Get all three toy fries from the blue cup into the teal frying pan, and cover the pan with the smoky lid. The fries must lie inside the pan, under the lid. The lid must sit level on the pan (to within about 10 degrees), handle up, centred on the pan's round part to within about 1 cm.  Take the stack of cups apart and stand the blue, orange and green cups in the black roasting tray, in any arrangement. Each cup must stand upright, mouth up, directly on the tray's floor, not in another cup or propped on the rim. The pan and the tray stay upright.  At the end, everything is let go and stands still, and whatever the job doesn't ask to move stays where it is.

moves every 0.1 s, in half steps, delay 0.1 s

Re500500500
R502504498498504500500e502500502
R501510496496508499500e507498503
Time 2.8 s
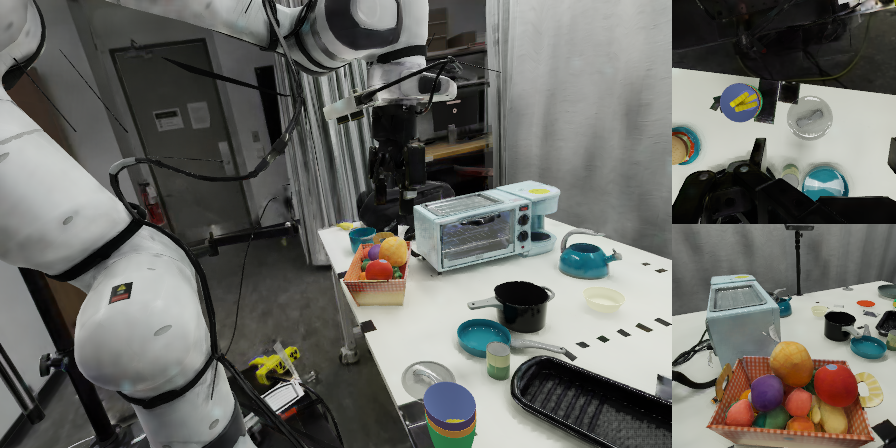C519 R517542385484598490468505595088e424459335

R505516493492514499500e511498506
R506524491487520498500e517498507
R512530486483524497500e522496510
R513536483479528496500e529496513
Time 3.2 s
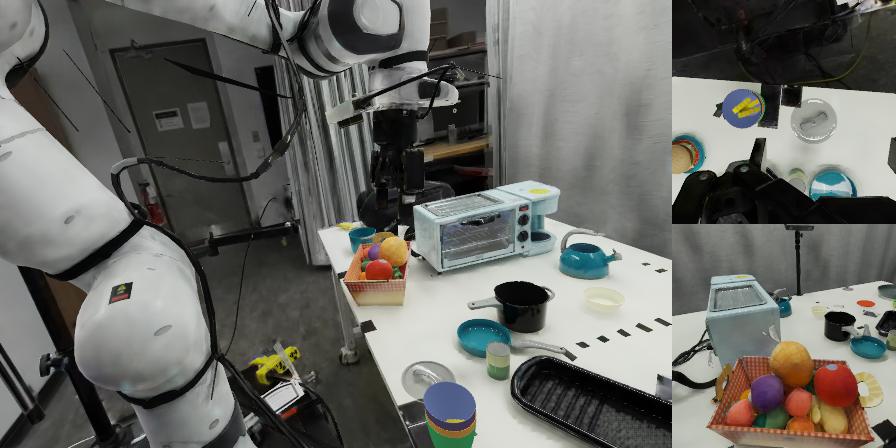C519 R517544384483598489472506596088e425459335

R515540483475532494500e531496515
R515544483472534493500e535496516
R517546481470538491500e538496518
R517550481467540487500e540496519
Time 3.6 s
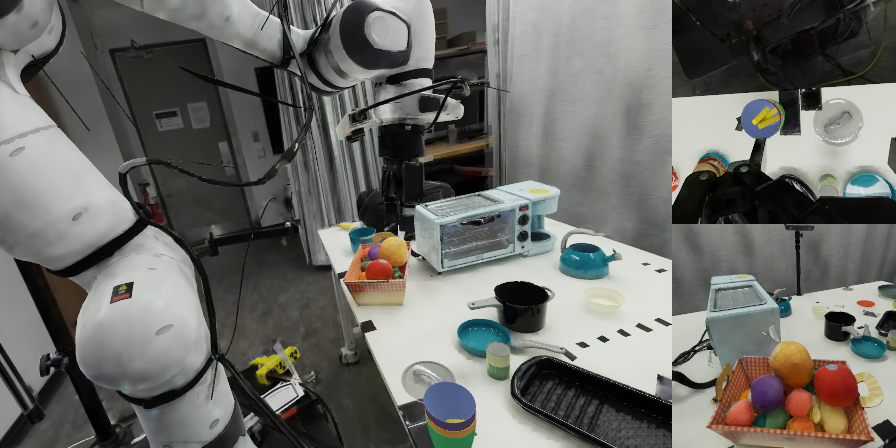C519 R518550381481596480489518598088e430458337

R517554479467542485500e542498521
R516556477465544484500e545498523
R516558475464544482500e545500527
R518558475464546478500e548500528
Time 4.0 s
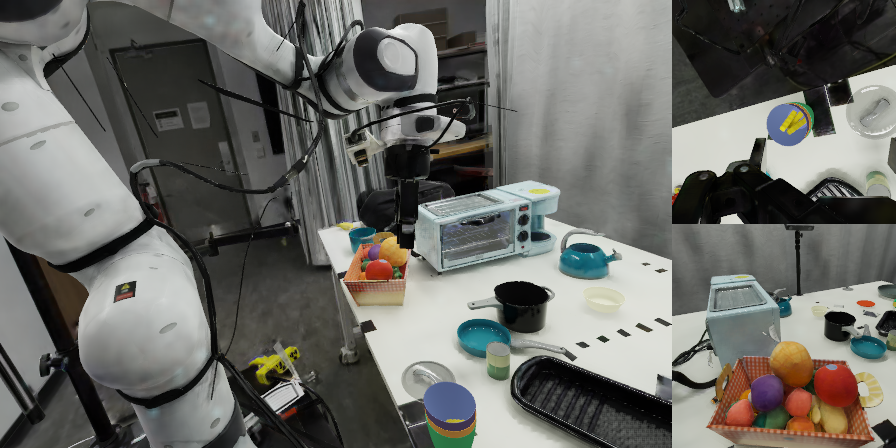C519 R520558378481593469511533594088e436458340

R518560475463546476500e550502528
R518560475463546472500e552504529
R518562475462544470500e552506531
R516562475462542468500e553508533
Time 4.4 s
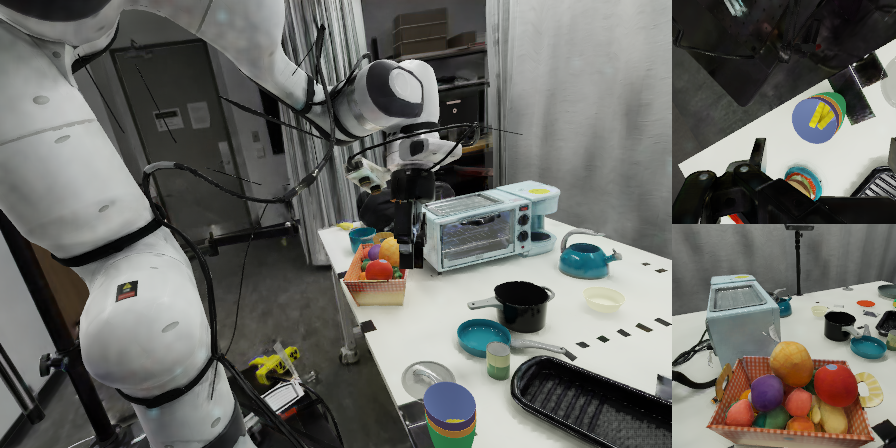C519 R522567374482588457536547581088e442458344

R516562475462542466500e553508533
R514562475463540464500e553510533
R514560475465538462500e553512533
R514560477467536461500e551514534
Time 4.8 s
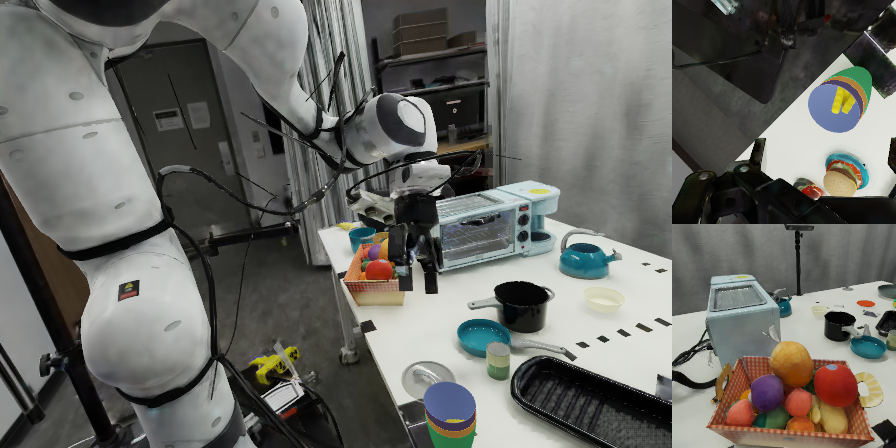C519 R523576371485582445557552564088e449459348

R512558478468534459500e549516534
R513558480470530458500e549516534
R513556480472528456500e546518532
R511554482474526456500e544518533
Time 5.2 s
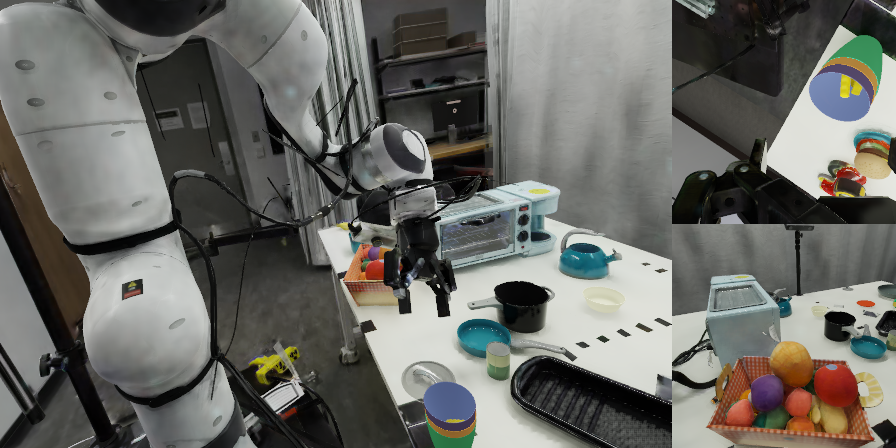C519 R524584367489575435576548543088e456461352

R509552484476524457500e542518531
R510552486480522457500e540520530
R508550486483518458500e536520530
R508546486483516460500e533520529
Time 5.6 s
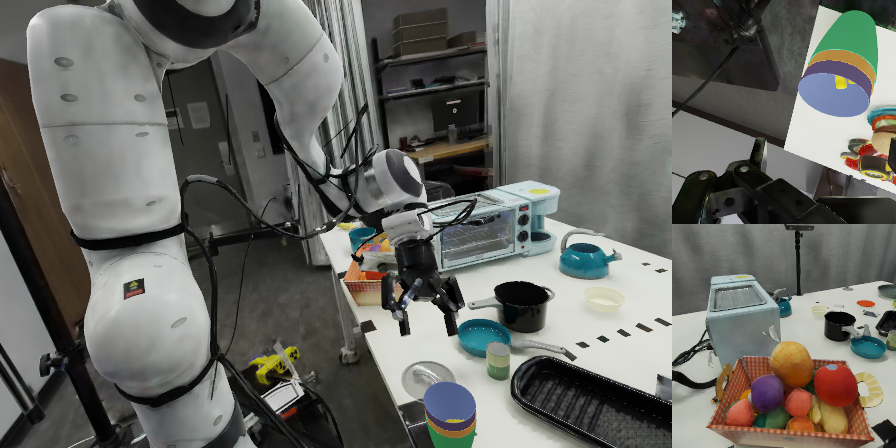C519 R525593364496567426591533525088e463464357

R506542489485514462500e531518527
R506540489488512464500e528518523
R506538491490510467500e526518522
R505534491492508469500e522516519
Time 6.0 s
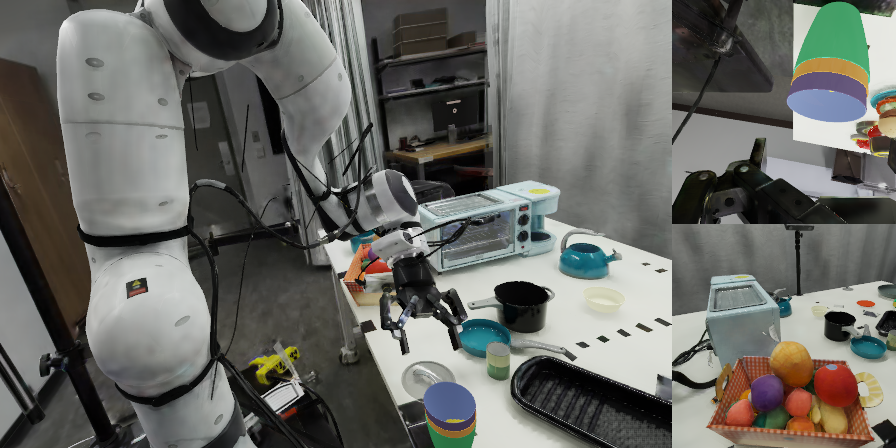C519 R525599363501562422597519517088e467467361

R505528493493508473500e519514517
R503524495494506477500e517512513
R504520497497504480500e512510512
R506516497497502484500e510508508
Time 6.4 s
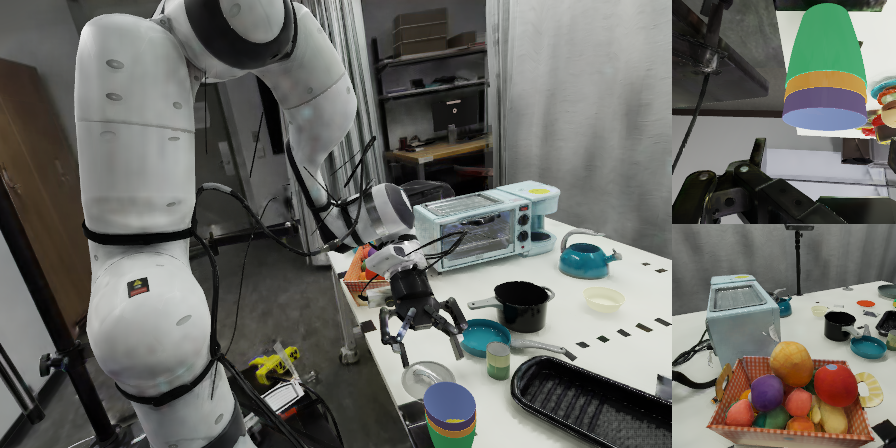C519 R525604361505559419599507511088e470469364

R506510499498500488500e505504505
R506506499499500492500e502502502
R504502499
R504500501
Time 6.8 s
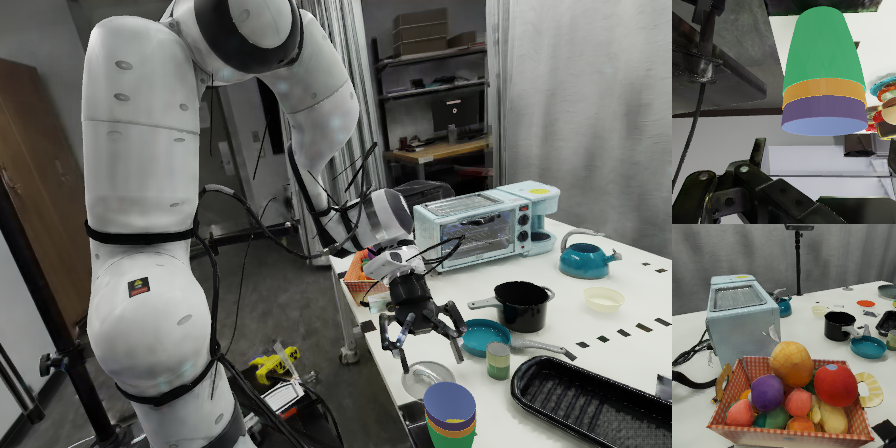C519 R525606361507557418600502510088e471470365

R506500501
R506500501
R504500501
hold
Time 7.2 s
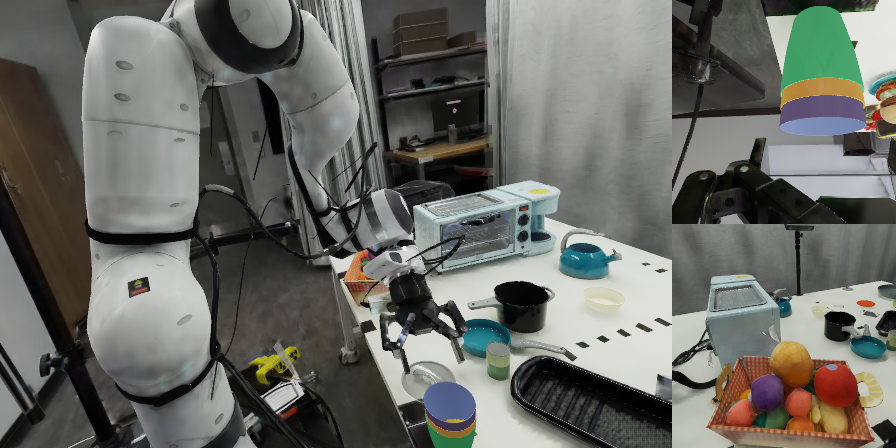C519 R526606361508557418600500510088e471470365

hold
hold
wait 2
R502514487
R504526475
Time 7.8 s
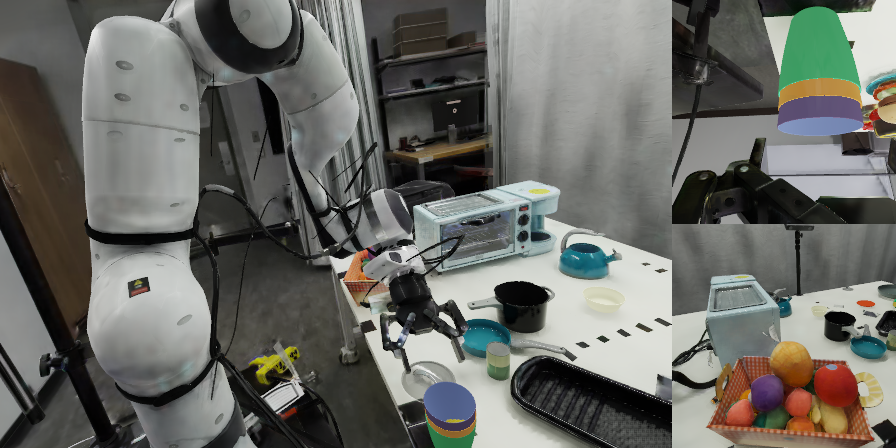C519 R526606361509557418599500510088e472470365

R508536462
R510542454
R511538445
R510530441
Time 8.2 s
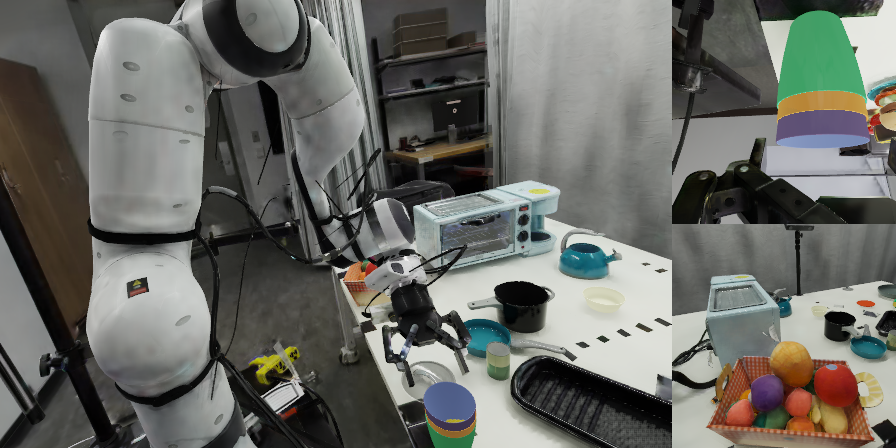C519 R526610357510557418599500511088e474471365

R509518448e502500498
R508508452e493496497
R506500464
R504496475
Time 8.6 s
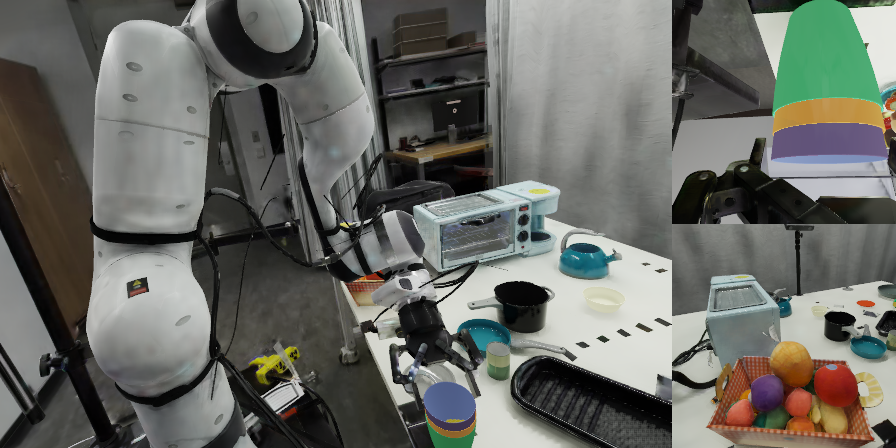C519 R528614350508557418600500510088e476472365

R502494486
R502492489
R503492491
R503492493
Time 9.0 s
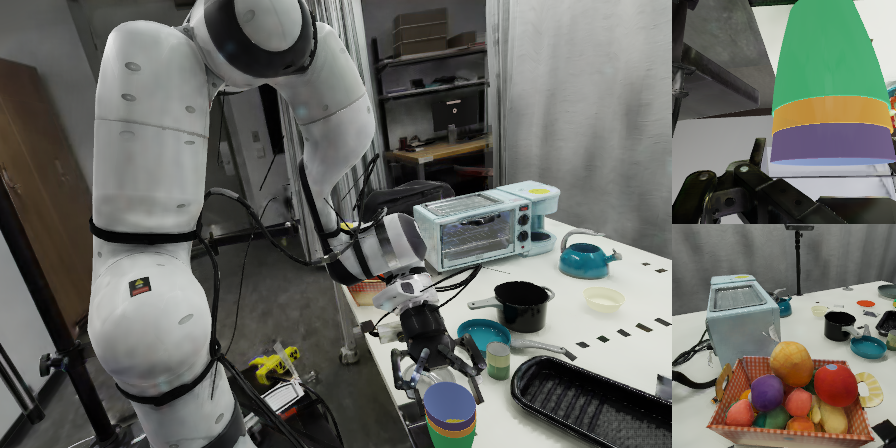C519 R528614348508557418600500510088e476472365

R501492494
R501492496
R502492498
R500492500e483494507
R500492500502498502460e483494507
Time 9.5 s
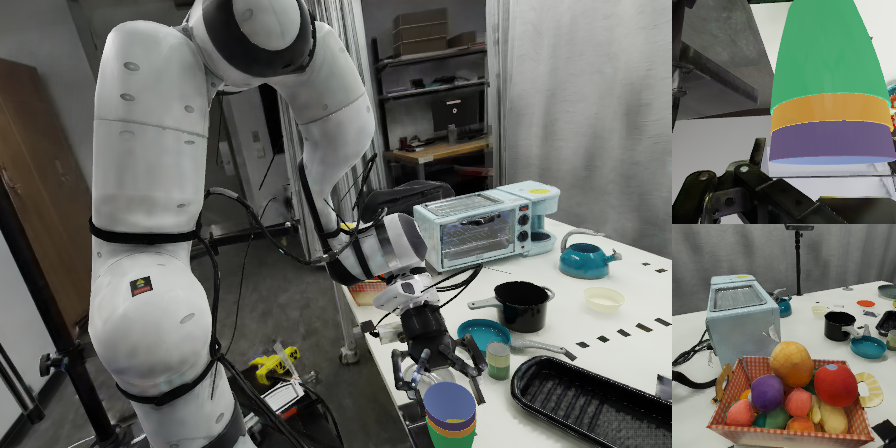C519 R528614347509557418600499510088e475472365

R496494503500500502460
R492498503500500502460
R492500503500502502460
R494500501500504502460
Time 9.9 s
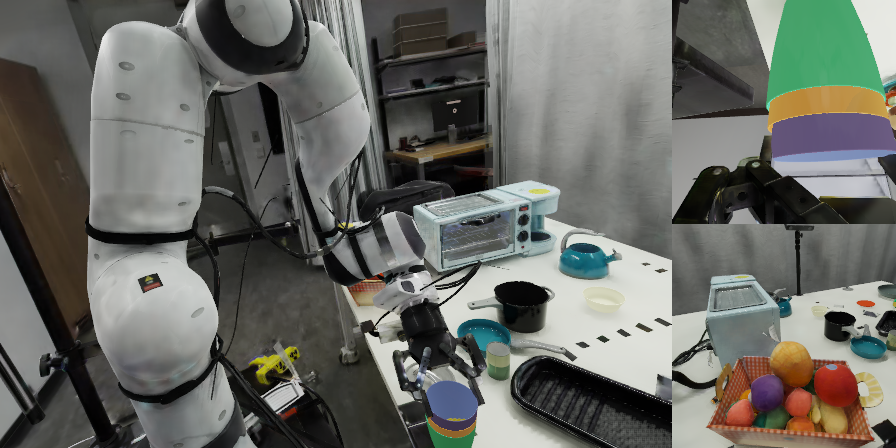C519 R529613347510557418599499512077e473472366

R494500501502504502460
hold
hold
hold
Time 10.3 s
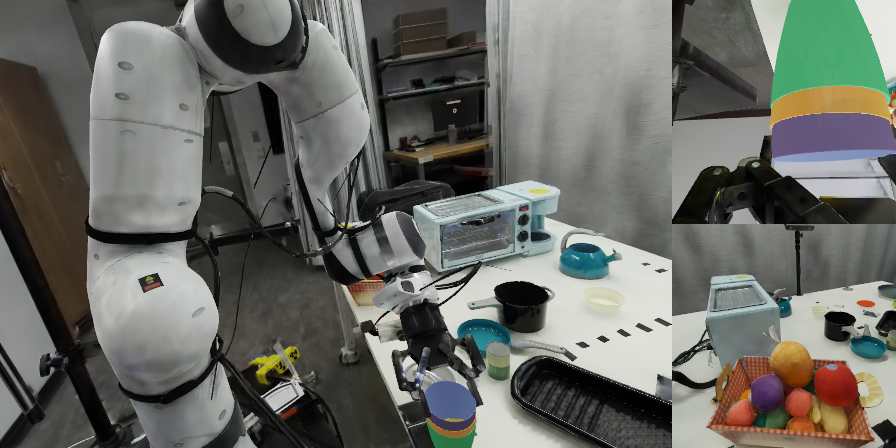C519 R528613347509557418599500511077e473471366

hold
R496472499
R492442499
R493416497498496502490
R493398495494494503490
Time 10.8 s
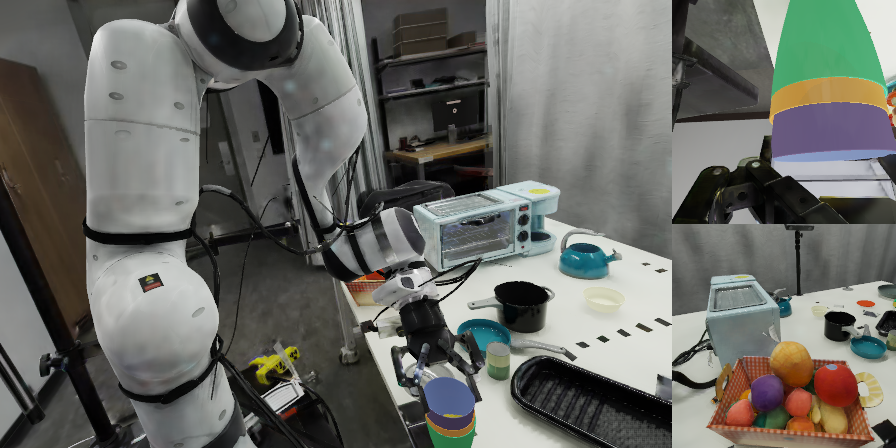C519 R528612348508558419599500510077e472471365

R497402496489480508490
R500414498484468513490
R505432505480458516490
R516442509476452516490
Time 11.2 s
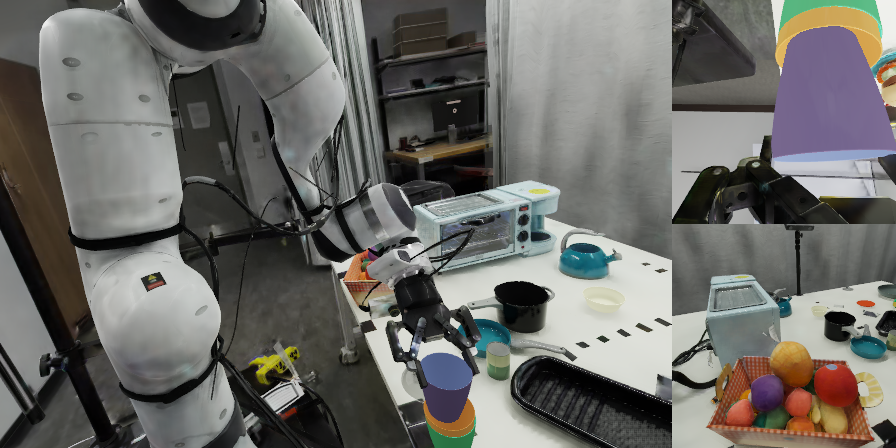C519 R528599349513557419598506519077e463465359

R525454516476450516490
R530462521474448517490
R536472530474448517490
R539478536474448517490
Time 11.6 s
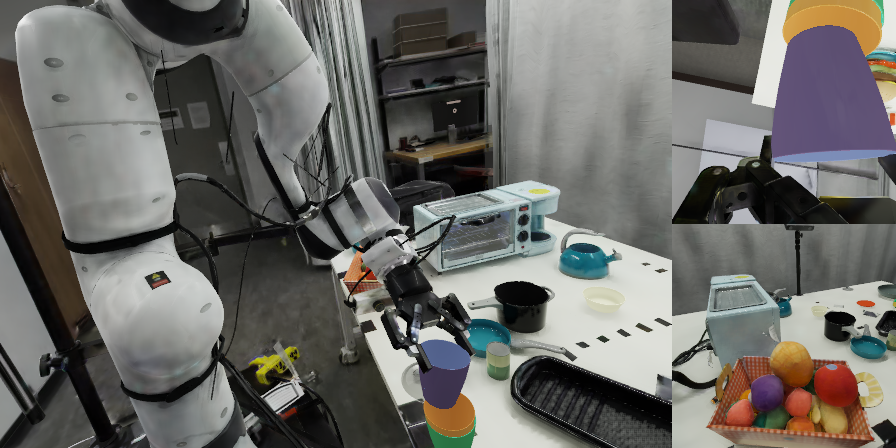C519 R529594352524554419591516538077e459463357

R544484543474448517490
R547492549474448517490
R550498552476448516490
R550506556476448516490
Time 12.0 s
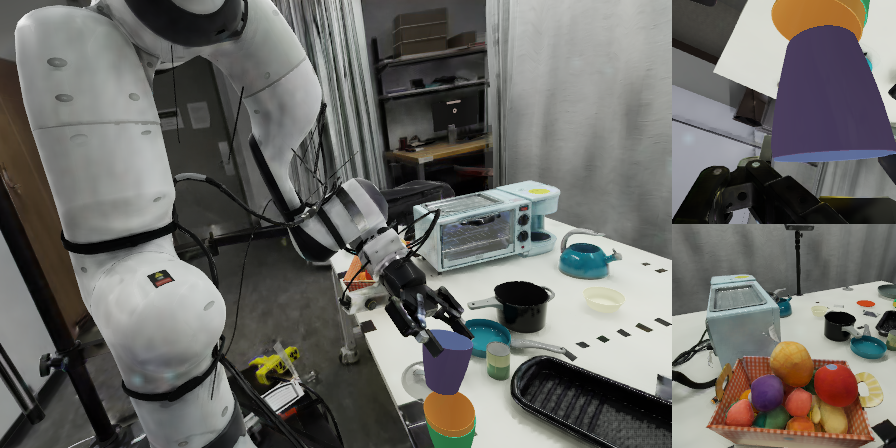C519 R534592358541549423574532559077e458463358

R551512558478446516490
R551516562479446518490
R551516562479448518490
R550516564479448518490
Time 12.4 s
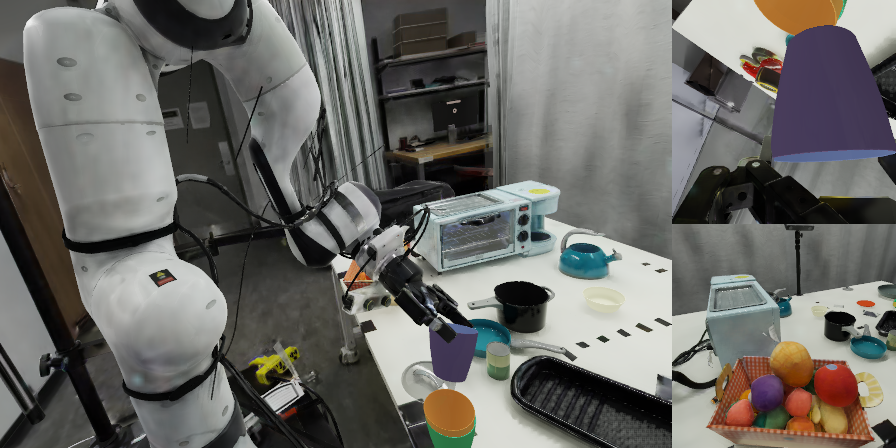C519 R539593365553547429556543571077e458464360

R550516566479448518490
R551518568479446518490
R553518570481448518490
R553518570481448520490
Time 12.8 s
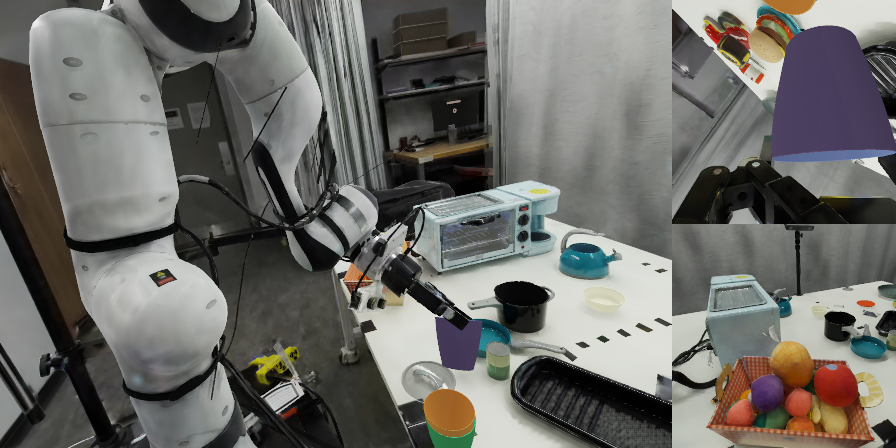C519 R544594373564547440533555577077e459464361

R553518568481448520490
R556518565481448520490
R557520561481448520490
R557522561481450520490
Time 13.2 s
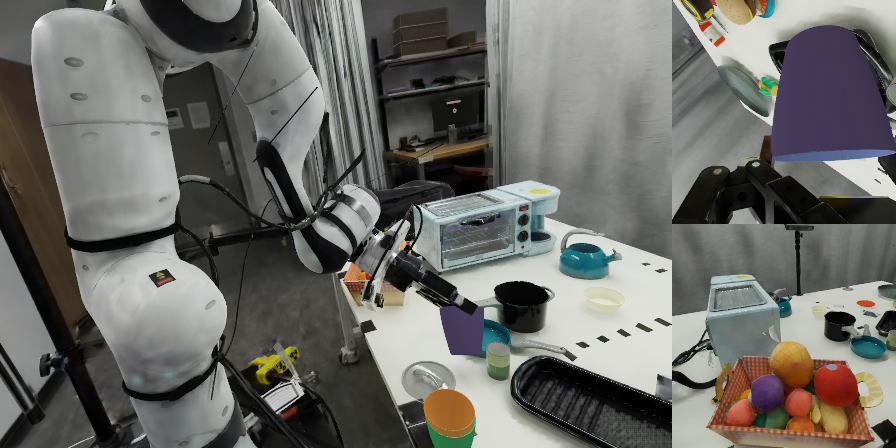C519 R550596383574550455503564576077e460464361

R555522561481450520490
R556522563481450520490
R556524563481448520490
R556524563481448520490
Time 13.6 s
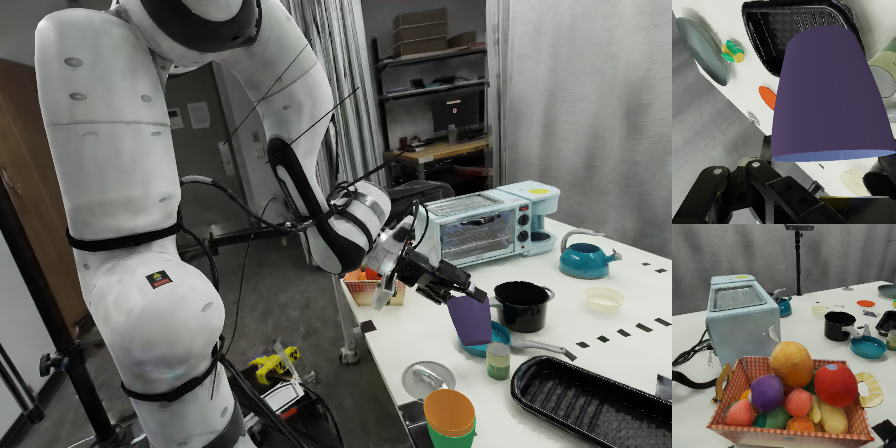C519 R555597392577555469478570568077e461465360

R553526562481450520490
R554526564481450522490
R543524547486464515490
R542524543488466512490
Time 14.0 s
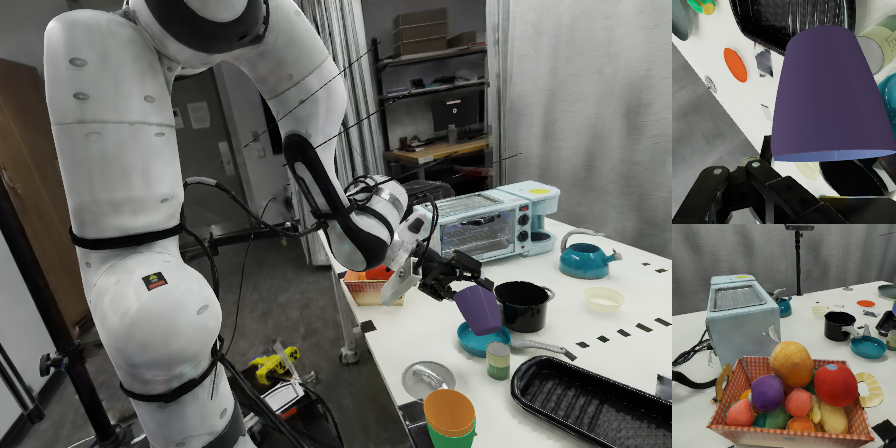C519 R560598399577561481458572556077e464465360

R538526542488466512490
R536526542488466512490
R532524531492476510490
R531522527493478507490
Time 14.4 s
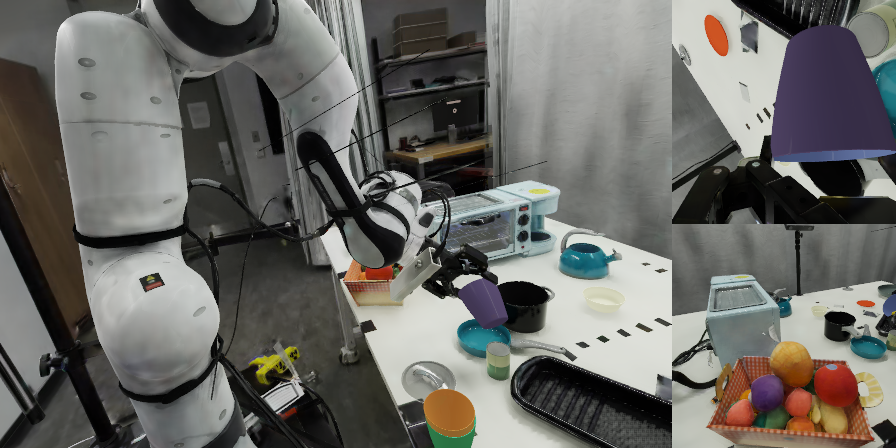C519 R564599405575565489444571542077e466467361

R527522526493480507490
R527522526493480507490
R527522524495480507490
R527522524495480507490
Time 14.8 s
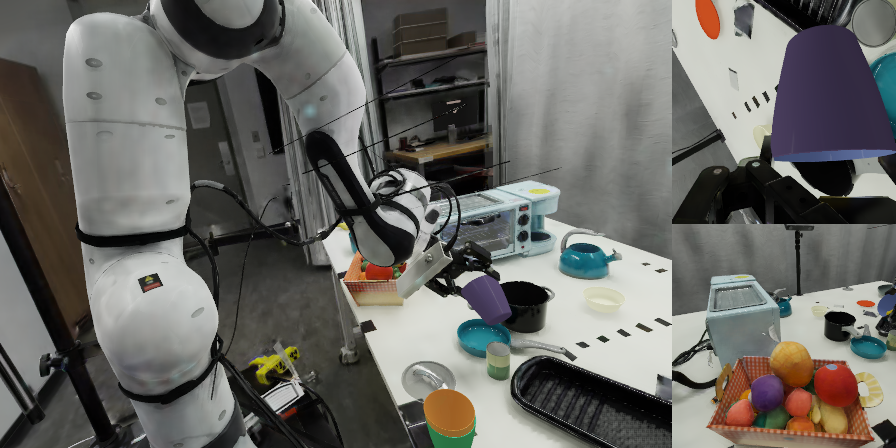C519 R566599408573568493438570535077e468468362

R527522524495480507490
R524522518495484507490
R521520515497490505490
R516520509498494502490
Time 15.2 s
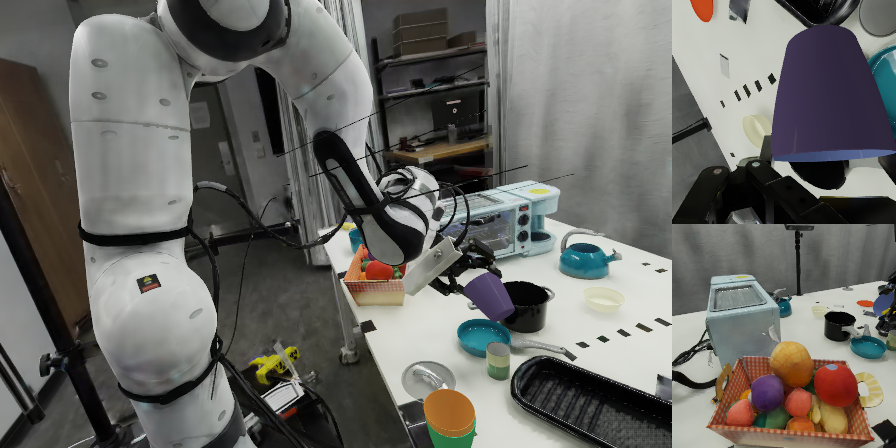C519 R567600410572570497434569530077e470468362

R514520508
R511520506
R511520506
R511518506
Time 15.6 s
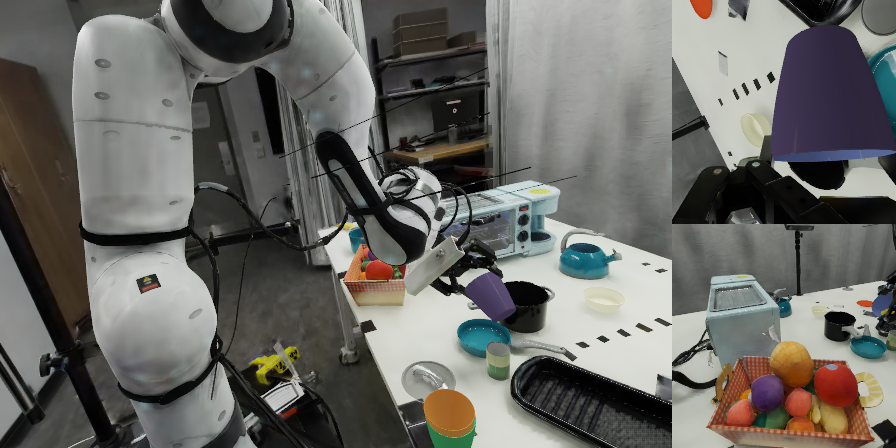C519 R568600410571570497433569528077e470469362

R509512506
R505506505
R501500506
R499498504
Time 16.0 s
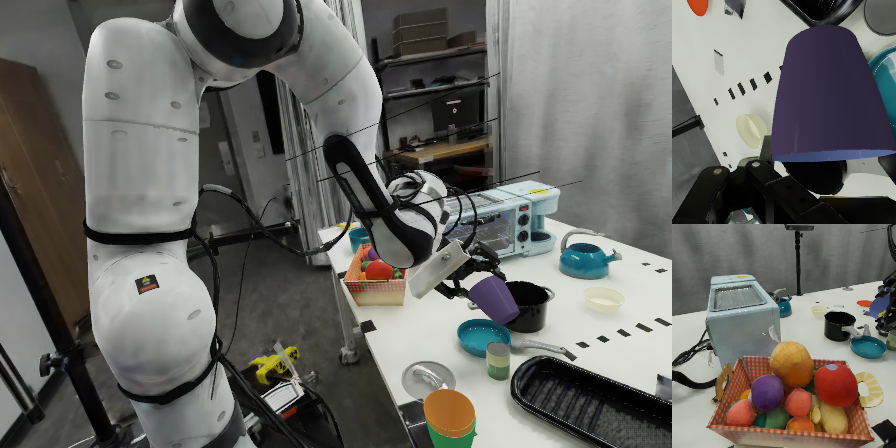C519 R570603411571571498432569526077e473470364

R496496503
R496496501
R498496498
R497496496
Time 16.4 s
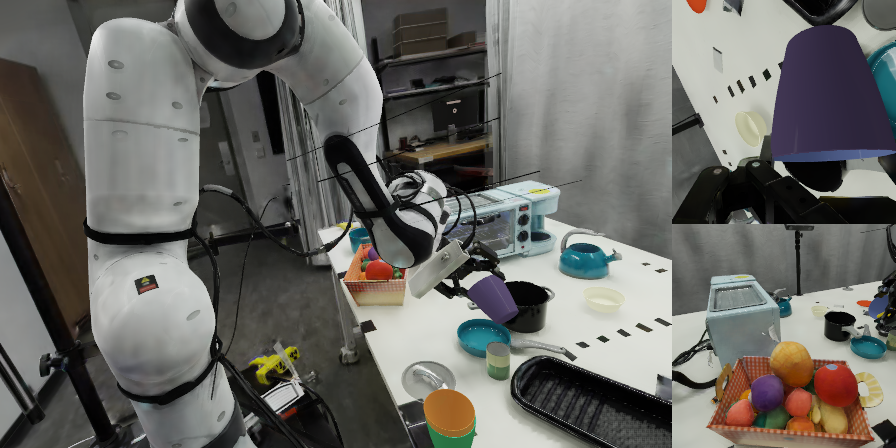C519 R570603411571571498432569527077e473470364

R499496496
R497496496
R497496496
R498496498
R498496498465466500490
R498496498433432502490
R497498496409410502490
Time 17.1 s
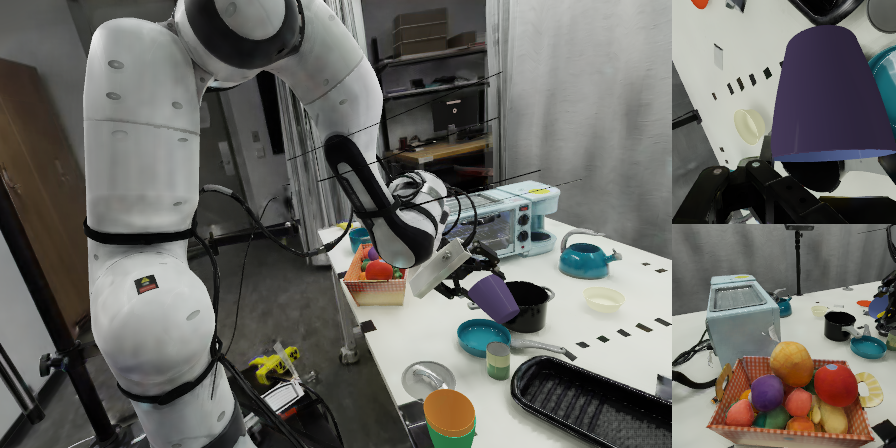C519 R570603411571570499431570517077e473470364

R497498496425428503490
R497498496419422502490
R496520499441444502490
R496544501462464501490
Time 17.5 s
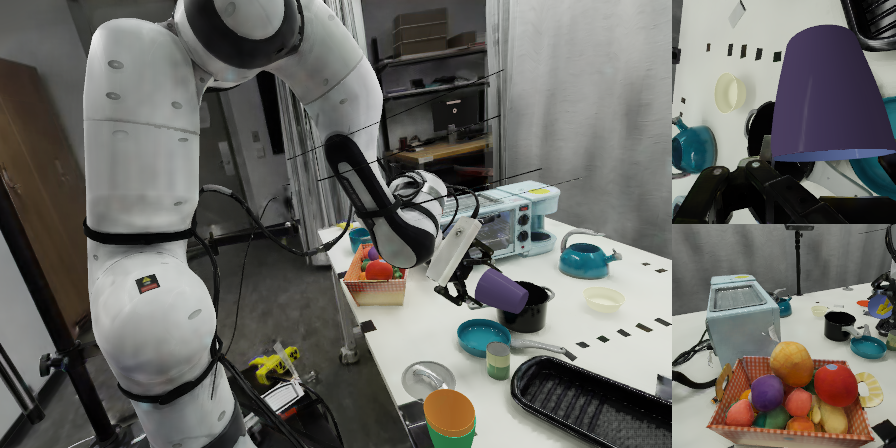C519 R570603411571570498433567468077e473470364

R498566500477482498490
R502580498483492497490
R508582499484496493490
R515578503486500488490
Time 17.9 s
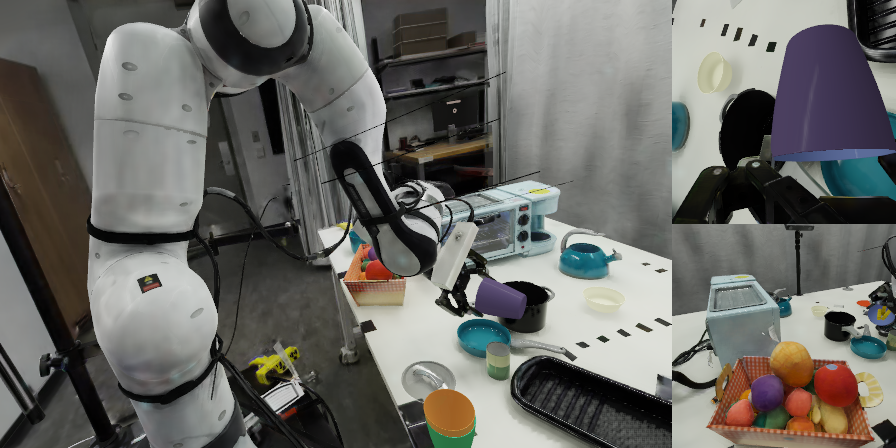C519 R568610410571570498440560447077e475473367

R517572507485500484490
R518568509485500482490
R518564509482500481490
R517562507480500479490
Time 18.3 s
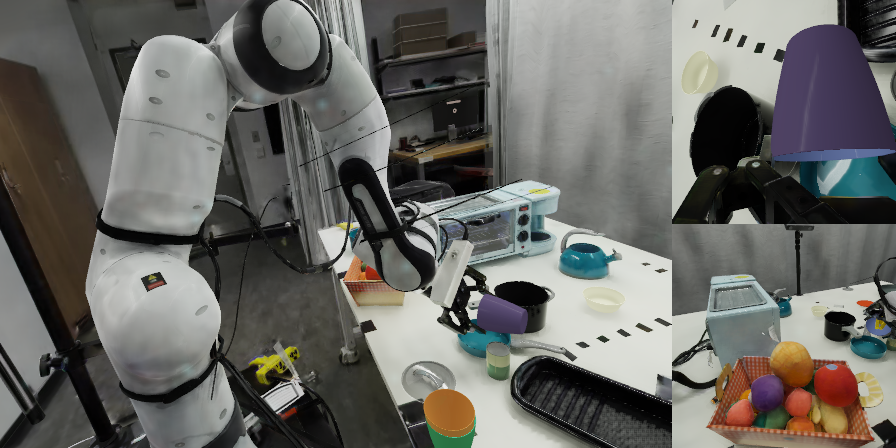C519 R569619409575566493443559443077e479479373

R515544505480500477490
R511528506482500477490
R511514506482500479490
R511506502482502479490
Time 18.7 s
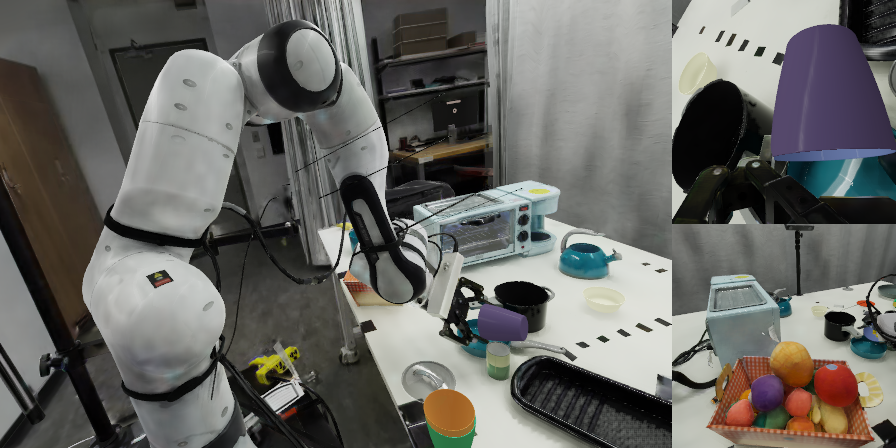C519 R570625409581558489449559438077e481484379

R512502498480502479490
R511502494478504481490
R509502492478504481490
R508502490476504482490
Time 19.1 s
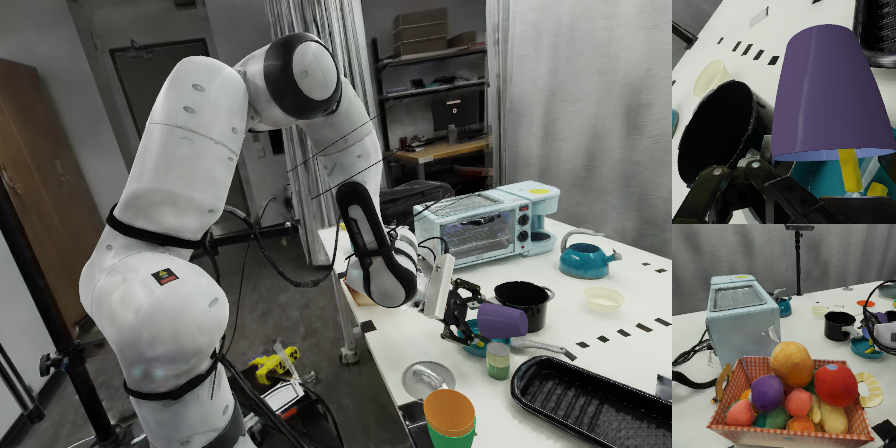C519 R571624410586548486456559433077e480487384

R506500491476504480490
R505498491476506480490
R505498493476506478490
R505496493476504478490
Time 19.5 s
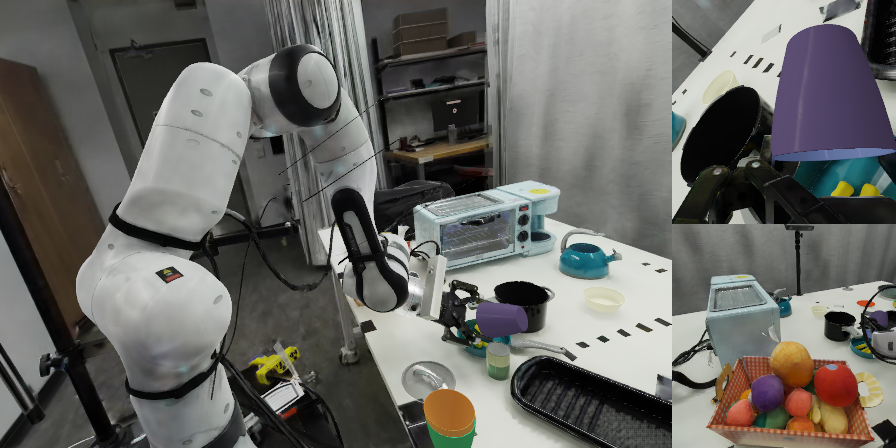C519 R571623410590539483461558428077e480489387

R505496493476504478490
R504496489476504480490
R506498489481506485490
R506500489486506488490
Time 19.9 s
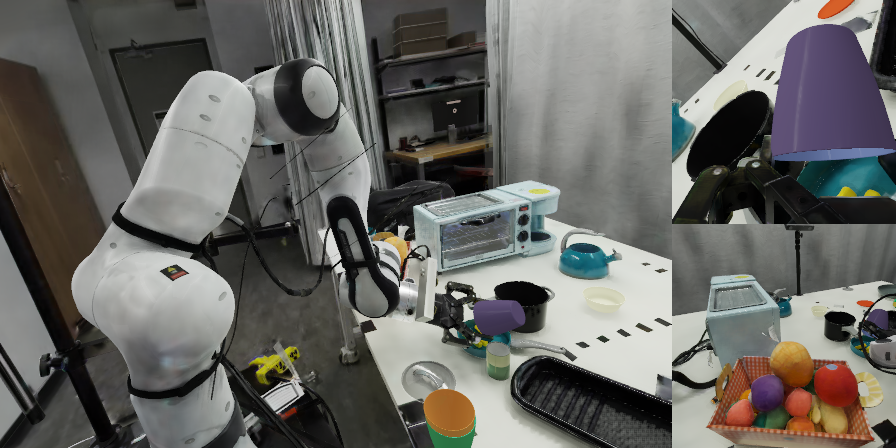C519 R571622410594529481467556424077e479492391

R503482485488506492490
R501464484489506494490
R497446482496508503490
R493432481502508512490
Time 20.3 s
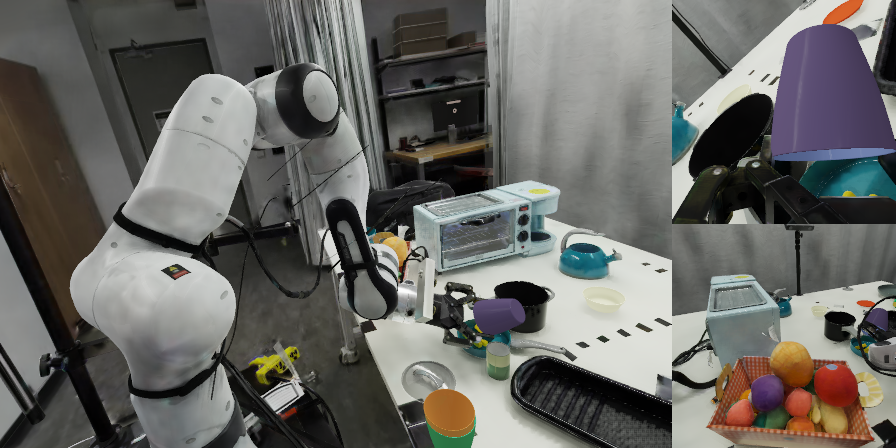C519 R571622410595526481469555423077e478494392

R488420480508508521490
R488414476513508526490
R485410472513508528490
R482408469515506528490
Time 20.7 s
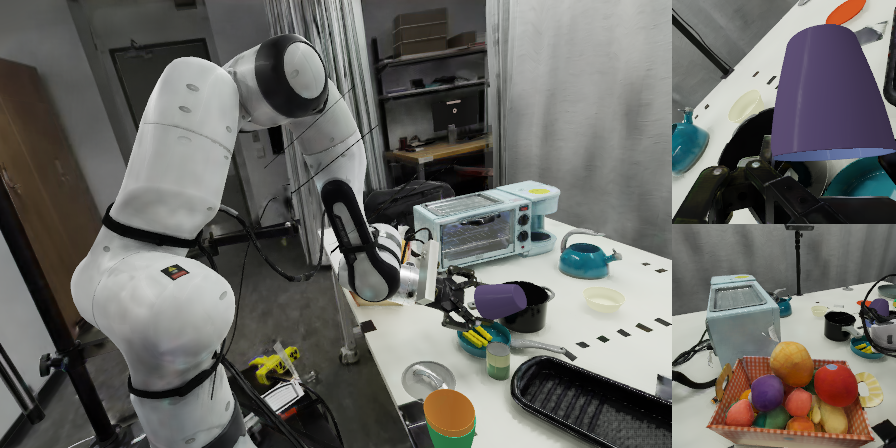C519 R572613412593532482466557426077e476485386

R481434471551524513490
R479462473583542500490
R480488477574542495490
R481506483588550491490
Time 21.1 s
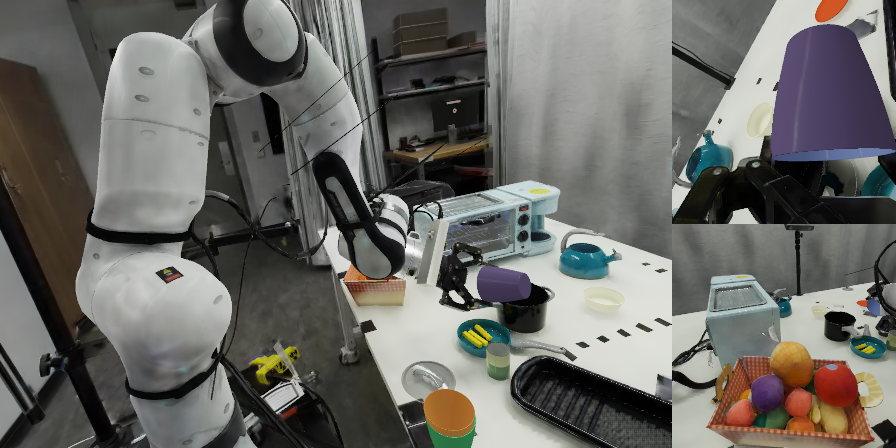C519 R573601410589542484457570443077e471474375

R481512487605558486490
R486510488619564481490
R490508488591552486490
R491504485597556483490
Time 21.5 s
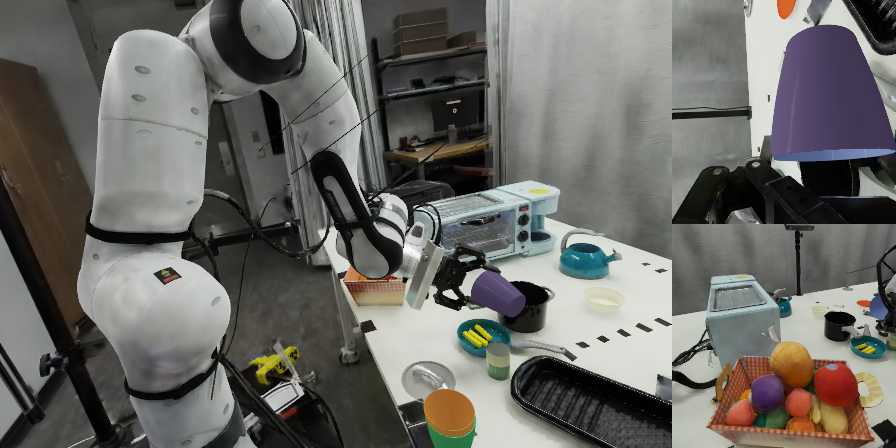C519 R571601410589544485456590504077e471474373

R493502485608562481490
R493500485620568479490
R493500485592554482490
R495498485555536488490
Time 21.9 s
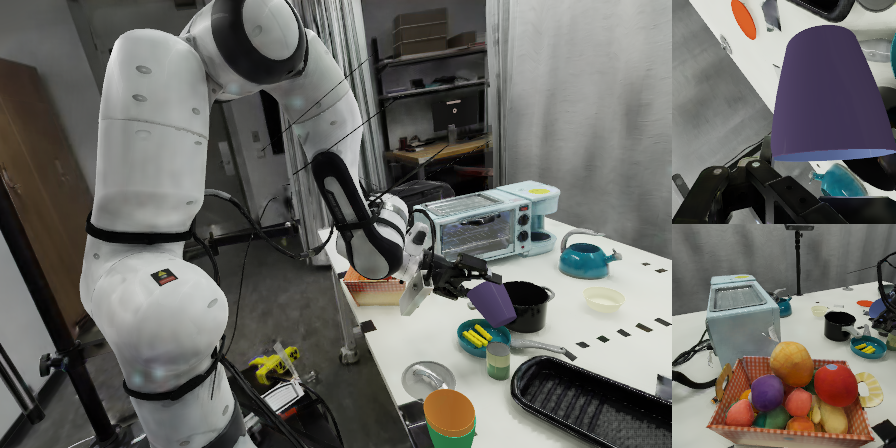C519 R571602410588545485469578555077e471474373

R496496487523520494490
R494496487508512497490
R493496485502508498490
R495496485498508498490
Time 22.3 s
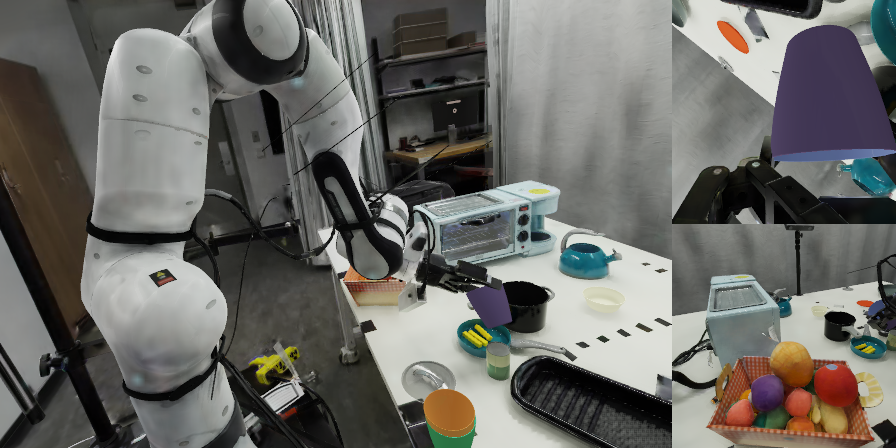C519 R571602410588545485480563575077e472474373

R495496485496508499490
R494498487496506501490
R494500491
R497498494
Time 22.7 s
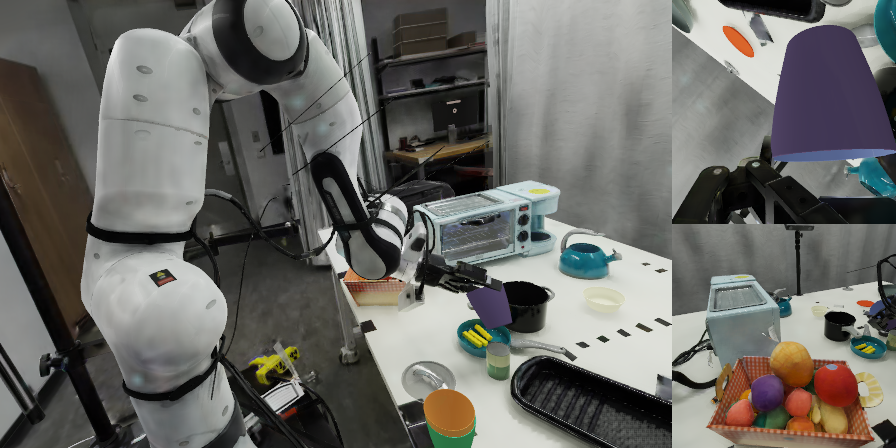C519 R570602409588544483483563576077e472474373

R499498496
hold
hold
hold
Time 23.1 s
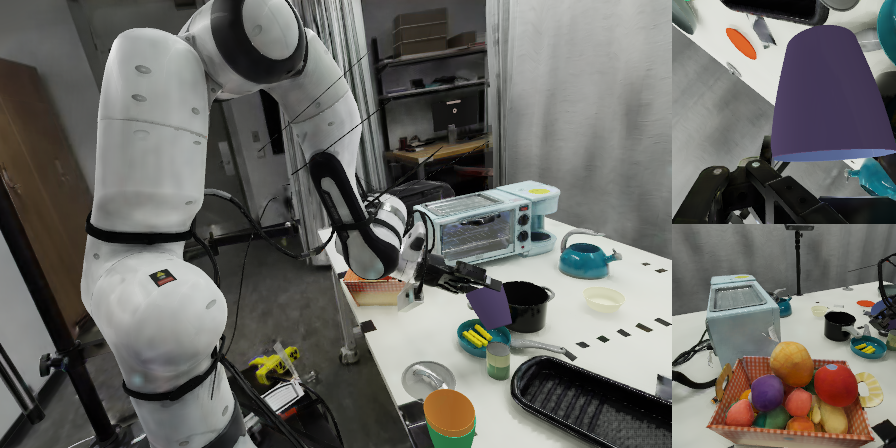C519 R570602408588545482483564575077e471473372

hold
hold
R504484489508514497490
R508466478515528491490
R519470458518538489490
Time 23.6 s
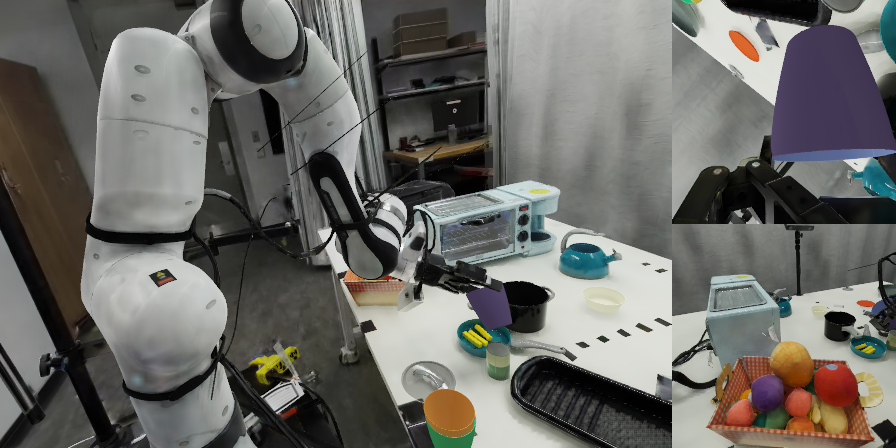C519 R570602407587545481484564575077e471473372

R529482446522542486490
R537500433524544486490
R544512425526544485490
R549520420526544485490
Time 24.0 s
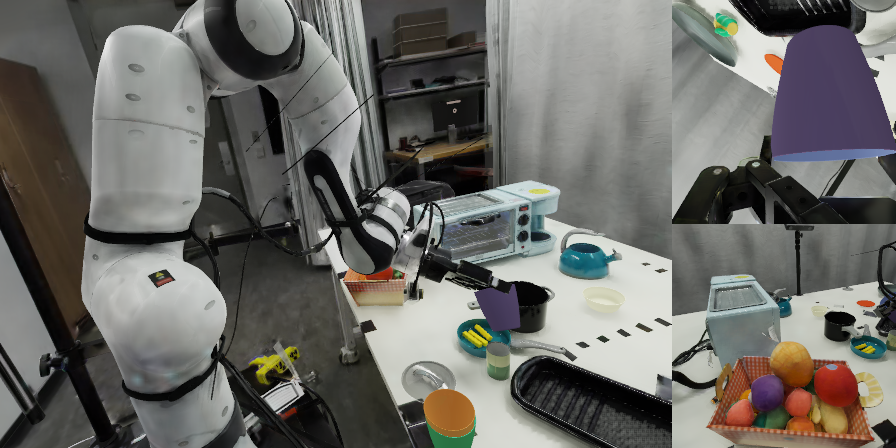C519 R572597397584542465506557582077e471472371

R551526422526544483490
R554528424524546484490
R554528426524546484490
R554528428524546484490
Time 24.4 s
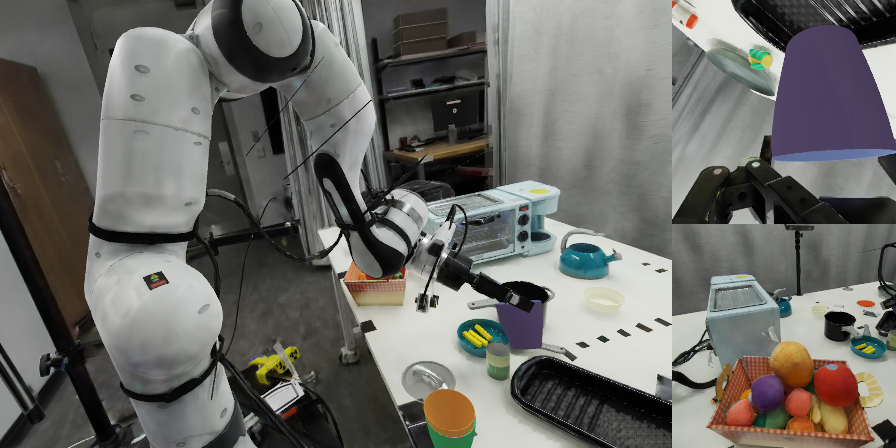C519 R577598384576542451529546584077e475474370

R556528427524546484490
R556528425523546482490
R556528425521544482490
R556528425521544482490
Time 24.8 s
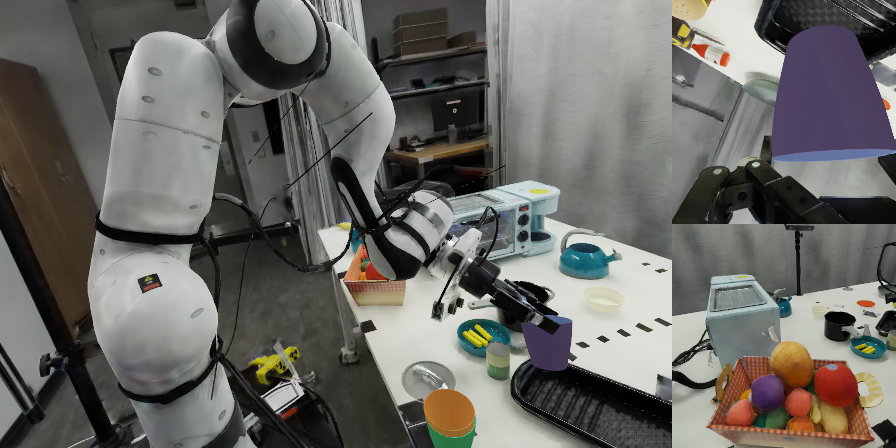C519 R583600371566544439550535579077e480477370

R556528425521544482490
R556528425521546482490
R558528425521546482490
R560530425521546482490
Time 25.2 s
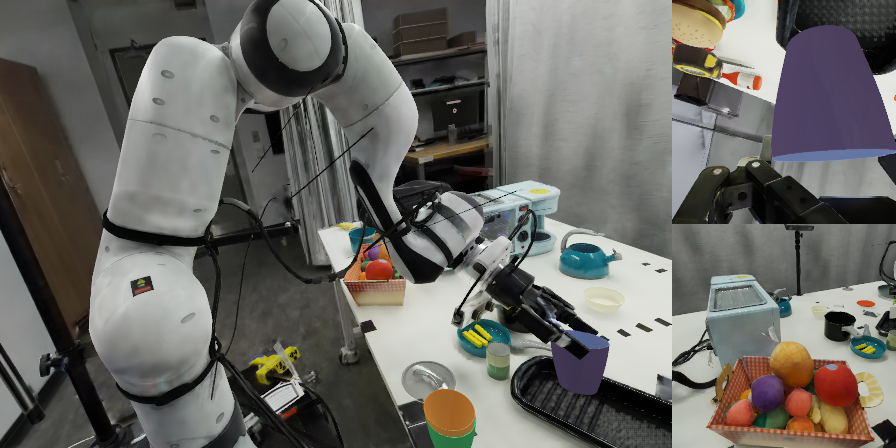C519 R588602358553547429570524568077e485480368

R561530428521544482490
R551526453516530485490
R548528459514526485490
R543528466514524485490
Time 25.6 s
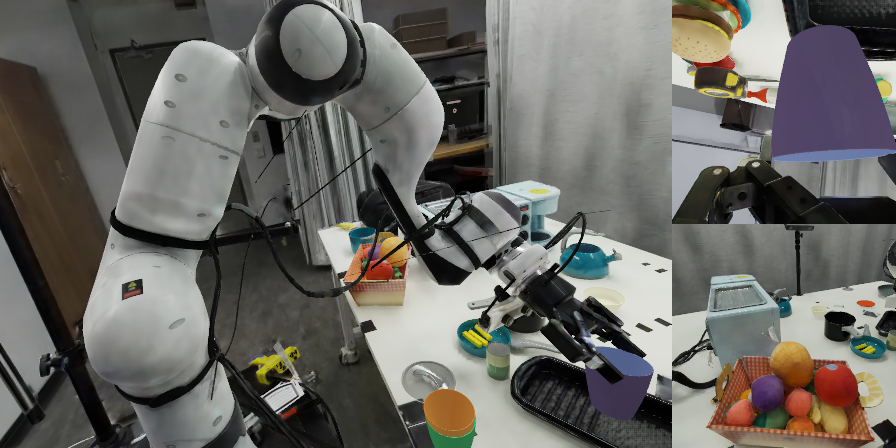C519 R592603347541551424583515554077e490483366

R541528468514524485490
R540526473512520488490
R537532481510518488490
R533536490510516488490
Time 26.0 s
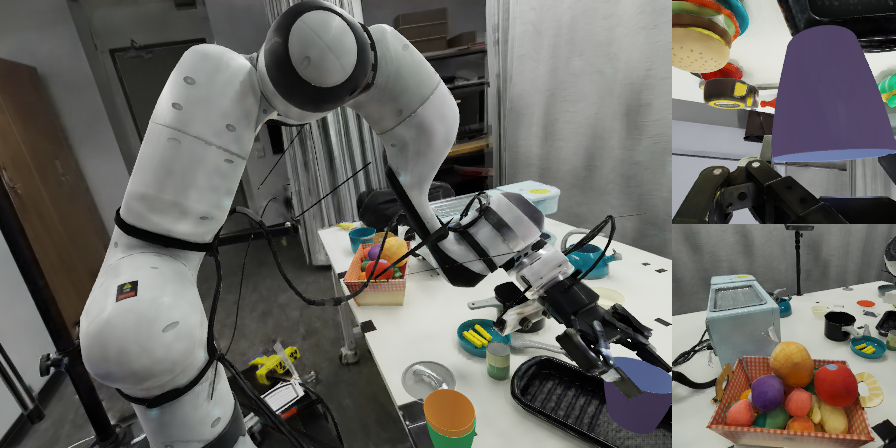C519 R595605340533554422590509543077e493486365

R532538494508514488490
R530538497508514490490
R530536497508514490490
R530534497508514490490
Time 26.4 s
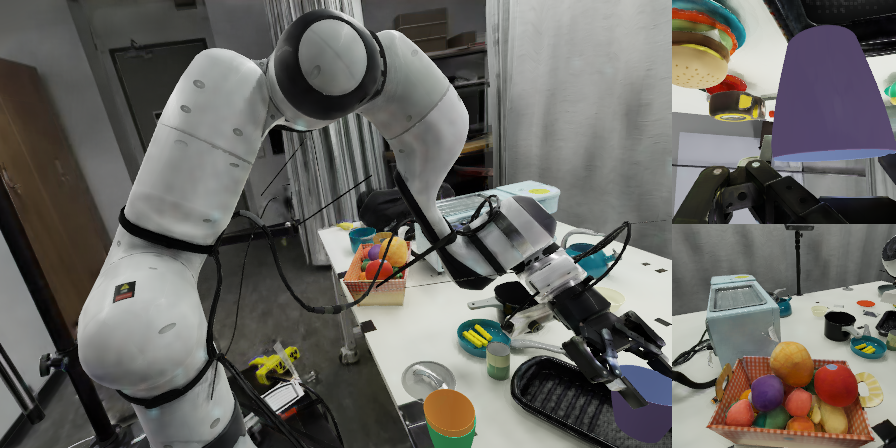C519 R596608339528556422593505537077e495488364

R530532497506512489490
R528528499505508491490
R525524502503506491490
R523520504503504493490
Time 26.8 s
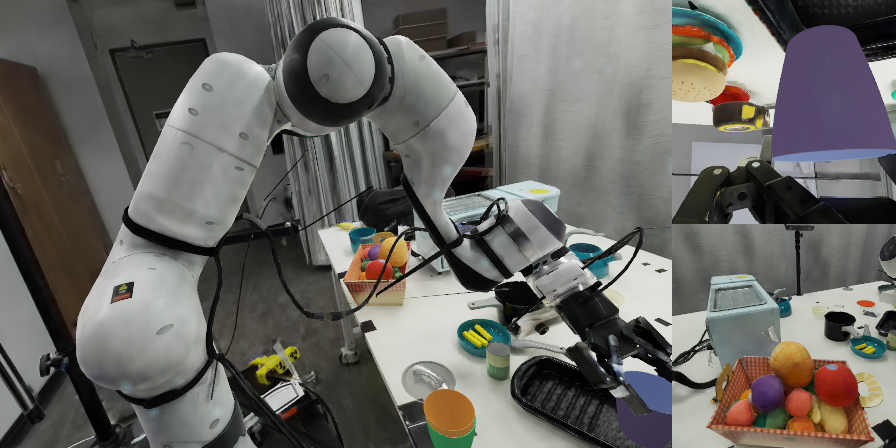C519 R597610338525557422595503532077e497490364

R521516504501502494490
R521514504501502494490
R521514502501500494490
R519514503501500494490
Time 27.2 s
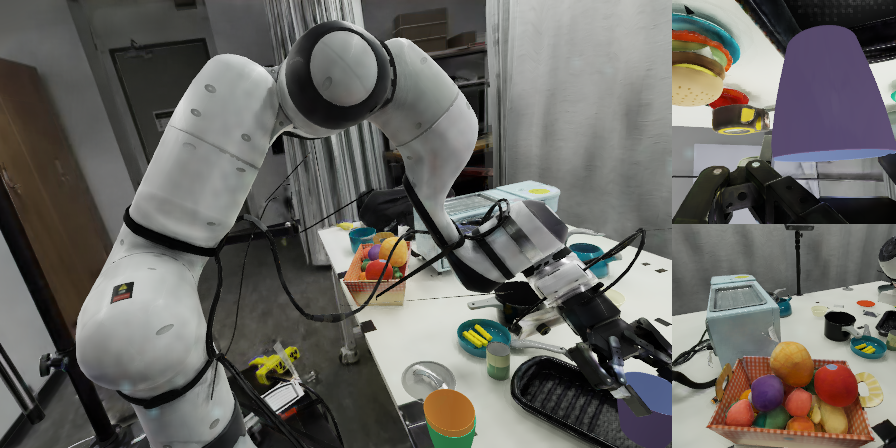C519 R597611338524558422595502531077e498491364

R514512502
R510506500
R508502499
R504496497
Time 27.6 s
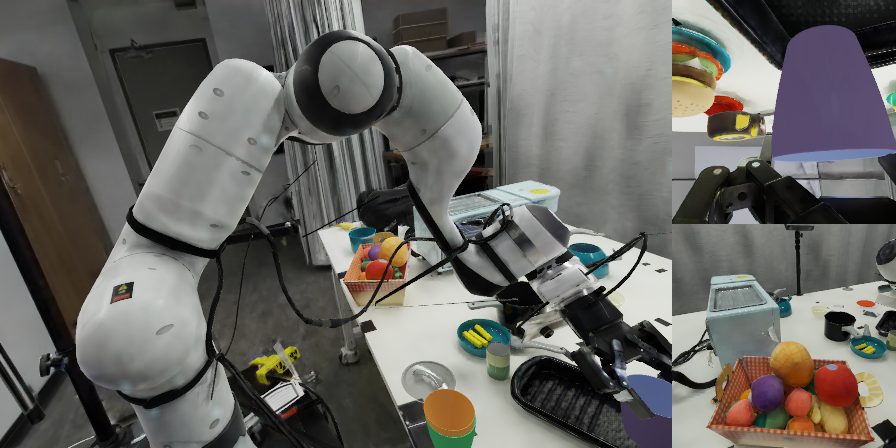C519 R599613338525558422595500530077e499493365

R502494498
R500494500
R498496500
R498496500
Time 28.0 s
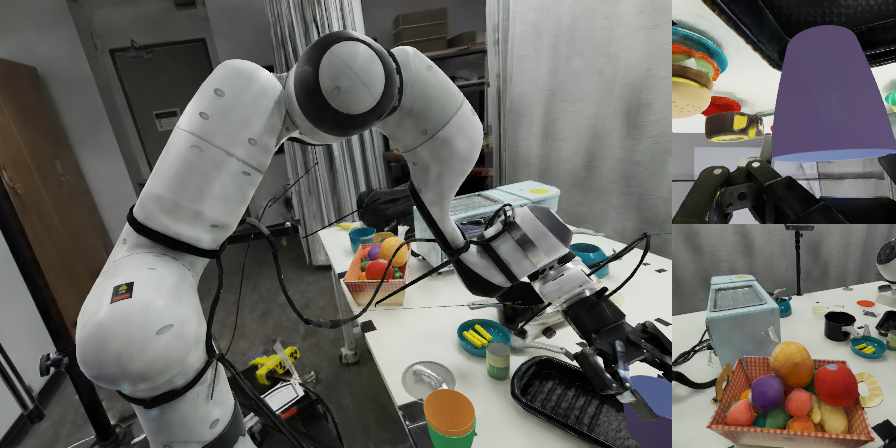C519 R600613338525558422595500530077e499493365

R498496500
R498496500
R496496501
R496496501
R496496501
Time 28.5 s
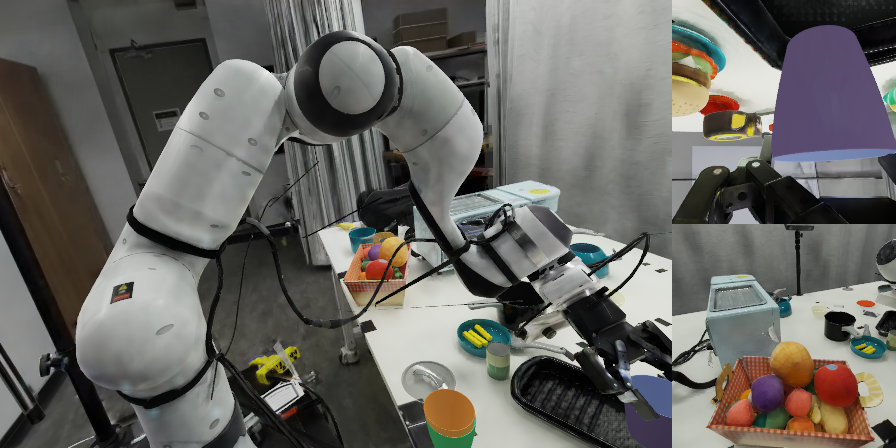C519 R600613338526557422595500531077e499494365

R496506501
R496514501
R496528499
R498542498
R500544498
R502544498
R506536499
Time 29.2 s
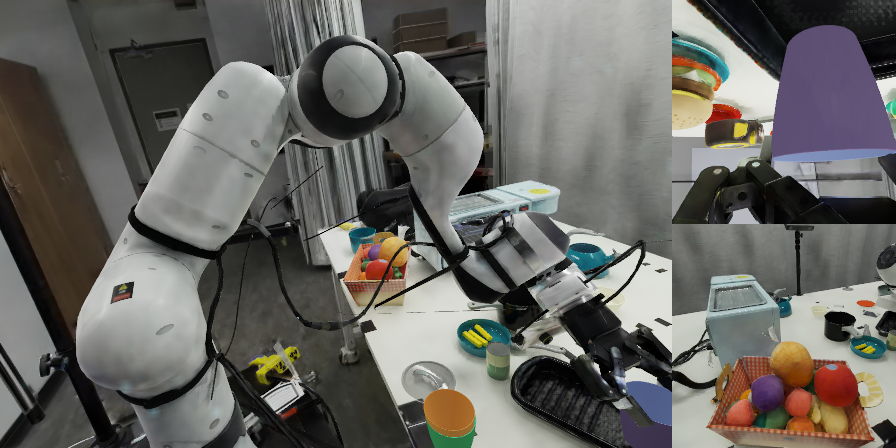C519 R599617338526558422595500531077e500495365

R508526501
R512520500
R512516500
R514514500
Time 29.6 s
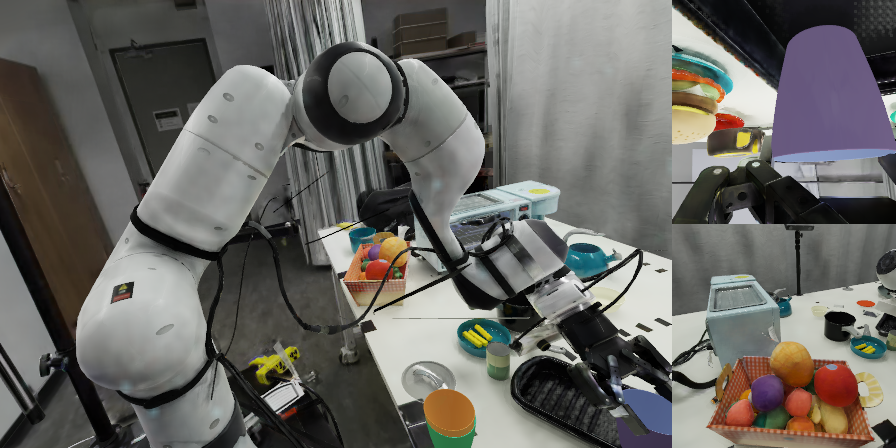C519 R598620338525558422595500531077e501496366

R514514500
R514512500
R514512500
R512512500
R512510500
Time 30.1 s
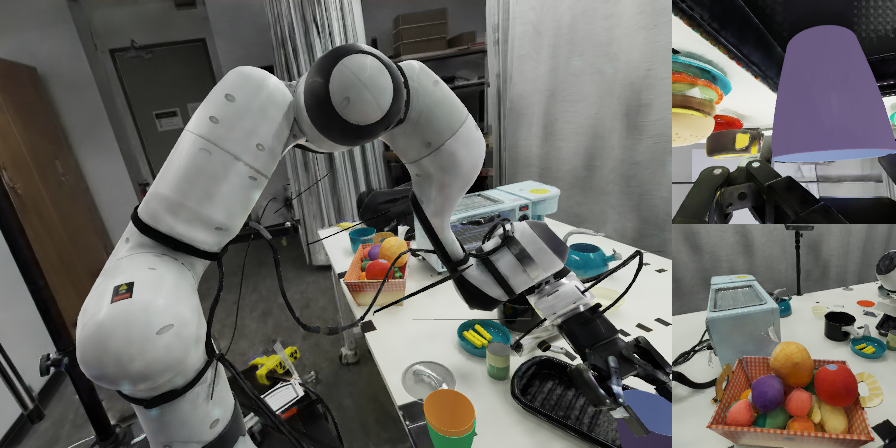C519 R598620338526558422595500531077e501497366

R508508501500502500514
R504508499500502500511
R498508500500502500511
R496506499500502502505
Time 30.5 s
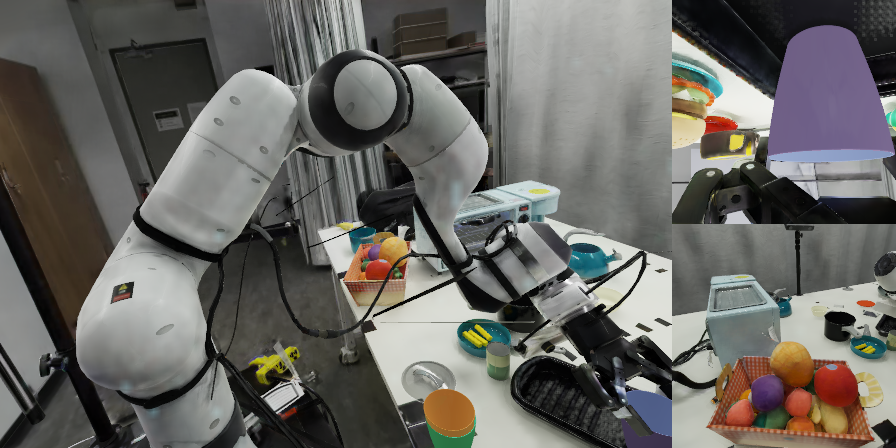C519 R600621338526557422595499531085e502498366

hold
R498494500
R496492501
R496494501
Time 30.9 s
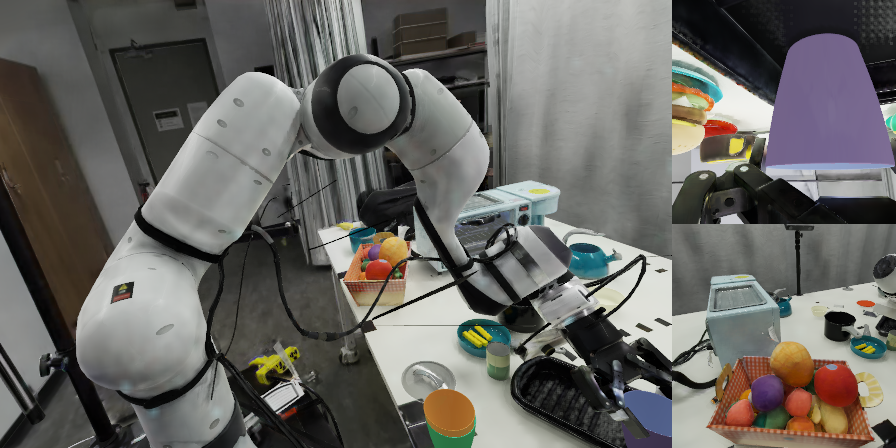C519 R600622338526557422595499531088e503499367

R494494499
R494496499
R494496499
R494466499503498504500
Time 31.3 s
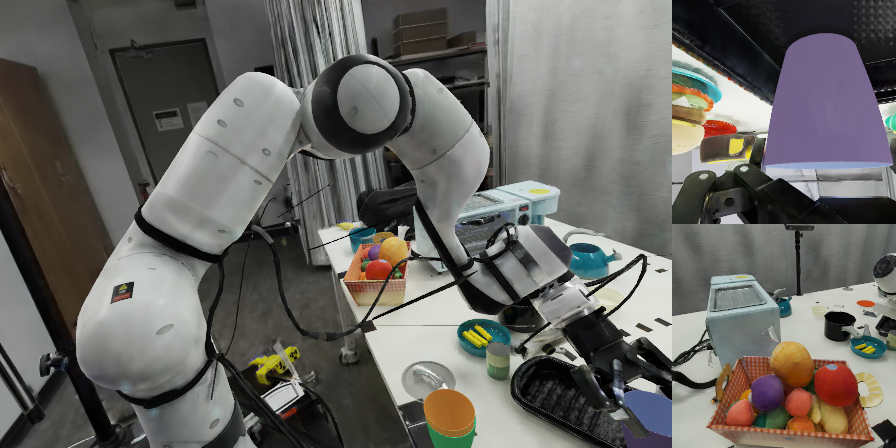C519 R600622338526557422595499531088e502499366

R492438499503494506500
R472430503511482514500
R446432507518474521500
R417456513525468526500
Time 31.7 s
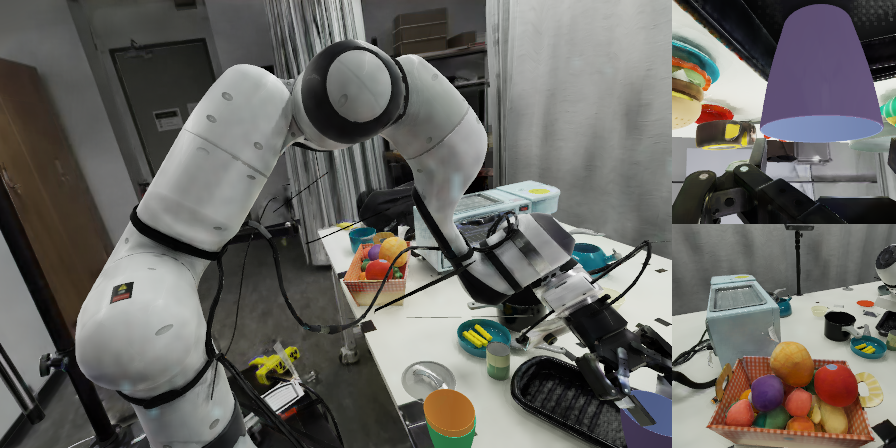C519 R601615338527559424594502534088e500494364

R397474516527464528500
R383486518525464528500
R380490521525462528500
R382490523525460526500
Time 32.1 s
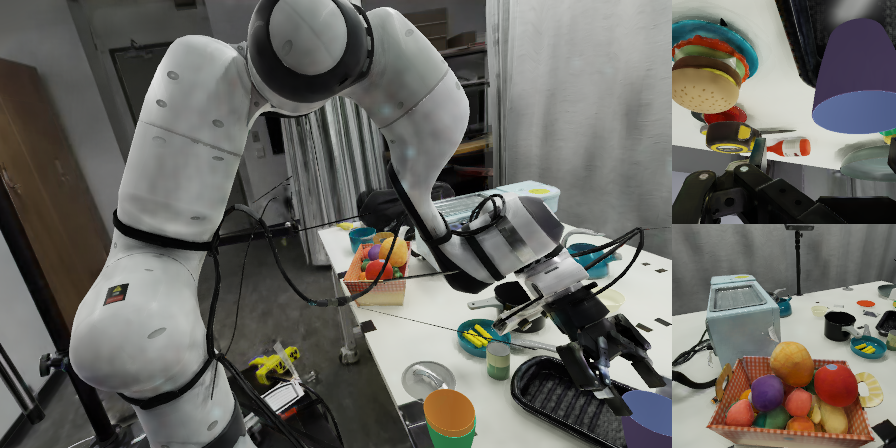C519 R592612340528570434588508546088e492483359

R384488522525460524500
R386486520525460524500
R386486520525462524500
R386486520525462524500
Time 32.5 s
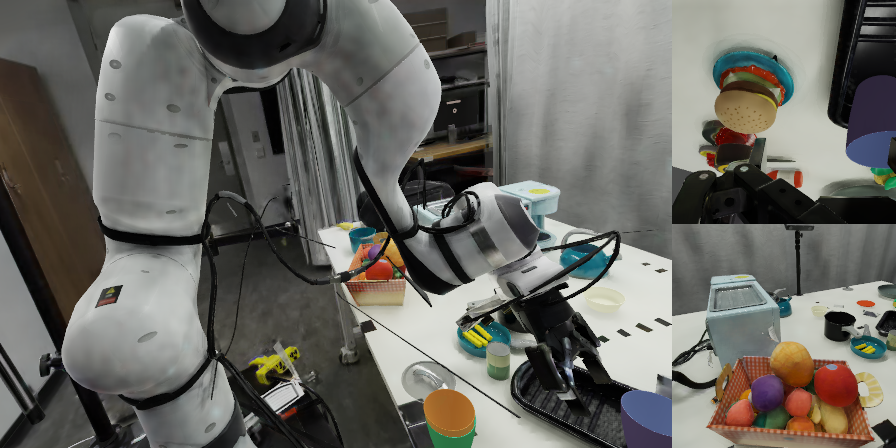C519 R575611343528582450576513564088e482472351

R384488522525464524500
R382488523525464524500
R382488525525464524500
R384488524525464524500
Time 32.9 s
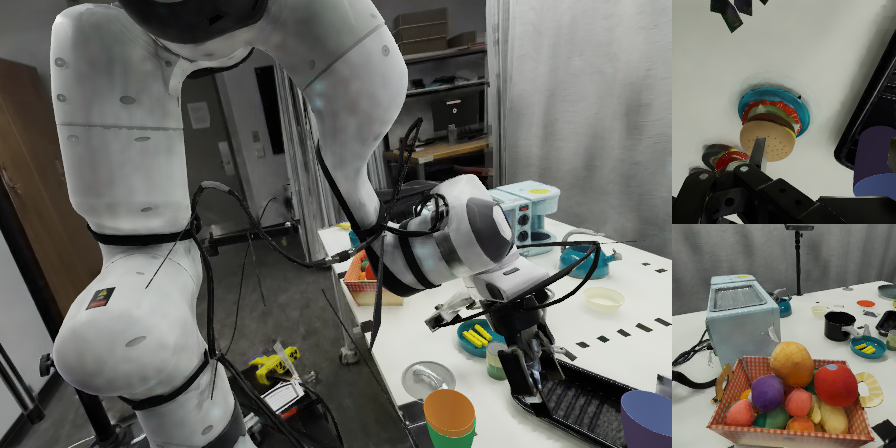C519 R561610346524590464562514577088e472466346

R386486524525464524500
R388486522525466524500
R390486521524466522500
R418486516519474513500
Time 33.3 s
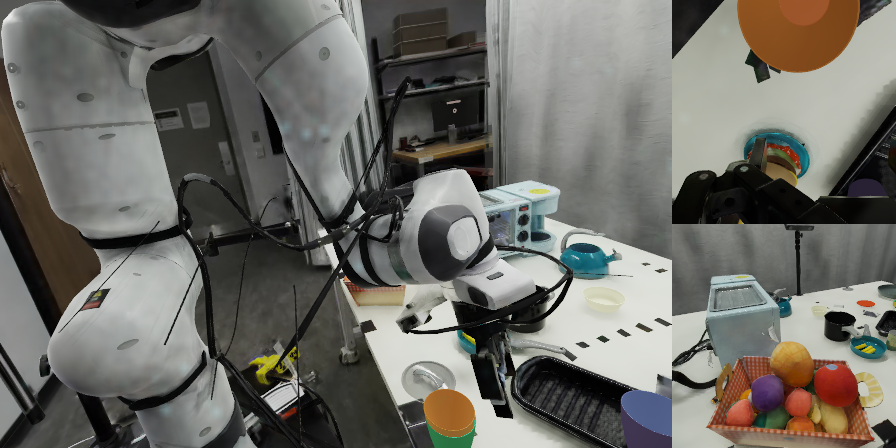C519 R546609349515597479547511588088e462462343

R425488515516476511500
R433490514514478510500
R436492515514480510500
R446494514512482508500
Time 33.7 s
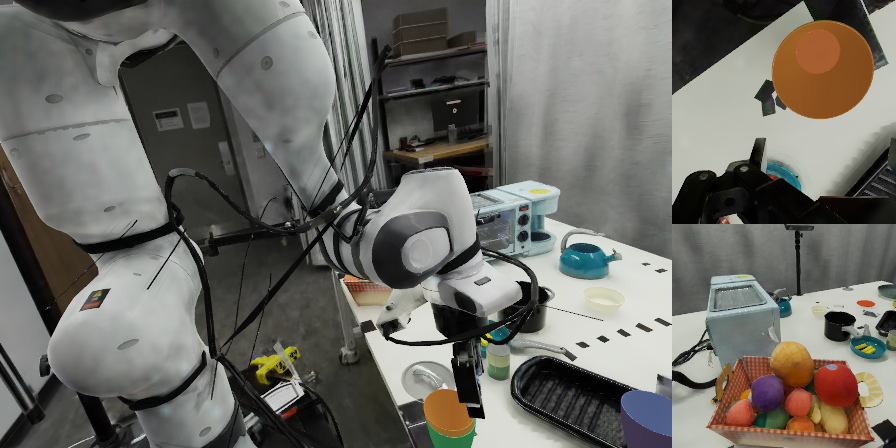C519 R536608350510599489536507593088e454460341

R457502510512484508500
R465508506510486508500
R472512505508486509500
R476514504508488509500
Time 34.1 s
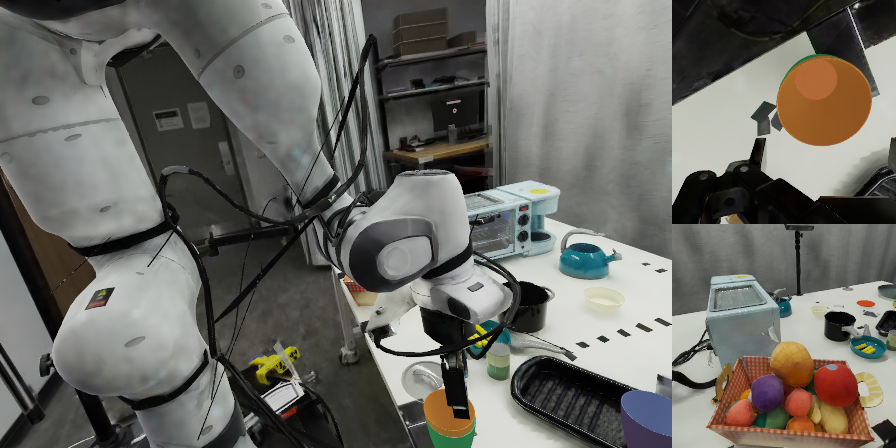C519 R531609352506600495528503596088e451459340

R478516504508488509500
R478520504508490509500
R480520501506490509500
R484518501503492508500
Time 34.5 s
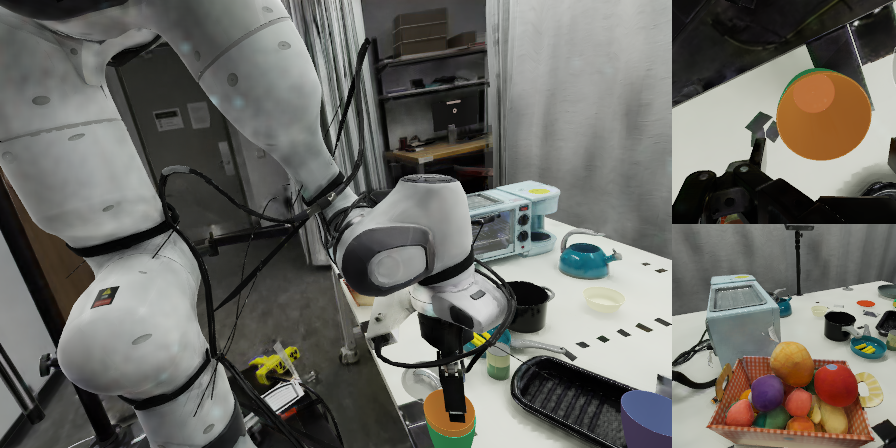C519 R529610352503600499523500597088e452459340

R488514500501496506500
R492510499
R494506499
R496506499
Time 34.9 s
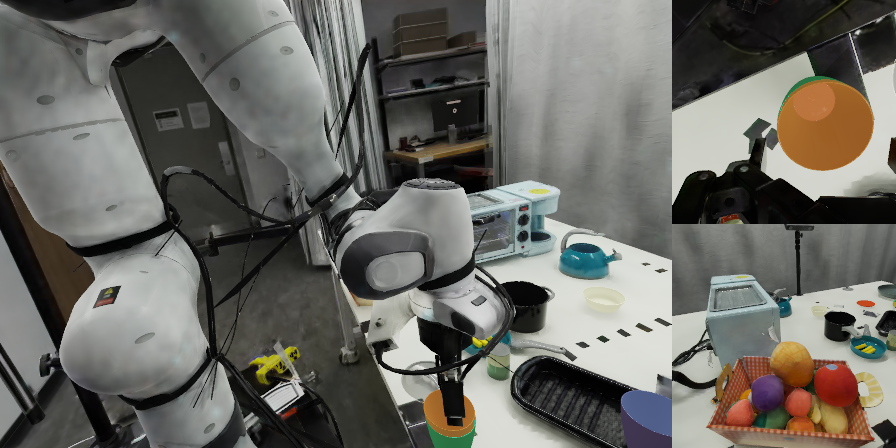C519 R528611353501600500521499598088e453459340

R496506499
R496506501
R496504501
hold
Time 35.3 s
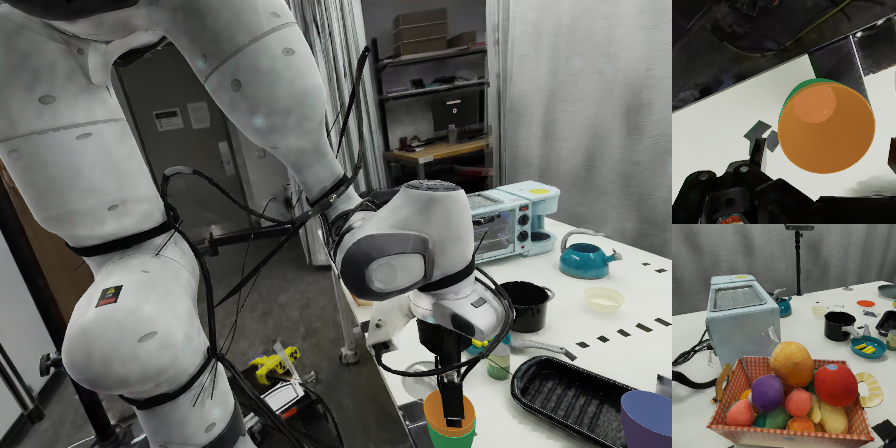C519 R527612352500600500520500598088e453460340

hold
hold
hold
hold
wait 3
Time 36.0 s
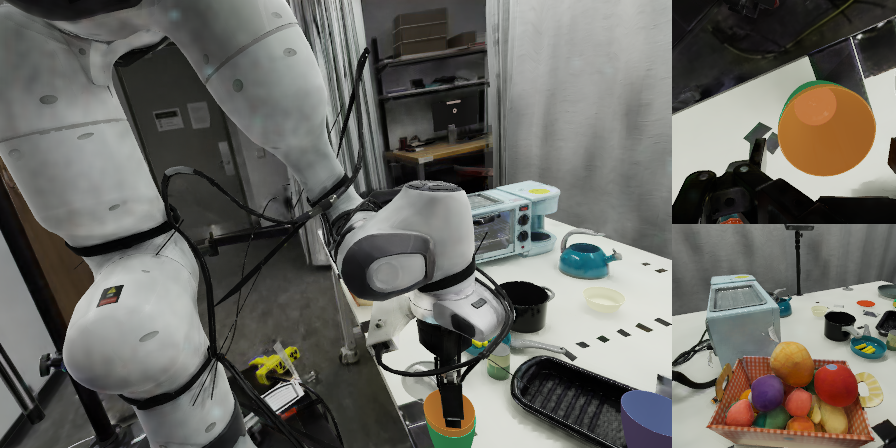C519 R527612352500600500520500598088e454460340

hold
R500504502
R498506502
R497520505
R497534509
R499538508
R503538506
R507532503
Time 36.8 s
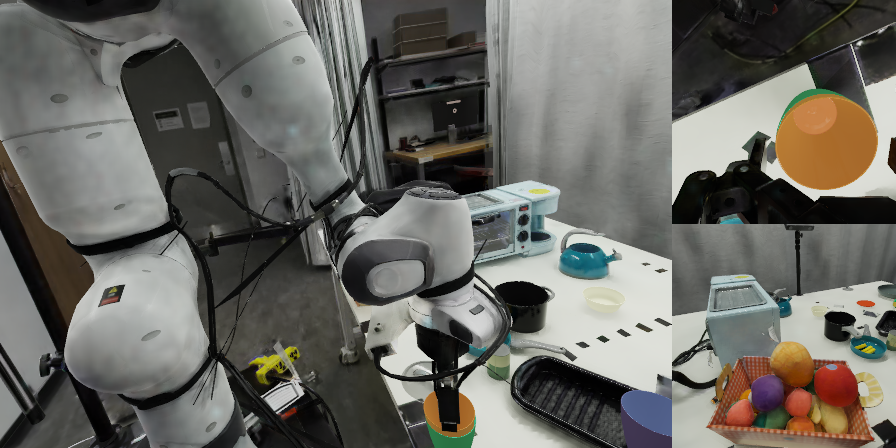C519 R526615353498600500521500598088e456460342

R509524503
R511518502501498494500
R511512502501498494500
R509510503501498494500
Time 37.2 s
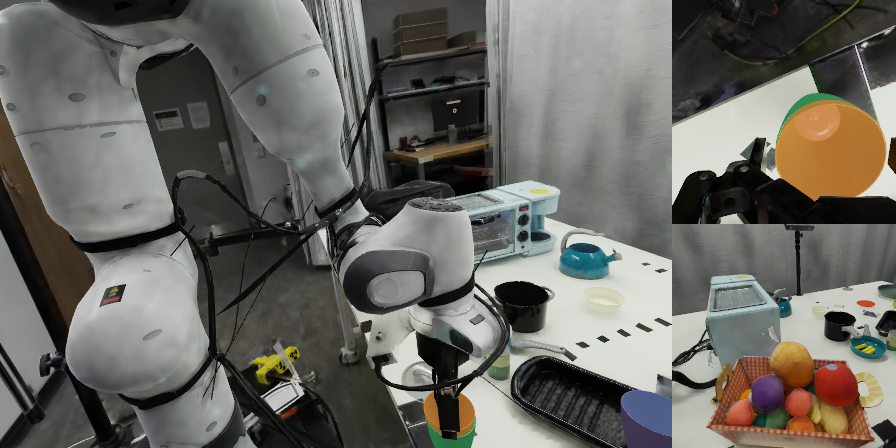C519 R526619353498600500521500598088e460461343

R509508503501498494500
R509506505
R507506505
R507504505
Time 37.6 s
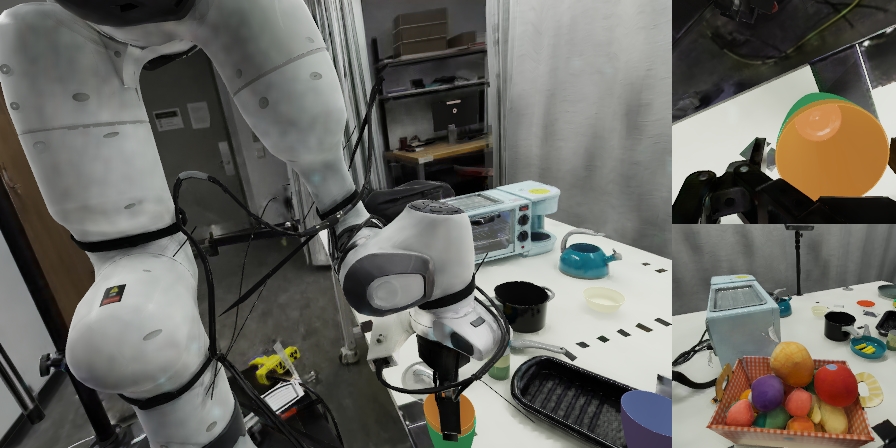C519 R526619353498600500521500598088e461462344

R505504503
R500504502500498498460
R498502502500500500460
R496500501500500500460
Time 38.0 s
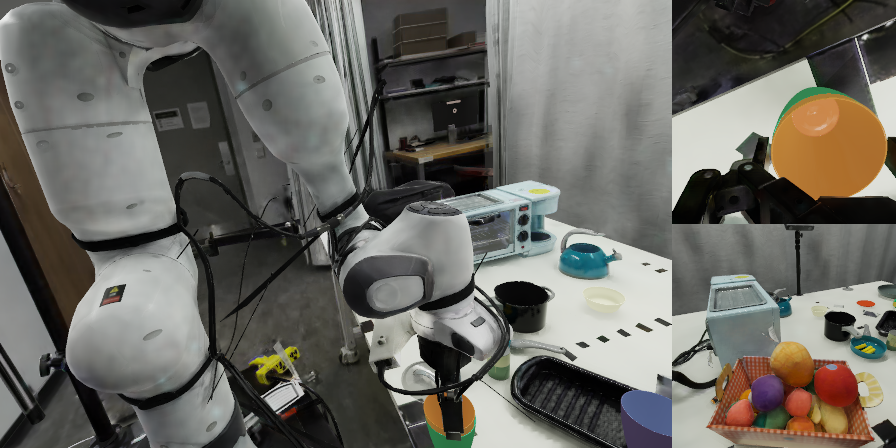C519 R527620353500600500520500598080e462462344

R498498500500500500460
R498498498500500500460
R498500498500500500460
R498500498
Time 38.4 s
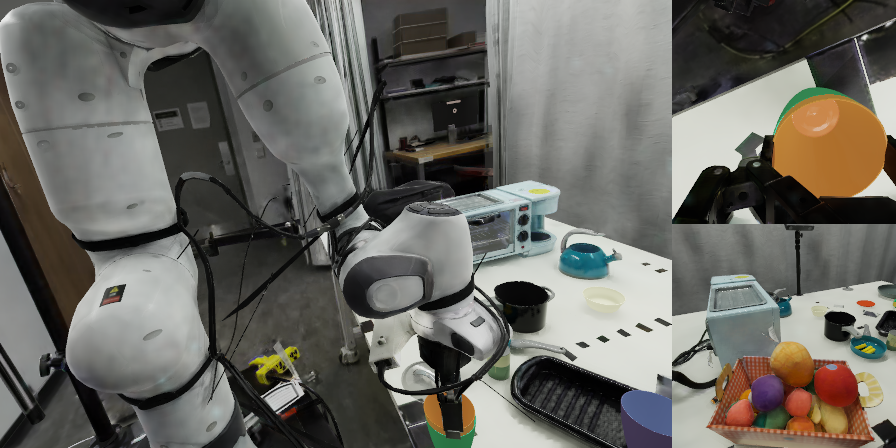C519 R527620354500600500520500598076e461462344

R498500498
R498500498
hold
R493470497
R489442498
R489416498
R489394496
R497386494500492500490
R501384494500480500490
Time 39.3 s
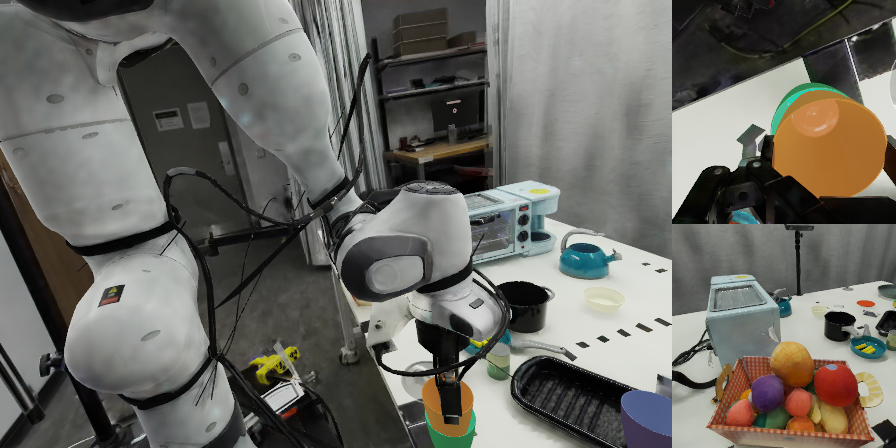C519 R527613354500600501519499598076e455460341

R522402496498466500490
R542418499498456500490
R567448500496452503490
R582474504496452503490
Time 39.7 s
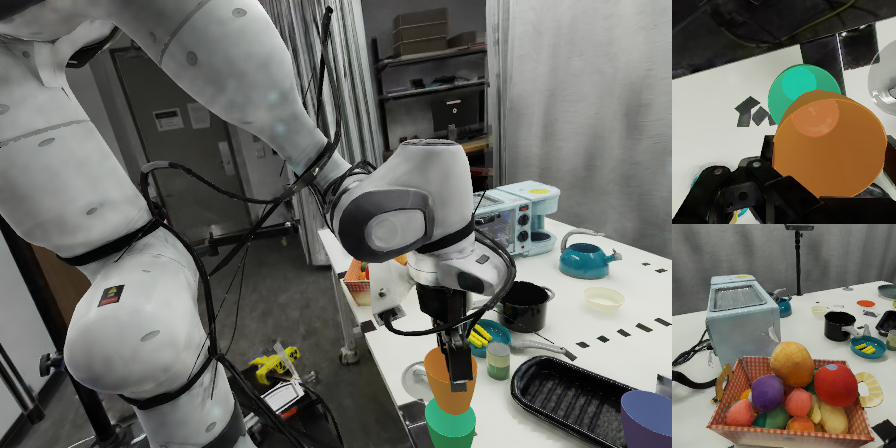C519 R530598355502600502503498600076e442458336

R592496506495454505490
R597512507495456507490
R601520511495458507490
R604522512495458507490
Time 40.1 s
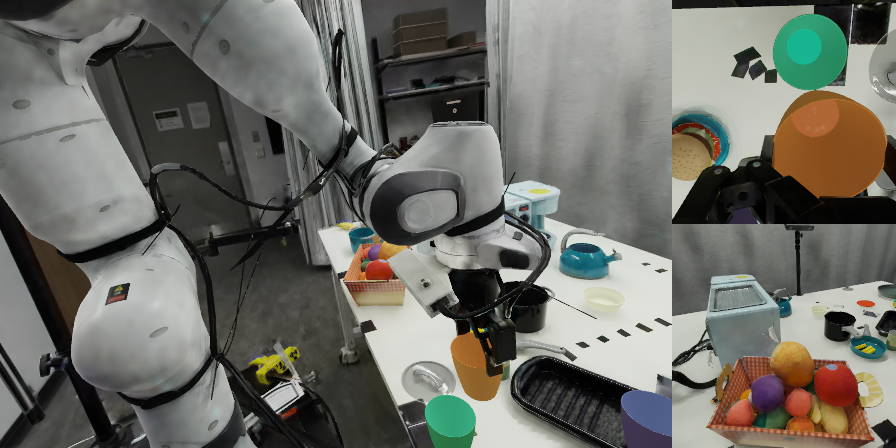C519 R540596357504600502482499598076e447459337

R606522514495460507490
R606520514495460507490
R606520514497458507490
R606518514497458507490
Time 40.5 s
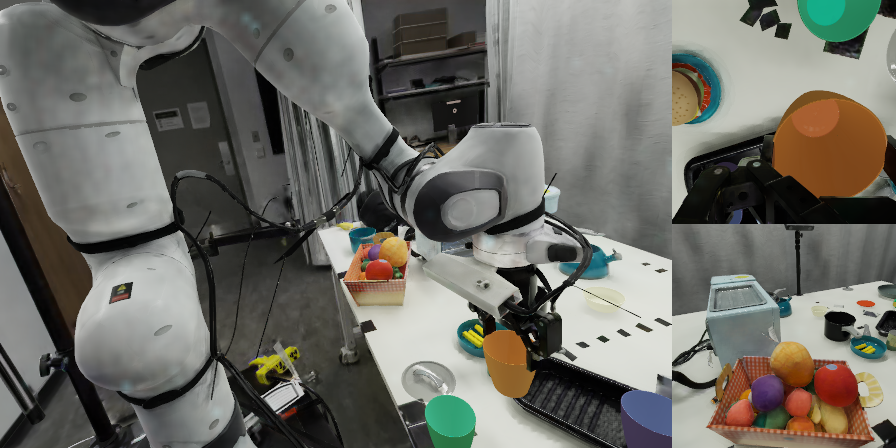C519 R555599359503600502460500591076e461462344

R606518514497458507490
R606516516497458507490
R607518518497458507490
R606518516497460505490
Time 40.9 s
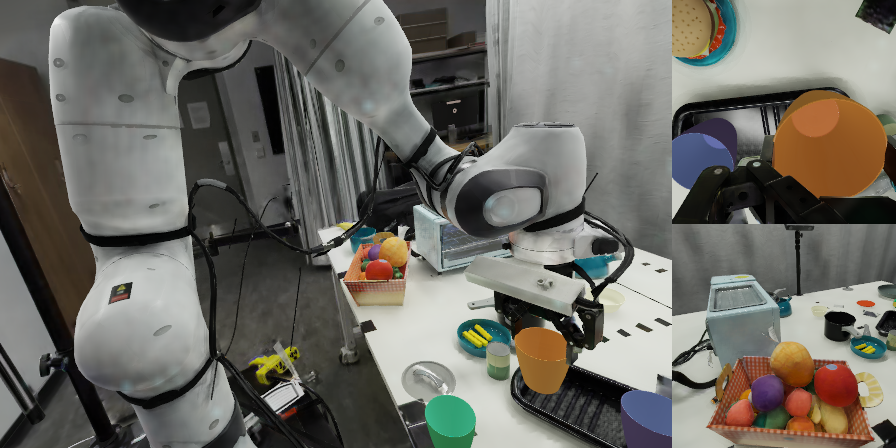C519 R569601361502600501441500581076e472467349

R608518516497460505490
R606518516499460504490
R581512512499470506490
R573516512499472506490
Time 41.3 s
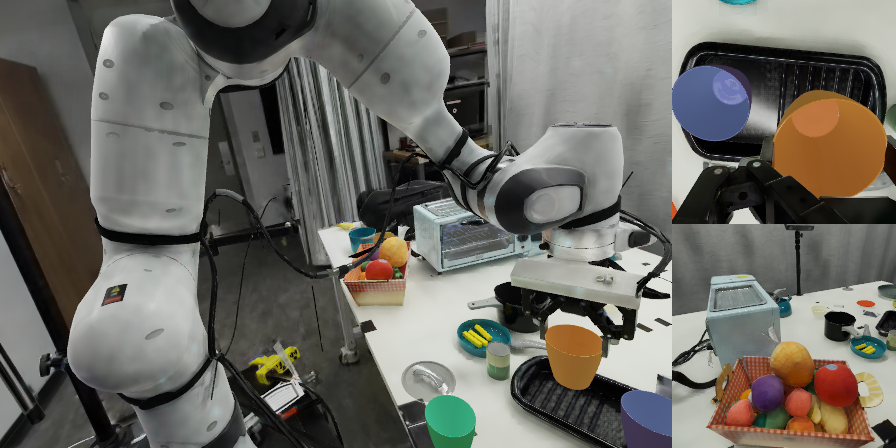C519 R580603363502600501427501569076e481472352

R567516511499472506490
R565516511499472504490
R550512507499480504490
R535518504499486504490
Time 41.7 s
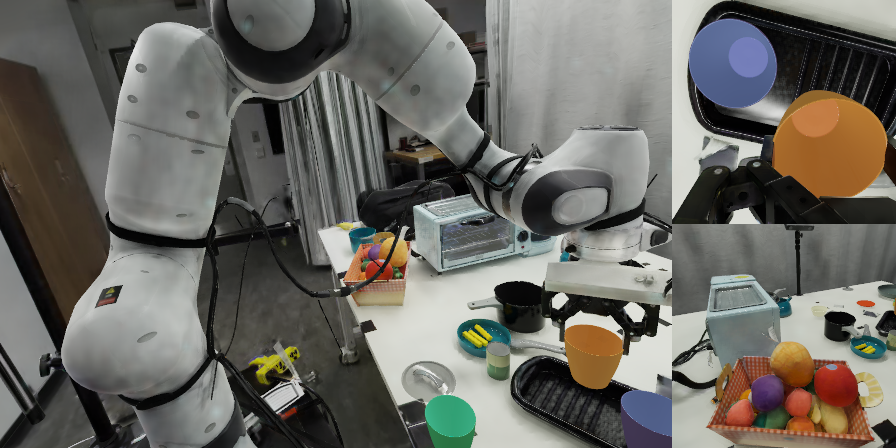C519 R589606365502600501418501557076e488477353

R525520502499488504490
R518520501499490504490
R516520501499492504490
R516518501501492504490
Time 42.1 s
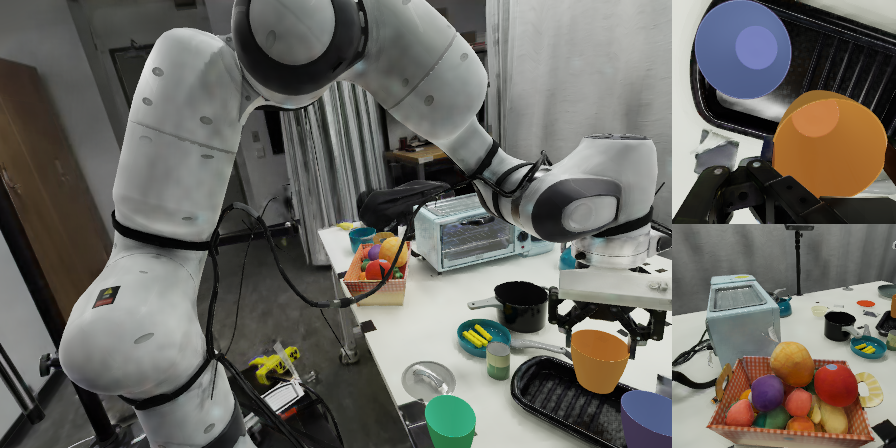C519 R592610365501600500414501552076e492481354

R516516501500492502490
R518516501500492502490
R518514501500494500490
R519508503
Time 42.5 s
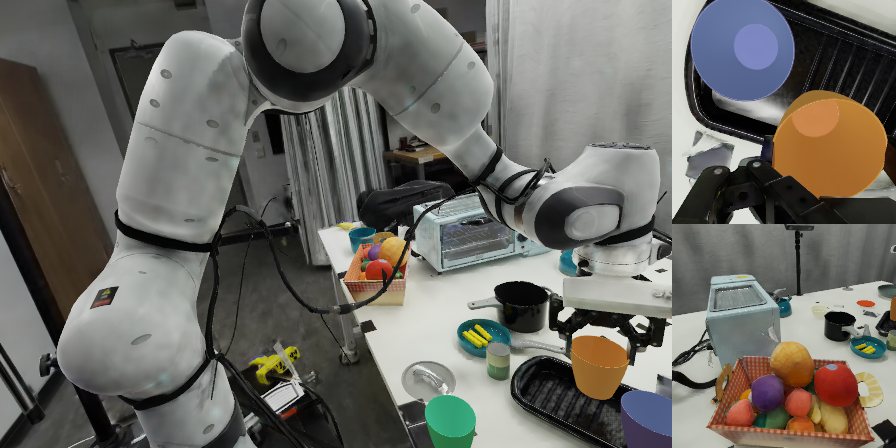C519 R592612365500600501413499549076e493482354

R519504503
R519500503
R521498502
R520498500
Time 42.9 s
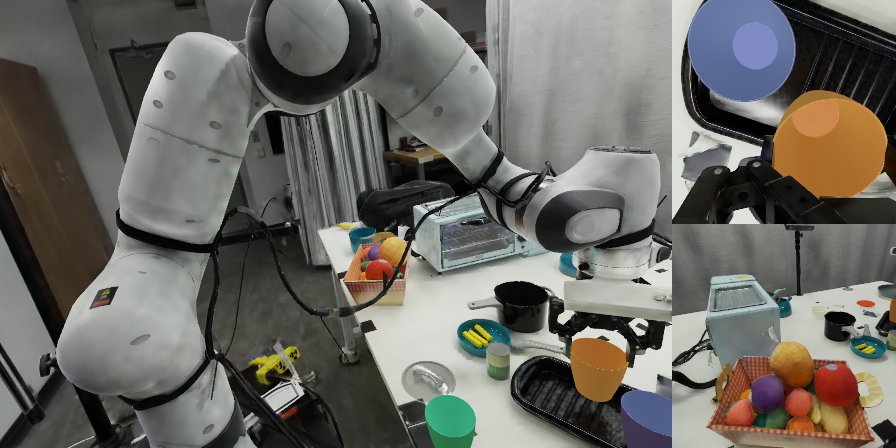C519 R592614365499600501412499548076e494483354

R516500501
R510500500
R504502499
hold
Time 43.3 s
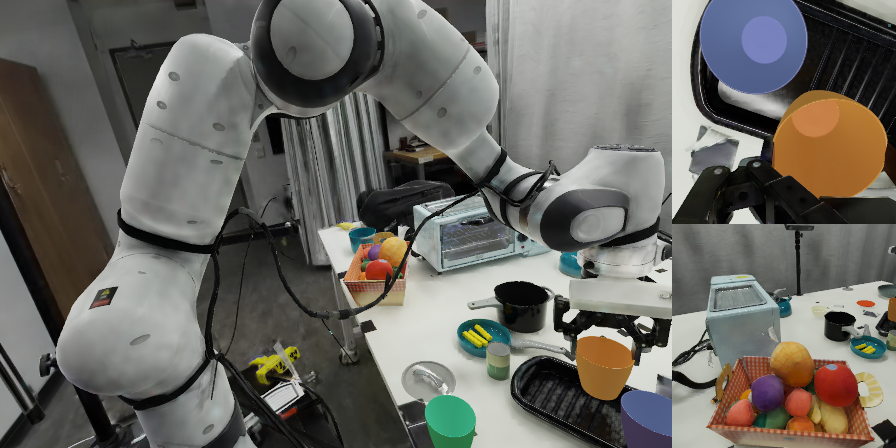C519 R595614365500600501412500547076e495484354

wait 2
R496498501
R496498501
R496498501
R496498501
R496498501
R496498501
R497506496
R497516494
R497530492
R497542492
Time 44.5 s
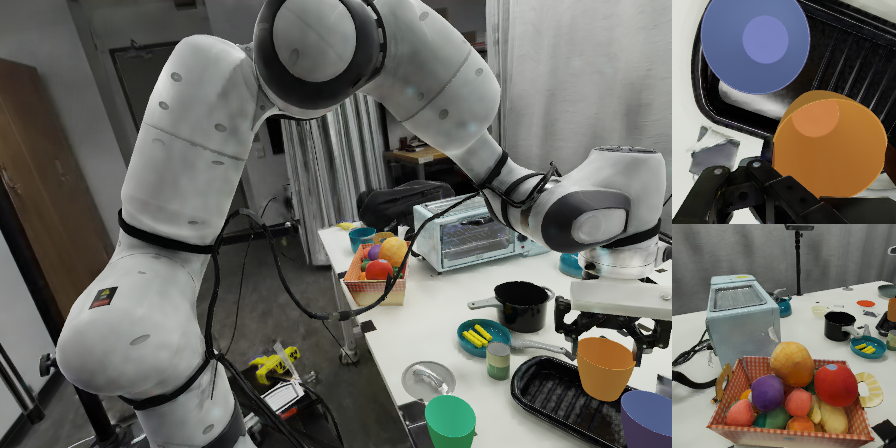C519 R595614365500600500412500547076e496485354

R499544496
R504540499
R508530501
R511522502
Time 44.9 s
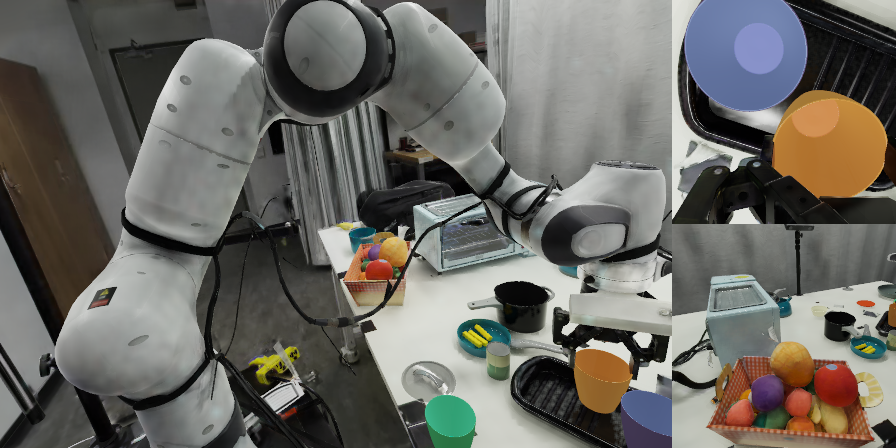C519 R593619364498600500412498547076e497486354

R511516502
R513512502
R513510502
R512510500
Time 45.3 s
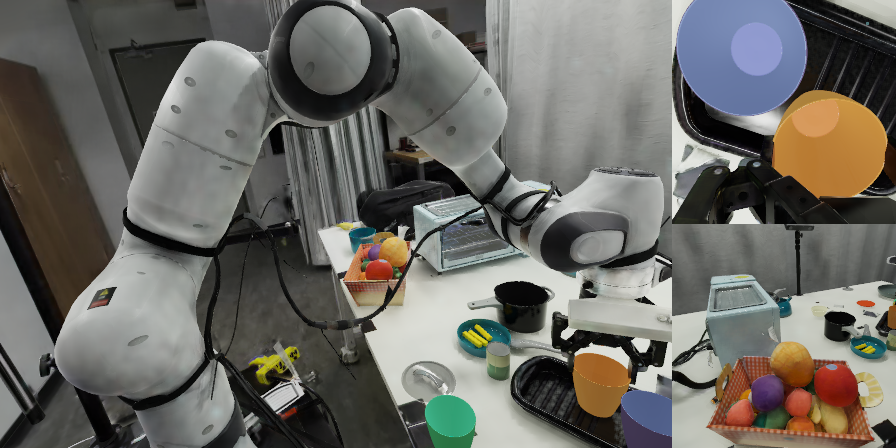C519 R593621364498600500412498547076e498487354

R512508500
R513508502
R513506502
R513506502
R508506501500500498514
R506506501500500498511
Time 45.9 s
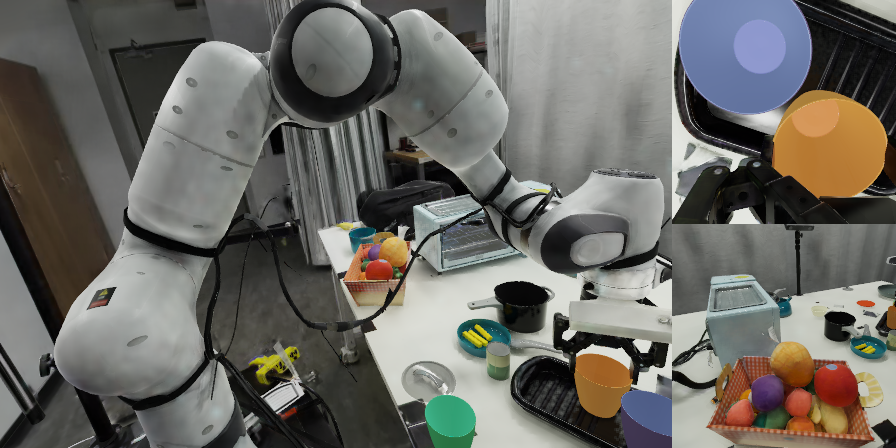C519 R594622364499600500412499547076e499488354

R504502501500500500511
R502500500500500500505
hold
hold
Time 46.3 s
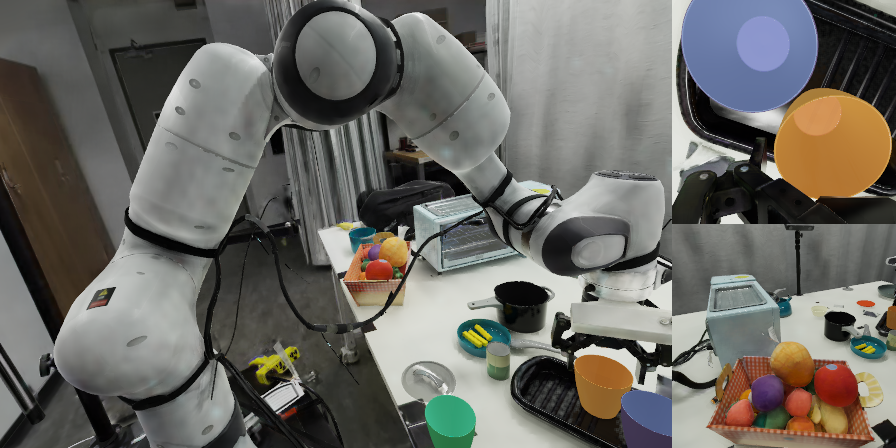C519 R595623364500600500412500547087e499489354

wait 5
R496470501500502500500
R494442499500506500500
R469432495500518500500
R441428490500530502500
R408446484499536504500
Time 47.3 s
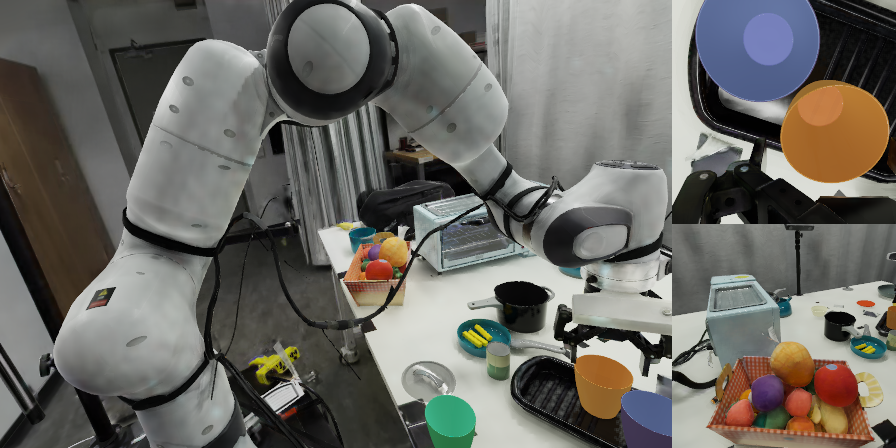C519 R596618365501600501414501550087e497486353

R385464480499538504500
R374478477497538505500
R374482477496538501500
R377484479498538498500
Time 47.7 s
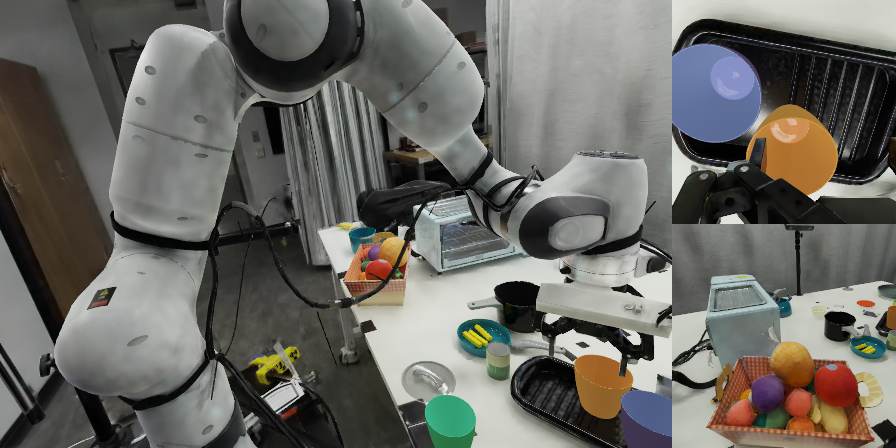C519 R584614363499600502423498564087e490479352

R377484479498536498500
R378482479498536498500
R378482479497536496500
R380480478497538496500
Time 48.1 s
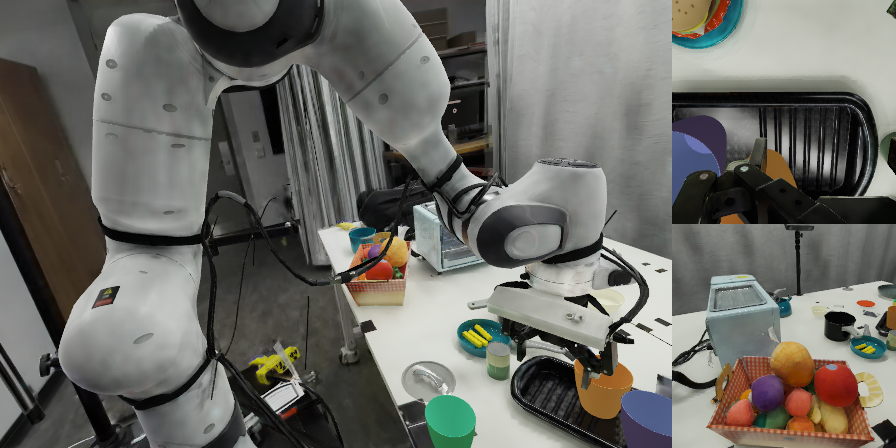C519 R569614361498600502435498576087e482472350

R378482479497536496500
R380482476497536496500
R380482476497536496500
R380482478497536496500
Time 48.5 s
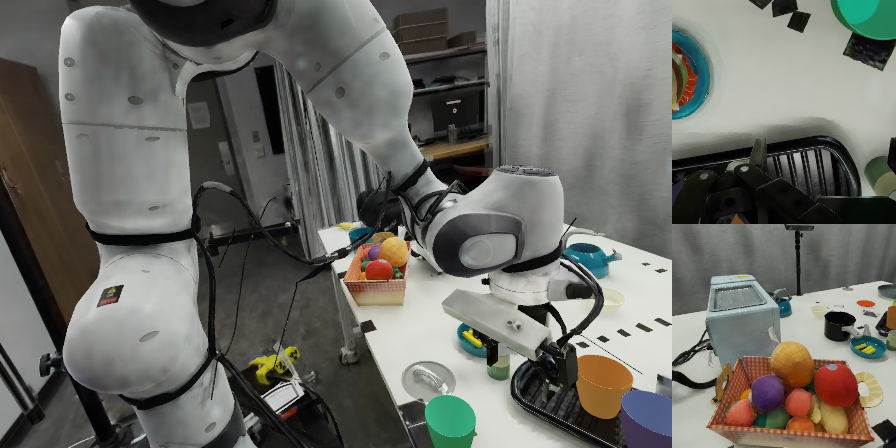C519 R555613358498600502450498587087e473467348

R383482480497534496500
R410482485497524496500
R419482488499522496500
R427484488499522496500
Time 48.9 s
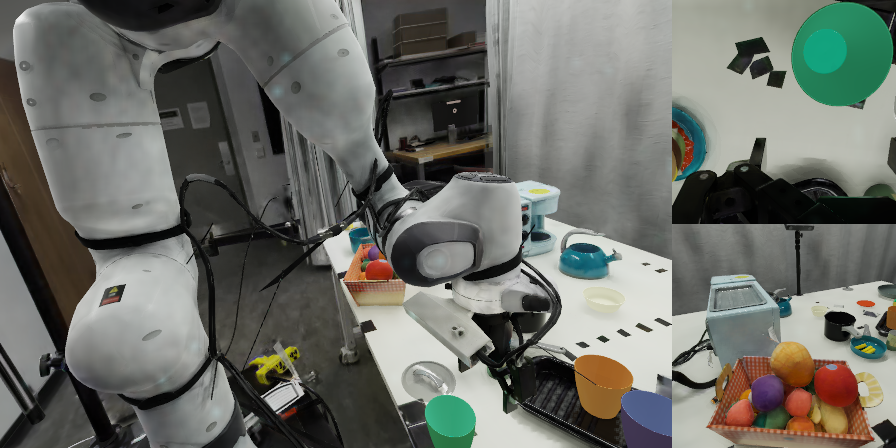C519 R542613356498600501462499593087e465463345

R429488490499522496500
R442490492499518496500
R450498495499516496500
R460504495499516496500
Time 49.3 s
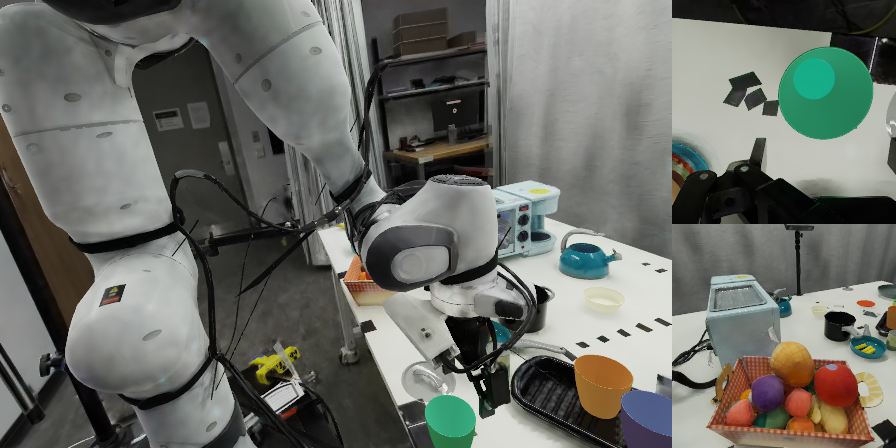C519 R534612355499600501472499596087e459461343

R464510494499514496500
R468510493498514498500
R472510493498512498500
R475512494498512498500
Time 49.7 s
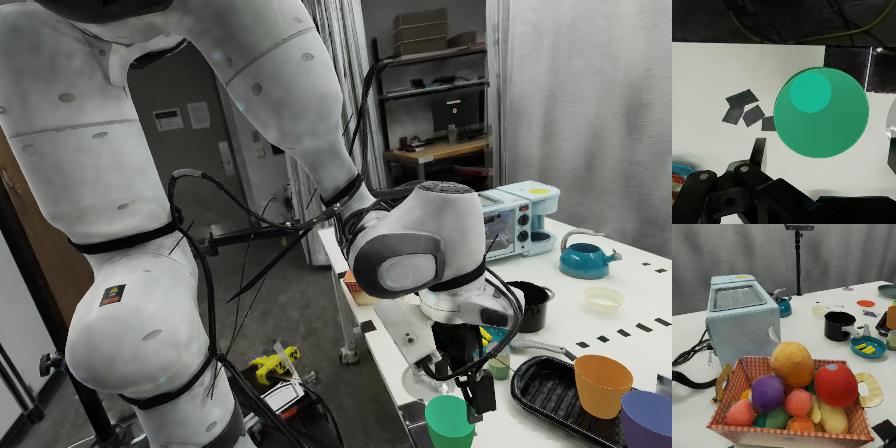C519 R530614354499600501478499598087e457461342

R477512494499512496500
R479512494499510496500
R481510495498508498500
R485506497
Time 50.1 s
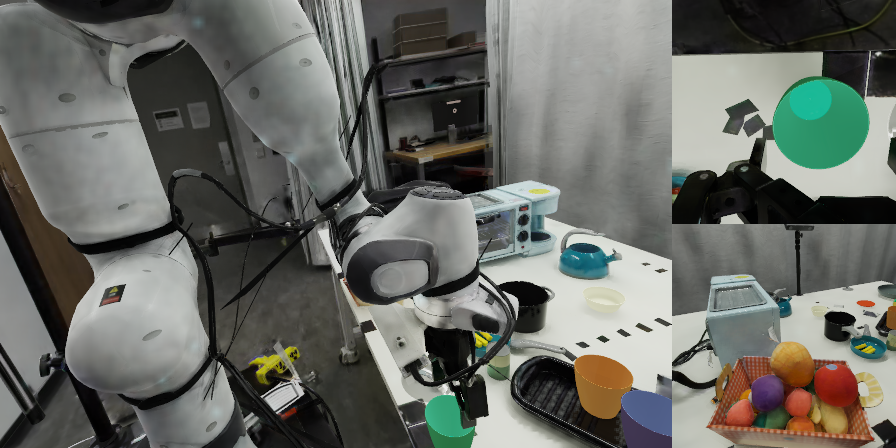C519 R528615354500600501482499598087e457461342

R489504496
R489504496
R489504496
R489504498
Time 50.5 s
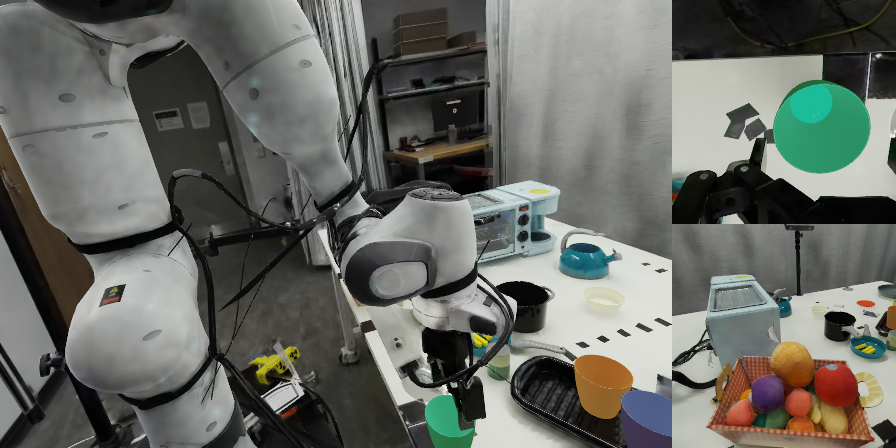C519 R528615354499600501484499599087e457461342

R492502499
R496500501
hold
hold
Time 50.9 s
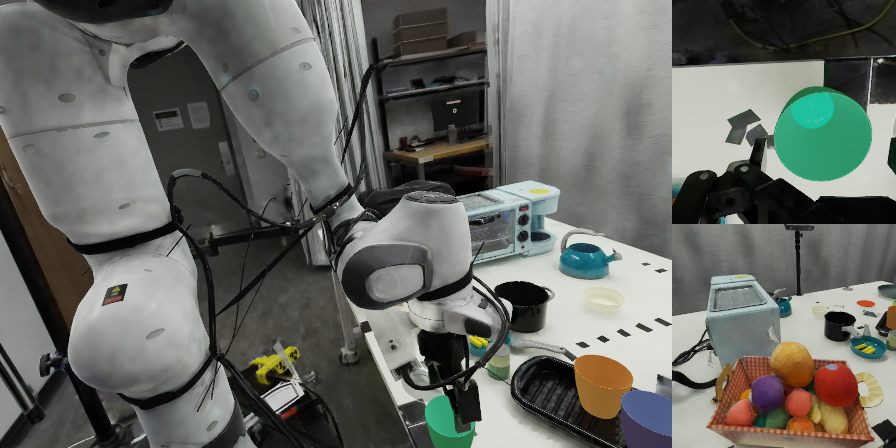C519 R527616353500600500485500599087e457461342

hold
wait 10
R498508500
R498514500
R498528500
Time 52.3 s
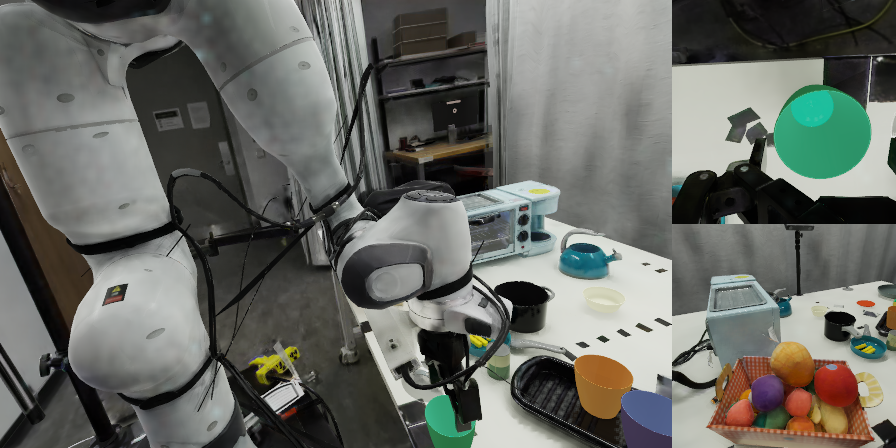C519 R527616353500600500485500599087e457461342

R500542500
R502548502
R502548502
R505540503
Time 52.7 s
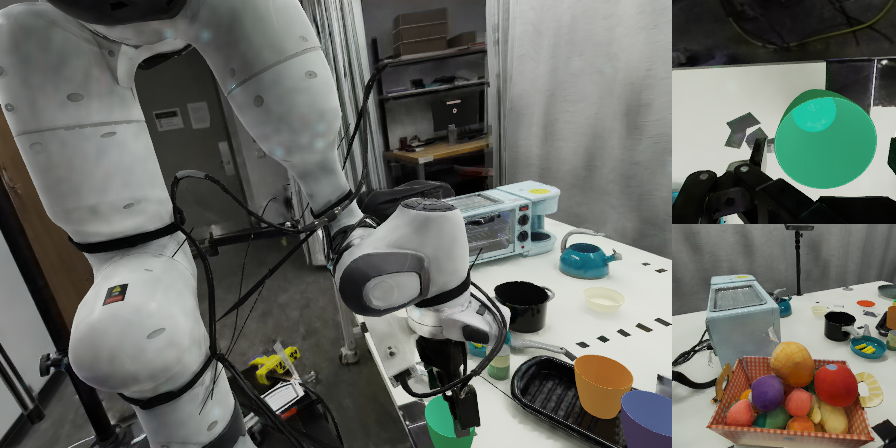C519 R526619353501600500485500599087e460461343

R507534505
R509526506
R511522506
R511518506
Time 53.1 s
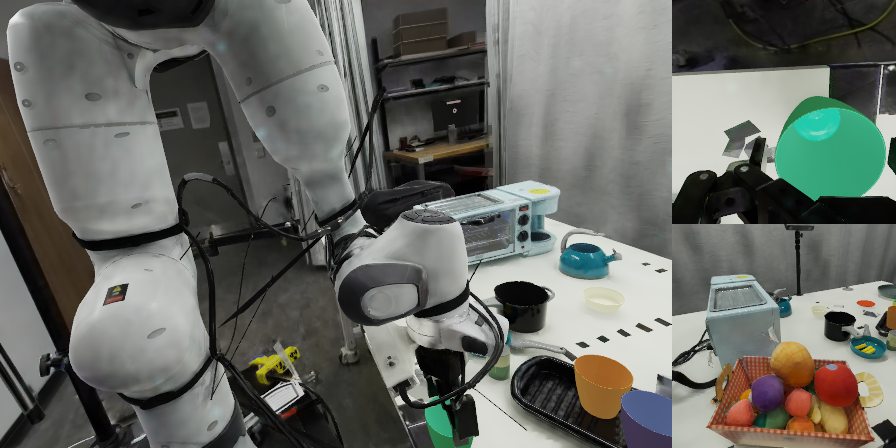C519 R525622353500600500485500599087e464463345

R511516506
R511514506
R509514505
R509512503
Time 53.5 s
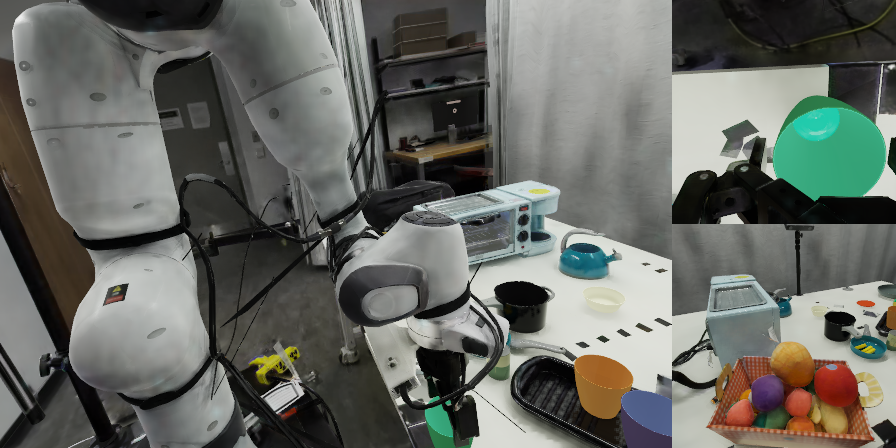C519 R526623353500600500485500599087e465463346

R506510501
R504506499500500500460
R502502498500500500460
R499498496502500500460
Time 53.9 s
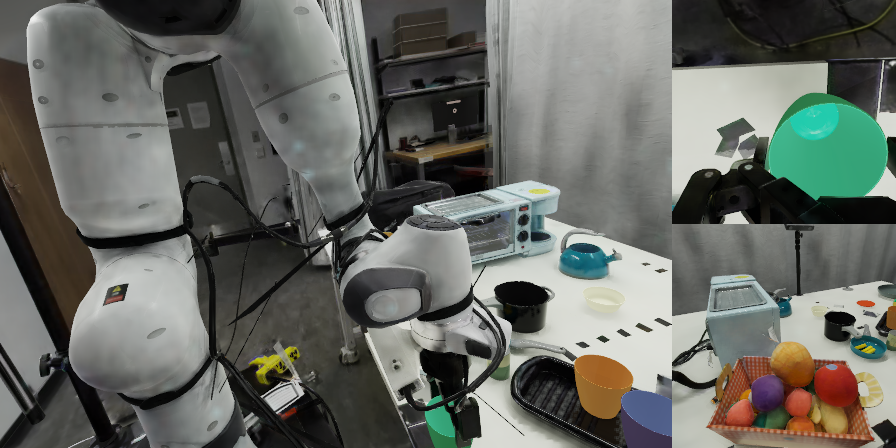C519 R527624354500600500484500599084e467464347

R499498496502500500460
R497498496500500500460
R498498498500500500460
hold
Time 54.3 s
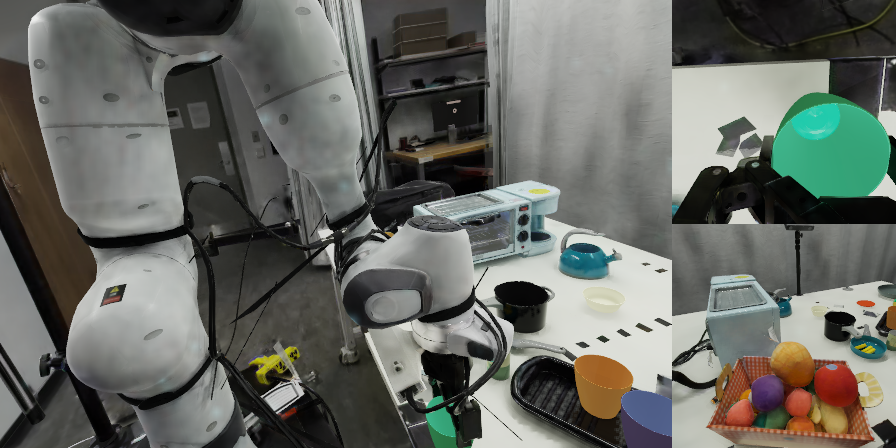C519 R527625354500600501484499599077e467464347

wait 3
R500470500
R502442502
R519422507
R535410514500500500490
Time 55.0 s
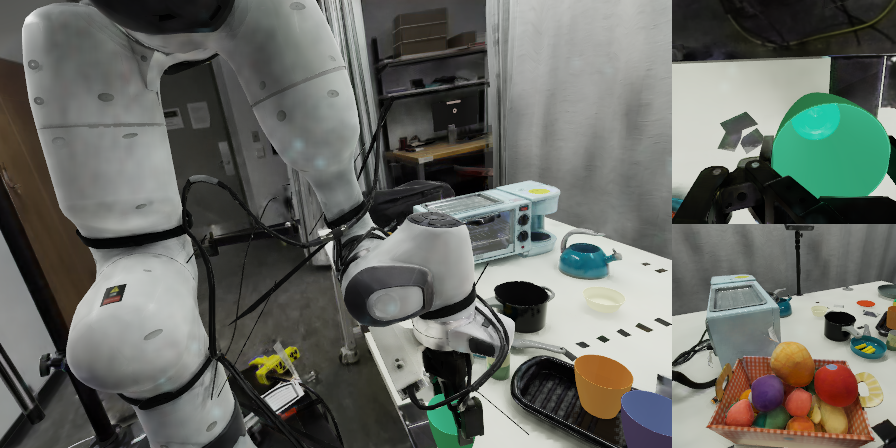C519 R528622353500600500483500599077e465463346

R555424523
R570442526
R578464529499500504490
R584480530497500507490
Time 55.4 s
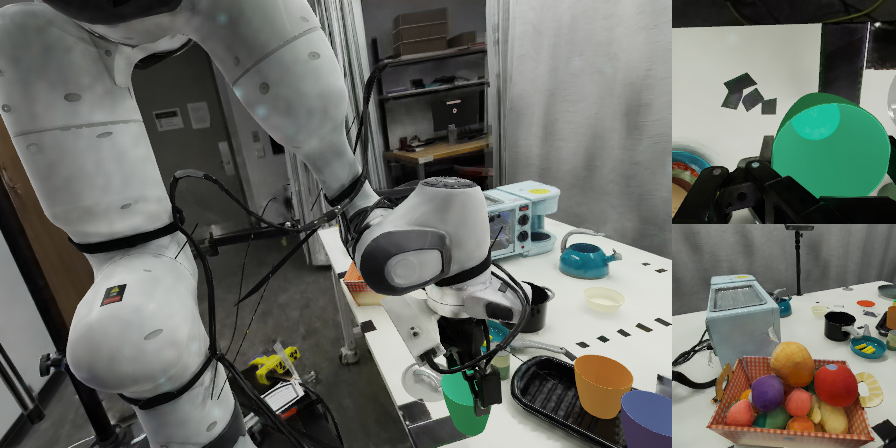C519 R535612356502600501482499598077e459461343

R589490533497500507490
R592498537499500506490
R592500539499500506490
R592502541499498506490
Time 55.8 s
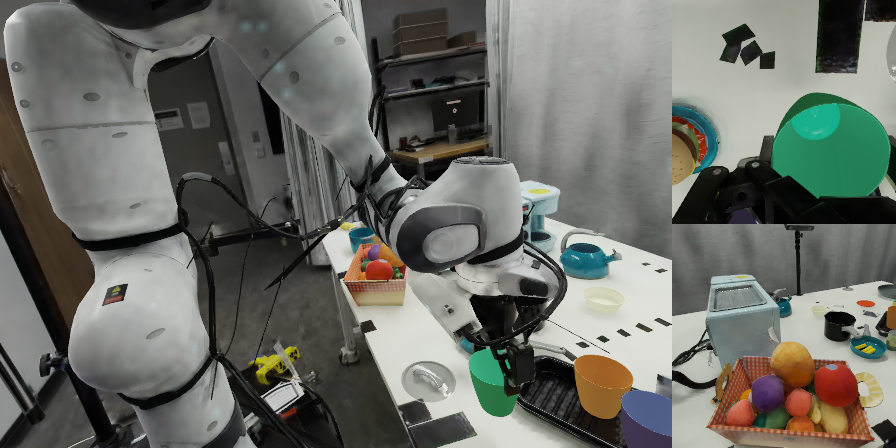C519 R549608359503600501482500598077e464463345

R595500542499498508490
R595500542499496508490
R569502535501498508490
R562506532501498506490
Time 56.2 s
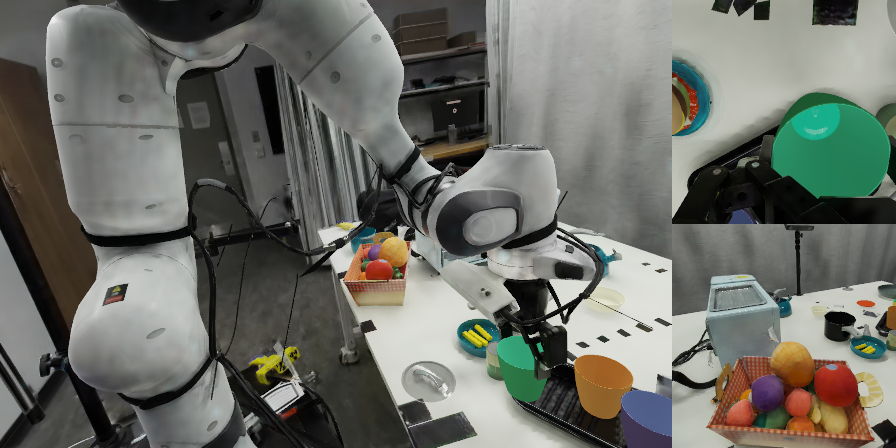C519 R562607363503600500481501598077e471466349

R556508529501498506490
R554508529501498506490
R541508525501498506490
R528518521501498506490
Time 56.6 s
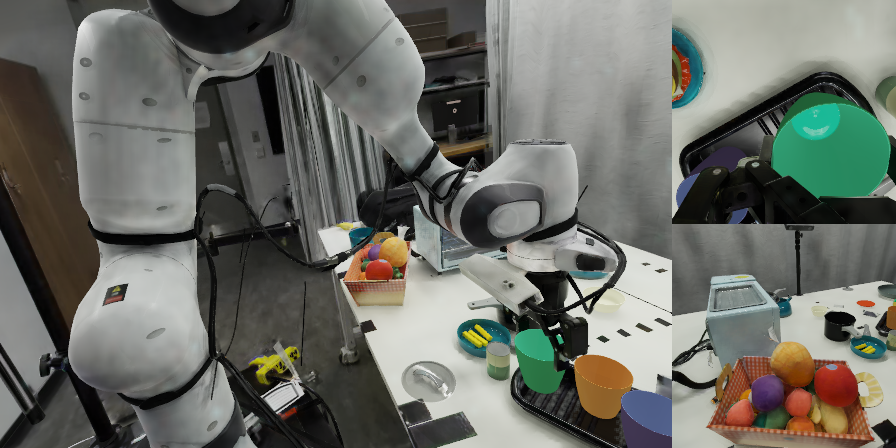C519 R570607366503600500480501598077e477469351

R515526516501500506490
R509530515501500508490
R508528513503500506490
R508526513
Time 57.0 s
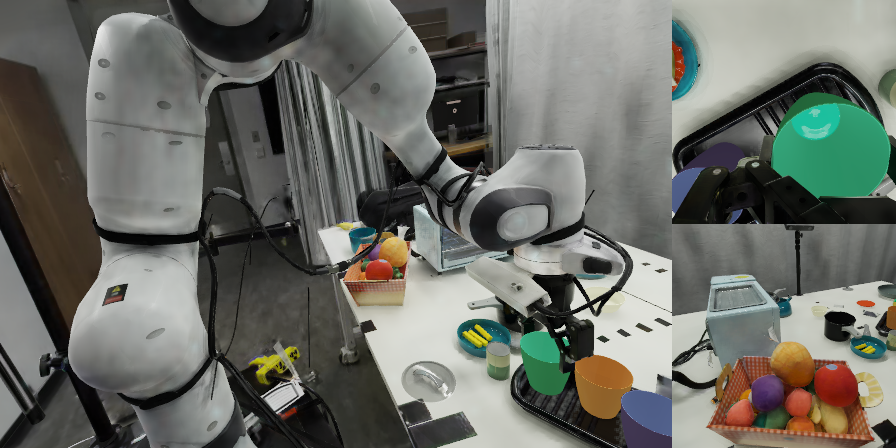C519 R572610367502600499480501598077e480471353

R510524512
R511522514
R513520516
R513516516
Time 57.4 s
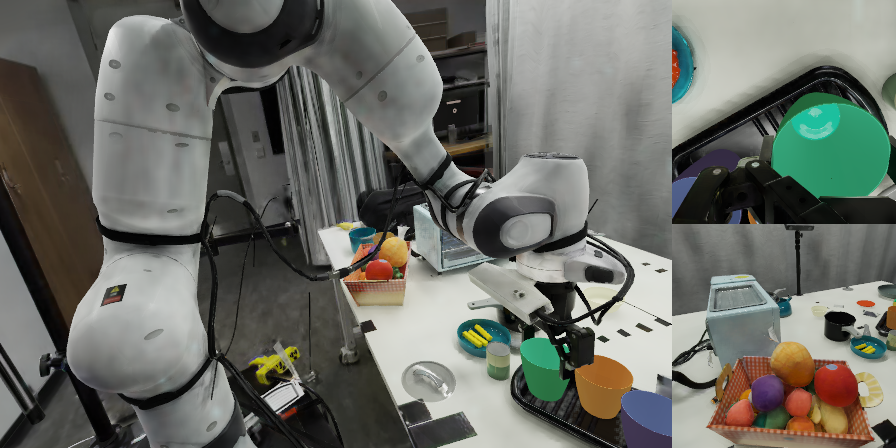C519 R572613366500600499480501598077e482473353

R513512514
R510508512
R510506512
R508504511
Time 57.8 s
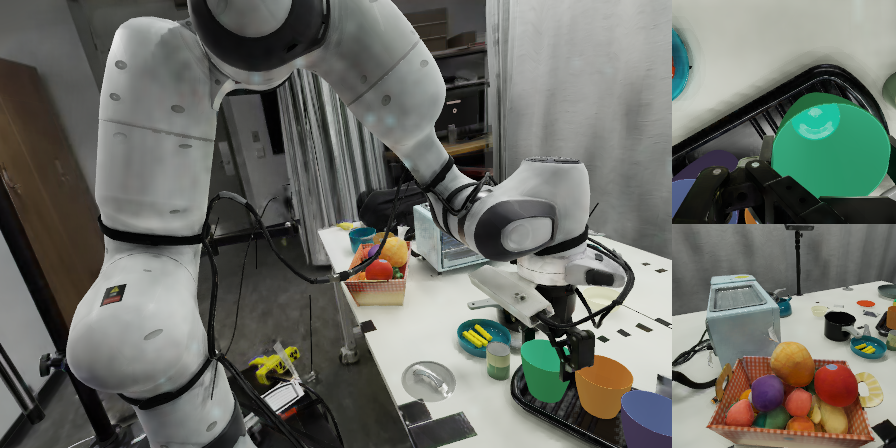C519 R573614367500600500480500598077e483474354

R505502507
R503502504
hold
hold
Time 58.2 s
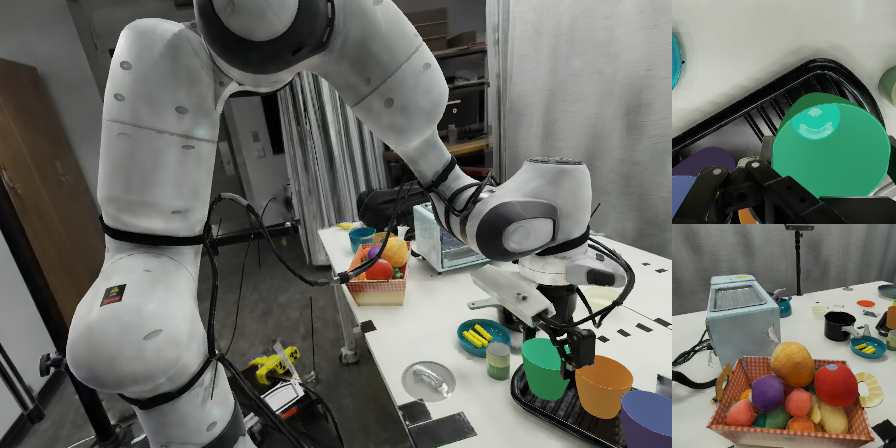C519 R574615368500600501480499598077e484474354

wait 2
R500508500
R498520500
R498532502
R498544502
R498542502
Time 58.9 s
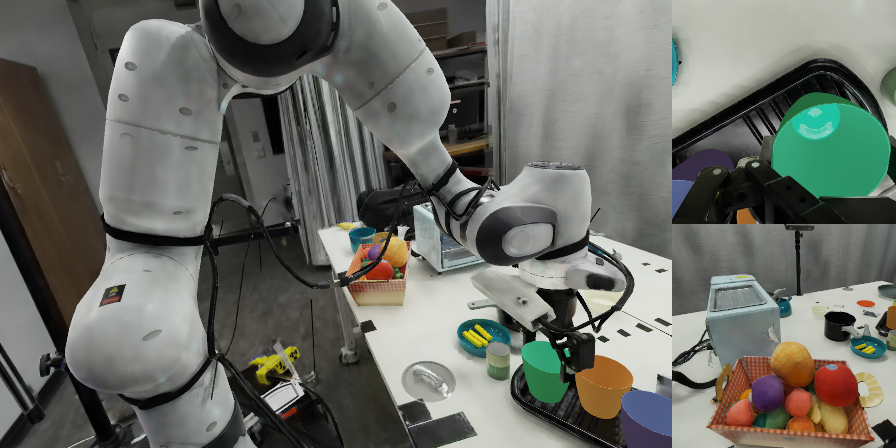C519 R574617369500600501480499598077e485476354

R500536500
R502524500
R504516499
R504510501
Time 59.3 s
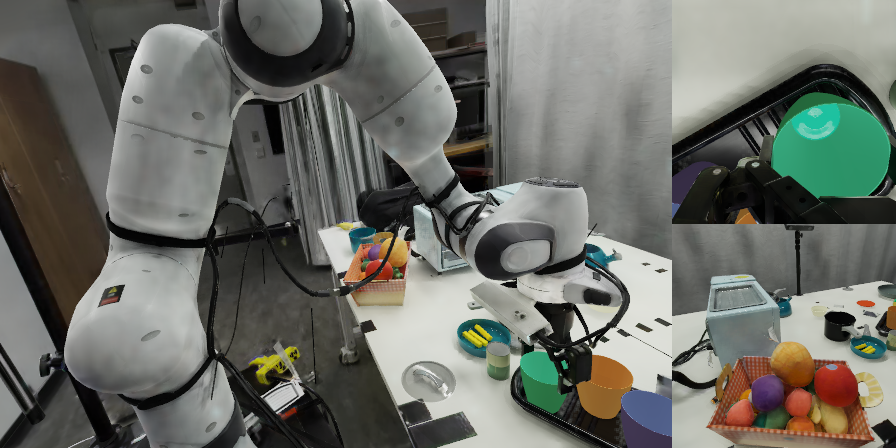C519 R573622369500600501480499598077e488478355

R502506502
R502504502
R500504502
hold
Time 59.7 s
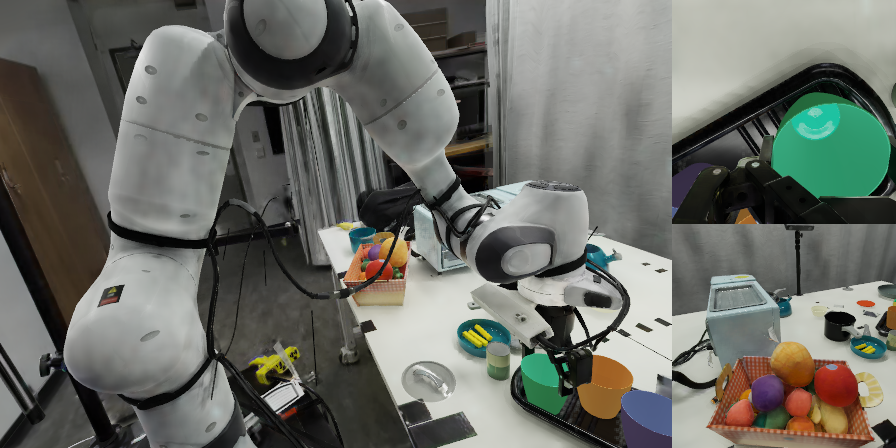C519 R573624369500600501480499598077e489479355

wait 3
R500500500500500500514
R500500500500500500510
R500500500500500500510
R500500500500500500505
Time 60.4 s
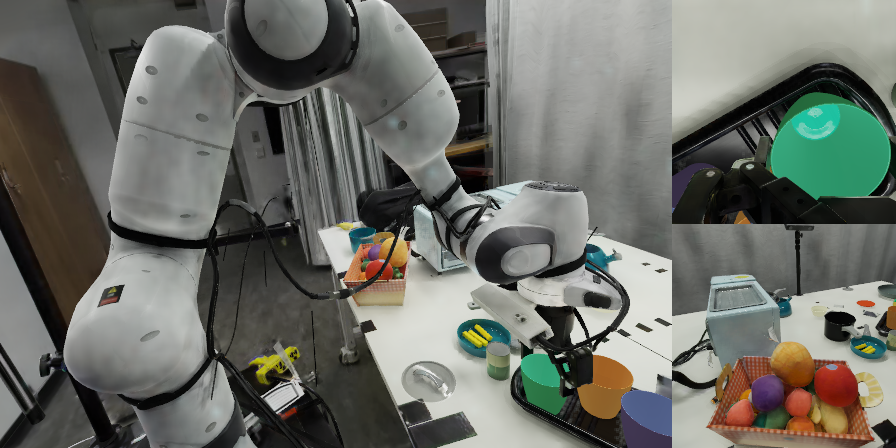C519 R573624369500600501480499598085e489479355

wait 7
R500474500500502500500
R500448500500506500500
R489428504498520500460
R472414505498534502460
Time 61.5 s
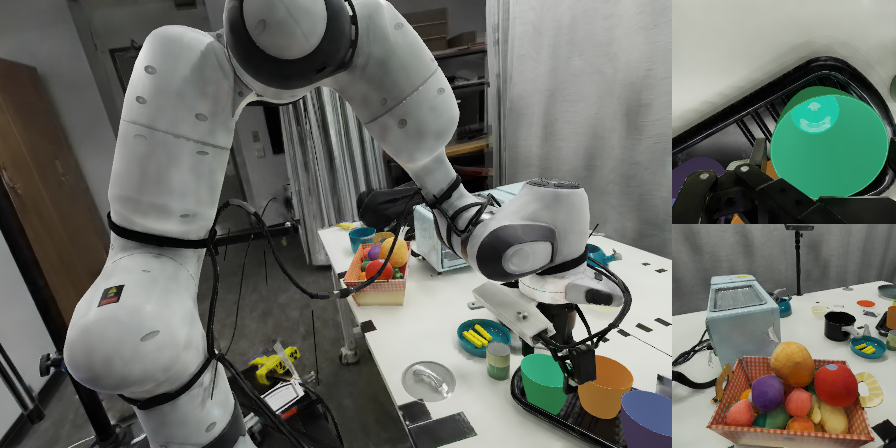C519 R575622369501600501481499598086e488478355

R445430512499544504460
R422452518497548505460
R402482521497548507469
R393504525495544507479
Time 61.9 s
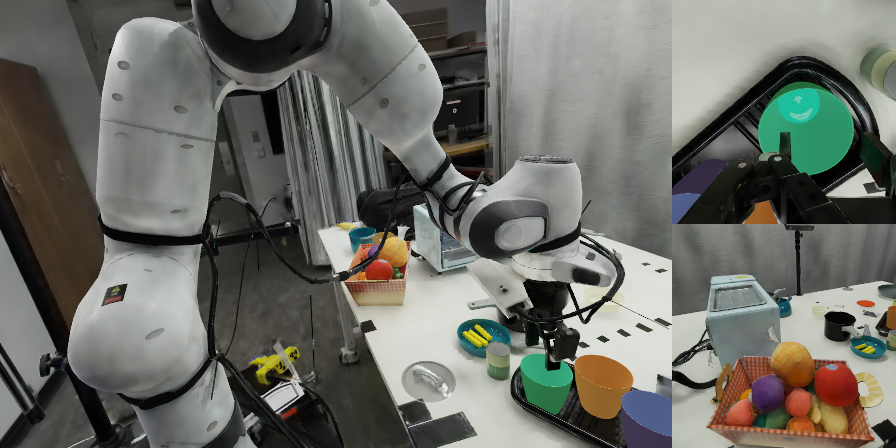C519 R572614373502600502500498600050e483474355

R394514523495542505489
R400518522496542501500
R404518521496542499500
R404516521496542499500
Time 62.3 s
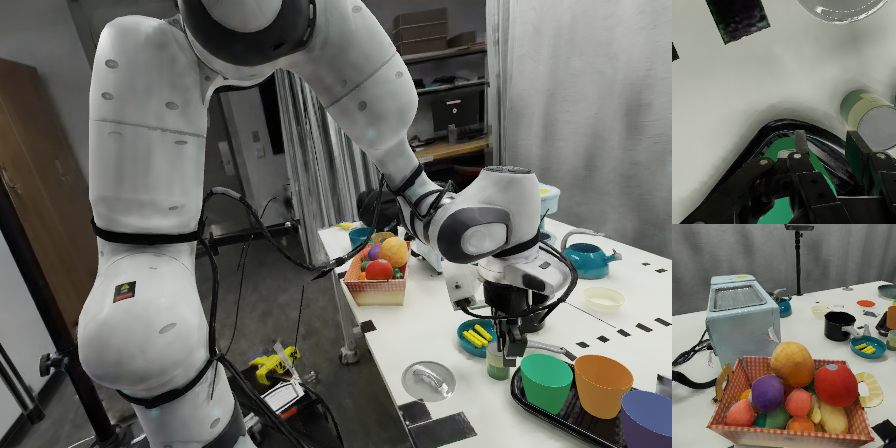C519 R559618378499600502521499598034e479471357

R405516523498542498500
R406514523498542498500
R406514523498542498500
R406514523498542498500
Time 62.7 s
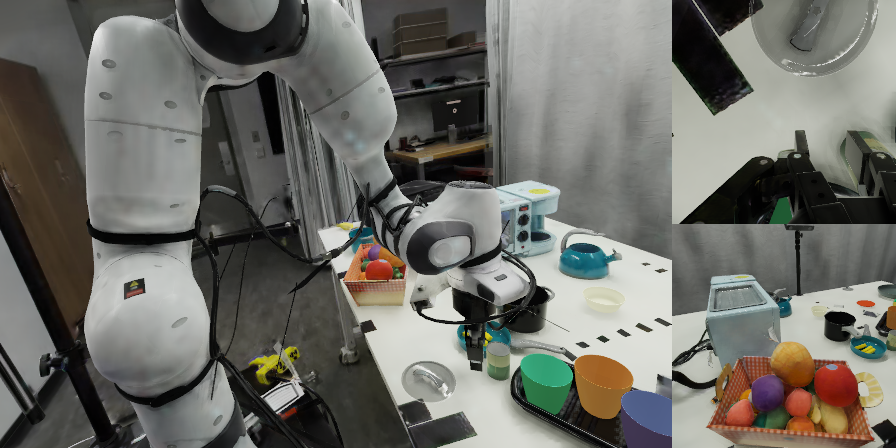C519 R548623383500600501540499592034e476471359

R429506512498530498500
R435504511500528500500
R441502508500528500500
R443502510500528500500
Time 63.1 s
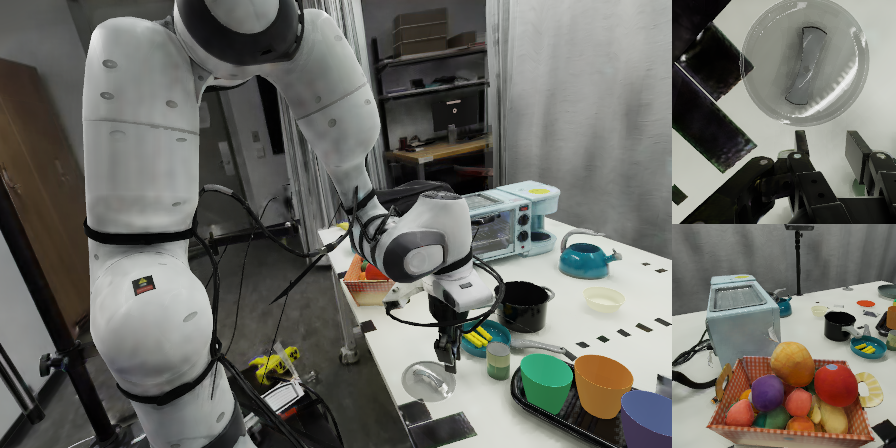C519 R538626387500600500553500585034e474470362

R452498506500520498500
R455498508500518498500
R458496505500516500500
R460496503500516500500
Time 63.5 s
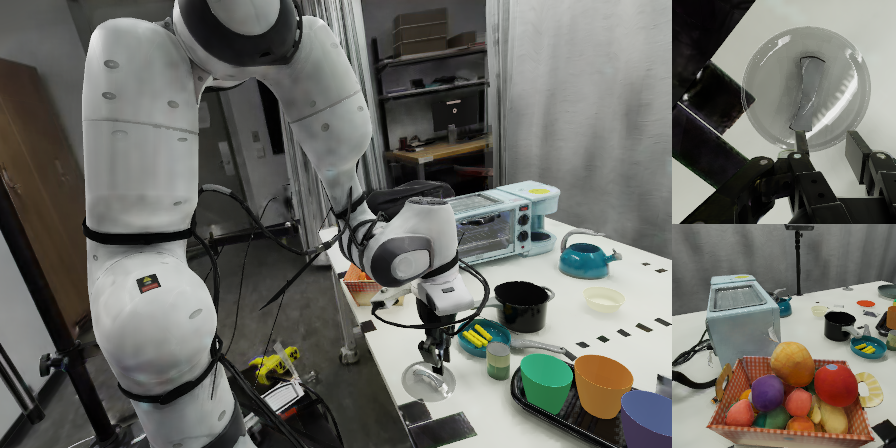C519 R534628389500600500560500580034e473470363

R464496502500516500500
R466494504500514500500
R466496504500514500500
R466496504500514500500
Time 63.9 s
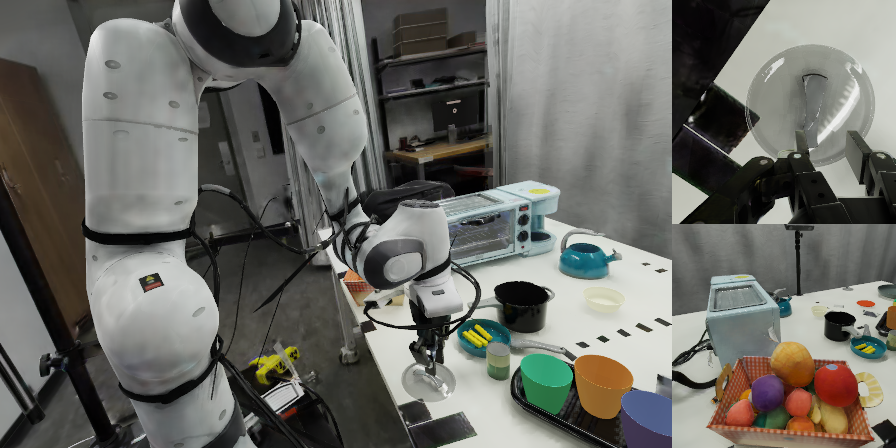C519 R530629390500600500565500576034e472470364

R468496504500512500500
R474494501500510500500
R478492500500506500500
R481492497
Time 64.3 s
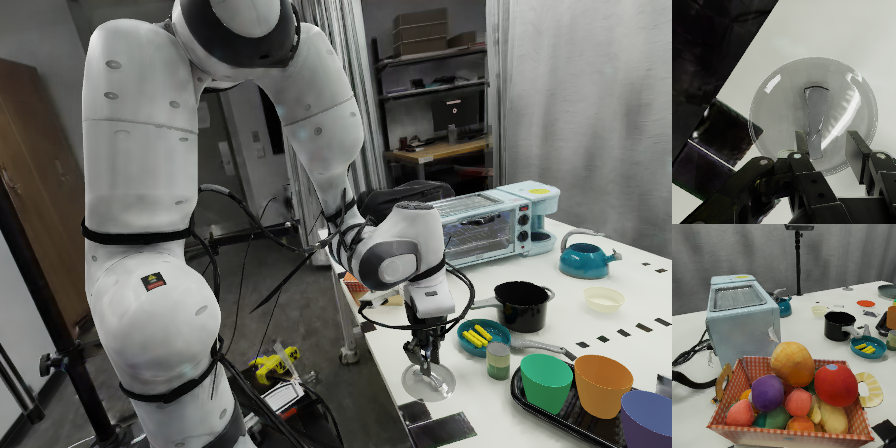C519 R528630391500600500567500574034e472470364

R481490497
R483490497
R484490499
R486490498
R489490498
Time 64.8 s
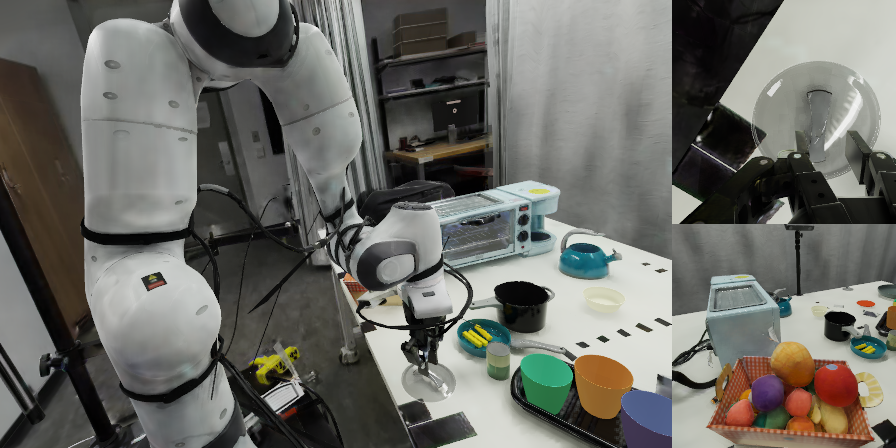C519 R527630391500600500568500573034e471470364

R495492497
R499496496
hold
hold
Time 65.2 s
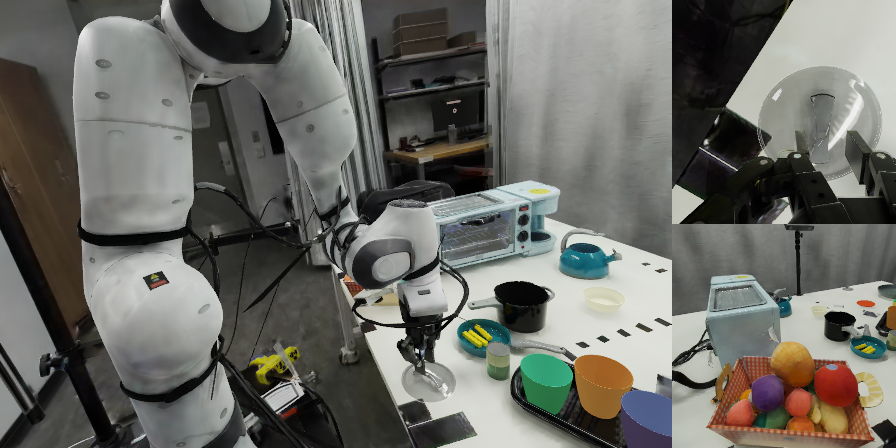C519 R526628391500600501569500572034e470469364

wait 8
R502520500
R502534502
R505540503
R507540505
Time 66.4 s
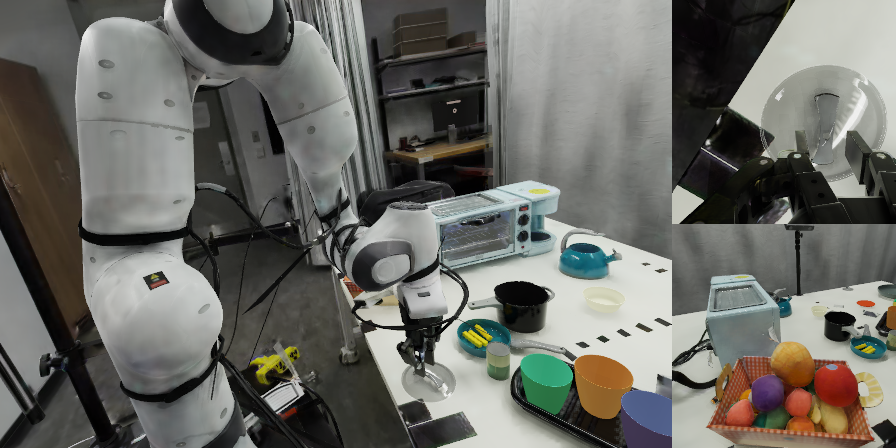C519 R525630390500600500569500573034e471469364

R509532506
R509524506
R509518506
R509512506
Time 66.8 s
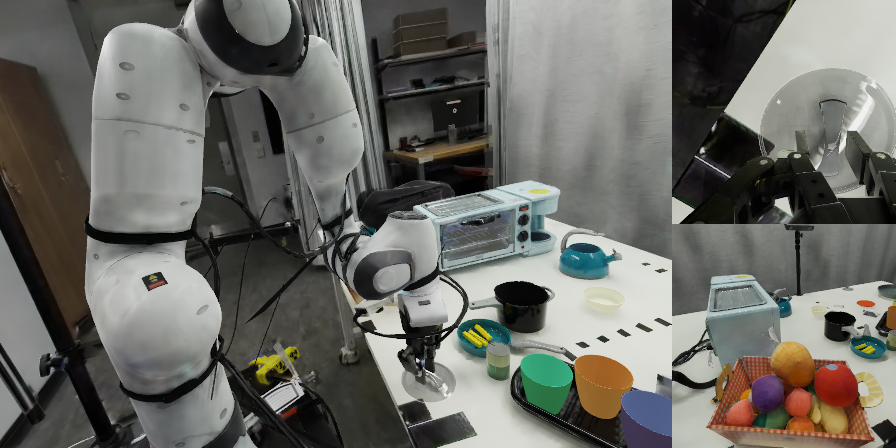C519 R525634390500600499568501573034e474472367

R507510507
R507508507
R507506507
R505506505
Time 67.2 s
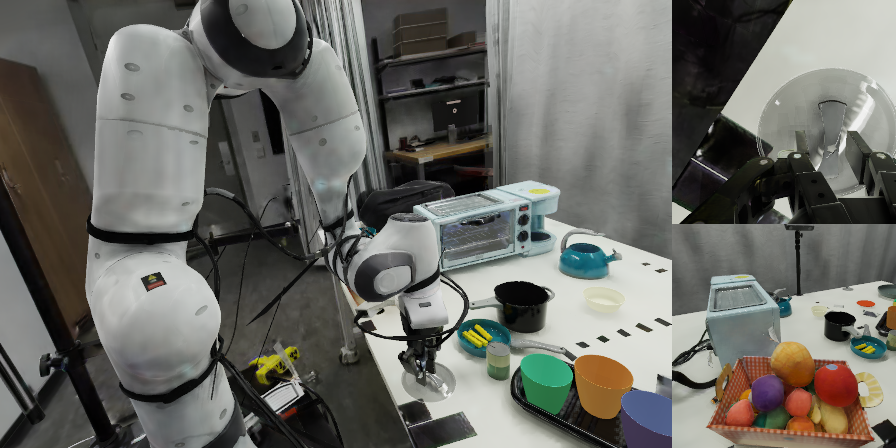C519 R526635390500600499569501573034e475473367

R505504505
R505504503
R505504503502500500466
R502502502500500500466
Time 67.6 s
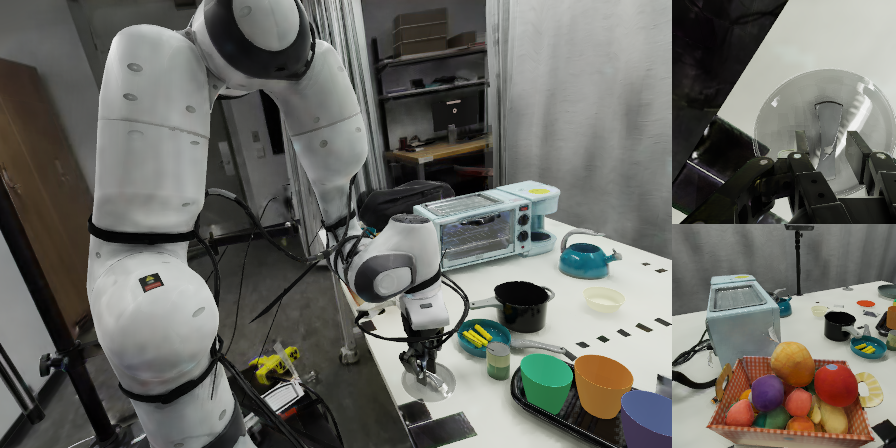C519 R526635391500600500569500573034e475473367

R500502502500500500469
R498502500500500500479
R496502499500500500488
R496502499498500500488
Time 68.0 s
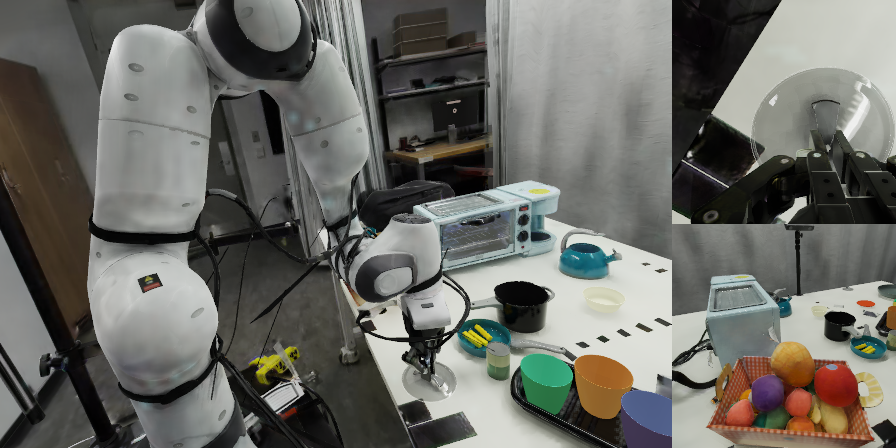C519 R527635391500600501569499572012e476473367

R496502499498500500488
R496502499
R496502499
R496502499
R496502499
R504480510498506500490
R513458518500512500490
R527446536500520500490
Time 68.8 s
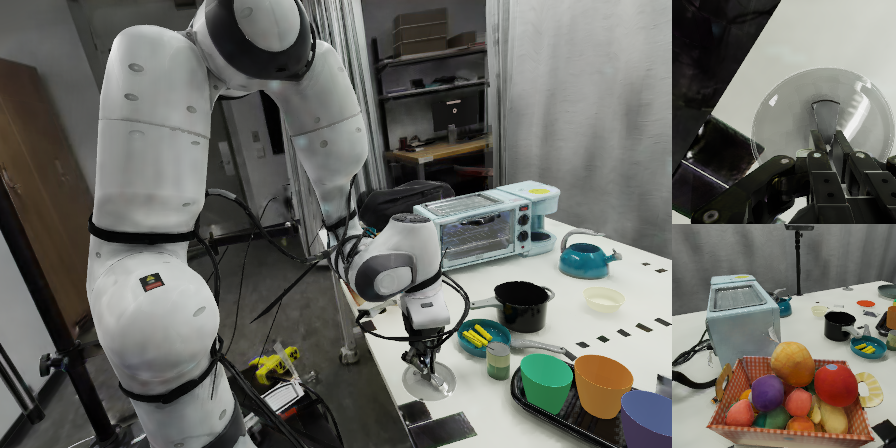C519 R527635392501600500570499572012e475473368

R541434550500528502490
R555436559500532502490
R564442562500534502490
R569458559500534502490
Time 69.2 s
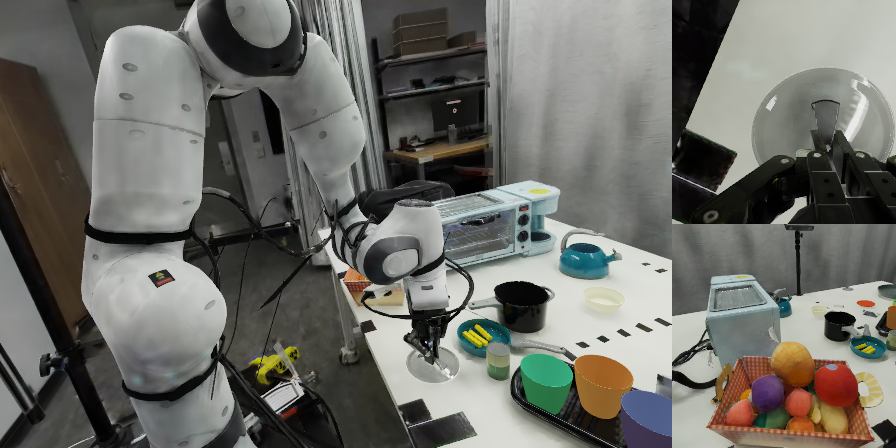C519 R532630399501600500578499562012e473472369

R572470554500532502490
R579484547498532502490
R585492542498534502490
R589494535498534502490
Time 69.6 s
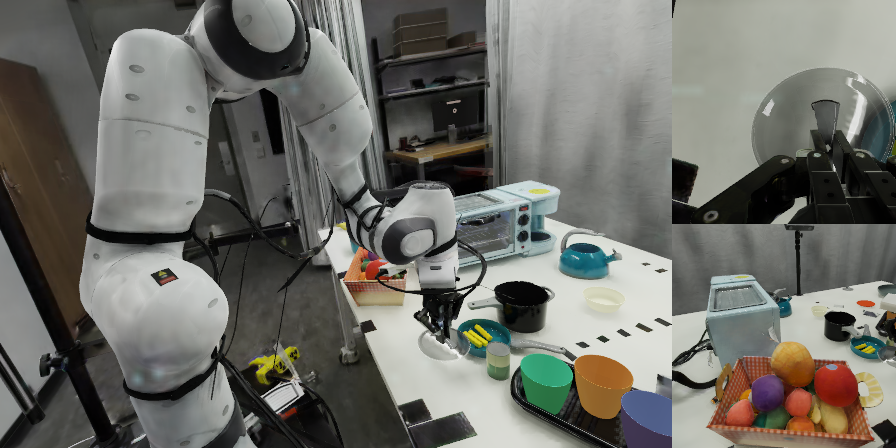C519 R541626407501600501587498550012e474474371

R588494529498532502490
R571494520498526502490
R562492516501520504490
R553490511501516504490
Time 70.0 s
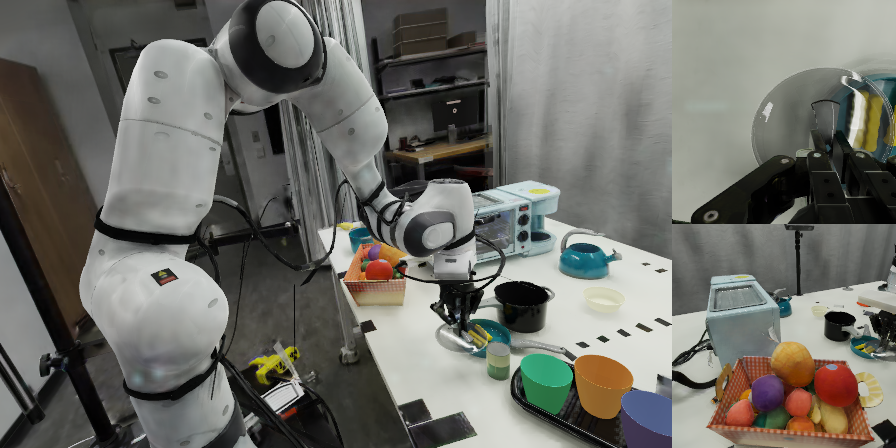C519 R552627411502600500592498538012e478479375

R548488510501514504490
R542486507501512504490
R538486506503510504490
R533486504503508504490
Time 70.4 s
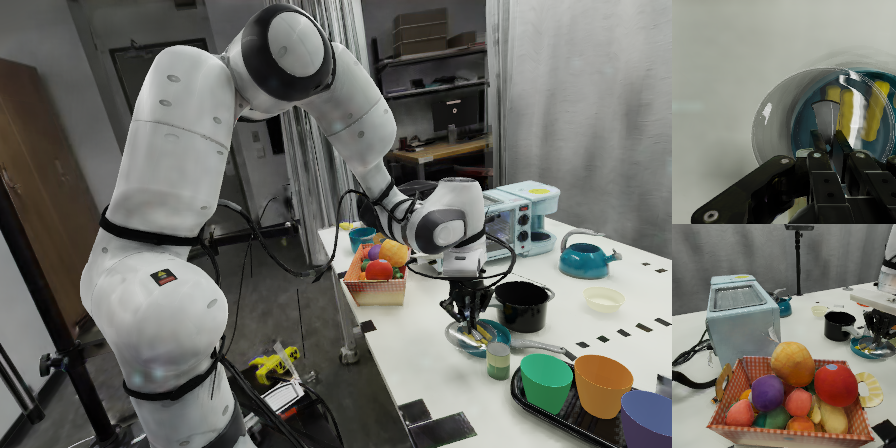C519 R557627412502600499594498534012e480481377

R531484505503508504490
R529484505503506504490
R529484505503506504490
R525484504503506506490
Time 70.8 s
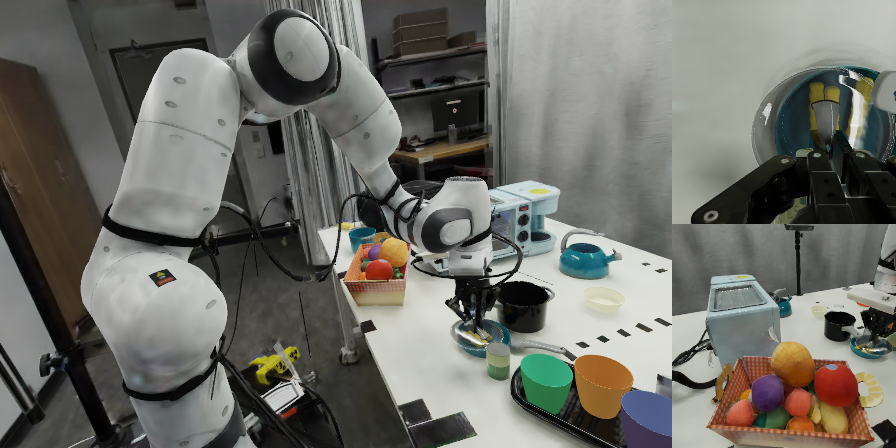C519 R561627413502600499594498533012e481483378

R519484503503506506490
R515484503503504506490
R511484504503504504490
R509484503
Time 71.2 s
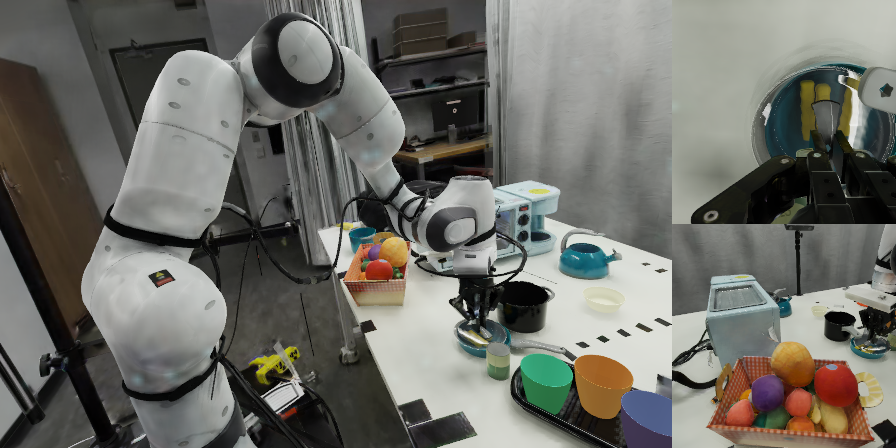C519 R562628413502600499595499532012e482484378

R509484503503504504490
R507484503
R504488501
R500492502
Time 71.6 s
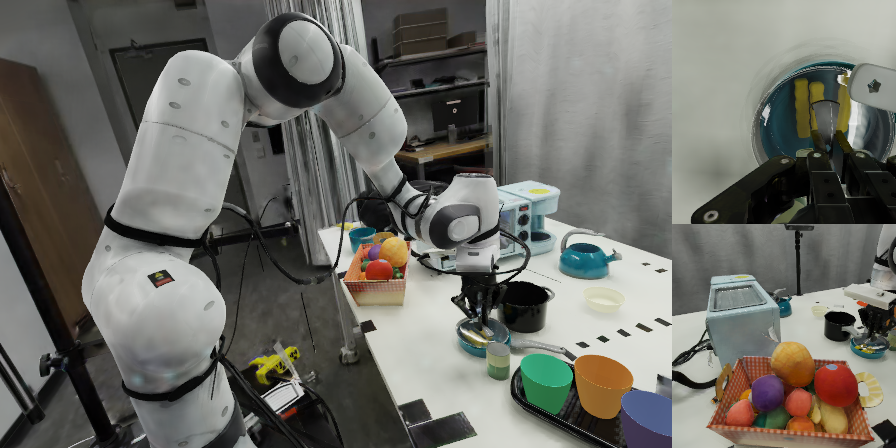C519 R564626413501600499595499531012e483484378

R496494503
R494496503
R494496501
R496496499
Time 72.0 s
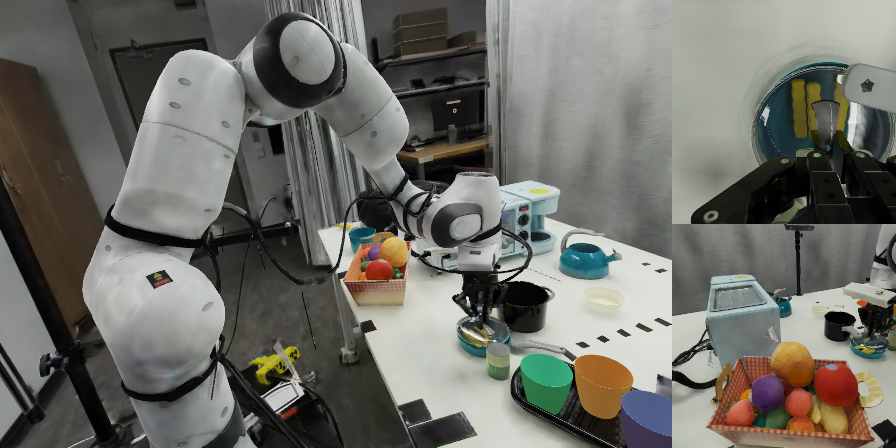C519 R564626413500600500595500531012e483484377

R496496499
R495498497
R495498497
R495500497
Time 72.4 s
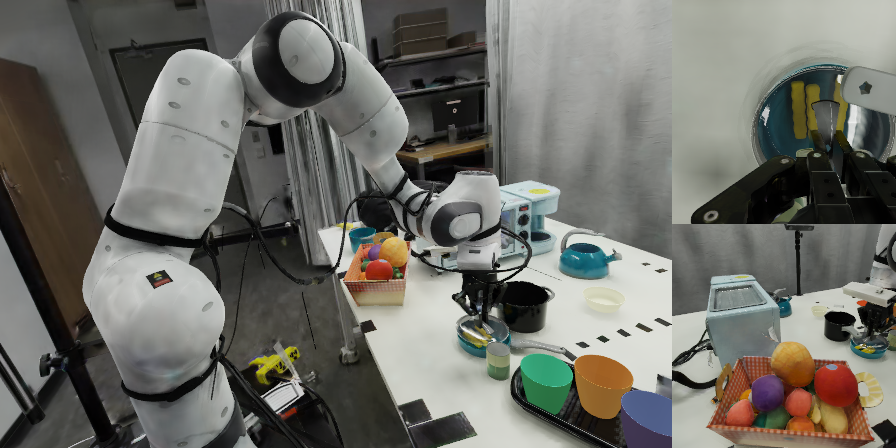C519 R564625414500600500595500531012e483484377

R497500496
hold
hold
hold
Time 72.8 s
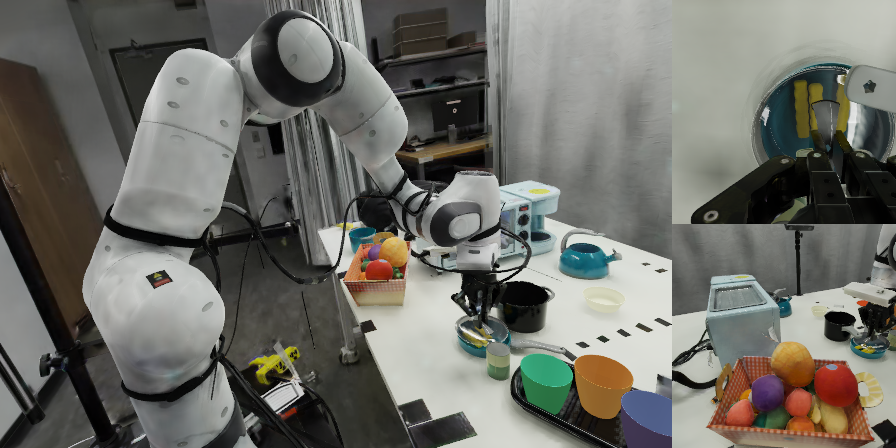C519 R563625413500600500595500531012e483483377

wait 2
R509508503
R515516503
R515518503
R515522505
R515522505
R516522507
R516522509
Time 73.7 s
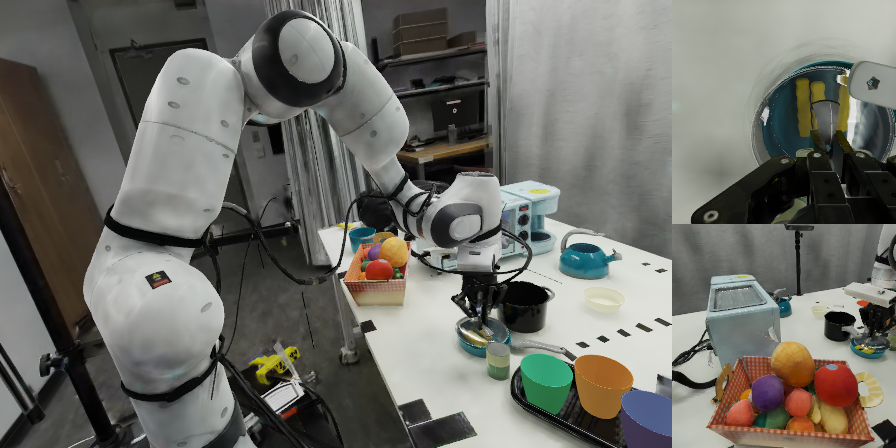C519 R563626413499600500595500530012e483483377

R518520509
R518520509
R520520509
R520520509
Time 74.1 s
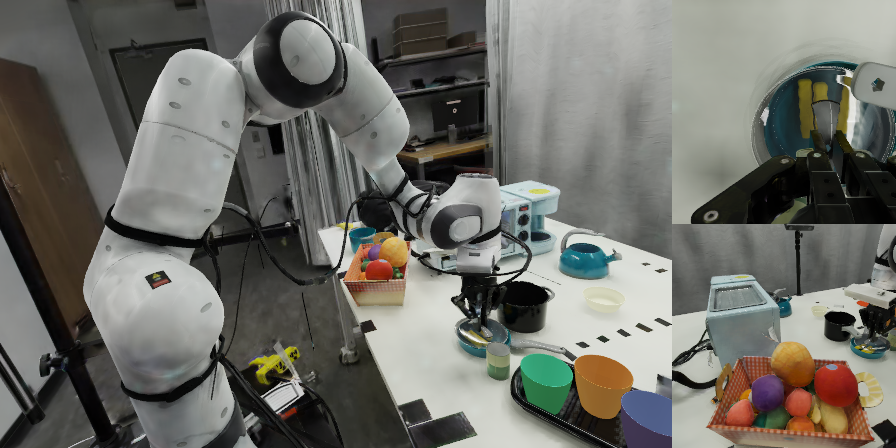C519 R563627413499600500595501530012e483484377

R520520509
R520520511
R520522511
R518520509
R513518506
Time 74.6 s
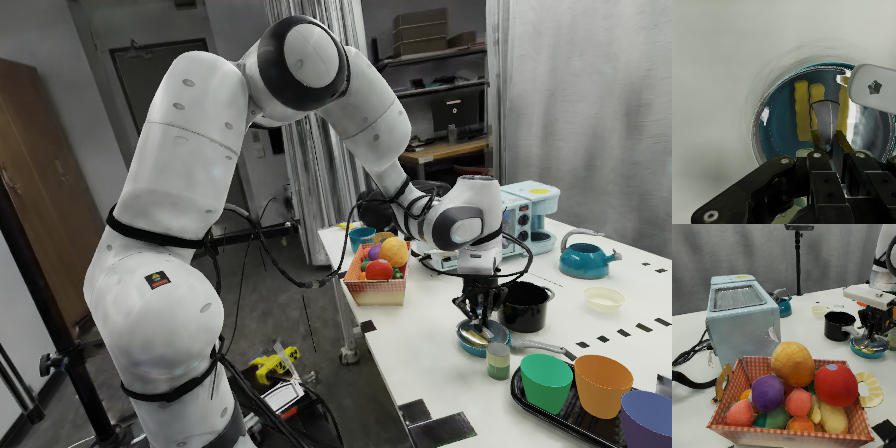C519 R564628413499600500595501530012e484485377

R511512504
R509514503
R507514503
R507514503
R507514503500498498518
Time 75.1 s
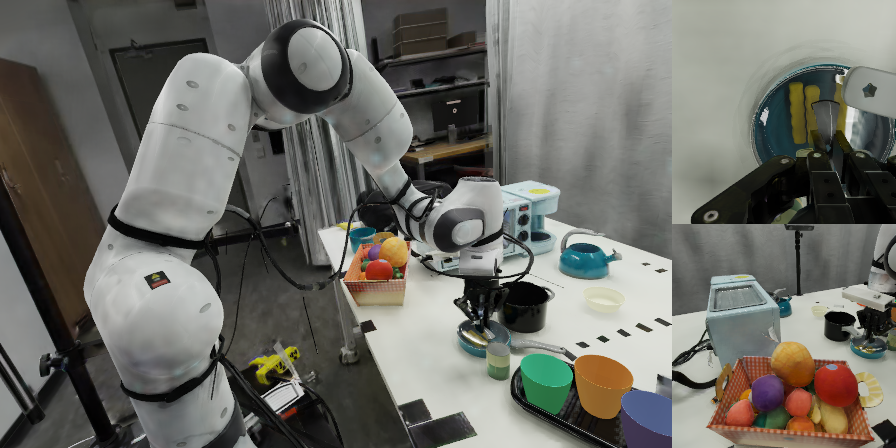C519 R565629413500600500595500530012e485486378

R507514503500498498518
R506512501500498498518
R500512500500498500509
R493510497
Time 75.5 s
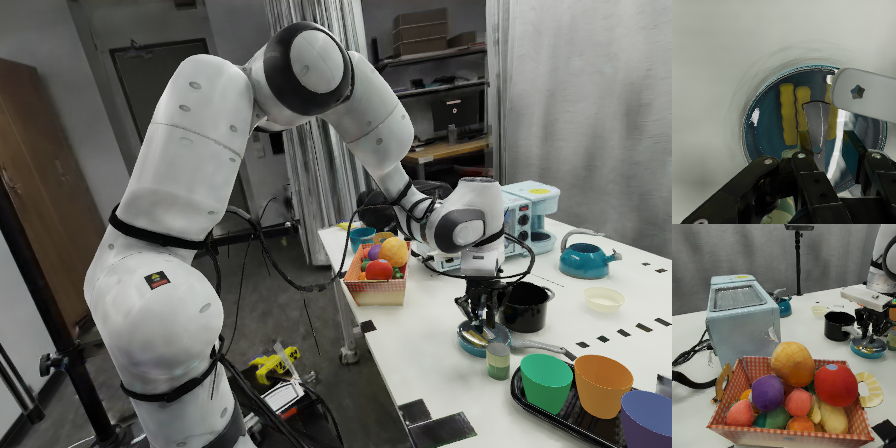C519 R566629414501600500595499530029e485486378

R491510497
R491510497
R493510497
R493510497
R493510497
R493510497
R493498497
R491486497
R491458497
R491430495
R491402495
R489380494
R488366488496498503540
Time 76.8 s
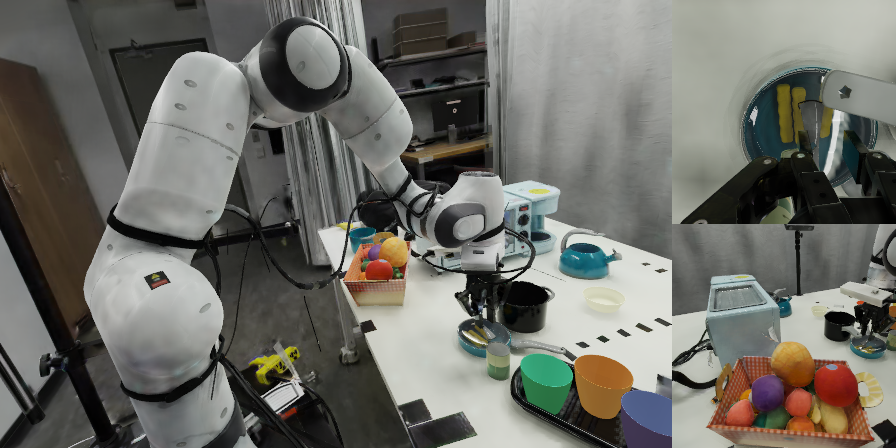C519 R567626415502600501595498530030e485485377

R485364482494500503540
R482396481494500503540
R480430479494502503540
R480460479492502501536
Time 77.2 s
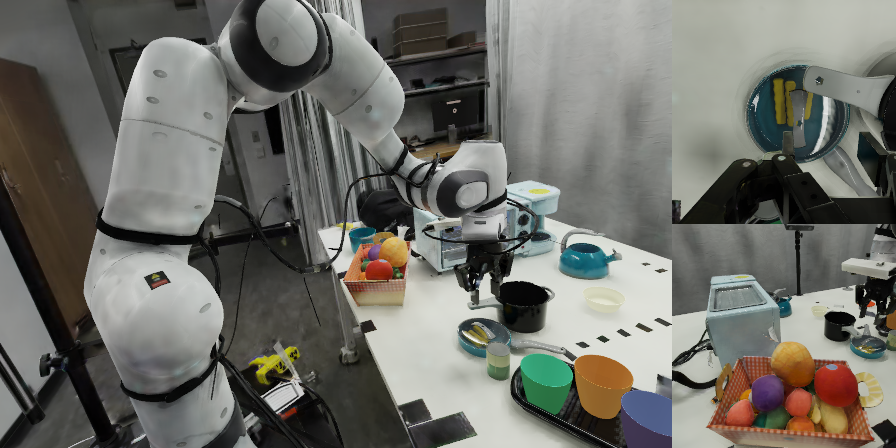C519 R568610417501600503595498531055e479478372

R480476477492502501528
R480480477492500501518
R482478479492500501509
R485478482494500501500
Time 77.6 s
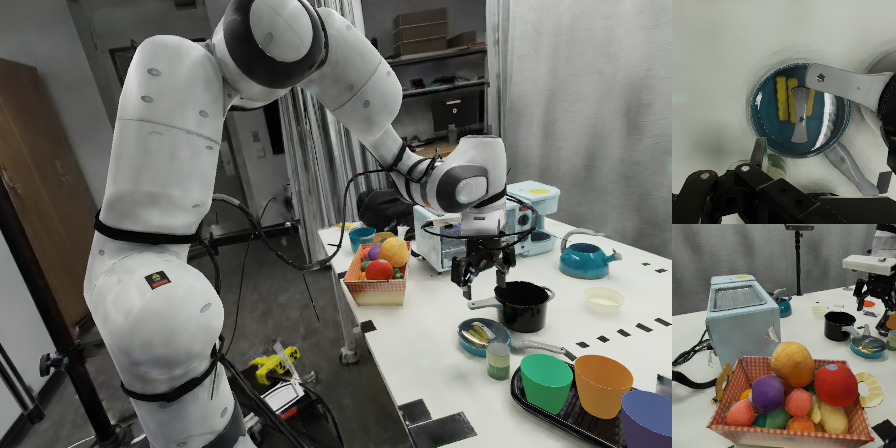C519 R567609416501600502595499531087e478477371

R488480488
R491486494
R495494497
hold
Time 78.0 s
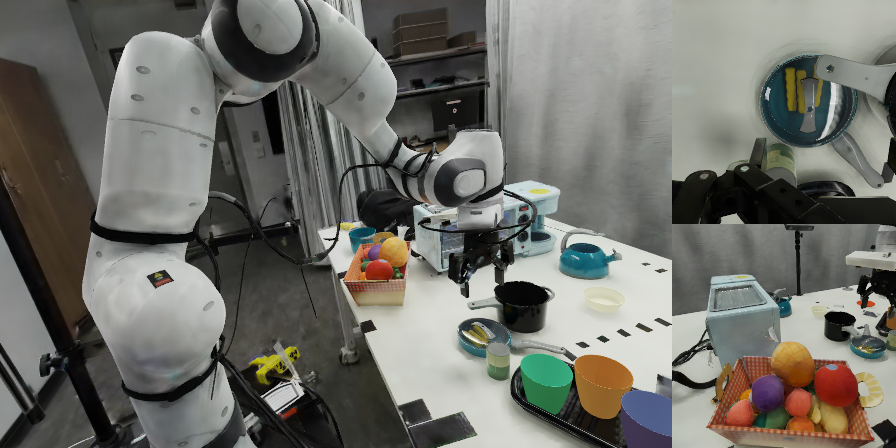C519 R565606414500600500595500531087e476475370

R502504502
R504504501
R504504501
R505504503
R505504503
R505504503
R505504503
R505504503
R505504503
R505504503
R505502503
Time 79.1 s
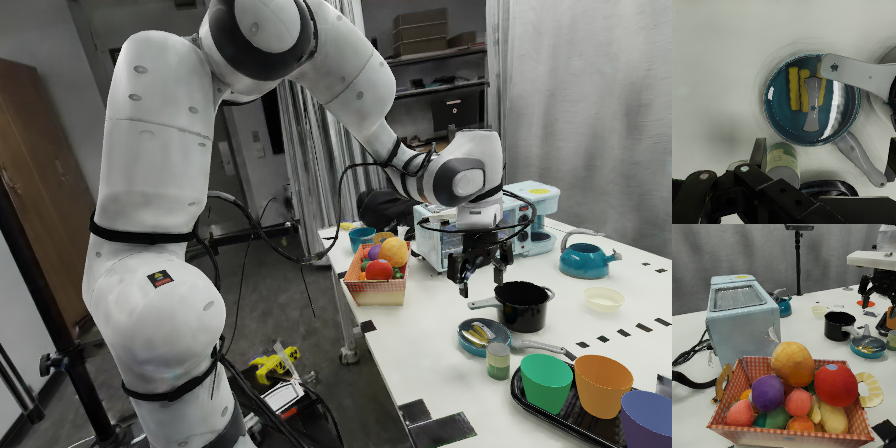C519 R565606413500600500595500531087e476475370

R505500503
R505500503
R502500502
hold
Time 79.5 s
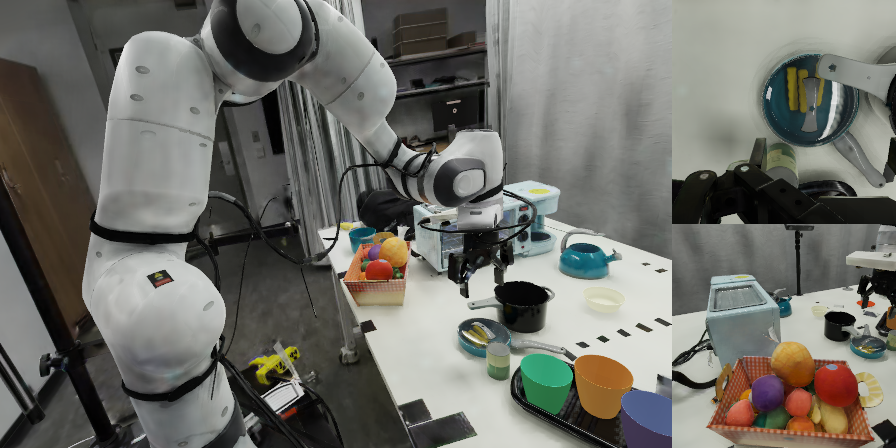C519 R565606414500600500595500531087e476475370

hold
hold
hold
hold
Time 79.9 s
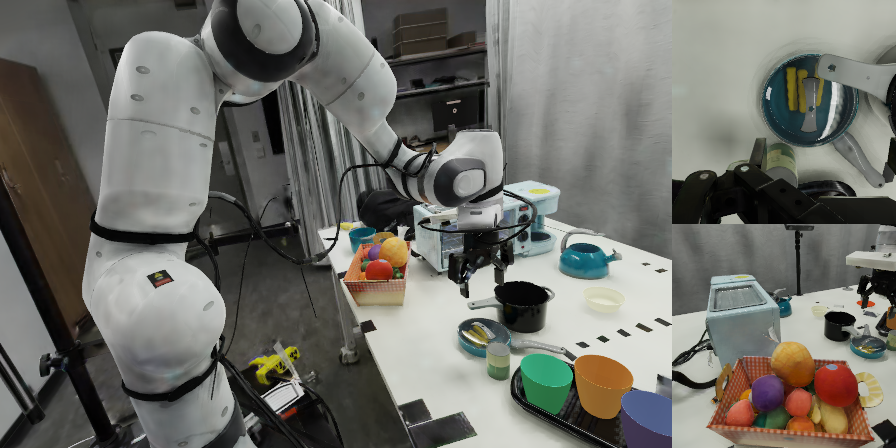C519 R565606414500600500595500531087e476475370

hold
hold
hold
hold
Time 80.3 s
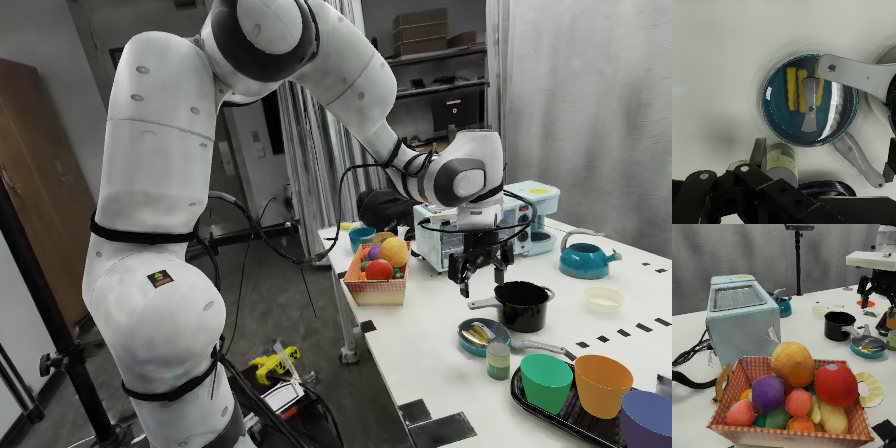C519 R565606414500600500595500531087e476475370

hold
hold
hold
hold
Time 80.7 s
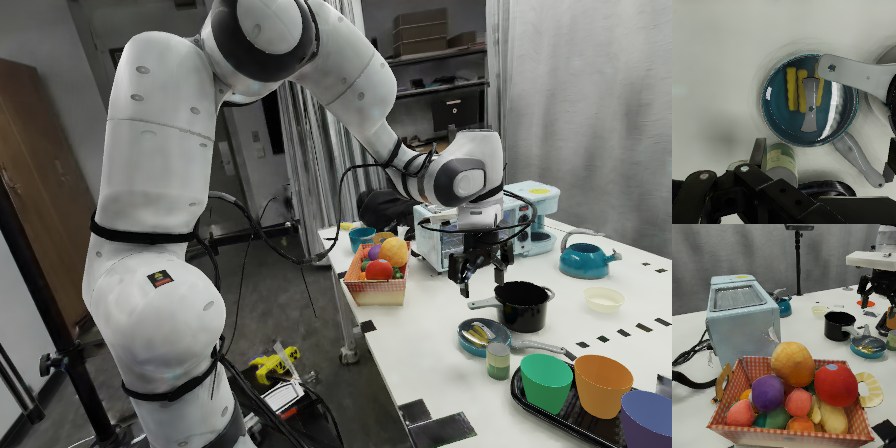C519 R565606414500600500595500531087e476475370

done
